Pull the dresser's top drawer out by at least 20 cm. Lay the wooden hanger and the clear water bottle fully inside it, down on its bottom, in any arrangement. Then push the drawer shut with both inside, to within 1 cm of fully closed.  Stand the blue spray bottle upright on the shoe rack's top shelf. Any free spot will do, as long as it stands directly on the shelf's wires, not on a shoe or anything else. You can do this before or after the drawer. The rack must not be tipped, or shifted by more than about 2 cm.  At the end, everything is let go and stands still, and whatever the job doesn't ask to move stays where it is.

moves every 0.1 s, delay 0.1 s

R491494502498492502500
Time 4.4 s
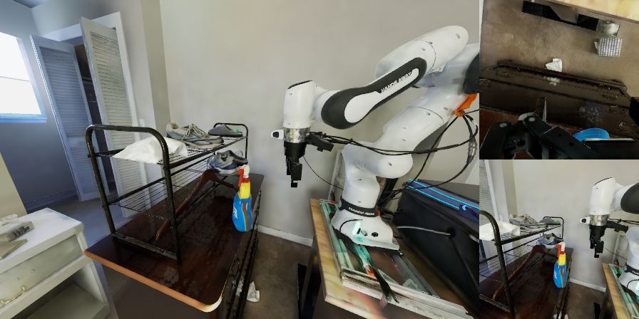C516 R554557379511598513487514402088e660453372

R483488504495485505500
R475483506493479507500
R472478508492476508500
R470475508492474508500
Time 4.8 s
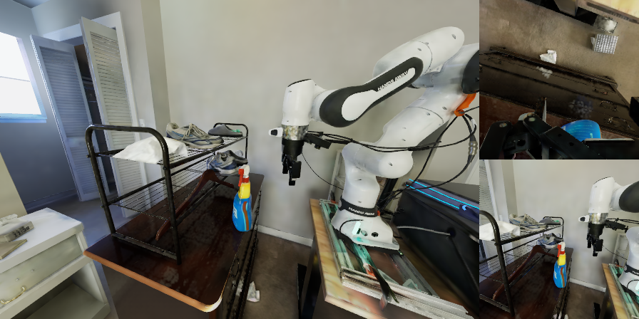C516 R549555379506599509500510400088e660452373

R469474508492473508500
R469475507492472508500
R469475507492472508500
R468477507492473508500
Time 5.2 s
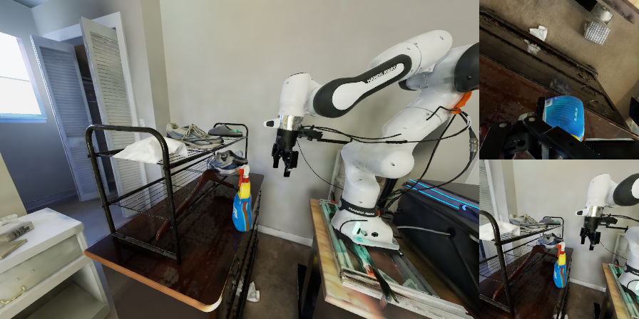C516 R541549382496600501524502403088e660452378

R467477506492473508500
R466478505491473508500
R465478503491473507500
R464478503490473507500
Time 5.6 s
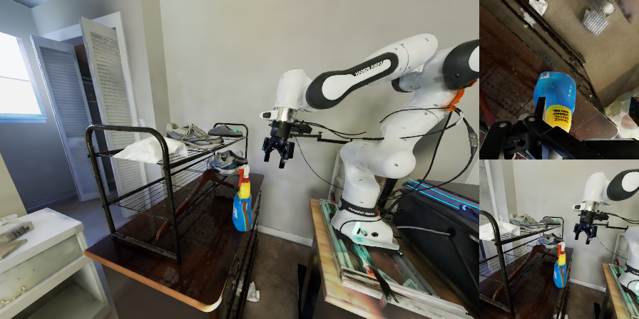C516 R534543385488599492549499413088e659451383

R464478503490473508500
R463478504490473508500
R463478504491473508500
R463477504491472508500
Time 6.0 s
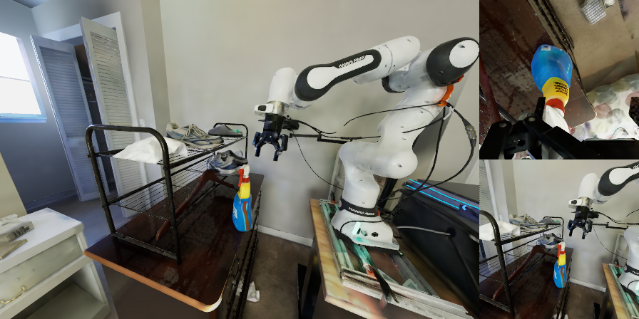C516 R525537386483596480570497428088e653450388

R464477504491472507500
R465477504491472507500
R465476505491472507500
R473482503493480504500
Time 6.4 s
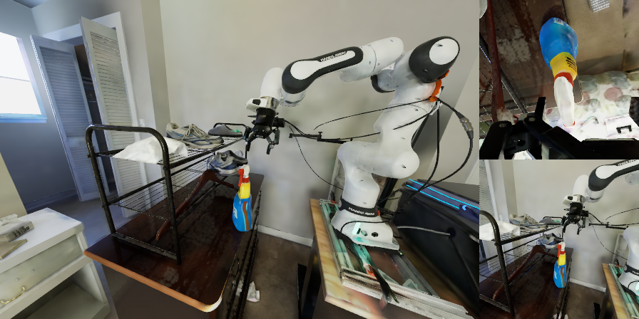C516 R517532388481593468586500449088e646448392

R481488502496487502500
R489493499498493500500
R494494497498495500500
R496494497498496500500
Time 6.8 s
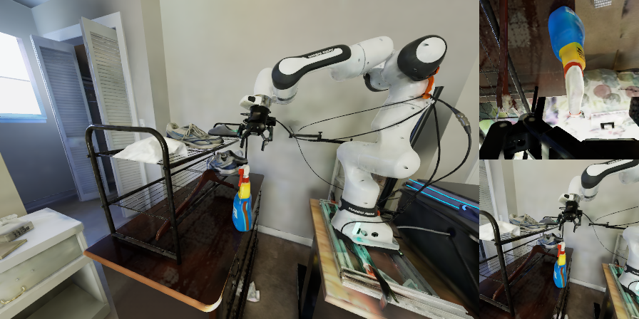C516 R512529389483591463591501459088e640447394

R497493498498497500500
R497494499
R498497500
hold
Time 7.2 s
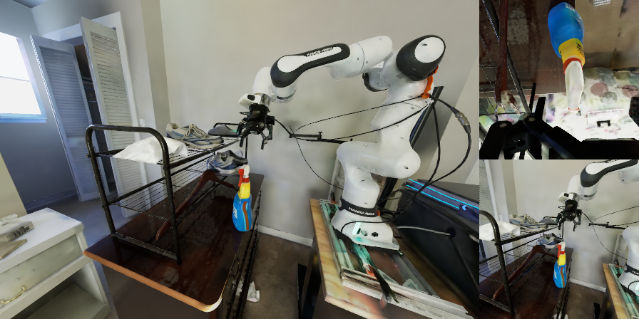C516 R511528389484591461592500462088e639447394

hold
hold
hold
hold
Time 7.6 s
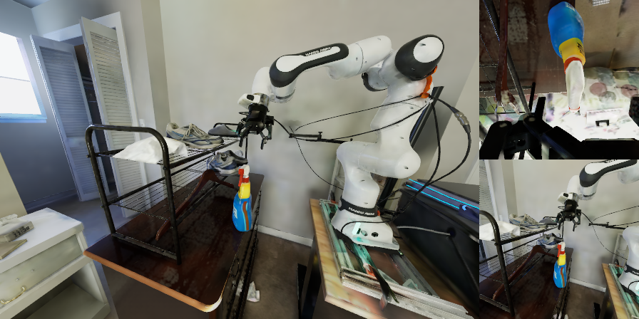C516 R511528389484591461592500462088e638447394

hold
R497512492500499500494
R494525485500499500494
R493525486
R491534483501499500495
R490539481501498501495
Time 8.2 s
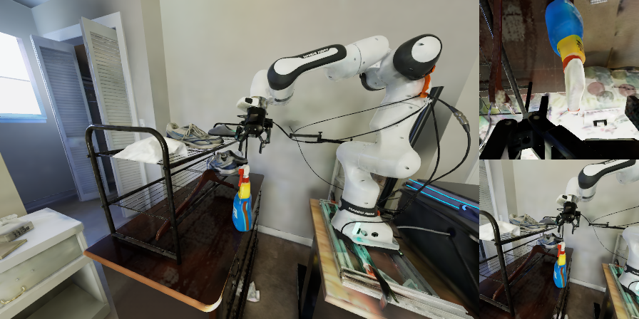C516 R510532385486591460593498463081e635447394

R492531485
R494530487
R495527489
R496526489
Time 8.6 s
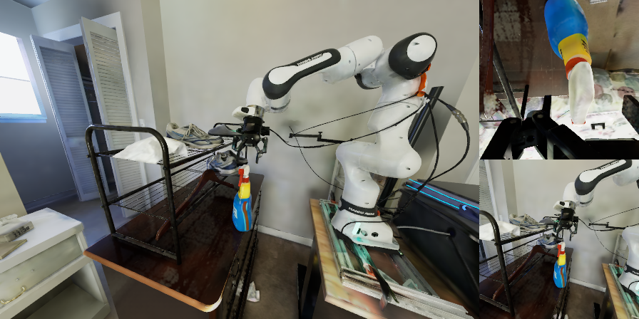C516 R507541380488591460594498465076e630446392

R496526489
R498520493
R499513496
R500507499
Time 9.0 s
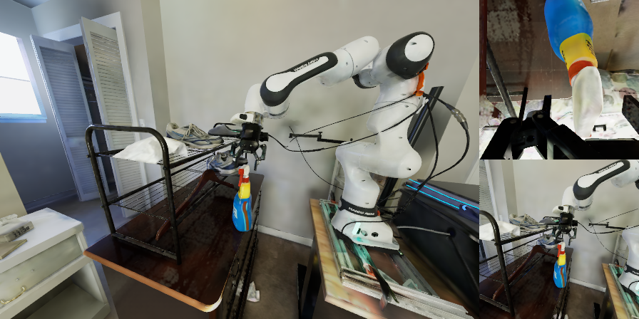C516 R506547378488591460594498466076e626446392

R500504499
R501503499500501502460
R501503499500501502460
R502503499501501502460
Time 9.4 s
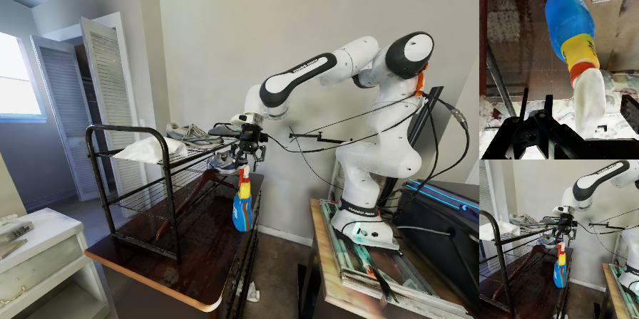C516 R506547378487591460594498465068e626446391

R502502500501500501460
R503500500500500501460
R503498501500500501460
R502497502500500501467
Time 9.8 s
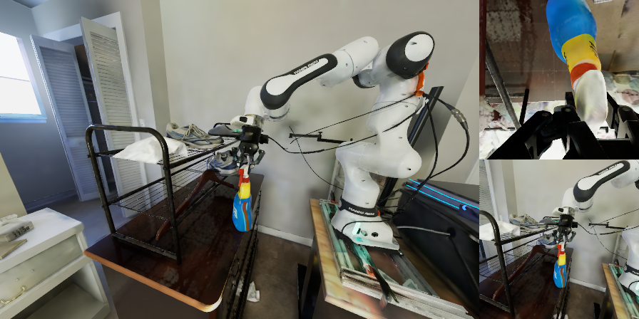C516 R506549377486591460594499465031e626446391

R502497502500500500472
R501497502500500500472
R500497501500500500472
R500497501
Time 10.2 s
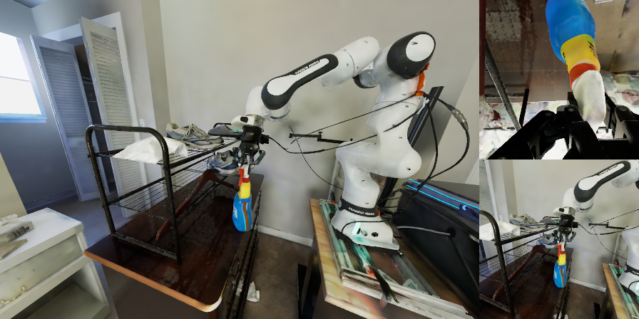C516 R506549377486591460594499465029e627446391

R500497501
R500497500
R500497500
R500487500
R500477500
R500457499
R499438499
R497420500
R496410500
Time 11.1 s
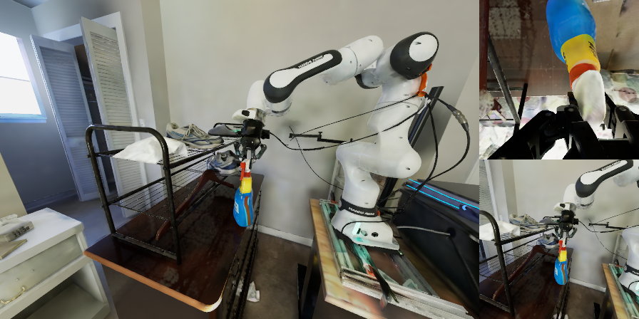C516 R507540377486590460594500467029e630446392

R496431501
R496457501501503499490
R496481501501503498490
R495495500502503497490
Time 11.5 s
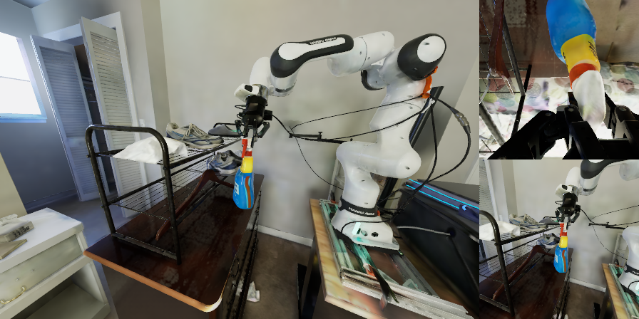C516 R507521377484590459594501467029e636447393

R494497500502503497490
R494497500502502497490
R493496500
R493496500
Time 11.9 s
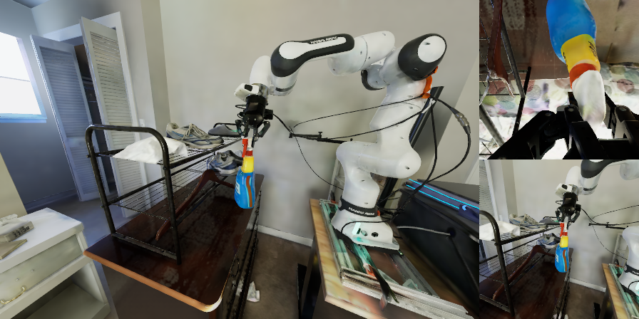C516 R508521378485590460594500466029e636447393

R494497500
R496498499
hold
hold
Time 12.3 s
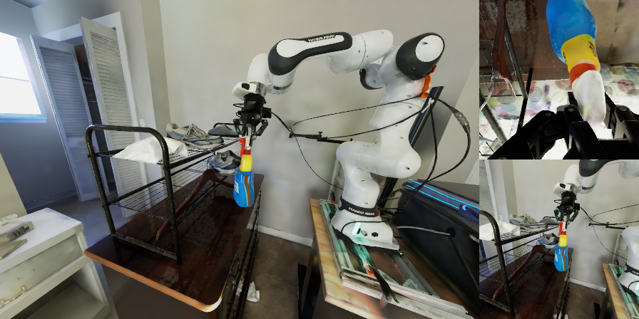C516 R506521378486591461594499465029e634446392

hold
hold
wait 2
R504487510499508501490
R507474519499516501490
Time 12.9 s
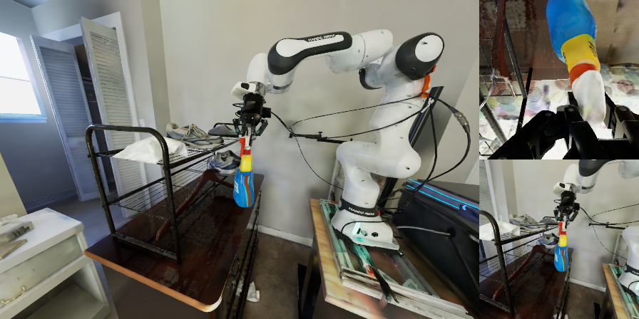C516 R506520377486591461594499465029e634447392

R510462528500523501490
R513455533500526502490
R515452533500527502490
R516453531500527502490
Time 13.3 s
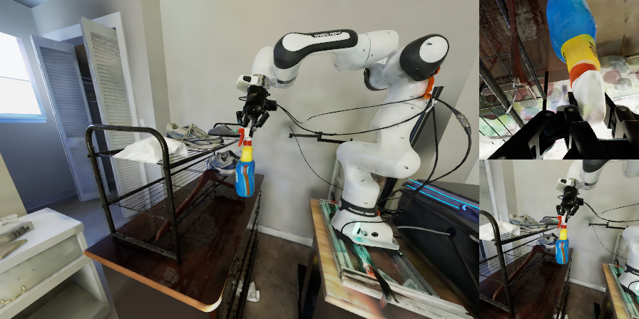C516 R507509387477591465582499442029e641447392

R515455529500527501490
R514457528500527501490
R512458529500527500490
R511459530501527500490
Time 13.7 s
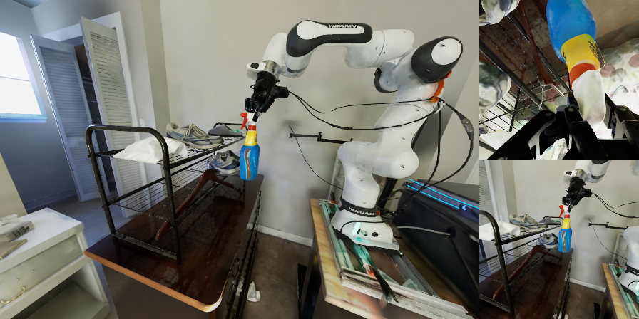C516 R511497395469591471565499424029e649449391

R509459530501527500490
R508458531501527501490
R508458530501527501490
R508457531501527501490
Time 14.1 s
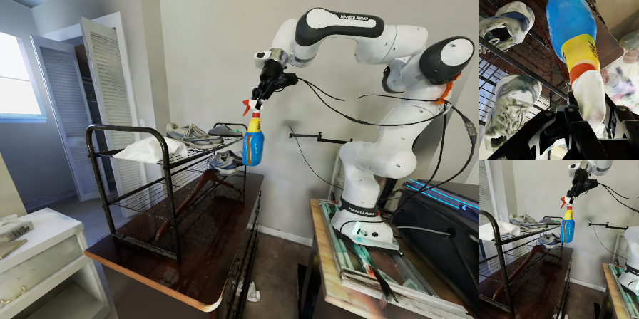C516 R514485404462591481542498409029e653450388

R507458531501527500490
R506458531501526500490
R501460532502525500490
R497462533502524500490
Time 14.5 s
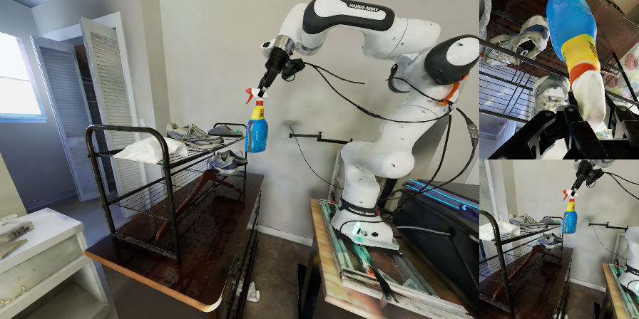C516 R518473413458591492516498401029e654450385

R488466534502521500490
R480471535501519499490
R469477537501516499490
R460482539502513499490
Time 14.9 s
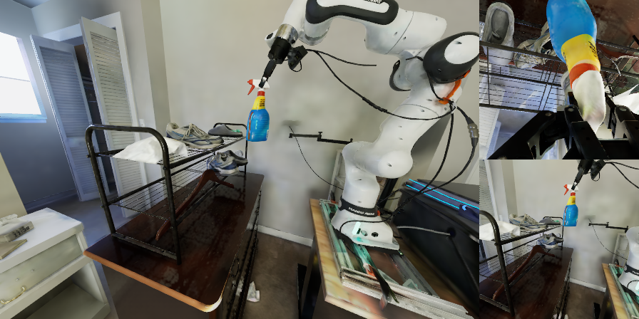C516 R519462422457590501494498400029e651449383

R464489530502509499490
R459494529502505499490
R456497529502503499490
R457497528
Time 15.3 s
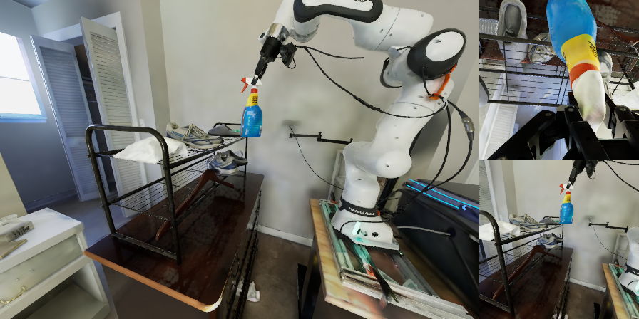C516 R512459430458591505484498401029e641447385

R454498531
R451499532
R450499531
R447499531
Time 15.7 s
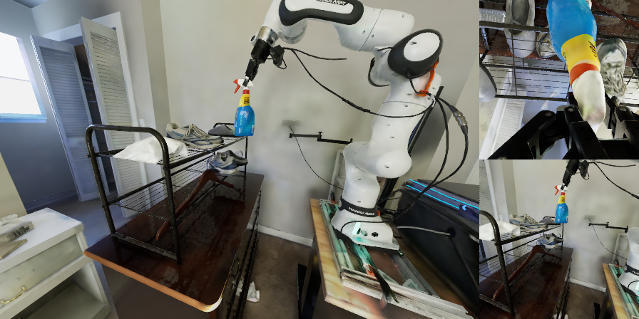C516 R502459438459591508481500402029e630446388

R446499531500497501490
R447499530500496501490
R447500532500496501490
R446501533500495501490
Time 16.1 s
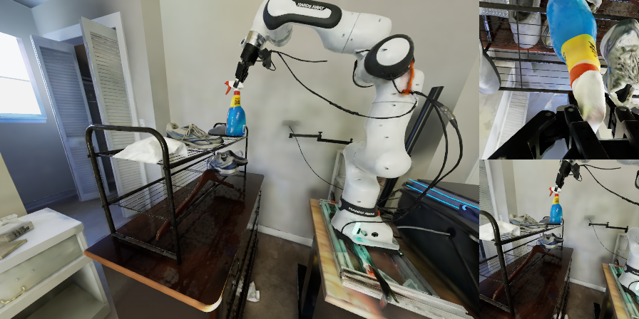C516 R491460445460591508479500402029e616447391

R449501531500495502490
R453506529501495502490
R459511525501496502490
R468511520501496502490
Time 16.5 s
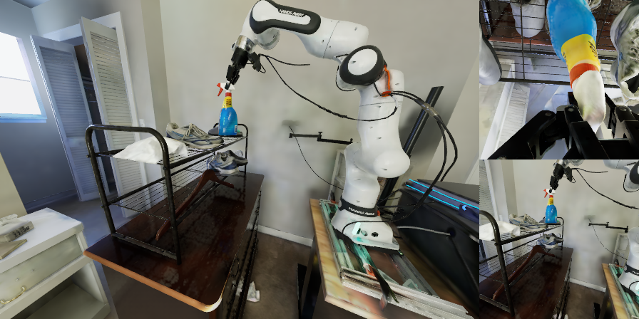C516 R480462452460591508479499402029e602451396

R477513514501496502490
R485513511500496502490
R489512509500496503490
R491511508500496503490
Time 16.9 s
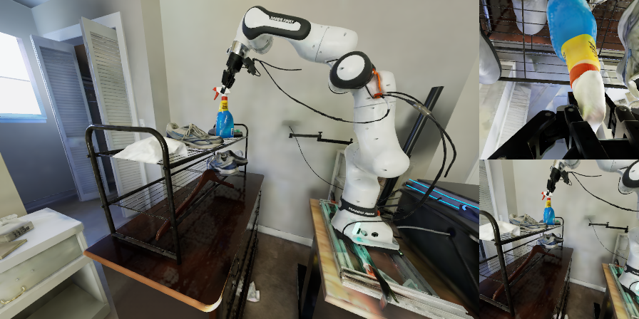C516 R475466454462592508479500402029e597454398

R491511508500496504490
R492512508500496504490
R492513507500496504490
R494513506500496504490
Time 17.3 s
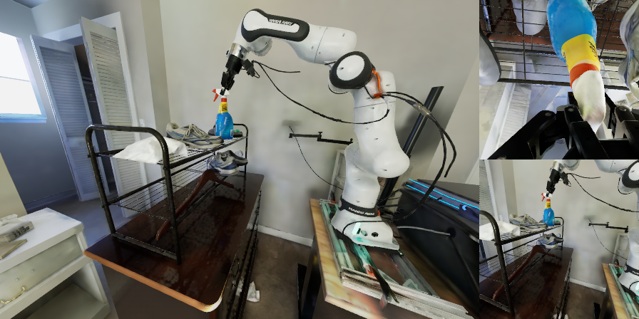C516 R474468455462592508479500402029e597454398

R495513505500496504490
R496510504500496504490
R497507503500496504490
R498504503500496504490
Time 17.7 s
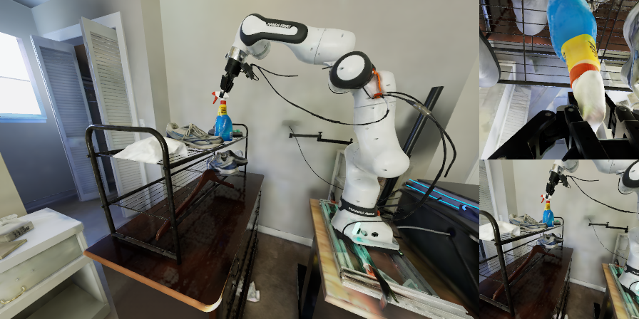C516 R473471456462592508479500402029e597454398

R498502502500496504490
R498502502500496504490
R497502502500496503490
R498503502500496503490
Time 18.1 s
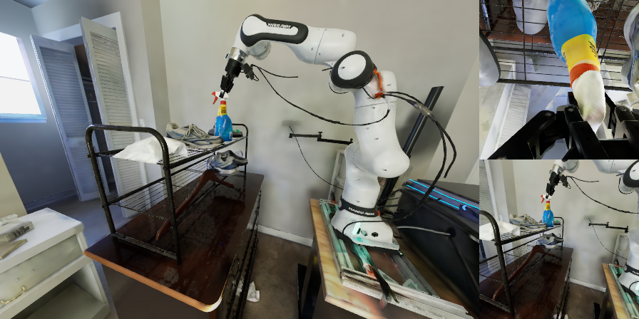C516 R473471456461592508480500402029e598453397

R499503502500497502490
R499502501
hold
hold
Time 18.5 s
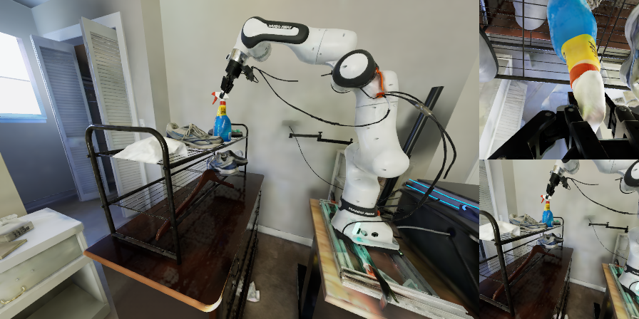C516 R473471457458591507483500401029e599453397

hold
hold
hold
hold
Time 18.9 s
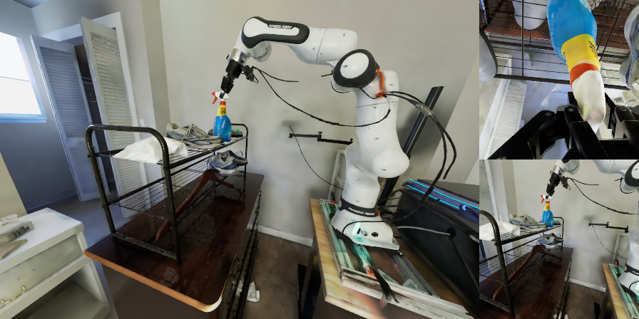C516 R473471456458591507483500401029e599453397

R499501500500501499540
R500501500500501499540
R500501500500501499540
R501503502500501499533
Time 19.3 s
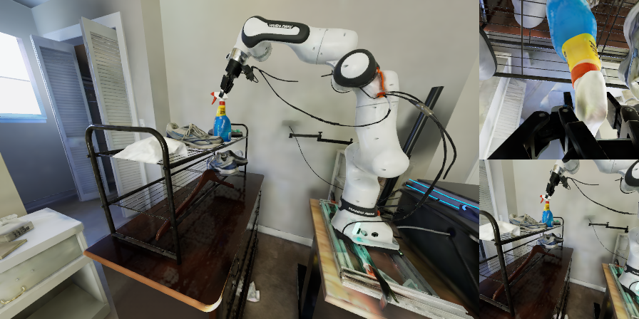C516 R473470456457590507484500401047e599453397

R500506502499501498523
R500507502499501498514
R500507502499501498505
R500506501
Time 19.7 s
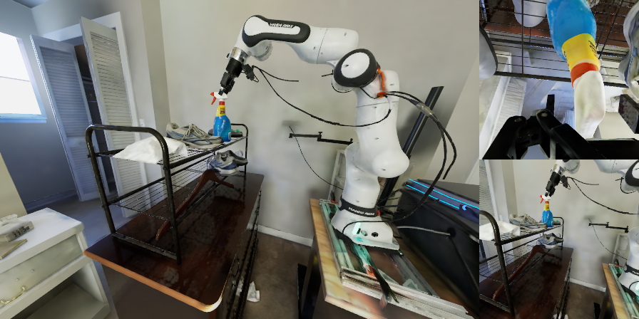C516 R473470456457590507484500401070e600453397

R500505501
R500502500
hold
hold
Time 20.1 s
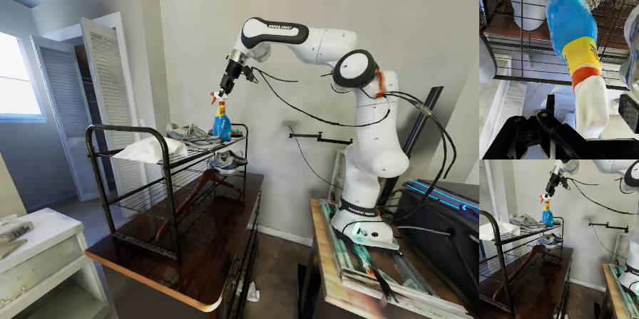C516 R473472456459591506483499401070e599453397

R500498501
R500498501
R508481500
R516464498
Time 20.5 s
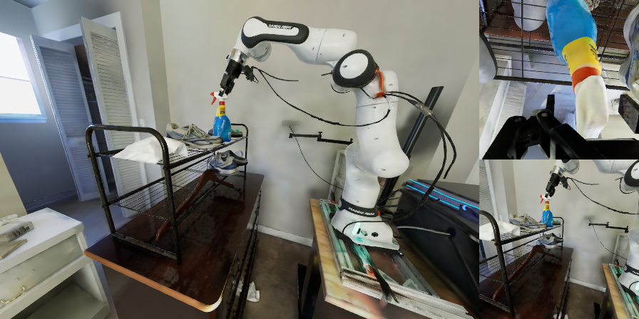C516 R473471456459591506483499401070e599453397

R528456495
R537456494
R545472492500500501511
R550487490500500500511
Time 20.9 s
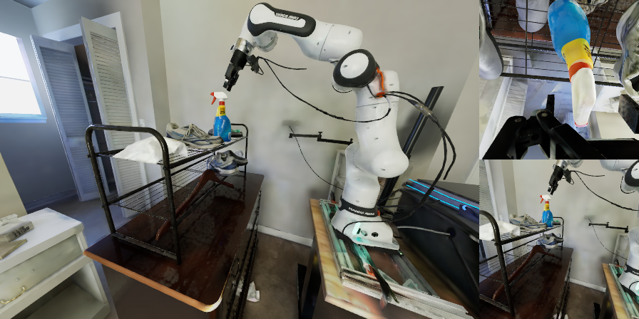C516 R480460455459591507483499402072e601452397

R554500489500500500508
R545508490
R546517490500499500507
R546524490500499500507
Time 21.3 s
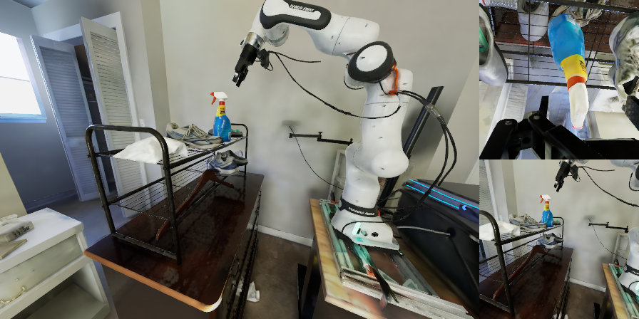C516 R492456453458591506482498402081e611449394

R545528492500499501507
R543536493499499501500
R541543494499499502500
R537546495499499503500
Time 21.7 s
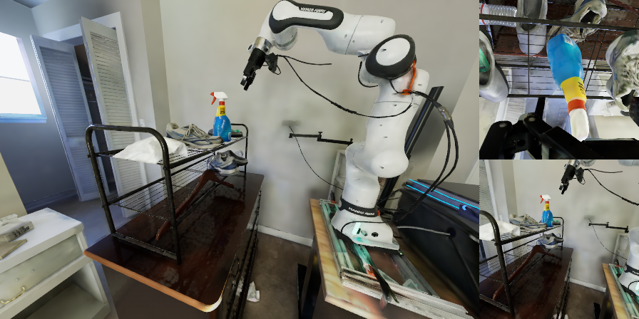C516 R502461453459591503480494402088e623446391

R533551496498499503500
R529554496497498503500
R526556496496498504500
R520544495497498504500
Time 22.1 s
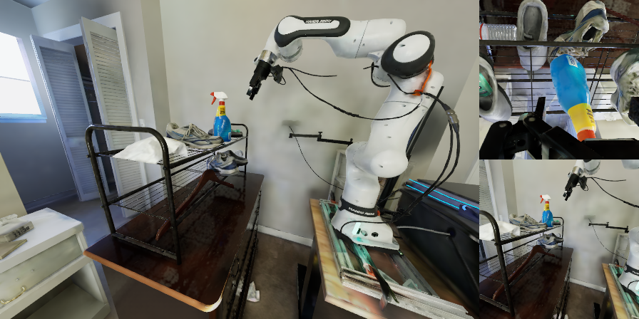C516 R510473454459591501477490403088e633446388

R518544494496498505500
R518544494496498505500
R519549495495498505500
R517542495497498505500
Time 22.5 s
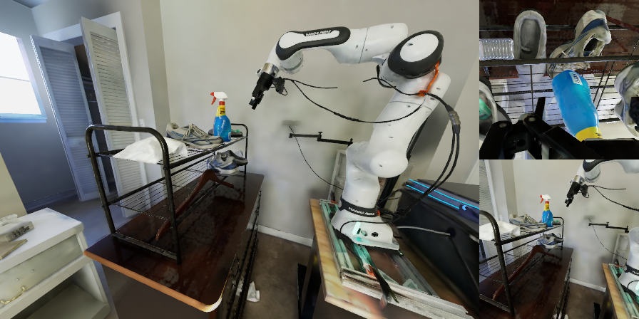C516 R514485455457590496476485404088e638446387

R517544495497498505500
R517545494496498505500
R519550494495498506500
R517542494497498505500
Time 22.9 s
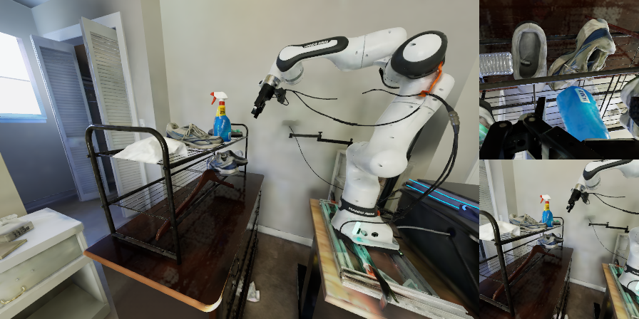C516 R518497456456589492474479406088e641447387

R517543494497499505500
R517544493496499505500
R518548493495499506500
R517542493497498505500
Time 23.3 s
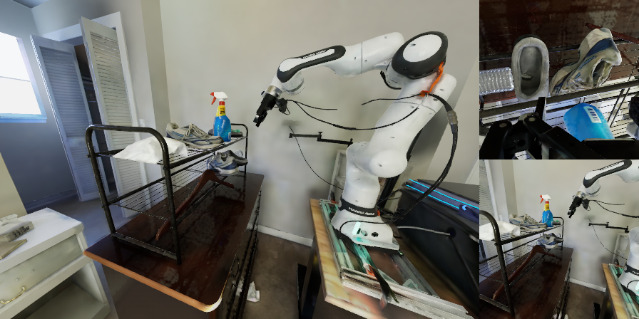C516 R522508458454588488473473408088e643447387

R517543493497498505500
R517544493497499505500
R518548493496499505500
R515541493497499505500
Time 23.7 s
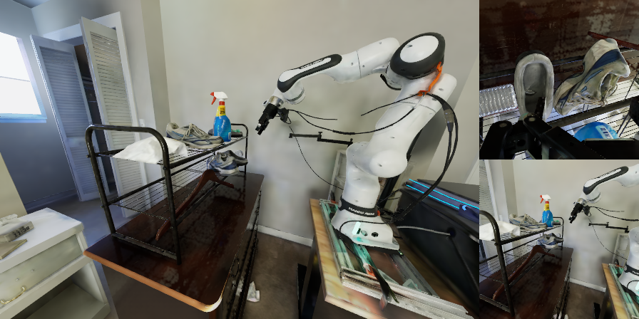C516 R526521459452586483472467410088e644447388

R515543493497499505500
R514546494496499505500
R515551494496499505500
R511545494497499504500
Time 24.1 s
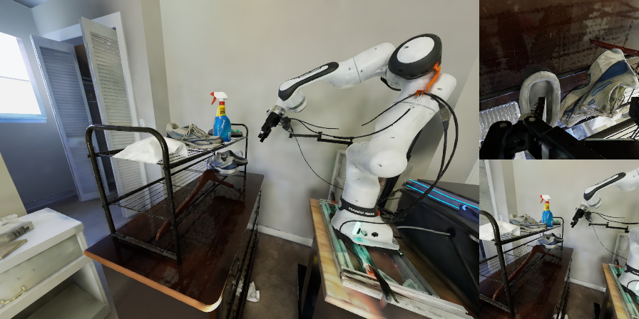C516 R530530460449584479472461412088e644447389

R511546494497499503500
R511548494497499503500
R512553495496499504500
R511546495497499503500
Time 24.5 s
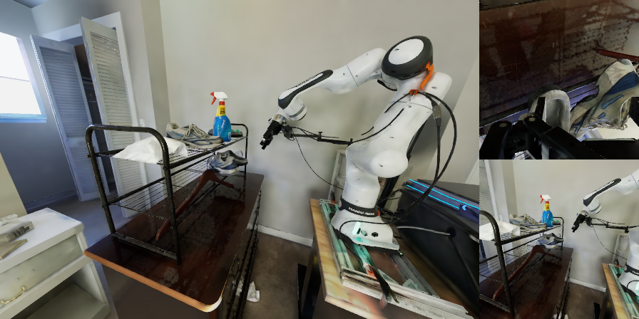C516 R534541461447581475471456415088e642447392

R512548496497499503500
R512549496497500503500
R514553496497500503500
R512547495
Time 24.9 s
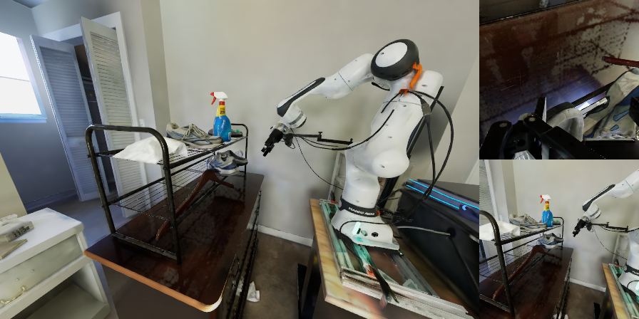C516 R537553462444578472471450418088e637447395

R513549495498499501500
R513550495498500502500
R515555495497500502500
R514546493
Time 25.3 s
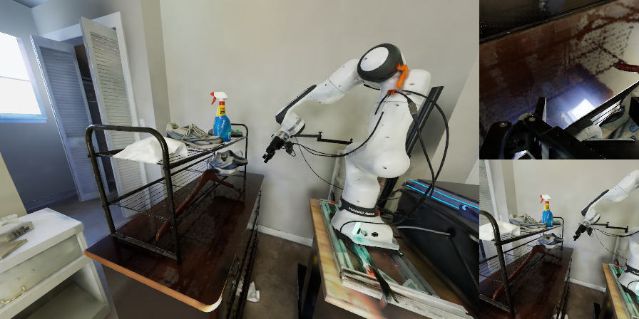C516 R540564464442576470471446421088e629447399

R515548493
R514549494499498500500
R515551496499498501500
R517555499501499501500
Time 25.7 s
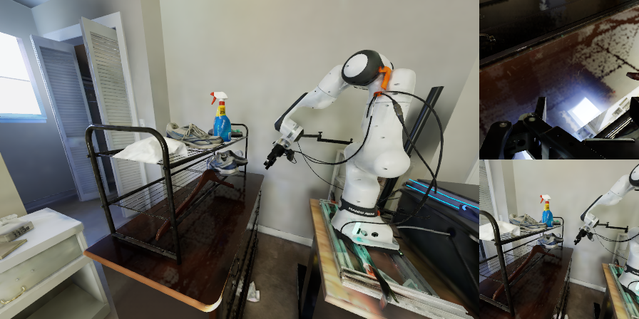C516 R543575465440574469471444423088e618449402

R518558502
R517554502503499500500
R517554503505499499500
R516555503507499499500
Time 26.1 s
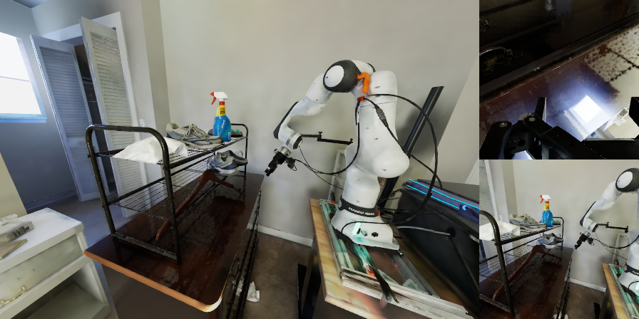C516 R546588467439574471470445422088e605453407

R514548501507498499500
R514549503510498498500
R515551506514499498500
R514542504513499498500
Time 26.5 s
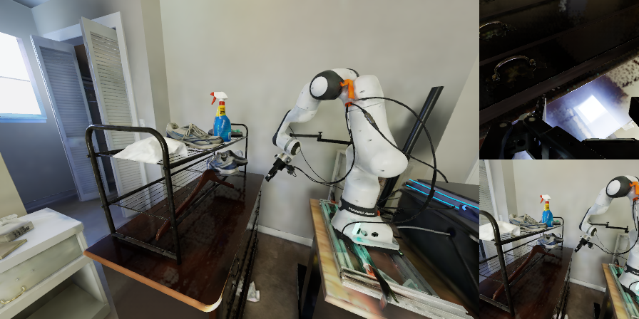C516 R548600470438575477471451418088e595459411

R515544505517499496500
R515545508521499495500
R514536504517499496500
R516536503517499495500
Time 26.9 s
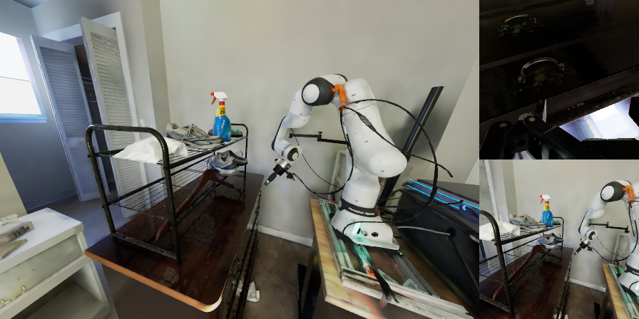C516 R548611475438578490471465411088e588464413

R518535504517499495500
R518534505517499494500
R518528499513499494500
R518525498511499494500
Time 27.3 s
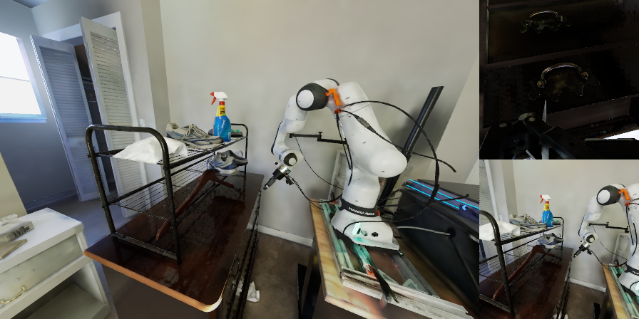C516 R548618478438578502470479407088e582468414

R518522497510500494500
R519521497510500494500
R519520495509500494500
R519519494507500493500
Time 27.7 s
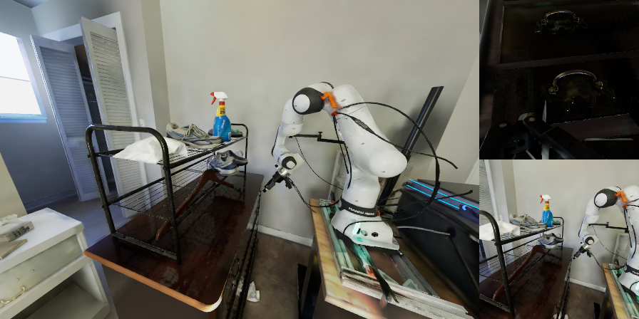C516 R548623481438578510470489405088e579472415

R518518493507499493500
R518518493507499493500
R518517492506500493500
R518515490504500493500
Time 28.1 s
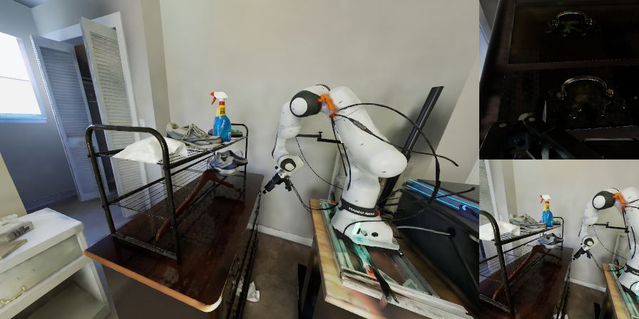C516 R548625483438577516470495405088e576474415

R518512488502500493500
R518510488501500494500
R518508488501500494500
R518508487501500494500
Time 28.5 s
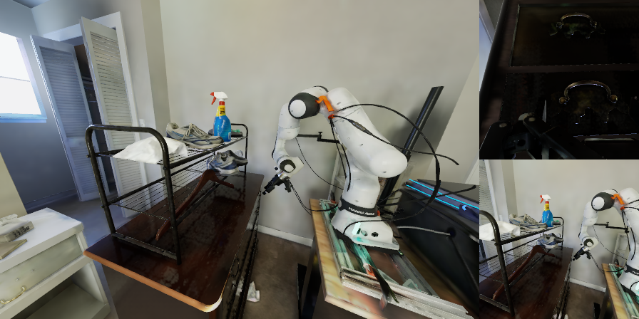C516 R548627483439577517470498405088e575476415

R518508487501500494500
R517506487500500495500
R513503489500500497500
R507500492
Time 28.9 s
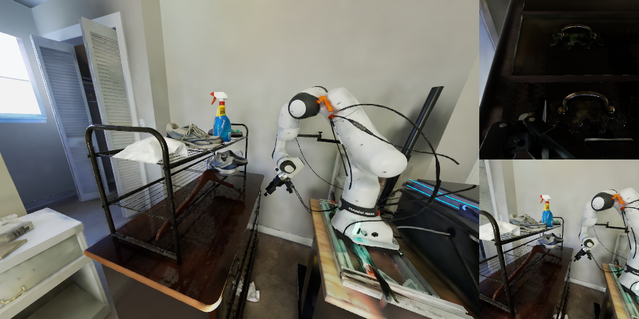C516 R552630481443580518470500405088e575476415

R502497496
R499496498
R498495500
R498495500
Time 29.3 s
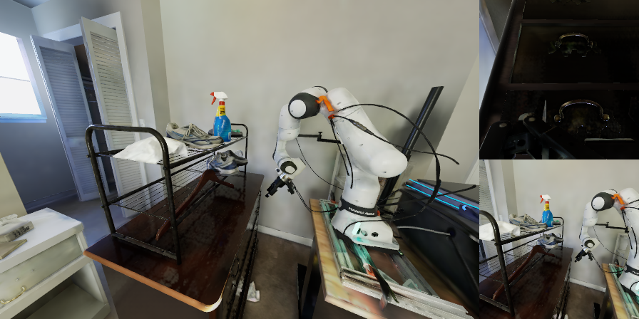C516 R553630480444581518470500405088e575476415

R498495500
R499497500
hold
hold
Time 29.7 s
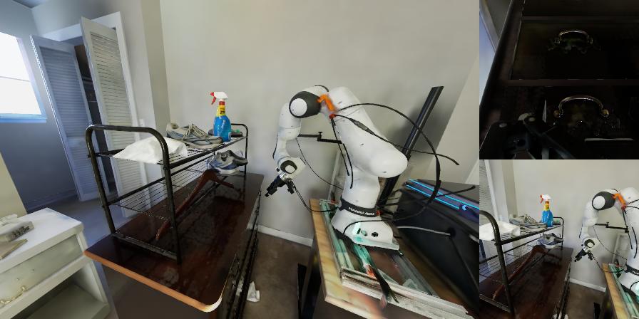C516 R553629480443580518470500405088e575475414

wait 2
R494505503
R488509506
R485511507
R483512509
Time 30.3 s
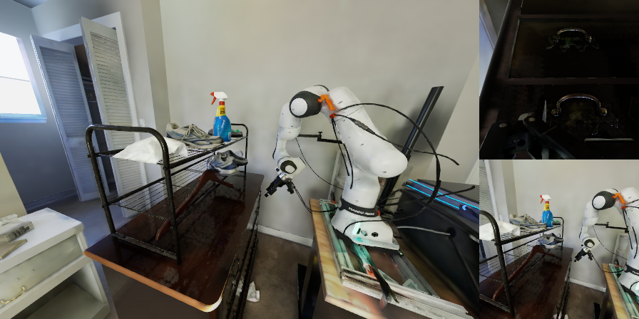C516 R551629479442580518470500405088e575475414

R485513511
R487514511
R490514510
R491514510
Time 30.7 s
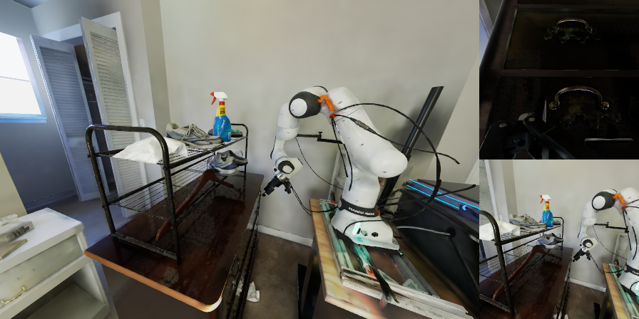C516 R547629480441579518471501404088e575476414

R491513509e484517498
R490513509e484517498
R490512508498501498500
R492512508498501498500
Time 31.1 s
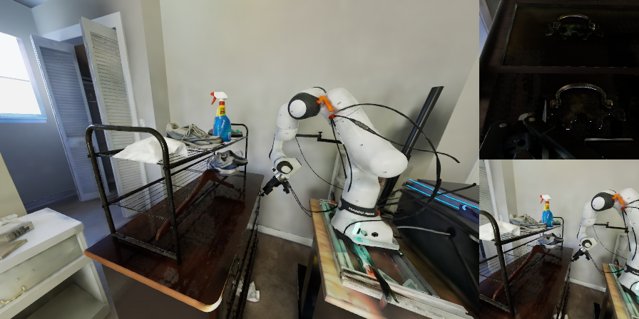C516 R545629481441579518472501404088e574477414

R495512507498502498500
R498512507498502498500
R499511506498502498500
R499511506498502498500
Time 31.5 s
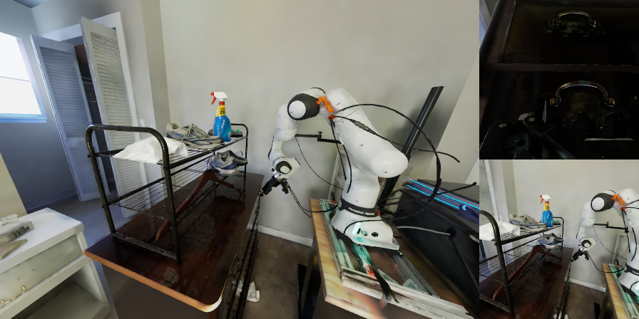C516 R544630482441579518472501404088e573477414

R498510506498502498500
R499510505
R499508504
R500505502
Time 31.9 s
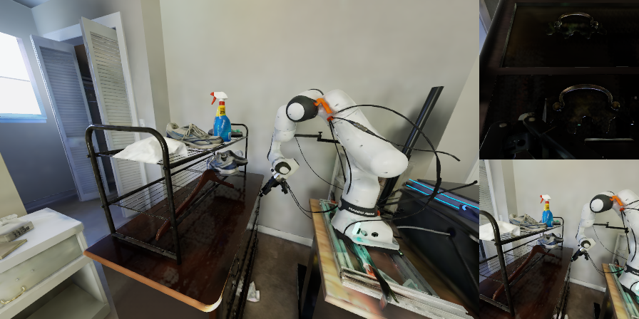C516 R543631483442580518470500405088e571479414

hold
hold
R501497500
R501497499
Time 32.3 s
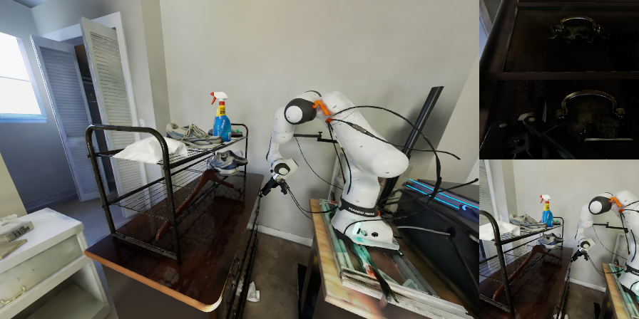C516 R543633484443580518470500405088e569481414

R500497498
R500497498
R500497498
R500497498
R500497498
R500497498
R500497498
R500497498
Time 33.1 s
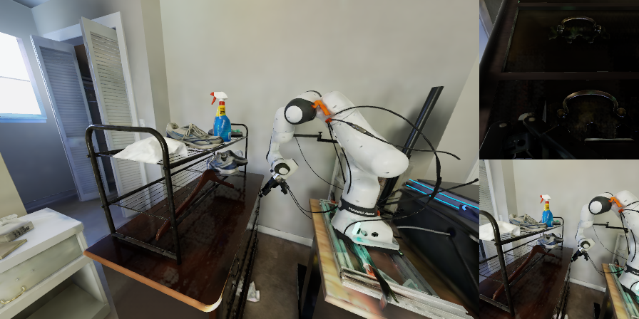C516 R544633484443581518470500405088e569481414

R500498498
R501498498
R501499498
hold
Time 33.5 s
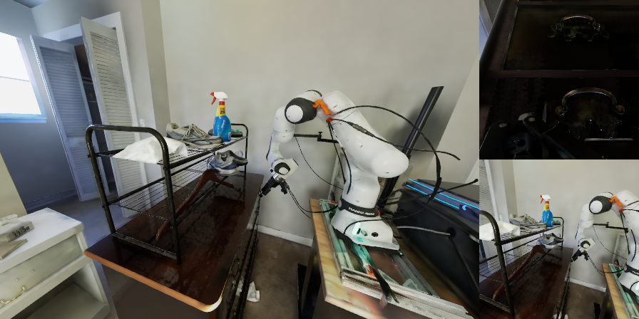C516 R543632483443580518470500405088e570480414

hold
hold
hold
hold
R499501500500499500460
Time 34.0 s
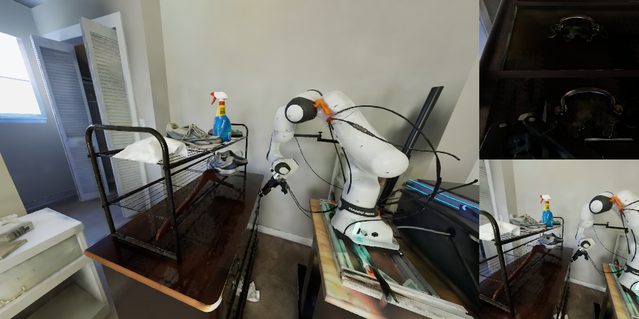C516 R544632483443580518470500405088e570480414

R499501500500499500460
R499501500500499500460
R499500501500500500460
R499500503501500500460
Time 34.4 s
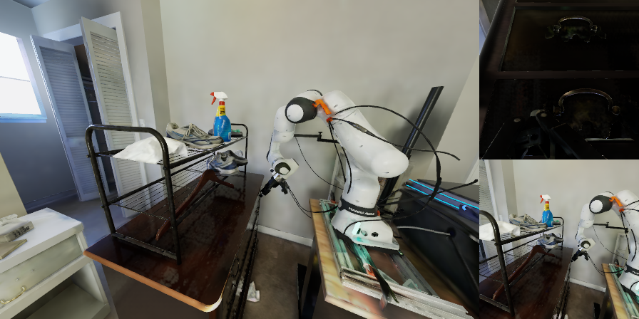C516 R544632483443580517471499404071e570480414

R499500503501500500460
R499500503501500500460
R499500503
R499500503
R499500503
R499500503
R505500500
R511499497501500499490
R522499494500500498490
R533499490500500496490
R544499487499500495490
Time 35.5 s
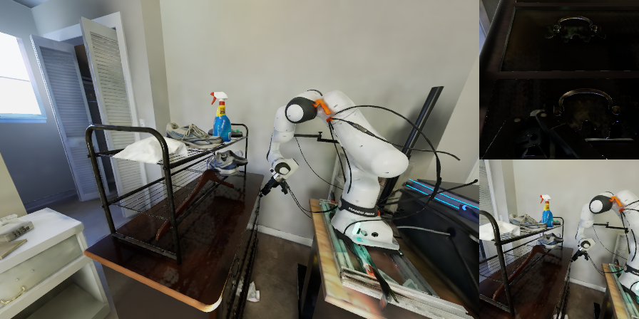C516 R544632482443580517471499404071e570480414

R553499484499500493490
R559499482498500492490
R561499481498500492490
R561499481498500491490
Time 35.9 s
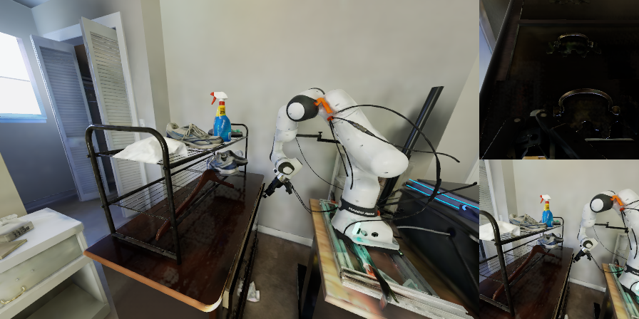C516 R552632480446583516471499404071e572478414

R561499481498500491490
R560499482498500491490
R559499482498500491490e506491495
R559499482498500491490e505492495
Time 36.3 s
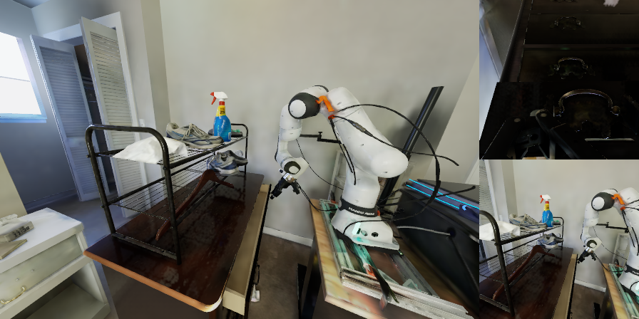C516 R564632476450586515471499404071e575475414

R559498482498500491490
R558498482498500491490
R557498482498500491490
R557498482498500491490
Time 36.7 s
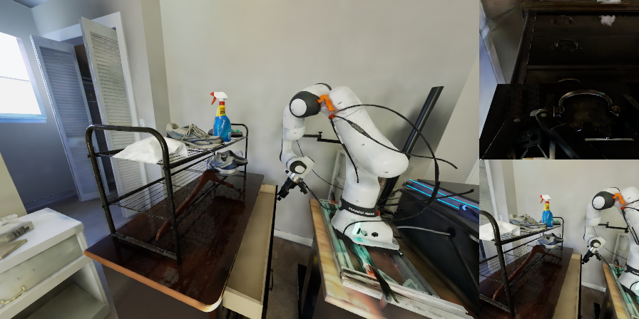C516 R576632473455589513471499404071e576474414

R557498482498500491490
R557498482498500491490e500498497
R557498482498500491490e499499497
R557498482498500491490
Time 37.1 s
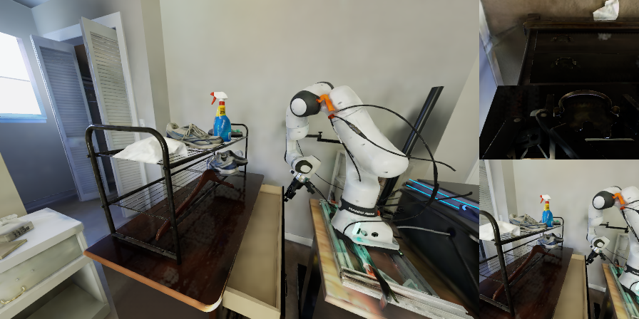C516 R588632469460591511471499404071e578473414

R554498483498500492490
R544498486499500493490
R539499487499500494490
R535499488499500494490e492505495
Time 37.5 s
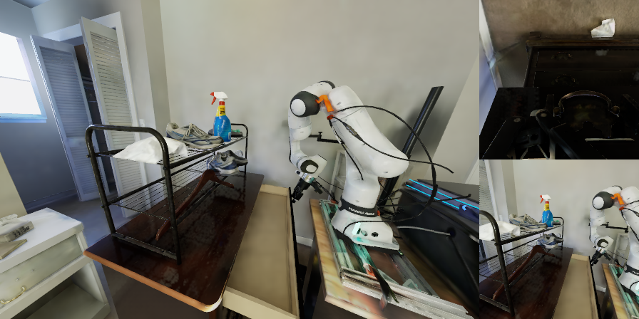C516 R600632466466593510470499405071e578472415

R532499489499500495490e491506495
R531499489499500495490
R528499490499500495490
R526499491499500495490
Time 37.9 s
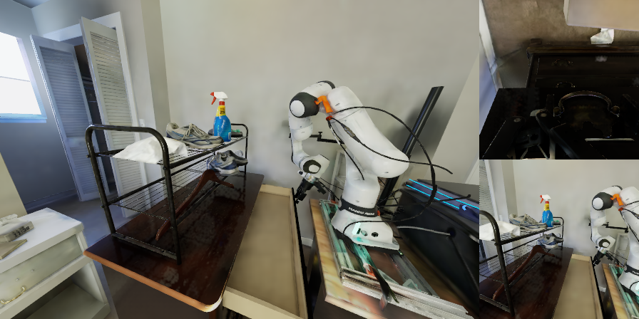C516 R604631464467594509470499405071e578473415

R525499491499500496490
R525499491499500496490e487509493
R526499491499500495490e485510492
R526499491499500495490
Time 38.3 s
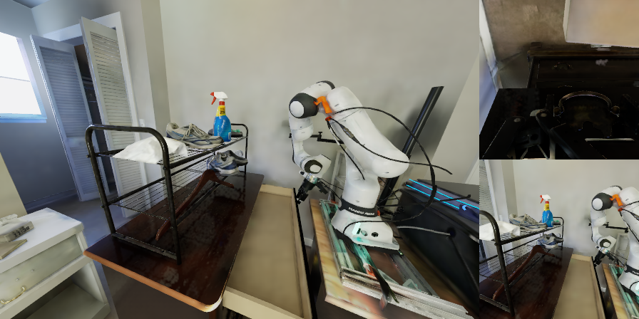C516 R606631463468594509470499405071e577473415

R523499492499500495490
R520499492499500496490
R518499493499500496490
R517499493499500496490
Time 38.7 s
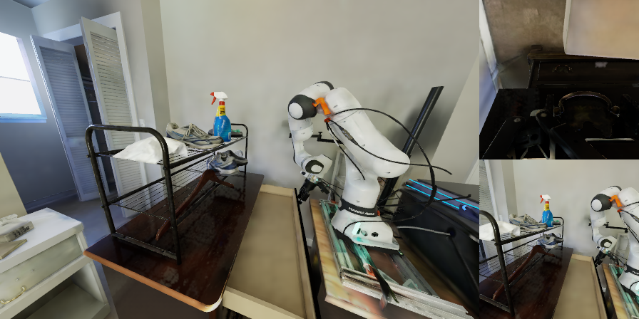C516 R608631463469595509470499405071e576474414

R517499493499500496490
R517499493499500496490
R516499494499500497490
R511499495
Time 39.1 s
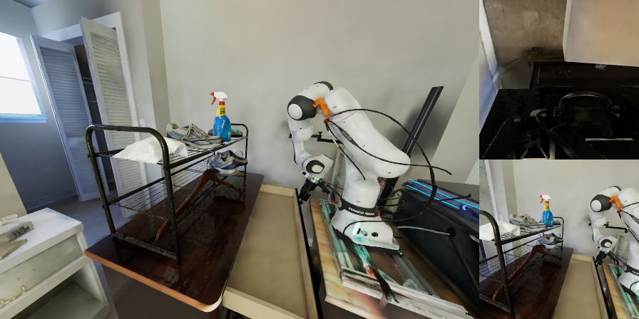C516 R610631462470595509470500405071e575475414

R507499496
R503499498
hold
R498499499
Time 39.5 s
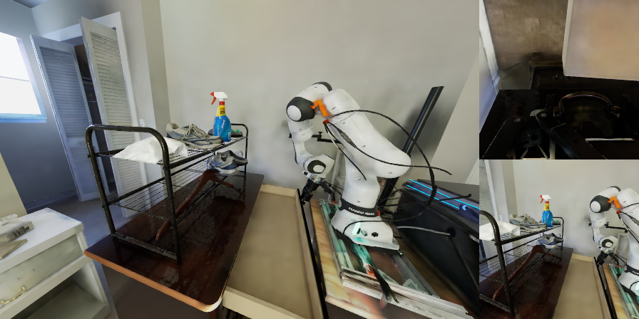C516 R613631462472596509470500405071e574476414

R497499499
R497499499
R499499499
R502500499
R504500498500500500517
R506500498500500500517e495505500
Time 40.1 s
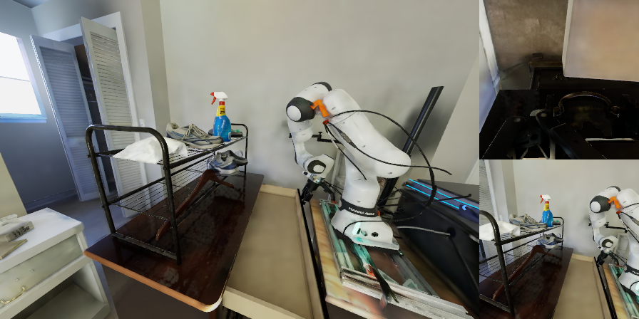C516 R613631461472596508470500405071e574476413

R507481497500500500517e508485488
R506462498500500501510
R497448501500500503500
R487440501500502505500
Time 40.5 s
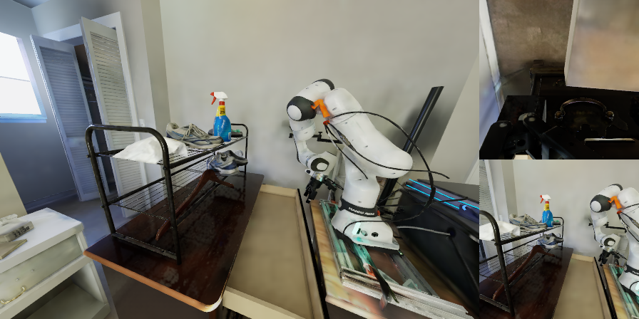C516 R619625461476597507472500404088e575473409

R470449507499507509500
R456461511498512513500
R459478509497511512500
R459487516497513511500
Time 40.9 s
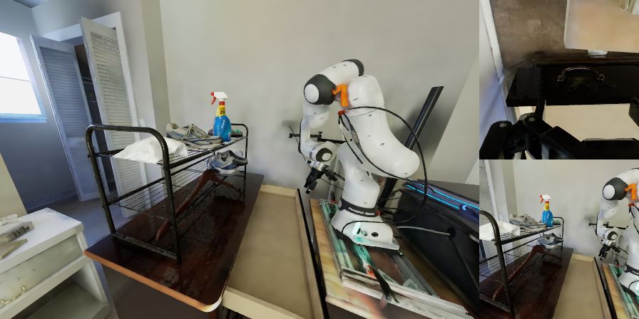C516 R613610463471595507466497406088e588459398

R458492522496514510500
R454493529496515510500e517494512
R448492536497516511500e513497514
R446491539497517512500
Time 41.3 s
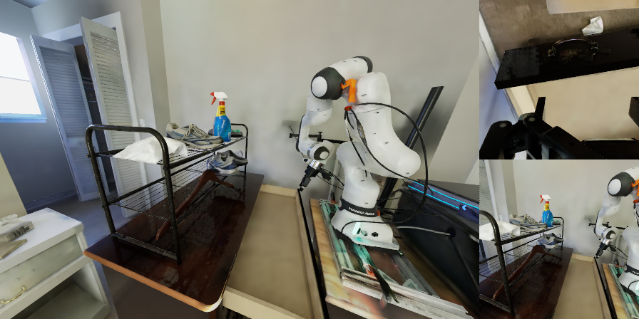C516 R605609465465594506457490410088e592456397

R447491540497518513500
R446490541497518514500
R445489540497519514500
R446489540497518514500
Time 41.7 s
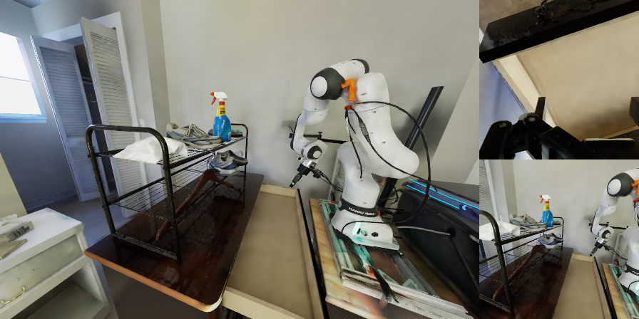C516 R593608472458591508445482418088e592457400

R445488539496518513500
R446488538495518513500
R449488536495517512500
R449487535495517511500e493507509
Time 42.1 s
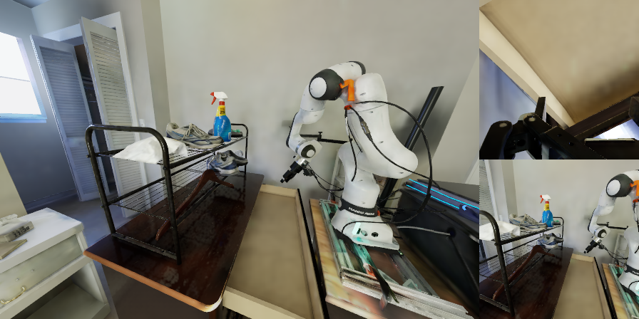C516 R580604479450586511435471429088e592457402

R449485535494517511500e494506509
R450485533494516511500
R450480532493516512500
R449477531492516512500
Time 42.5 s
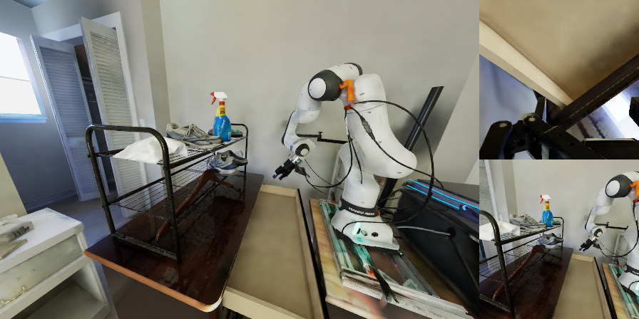C516 R568601486445582513429461441088e591458402

R451477529492515512500
R446470530490517514500
R441463530488518515500
R437453530486519516500
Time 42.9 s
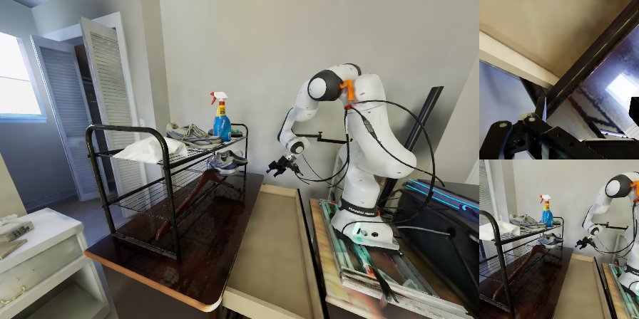C516 R557595491440579514425450456088e590458402

R435446528485519517500
R435438523483518518500
R450451515487512514500
R452447513486512514500
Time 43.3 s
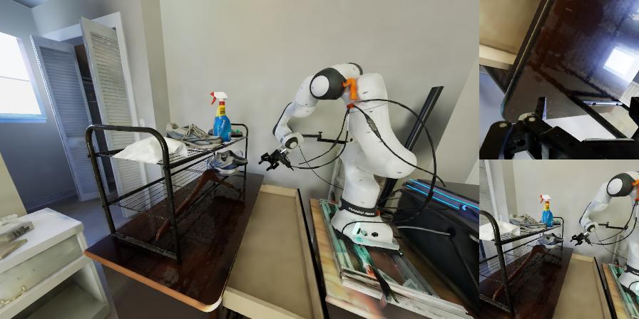C516 R543583499433573515426436478088e592457402

R451443512484512515500e525489503
R444435513482514516500e525489503
R454447510487510513500
R454443512486511513500
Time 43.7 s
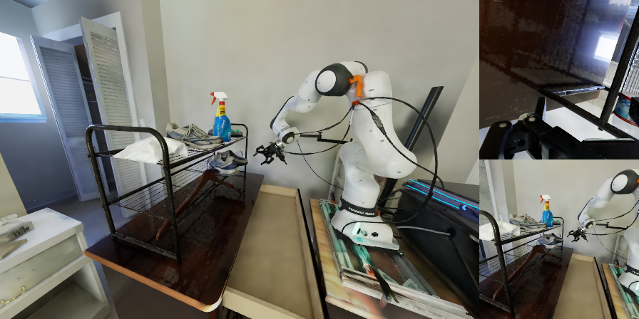C516 R531570501427567513432426497088e597455402

R454441513485513513500
R462452512488510511500
R471464508493506508500
R482478505496503505500
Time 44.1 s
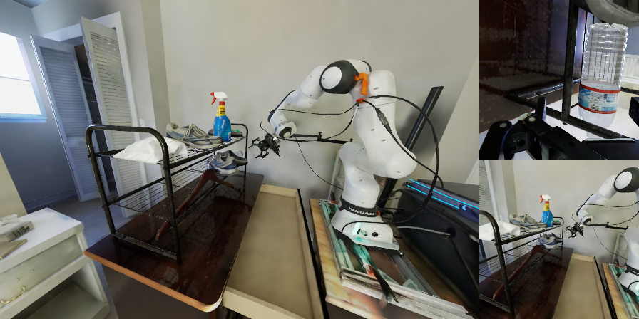C516 R522558504422561513441421513088e600454402

R487486503498502503500
R488487502498501503500
R488487502
R489489503
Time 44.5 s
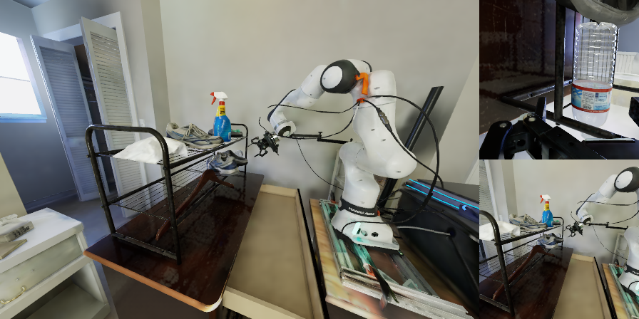C516 R520556504421560513442420516088e600453402

R493492503
R497496502
hold
hold
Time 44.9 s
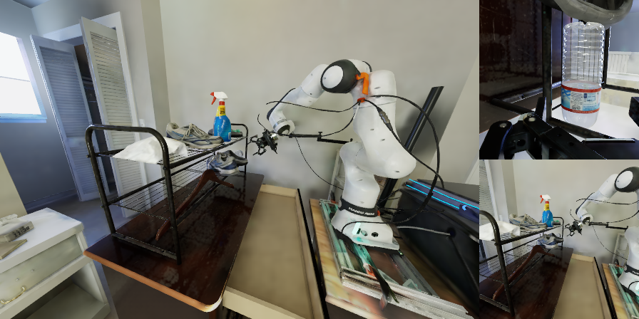C516 R518553505420558513444419517088e601453402

hold
hold
R490507501500501499495
R479513503500502499495
R469518506501502499491
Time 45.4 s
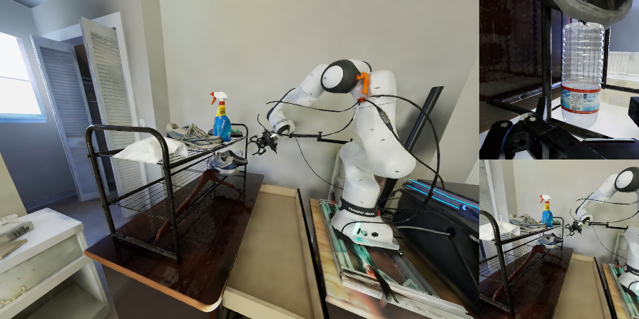C516 R516554504420558512444419517082e599454402

R464523511501503499495
R464526514501504498495
R466526516501503498500
R475521516501503498500
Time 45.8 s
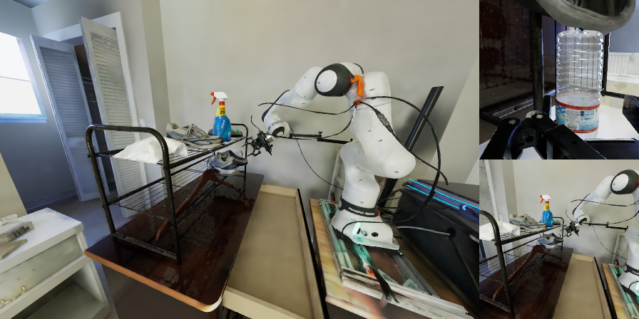C516 R507558504420558513444419518077e593457402

R478518516501502499500
R481514515
R482512513
R483512512
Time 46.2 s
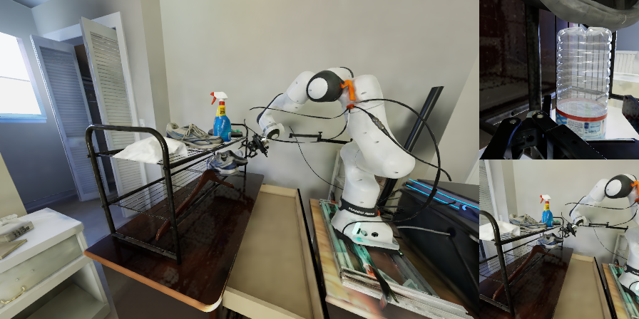C516 R502561506421560514443420518077e587461403

R485512510
R486512510
R486512509
R486511509
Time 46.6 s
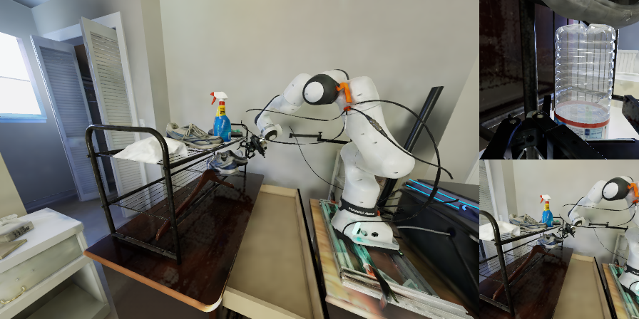C516 R500563507421560514442420518077e583463403

R486511508
R488510507
R491508507
R493507507
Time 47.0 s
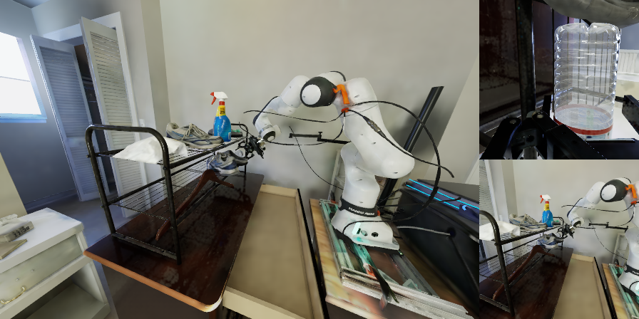C516 R497564508421560515442420518077e581464404

R494506506
R494505506
R494505505
R495506505
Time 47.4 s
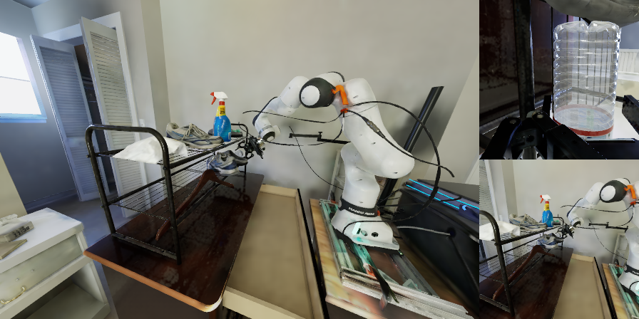C516 R496565508421559515443420519077e580466404

R497505504
R499503503
R501501501
R502500500
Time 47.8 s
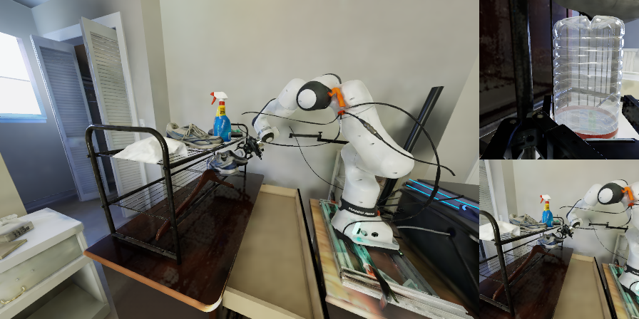C516 R495566509421559515444420519077e578467404

R503499499
R503499499
R502499499
R502499498
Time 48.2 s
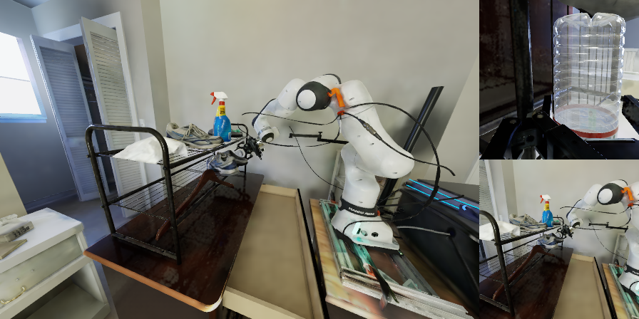C516 R495566510421559515444419518077e578467404

R501500497
R501500497
R501500497
R501500497
R501500497
R501500497
R501500497
R501500497
R501500498
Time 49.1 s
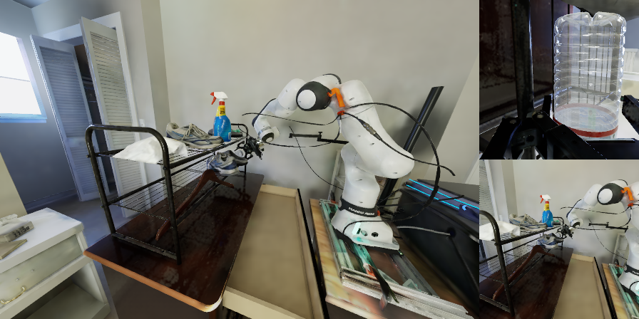C516 R495566510421559515443419518077e578467404

R501500498
R501500498
R501500498500501500460
R501500498500501500460
R501499499500500500460
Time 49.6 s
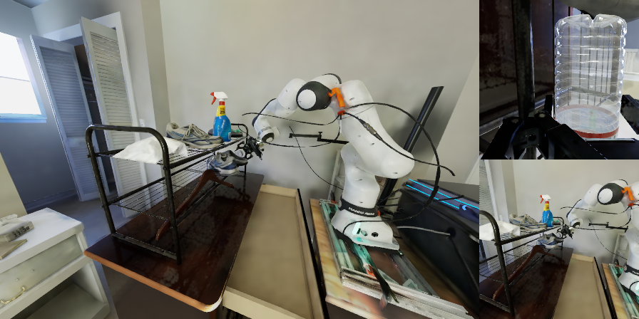C516 R496566509421559515444420518069e578467404

R500498501501500500460
R499499501501500499460
R499499502501500499460
R499499502501500499460
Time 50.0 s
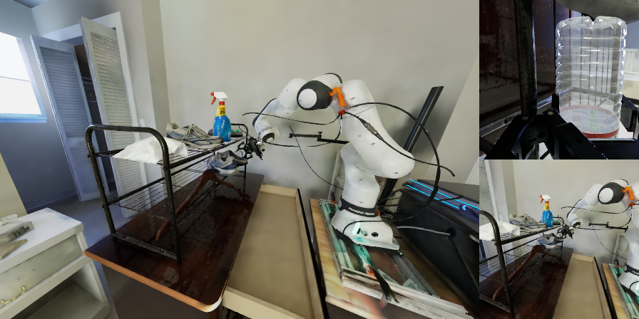C516 R496566509420559515444419518061e579467404

R499499502
R499499502
R499499502
R499499502
R501492502499500505490
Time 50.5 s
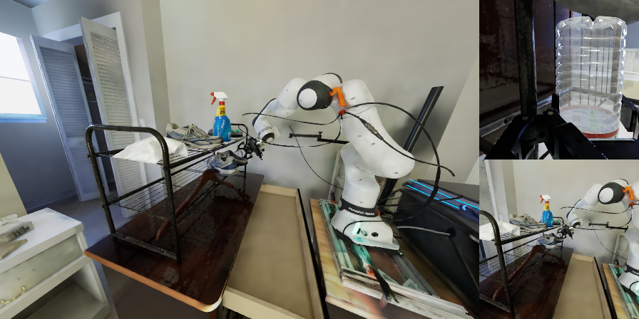C516 R496566509421559515444419518061e579467404

R502486501499501511490
R502480502497502518490
R502476500495503524490
R503475500494503527490
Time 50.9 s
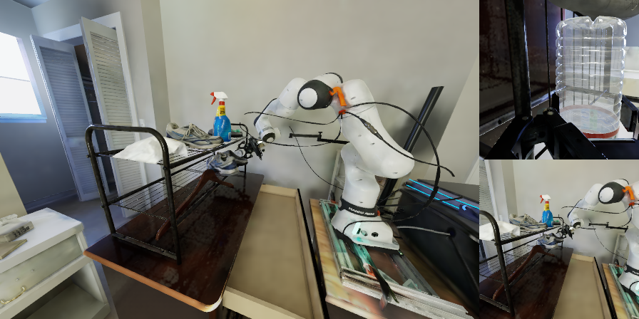C516 R496564510417553516450416519061e580466405

R502474500493504529490
R502474499492503529490
R503475498492502528490
R505478496491498525490
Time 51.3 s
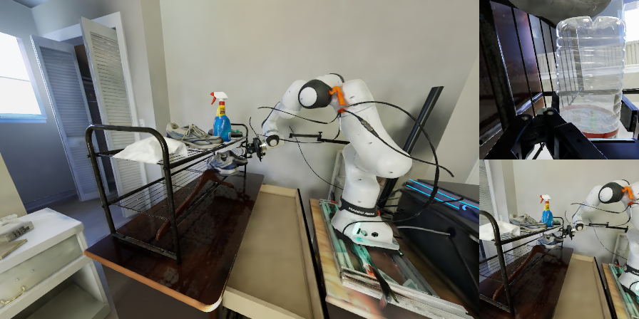C516 R496558510407532516473407527061e583465408

R506480494489496523490
R509483491487491519490
R510487490485487516490
R513492487485484511490
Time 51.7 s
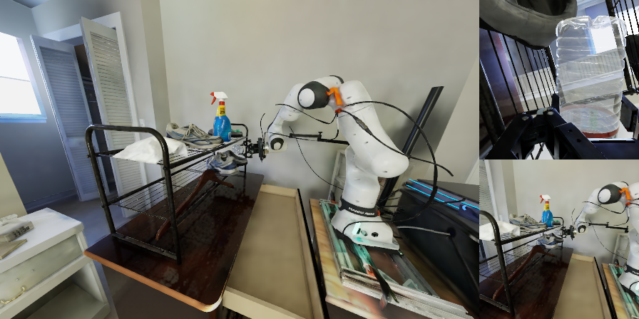C516 R498552507401513509491406534061e585466413

R515498484486481507490
R518500481491481501490
R519501479495481497490
R521500477499481493490
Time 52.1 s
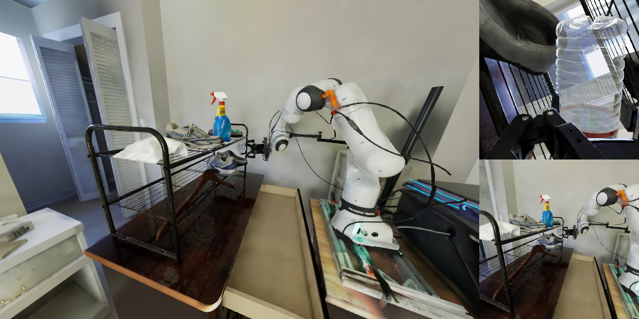C516 R503551501401506492491409540061e586467418

R523498476501482491490e510495503
R526495477504482489490e514490499
R529491477505483489490
R532487479509484488490
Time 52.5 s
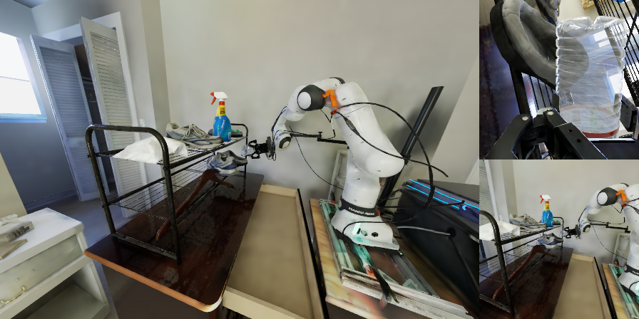C516 R511552492406519473472410532061e589465417

R535487481511484487490
R535488482514485485490
R534489483515485484490
R533491484516485484490
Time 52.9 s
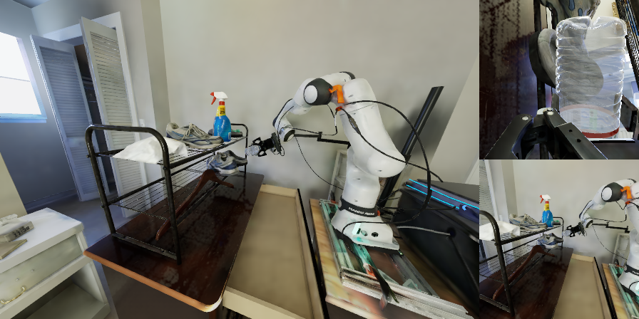C516 R521550487414534463457411517061e595461415

R533492484516485485490
R533499485516485485490
R533506485515485486490
R533517485515483487490
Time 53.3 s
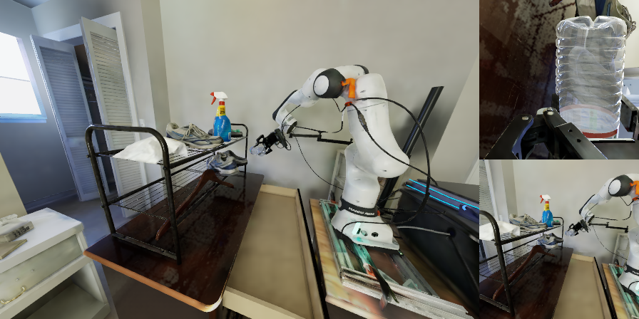C516 R531550484428555458442419494061e601456409

R533525485515482489490
R533531485514482489490
R534534485514482489490
R534533485514482489490e513494493
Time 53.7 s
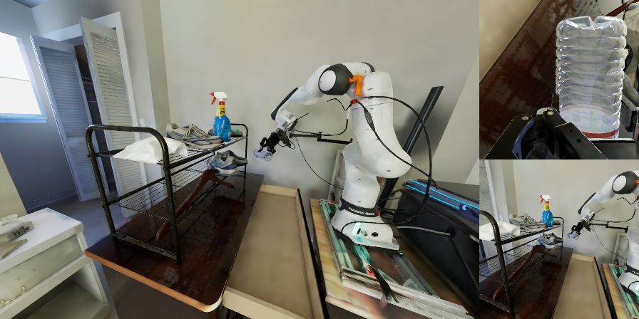C516 R540557480444571457435430470061e604454407

R533532486515481489490
R533530485514481489490
R532529484514481490490
R531529484514482490490
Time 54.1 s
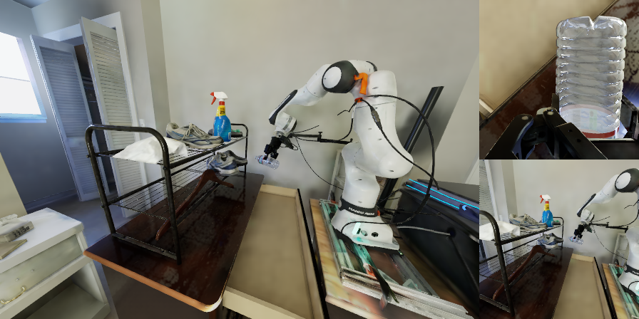C516 R550568478463584460435446446061e606452405

R532530484514482490490
R532530483514482490490
R533530483513482490490
R533530483513482491490
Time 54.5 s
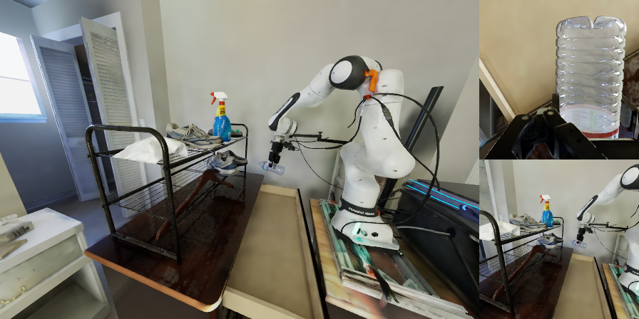C516 R560578475482594470442465426061e610451403

R532530483513482491490
R531532484512484491490
R529533484511486492490
R526535485510488492490
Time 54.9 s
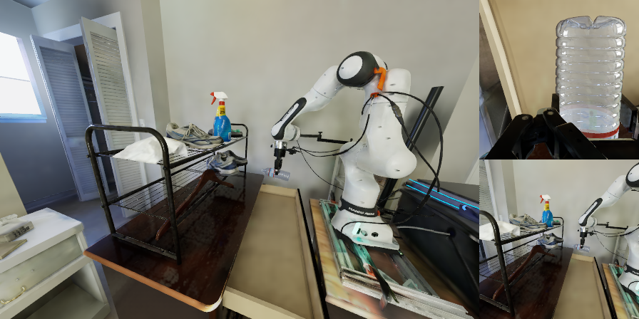C516 R569588472498598483457484411061e615449402

R524538487510490492490
R521541489508492493490
R521546493507494492490
R519551498505496492490
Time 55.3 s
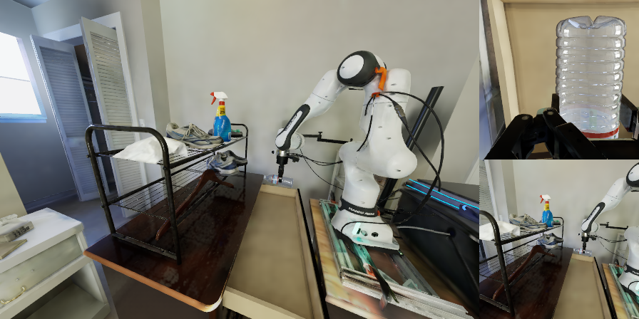C516 R574598468503600493468495405061e612450401

R517555502503498493490e430527511
R516545506502500493490e443525513
R515545507501501494490
R511541508499502496490
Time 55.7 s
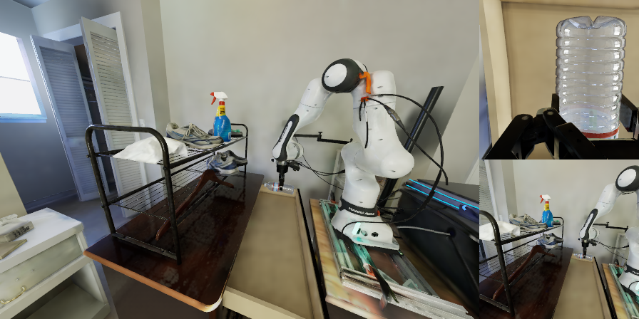C516 R576611466507600498472500404062e598454402

R507539508499503498490
R507530508499503498490
R506527508499503498490
R505525507499503498490
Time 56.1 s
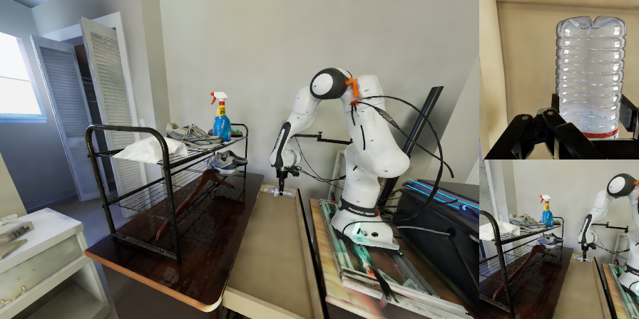C516 R577620466509600499472501404062e590460407

R504523506498503499490
R505520505498503499490
R505519505498503499490
R505518505499503499490
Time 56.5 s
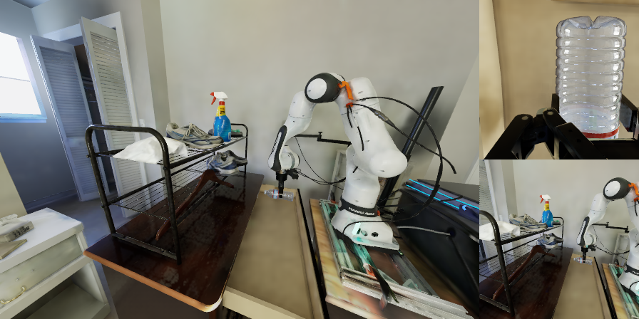C516 R577624467509600498472501404062e587463409

R504518505499503499490
R505518504499503499490
R505518504498503499490
R505516504498503499490
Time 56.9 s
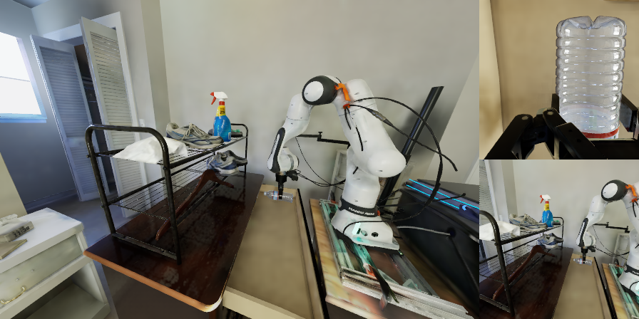C516 R577627467509600499473501404062e585465411

R505513504498503499490
R505511504499503499490
R504509503499503500490
R504509503499503500490
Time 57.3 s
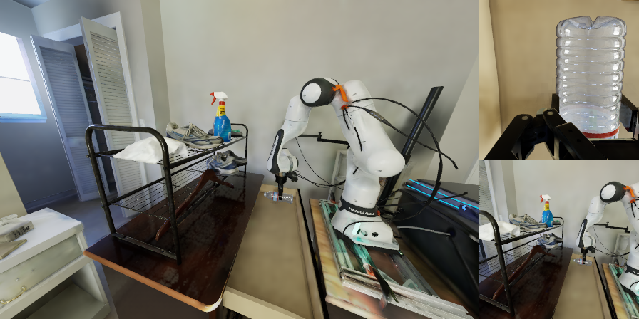C516 R577628467510600499473501404062e584466412

R505508503498503500490
R505507503
R503506502
R501504500
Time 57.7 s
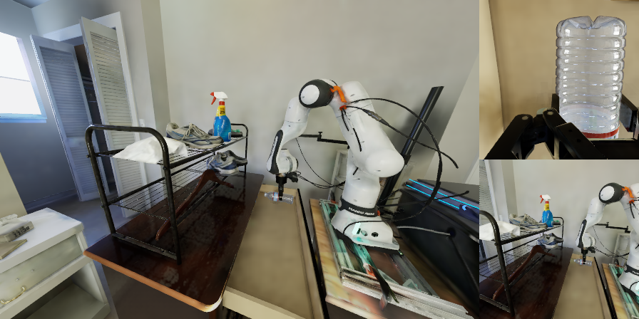C516 R578630468510600498471501404062e583467414

R499501498
R498499497
R498498498
R499498498
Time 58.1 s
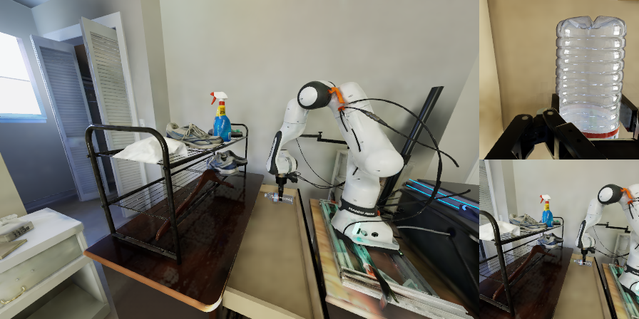C516 R578631468510599497470500405062e583468414

R500498498
R500498499
R500498499
R500498499
R500498499
R500498499
R500498499
R500498499
R500498499
R500498499
R501498499
R501499499
R502499499
R502499499
R502500499
hold
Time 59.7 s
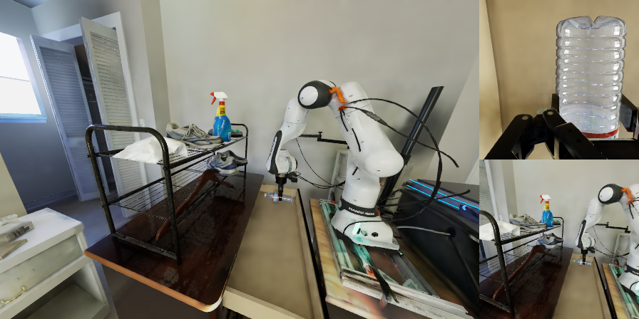C516 R578630468509600497470500405062e583468414

hold
hold
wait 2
R500500500501500500527
R500500500501500500527
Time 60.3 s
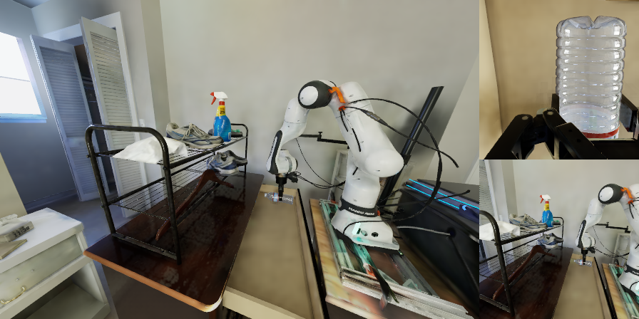C516 R578630468509599497470500405062e583468414

R500500500501500500527
R500500501501500500519
R500500501501500500510
hold
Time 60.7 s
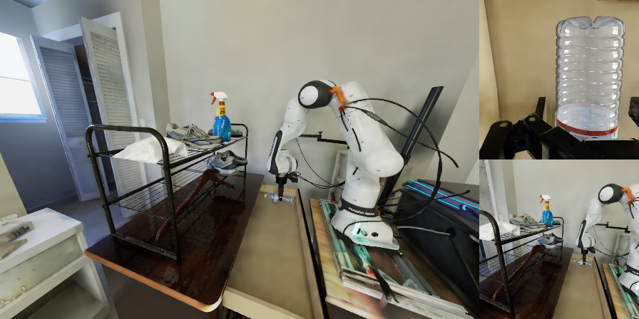C516 R578630468509599496470499405088e583468414

hold
hold
hold
hold
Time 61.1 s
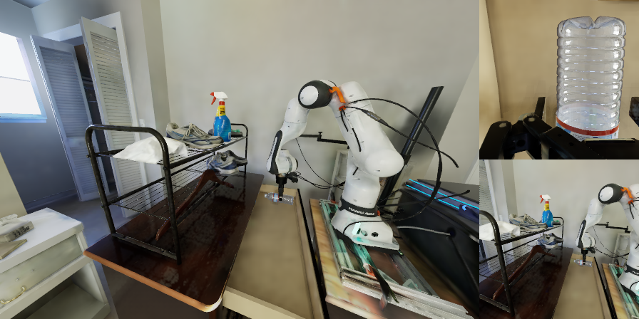C516 R578630468509600497470500405088e583468414

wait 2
R499475500
R499450501500500499500
R497428498
R495415492
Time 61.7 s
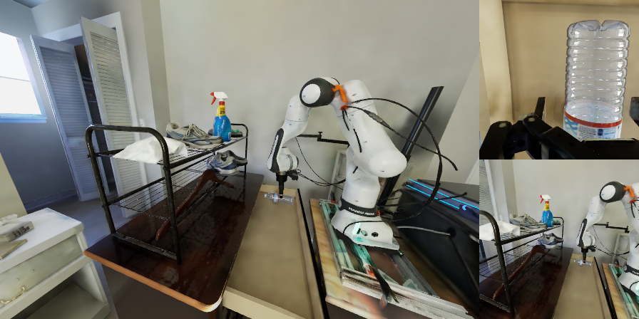C516 R579624471511599500472503404088e586464410

R496437487497502501500
R498463483496503502500
R502485486496503501500
R505495493498502499500
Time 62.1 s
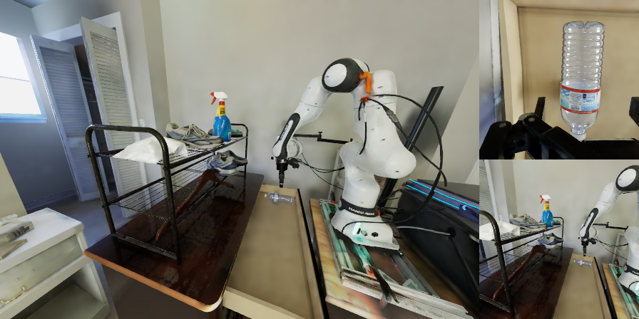C516 R577606469509600499472501404088e600453401

R505498498499501497500
R504499501500501497500
R502498502
R501498503
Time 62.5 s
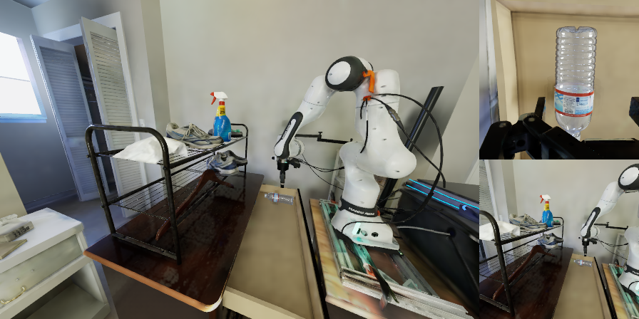C516 R578606468510599498471500404088e603452401

R500498503
R499498503
R498498502
R498499502
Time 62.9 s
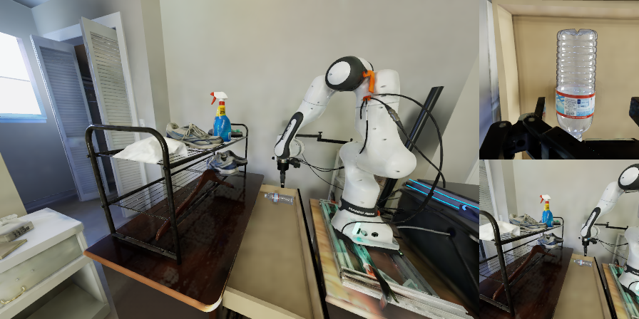C516 R578606468511599498471501404088e603452401

hold
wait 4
R499501499e499500500
R497501495499499499500e498501500
R494503490498499497500e497501499
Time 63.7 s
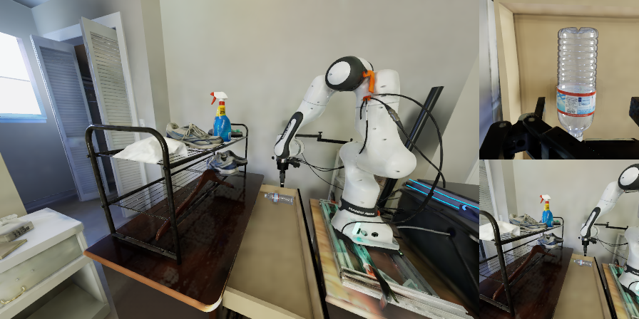C516 R578605468511599498471501404088e603452401

R491504484498497495500e495502499
R488506479498496493500e493502498
R487507475498496491500e491503498
R487508471498495489500e489504498
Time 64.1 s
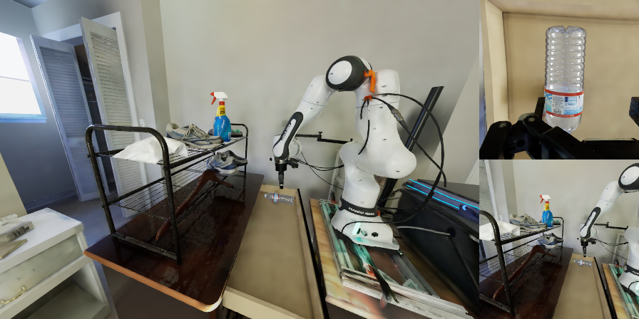C516 R575606463515599495474499403088e602452400

R488509468499494487500e487504497
R489510467501493485500e485505497
R491510466503492483500e483506496
R493509466506492482500e481507496
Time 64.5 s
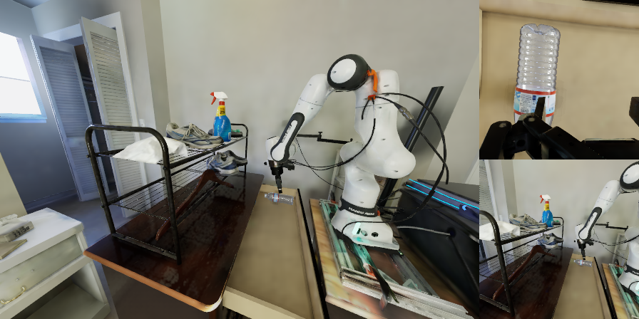C516 R570608452528596495481501402088e600453399

R494509467508491481500e479508495
R493507470511490481500e478509495
R492506473514489482500e477509494
R489504477518487484500e477510494
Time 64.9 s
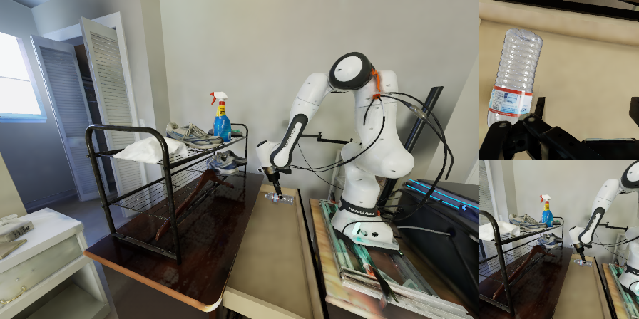C516 R567608440544589506492511401088e597454397

R486502479521486487500e478510494
R480500482523485491500e479510494
R474497483525485495500e480510493
R467494484527484499500e480510494
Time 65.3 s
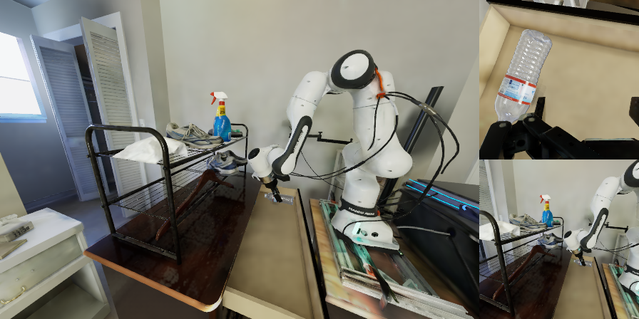C516 R563606434552579533509533406088e593455394

R459492483527483504500e481509494
R451490480527482509500e482509494
R443488475526482514500e483509494
R438486470524481519500e484509495
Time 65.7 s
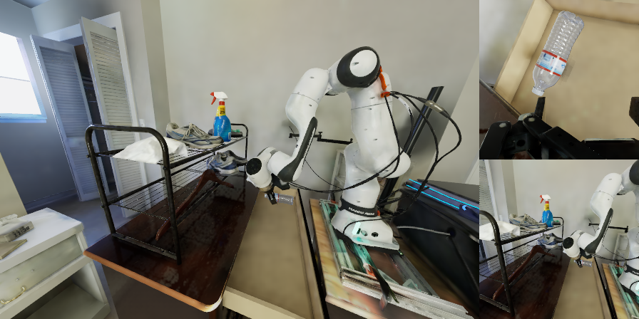C516 R549599430539566564522561424088e590456391

R433484463521481523500e485508496
R431482457517481527500e486508497
R431479450514482529500e488507498
R433477445510482531500e488507498
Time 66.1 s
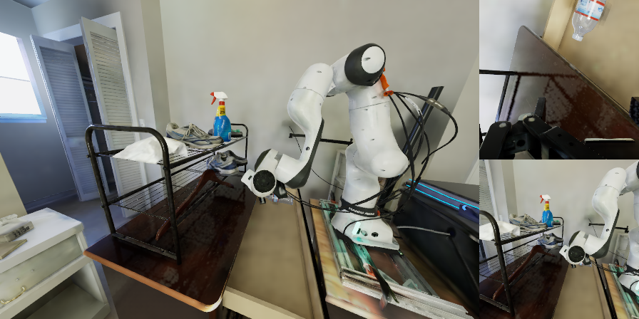C516 R528589421507552585516583447088e589457388

R436476440506482532500e489506499
R441476436503483532500e490506500
R447475435500484530500e490506501
R454476436498485528500e490506502
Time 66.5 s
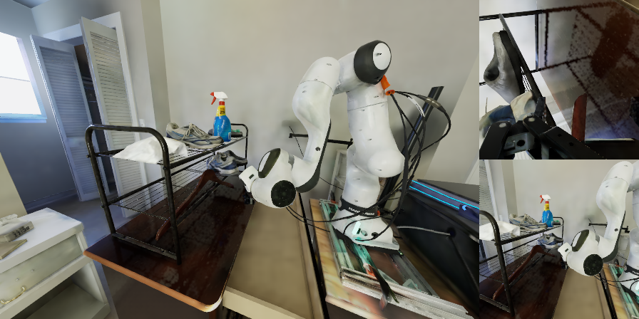C516 R507575405473538589492591459088e589456386

R460478438496486526500e490506503
R467482443494487523500e490506504
R474487449493488519500e491506504
R481492456493490514500e491505505
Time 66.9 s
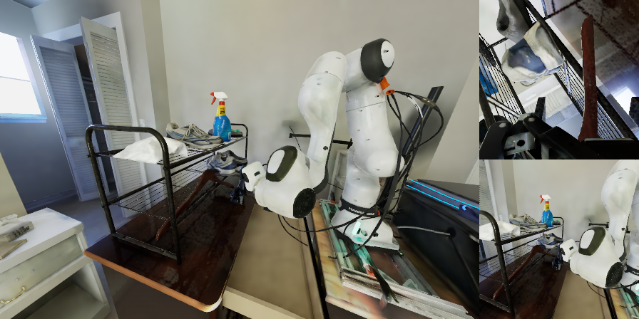C516 R493562388450525583470585456088e589456384

R488499465494492509500e491506505
R493506474495495504500e490506506
R498514483496497500500e490506506
R501518489496498497500
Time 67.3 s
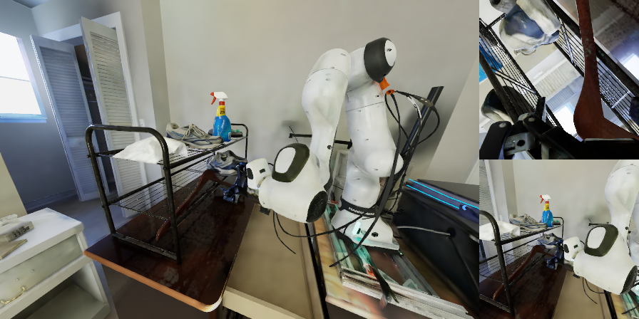C516 R488555380441519578461578452088e589456384

R502521491496498496500
R502521492497498495500
R503521492497498495500
R503521492497498494500
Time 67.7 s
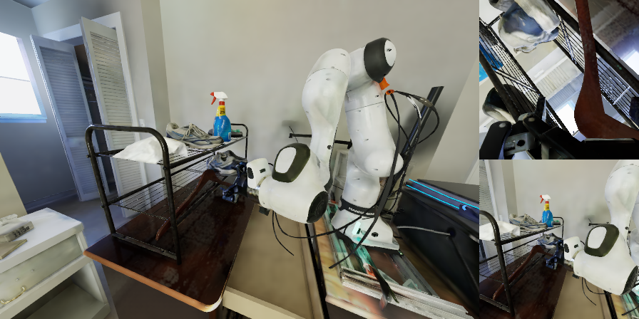C516 R488555379440519578460577451088e589456384

R503519493497498495500
R502514495498499496500
R500508497499499497500
R499503498
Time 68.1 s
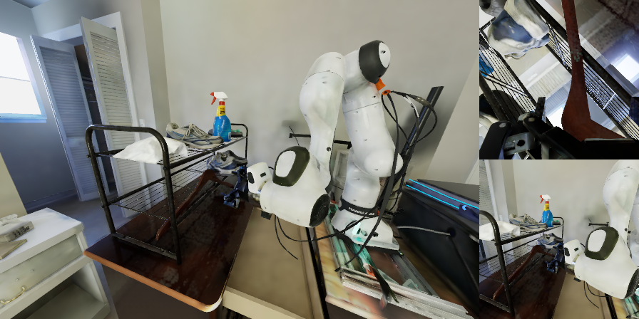C516 R489560378441523577463578449088e587458385

hold
R499497500
R499497500
R499497500
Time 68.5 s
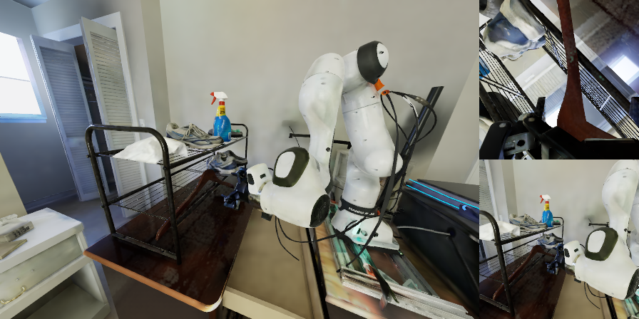C516 R488561377440524577464578448088e586458386

R499497500
R500498500
R500498500
hold
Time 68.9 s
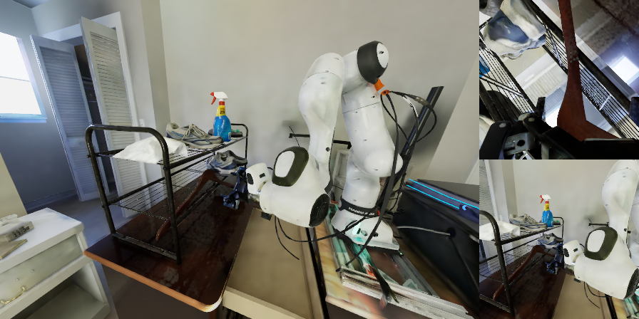C516 R488560377440524577464578448088e586458386

hold
R494500510501500501488
R487501520501499501488
R481503529501499501478
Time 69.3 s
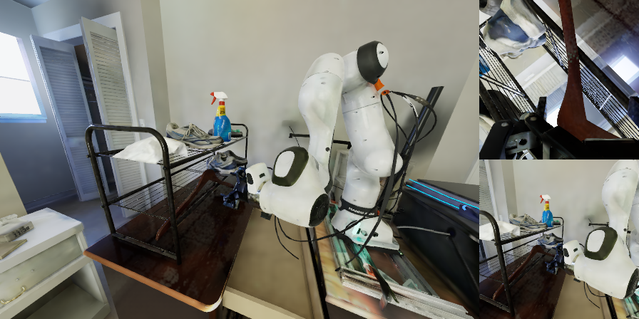C516 R487560378440523577464578449081e586458386

R478505534501500501488
R484504525501500501488
R485505520501500500486
R486507515500499500487
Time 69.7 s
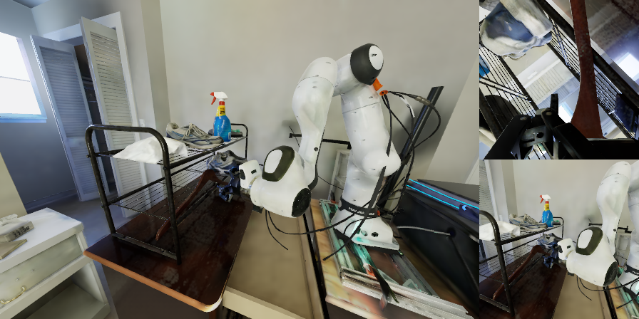C516 R482560387439521577463578450063e586458389

R486508515500499500488
R489509512
R490510511
R491510509
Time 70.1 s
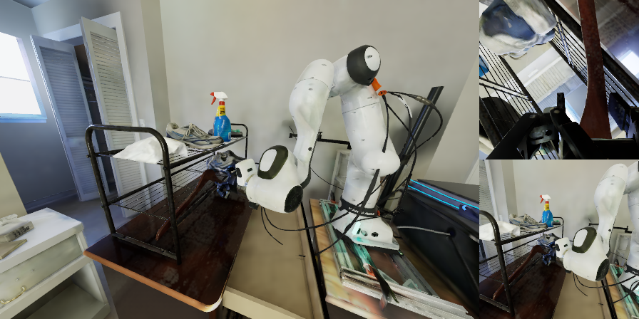C516 R479559391438519576463579450051e585459390

R491510508
R492509506
R493510506499501499494
R492510506499501499494
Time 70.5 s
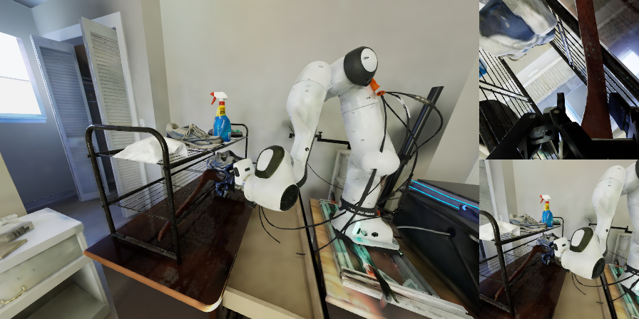C516 R477560393438519576463579450051e585459391

R492510507499500499495
R492510507
R494510506
R496509503
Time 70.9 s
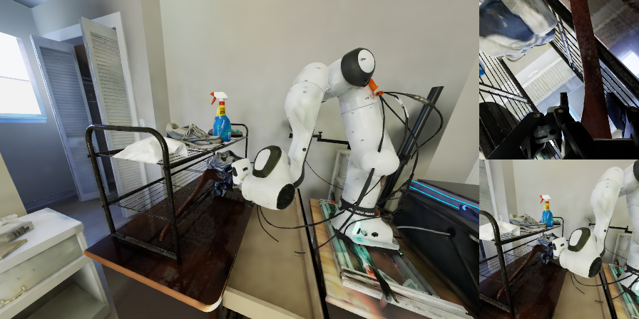C516 R476560395438519576464579450045e584460392

R497508501
R497508500
R497508500
R497507500
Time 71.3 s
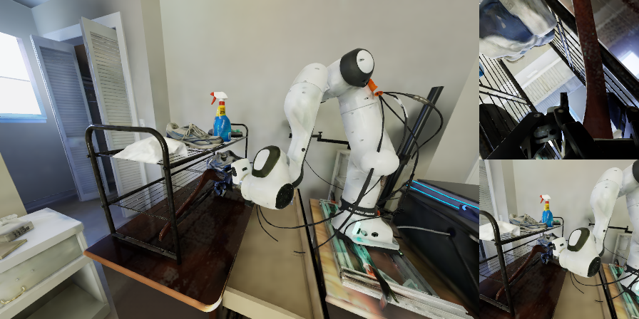C516 R475561396438520576464579450045e584460393

R498506500
R499503500
hold
hold
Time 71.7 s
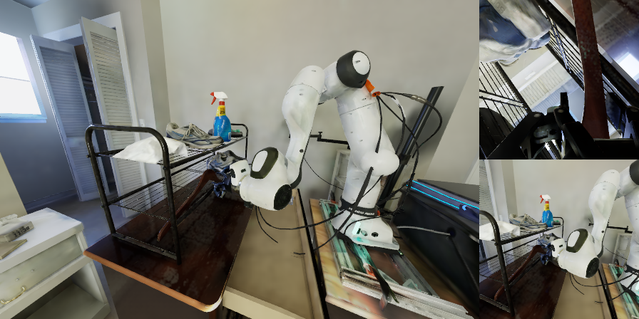C516 R475563396439521576464579450045e582461393

R501498499
R501498499
R501498499500500501460
R501498500500500501460
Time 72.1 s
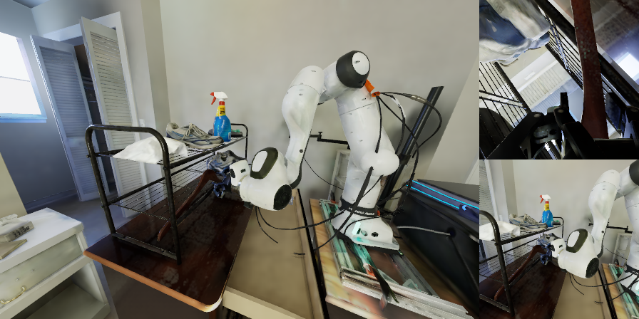C516 R475563396439521576464579449044e582461393

R501498500500501501460
R501498501500501501469
R501498501500501501475
R501498501500501501476
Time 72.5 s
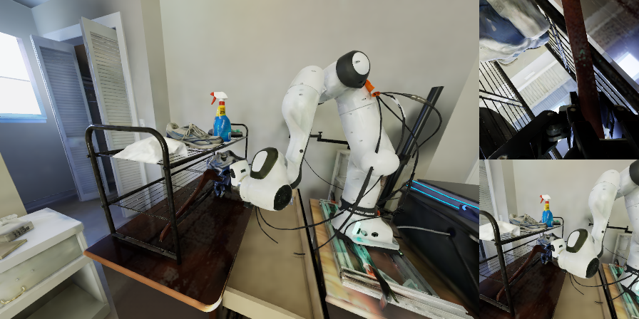C516 R475563396438521576464579449025e582461393

R501498501500501501476
R501498501
R501498501
R501498500
hold
R506496503501502498490
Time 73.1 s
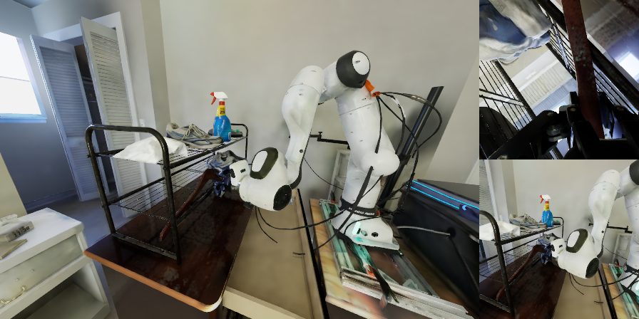C516 R474563396439520576464579450025e582461393

R510494506501504496490
R514491508502505494490
R516487509503506493490
R517484509504506492490
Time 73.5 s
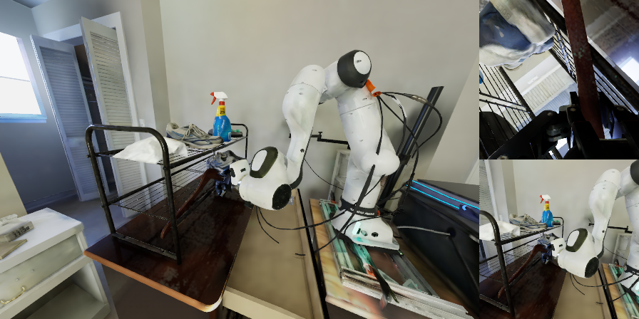C516 R477562397442522579463579451025e583461393

R518483509504506491490
R519484509503505492490
R519485510503505492490
R520488511500504494490
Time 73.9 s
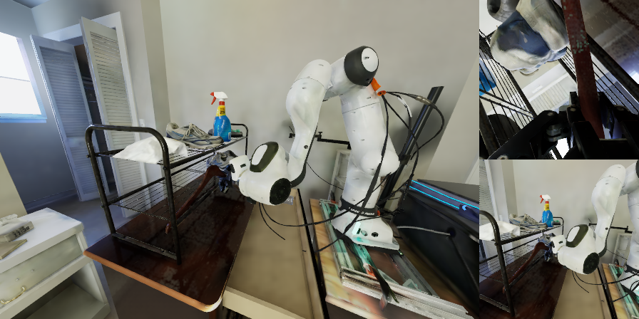C516 R481559400449523583465582455025e586458391

R521490513497503496490
R523493514493501499490
R523494515490500502490
R526494514489499504490
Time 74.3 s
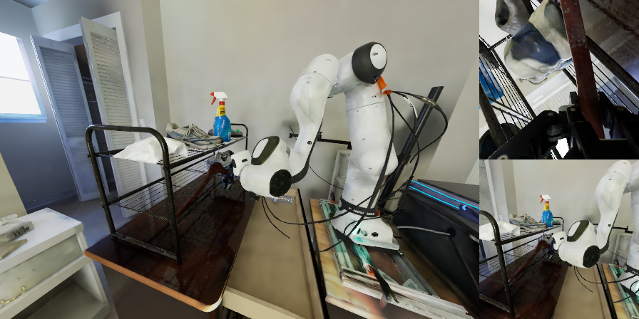C516 R484558402452528583464581453025e591456389

R528495512490499505490
R533494507493498504490
R536495502495497503490
R539495498497496501490
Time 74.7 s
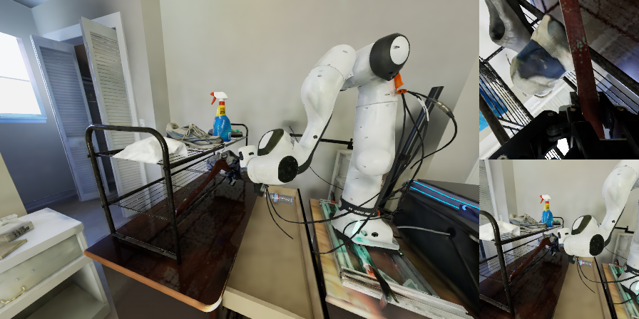C516 R489557404450534580461573444025e601451385

R541495497498495500490
R542498497499495497490
R543500499499495495490
R544506500497495490490
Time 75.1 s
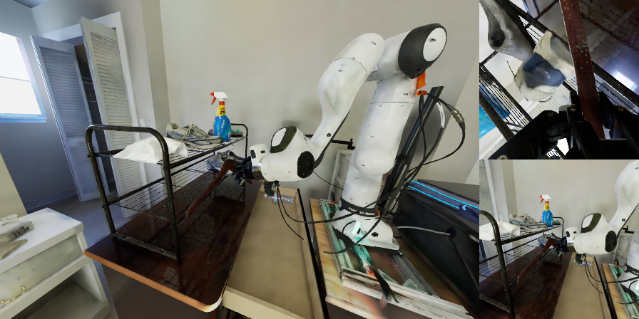C516 R497557402446538576464571439025e613448376

R544511501496494484490
R544516501496493479490
R544519501495493476490
R544522500495492474490
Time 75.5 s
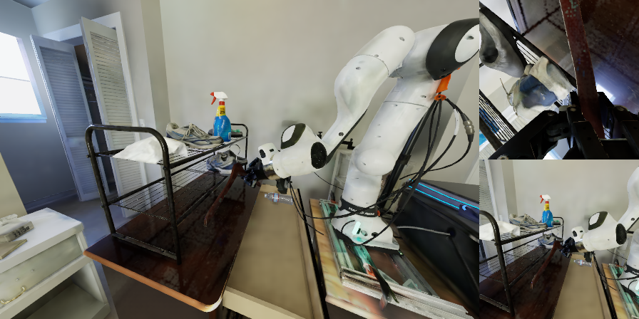C516 R507561401449550570477571433025e624447368

R543524499494492473490
R542525498493491473490
R542526498493491473490
R542527497492491473490
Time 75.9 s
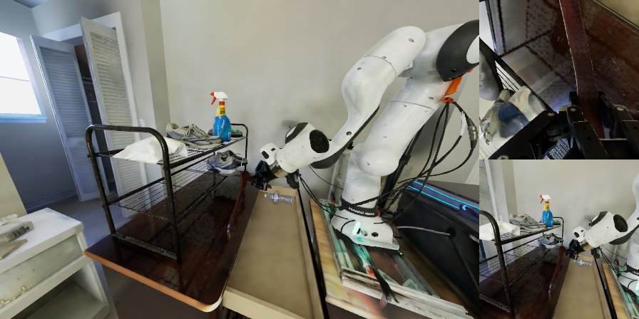C516 R518568399461567563499568427025e631447367

R542527497492491473490
R541527496492491473490
R541527497492491473490
R541528498492491472490
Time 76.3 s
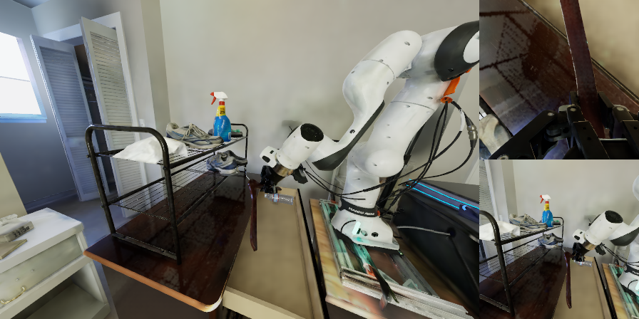C516 R529575398476581554520558421025e633447370

R542529498492491472490
R541531497492491471490
R541531496491492471490
R540532496491492471490
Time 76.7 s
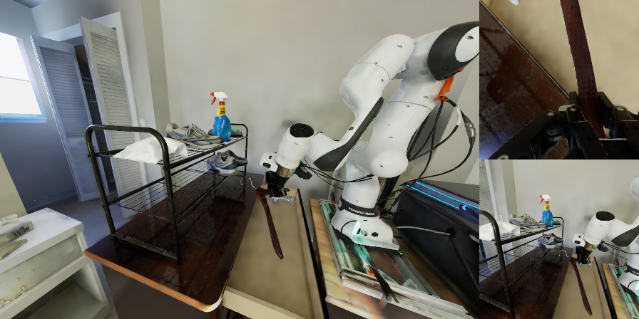C516 R542583397497589545541542419025e631446375

R539531496491492471490
R535531496491493471490
R532531496490493472490
R527533496490494473490
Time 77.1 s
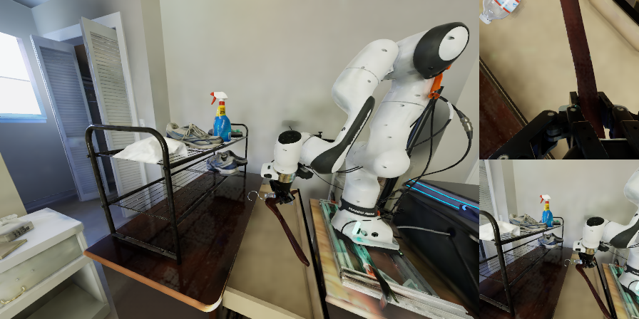C516 R552590396515591539553525419025e625446378

R524535496491494474490
R518538497492495477490
R514541497492496478490
R507546499493498481490
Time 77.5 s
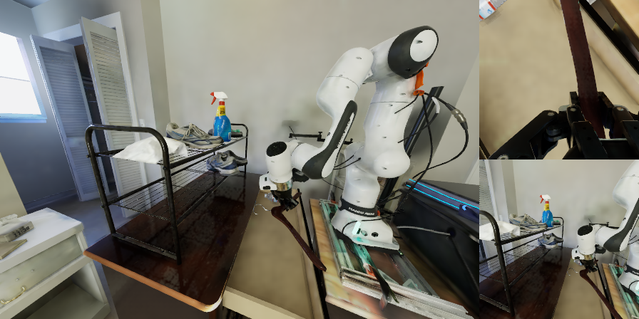C516 R559599394533588534561507421025e611448382

R502550501494498483490
R496552505495498487490
R493553507496498489490
R489550507498499494490
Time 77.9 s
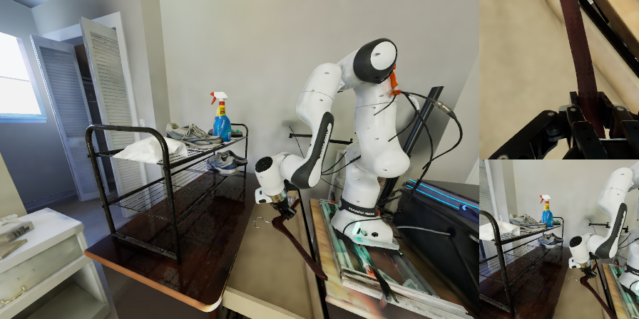C516 R561611394545584530562495422025e594454387

R486547506499499499490
R484543505501500503490
R485537505501500505490
R488528504501500505490
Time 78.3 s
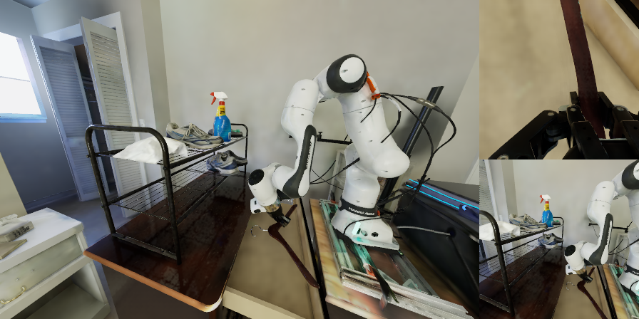C516 R558623395546584529562493422025e581462392

R491524503501499505490
R493520501502499505490
R495518500502499504490
R496515499501499503490
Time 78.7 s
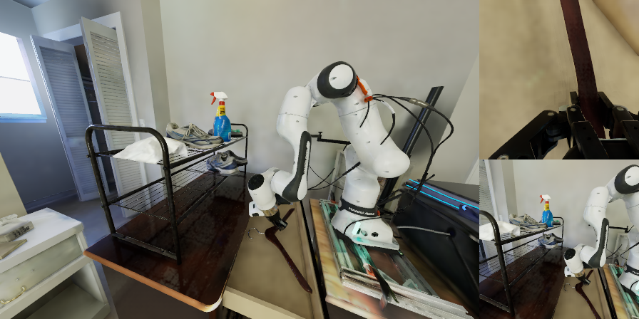C516 R555629397543585530562497422025e576466393

R497515499501499503490
R497515500500499504490
R498516500500499504490
R499516500500500504490
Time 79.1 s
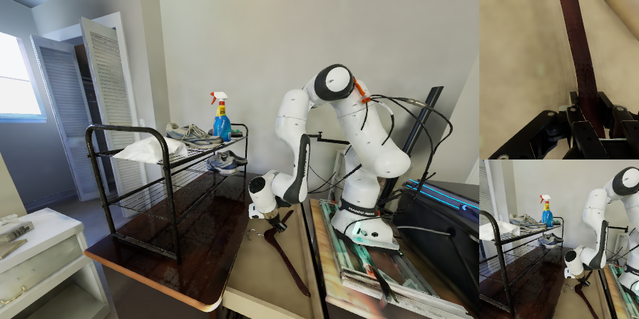C516 R554632397540586531562499422025e574468393

R500512499
R500509498
R499507498
R499506498
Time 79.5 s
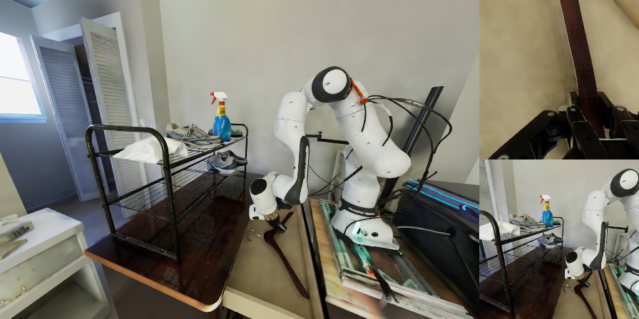C516 R554634397539587531562501421025e573469393

R499505499
R500505499
R500504499
R500502500
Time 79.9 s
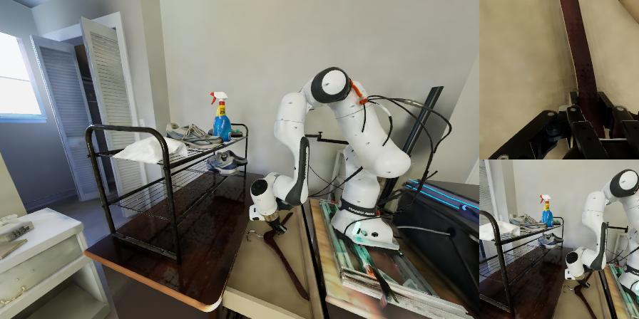C516 R554635397538587532562501422025e572470393

hold
hold
hold
hold
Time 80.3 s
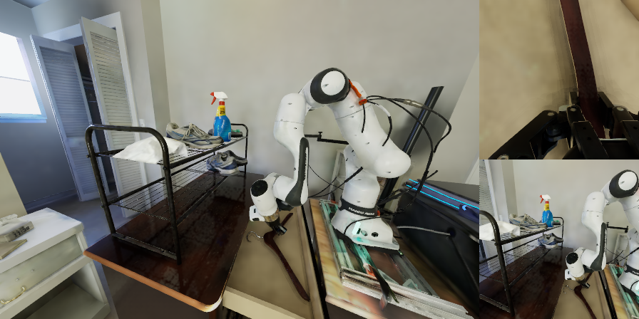C516 R554635397538587532562501422025e572470394

hold
hold
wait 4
R500499499500499500519
R500499499500499500519
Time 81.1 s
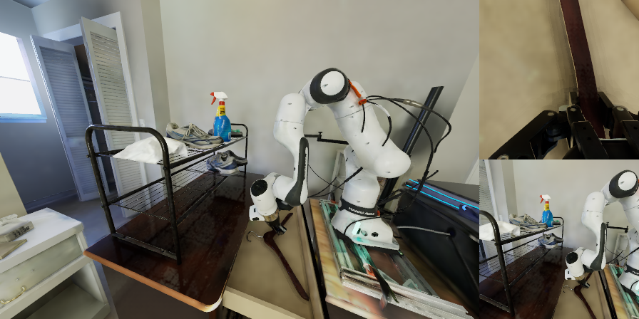C516 R554635397538587531562501422025e572470394

R501499499500499500519
R501499499500500500511
hold
hold
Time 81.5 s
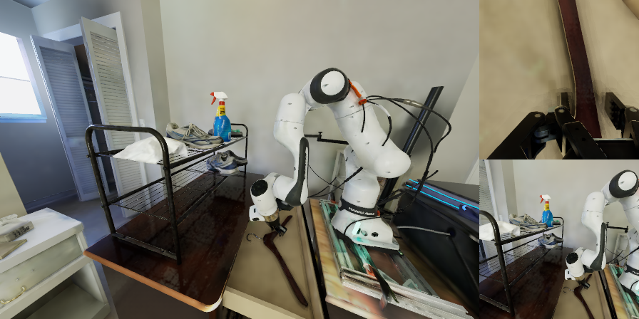C516 R554635397537587532563501422044e572470394

hold
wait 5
R496481495
R491462491
R488447484
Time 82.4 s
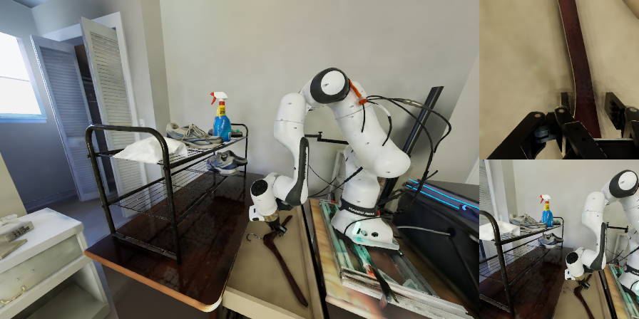C516 R553634396537587531562501422044e573469394

R489438480499499500500
R497447471498497503493
R506460464496496505493
R514472460495495505495
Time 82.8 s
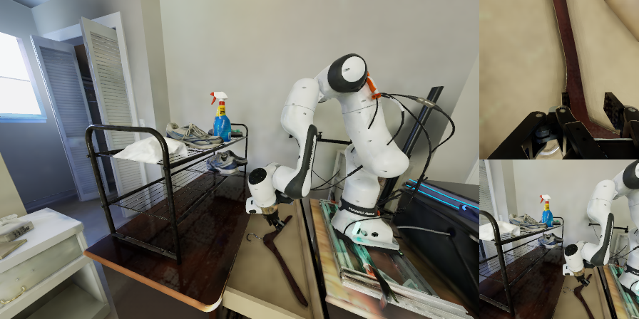C516 R548621388534589531562503422040e582461391

R516481457494495506493
R514486454493496507493
R513488453493496509495
R510490463495498507500
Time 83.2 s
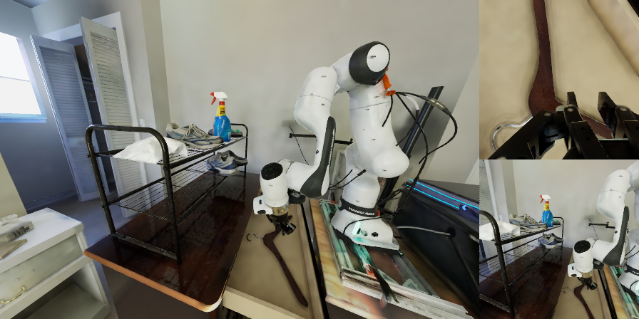C516 R551616375527592527566503425030e590456386

R510490462495498508493
R509489460495498508493
R510489454494498509493
R508490462496499508500
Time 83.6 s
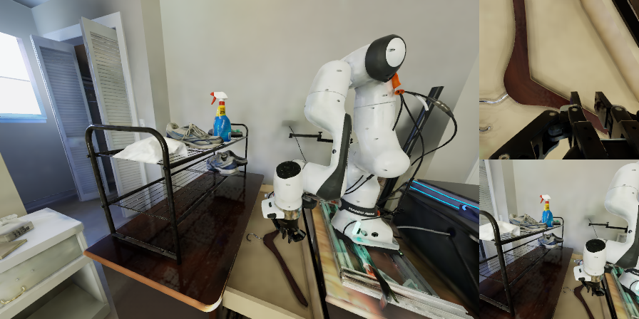C516 R554614363519596523569504427023e595453382

R508489462496498508493
R508489460495498509493
R508489455494498510495
R508490463496499508500
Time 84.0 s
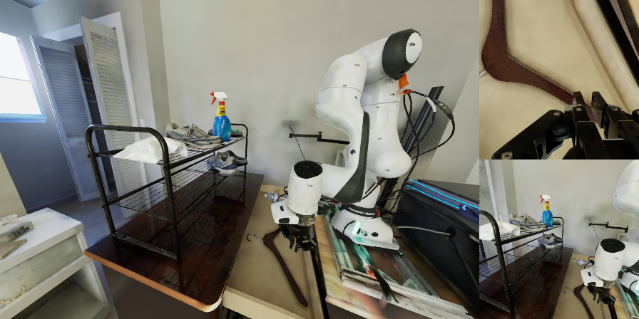C516 R556612351511598518571505429016e599451378

R508490462496499508493
R507489459495499509493
R507489454494498509495
R506490462496498508500
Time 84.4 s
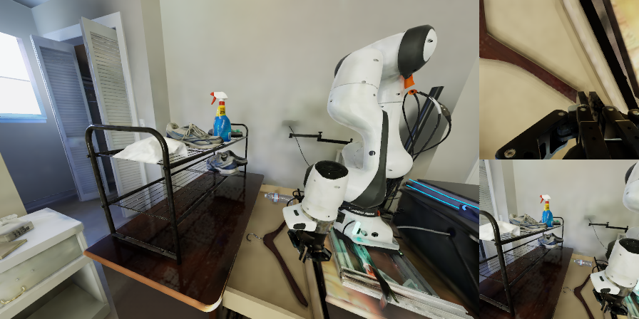C516 R559610340503599513572507431009e603450375

R506491462496498508493
R506492459496498509493
R508492454495497510495
R506494463496498508500
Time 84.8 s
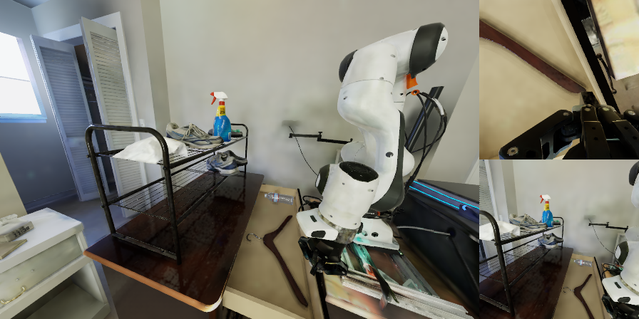C516 R561609328495599509573510432002e605450372

R509500463496498506500
R511505461497499505500
R511509461497499503498
R515518459
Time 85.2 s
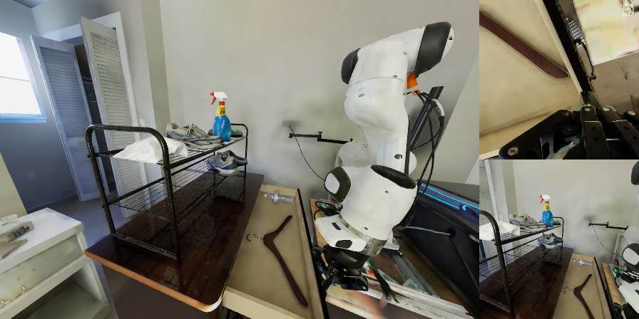C516 R566608319487599506574514434002e605450370

R517526461
R513526468
R506534477
R499541484
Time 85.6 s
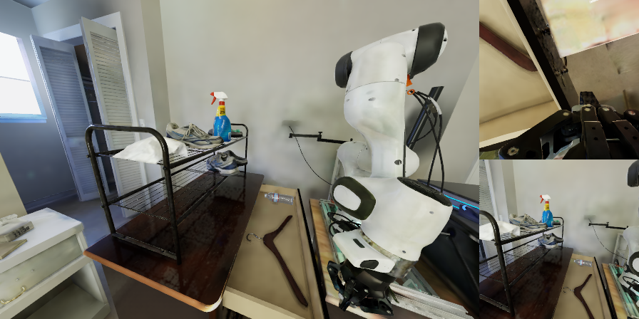C516 R571612310486599504574513434002e598454367

R494543490
R491544492
R488536494
R484527495
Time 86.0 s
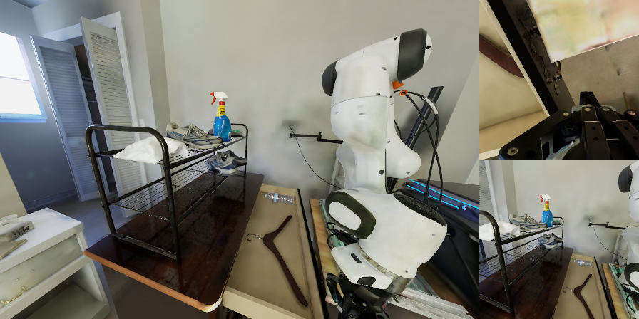C516 R571623310487599504574512434002e586460364

R482518496
R480512497
R477509499501500502498
R474507502501499503498
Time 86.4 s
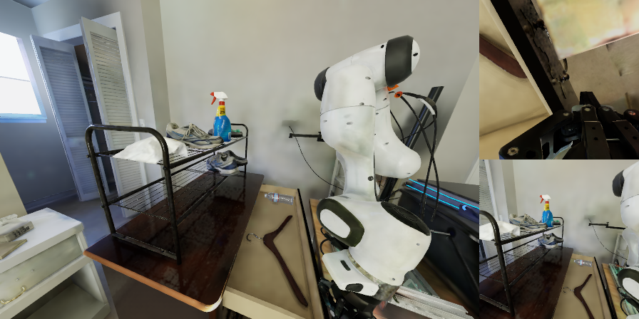C516 R567625310488599504573512433002e581464363

R467508505502500505498
R458508508502501507498
R448508511500508510498
R441508513498515513499
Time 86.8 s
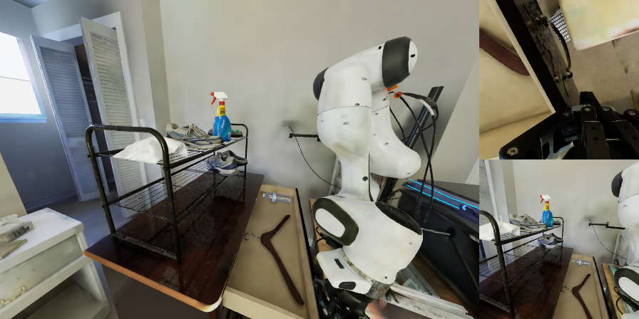C516 R563626311484599504572514433002e581464363

R437509514497520515498
R436509515496523516499
R436509516496524517499
R438509516495524517499
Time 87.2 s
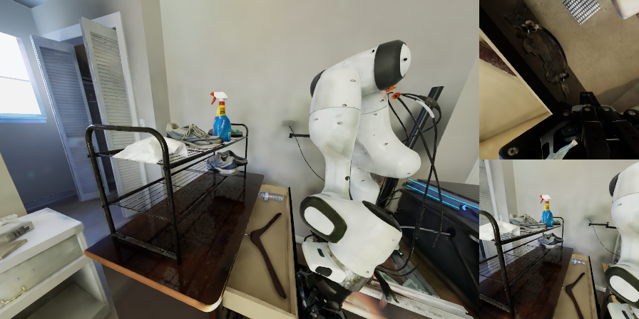C516 R549626314472596503557519420002e578466364

R439510516495524516499
R440510516495524516498
R440510516494524516498
R440510517494524516498
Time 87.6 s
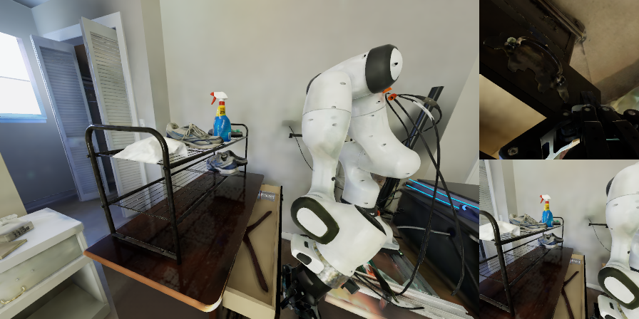C516 R535627318459591506533521408002e576468365

R440510517494524516498
R440510517494524516498
R441510517494524516498
R442511517495524516498
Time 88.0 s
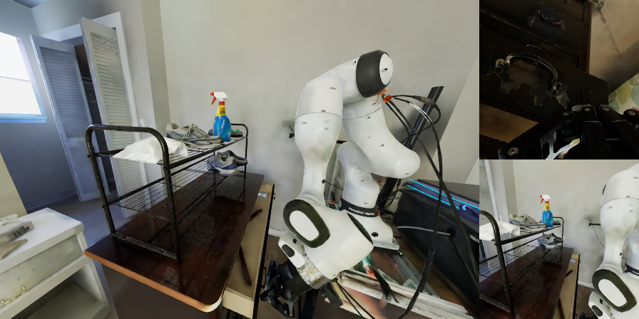C516 R521627323447584511507517402002e572471366

R456510512496517511498
R460510511498512508498
R464510510499508505498
R471510508499505504498
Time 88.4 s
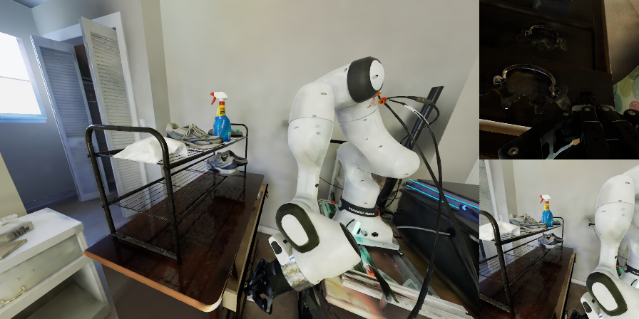C516 R509628326440579517488512401002e569474366

R471509508500503503498
R472509508
R473509507
R477509506
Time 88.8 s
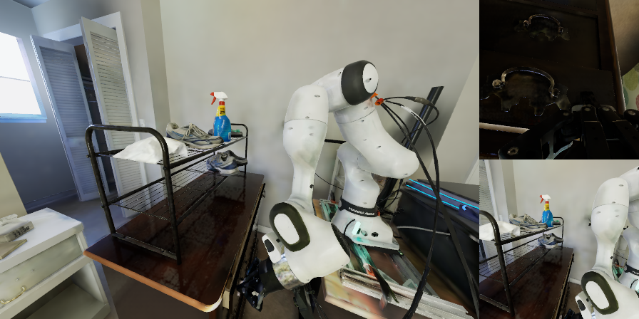C516 R504628328439577518484510402002e567476368

R479509506
R480509505
R481509505
R480509506
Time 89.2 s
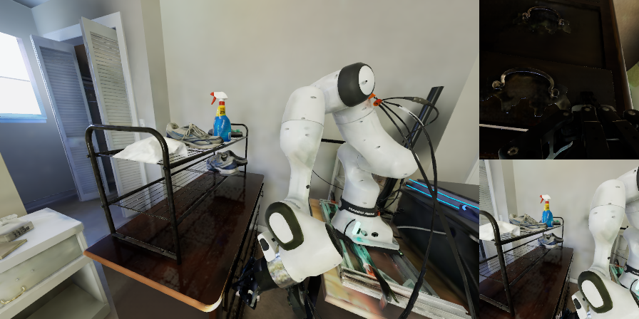C516 R501628329439577518483509402002e566477368

R480509506502498499498
R481509505502498498498
R484509505503498498498
R486509504503498498498
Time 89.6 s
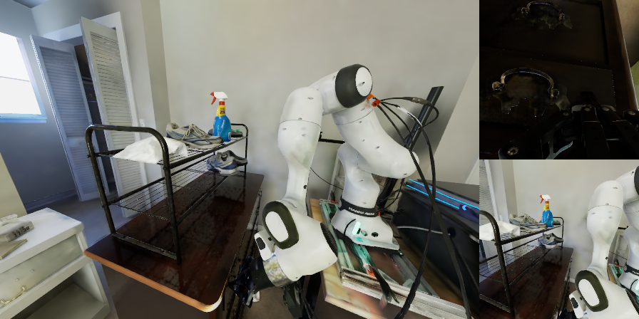C516 R498628330438577518482509402002e565478369

R489509503503498499498
R490509503502498498498
R491509502502498498498
R491509502502498498498
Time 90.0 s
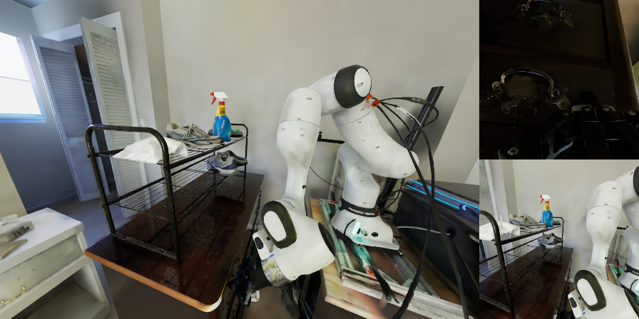C516 R497628330438577518482509402002e565478369

R491509502
R491507502
R491507502
R491506502
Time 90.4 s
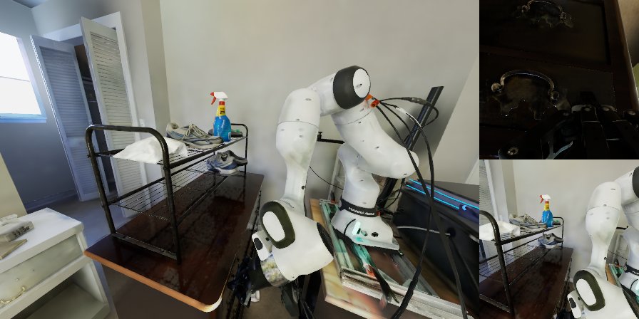C516 R497629330439577518483510402002e565479369

R491506502
R501497500502499500514
R511489497502499500512
R520479495502500499522
R529469493502500499513
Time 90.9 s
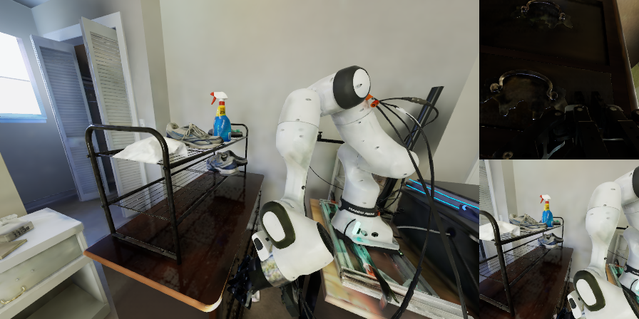C516 R497628329439577518484510402015e565478369

R533456493501500497532
R534446495501500495523
R532438498500499493540
R530433500500499492533
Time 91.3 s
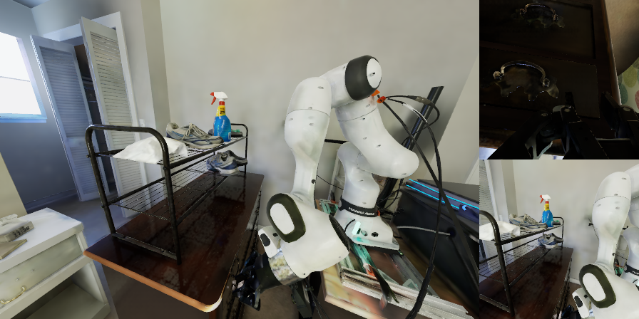C516 R502619325441579517484509402039e571471370

R529432502499499492540
R530434503499499491535
R527453505500499494525
R523471507501500496516
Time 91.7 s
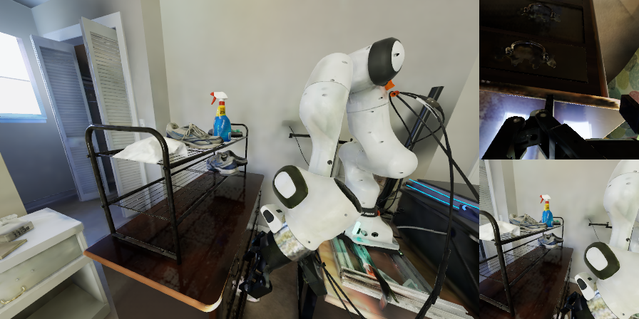C516 R506601323448584515485508401077e584460373

R520488508502500498507
R518498506502500497500
R515501505
R513501504
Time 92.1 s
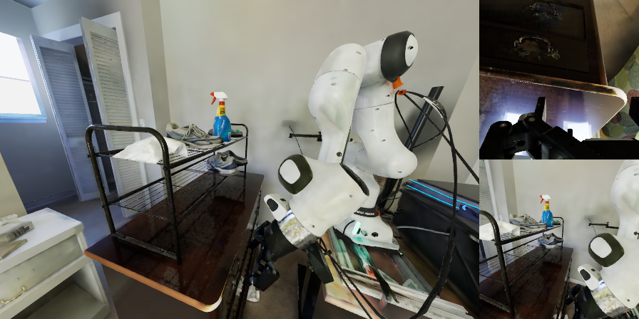C516 R508596324449584515485509402088e591456373

R511499503
R507497502
R504497501
R501497501
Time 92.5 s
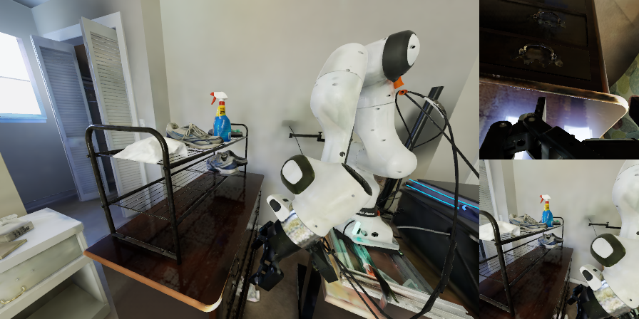C516 R511596324450585516485510402088e592455373

hold
hold
R499501499
R499502499
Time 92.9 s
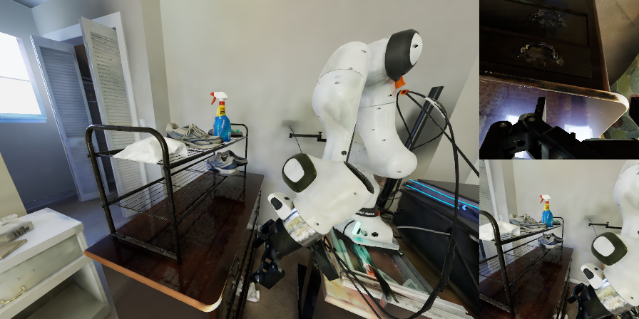C516 R512596325450585516485510402088e593455373

R499502499
R499502499
R499502499
R499502499
R499502499
R499502499
R499502499
R499502499
R499502499
R499502499
R499501499
R499501499
R498500499
R498500499
R498500499
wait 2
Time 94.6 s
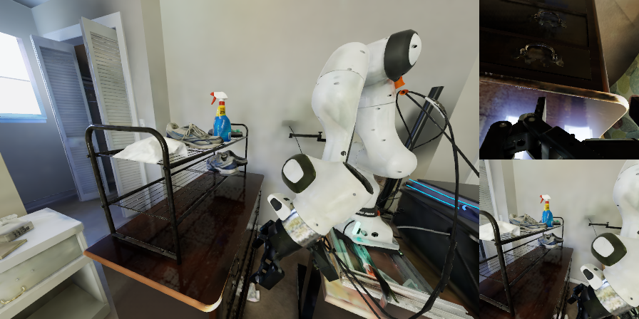C516 R511596325450585516485510402088e592455373

hold
hold
hold
hold
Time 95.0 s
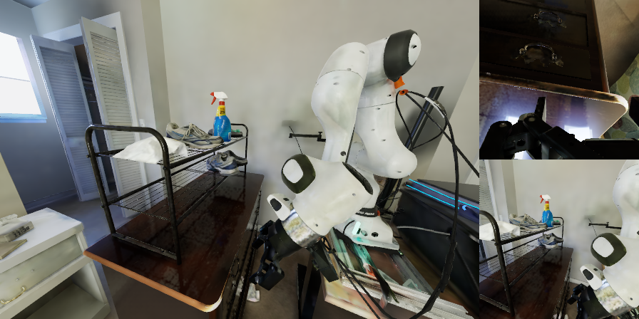C516 R511596324450585516485510402088e592455373

hold
hold
hold
hold
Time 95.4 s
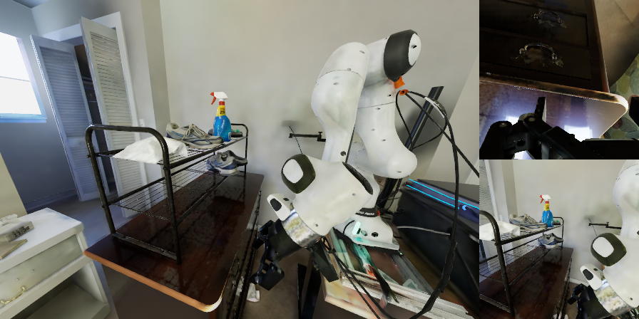C516 R511596324450585516485510402088e592455373

hold
hold
hold
hold
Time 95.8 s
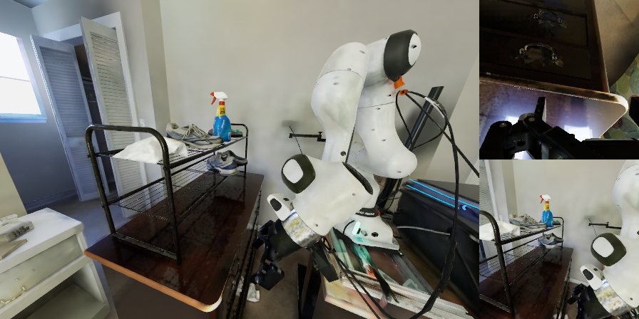C516 R511596324450585516485510402088e592455373

done
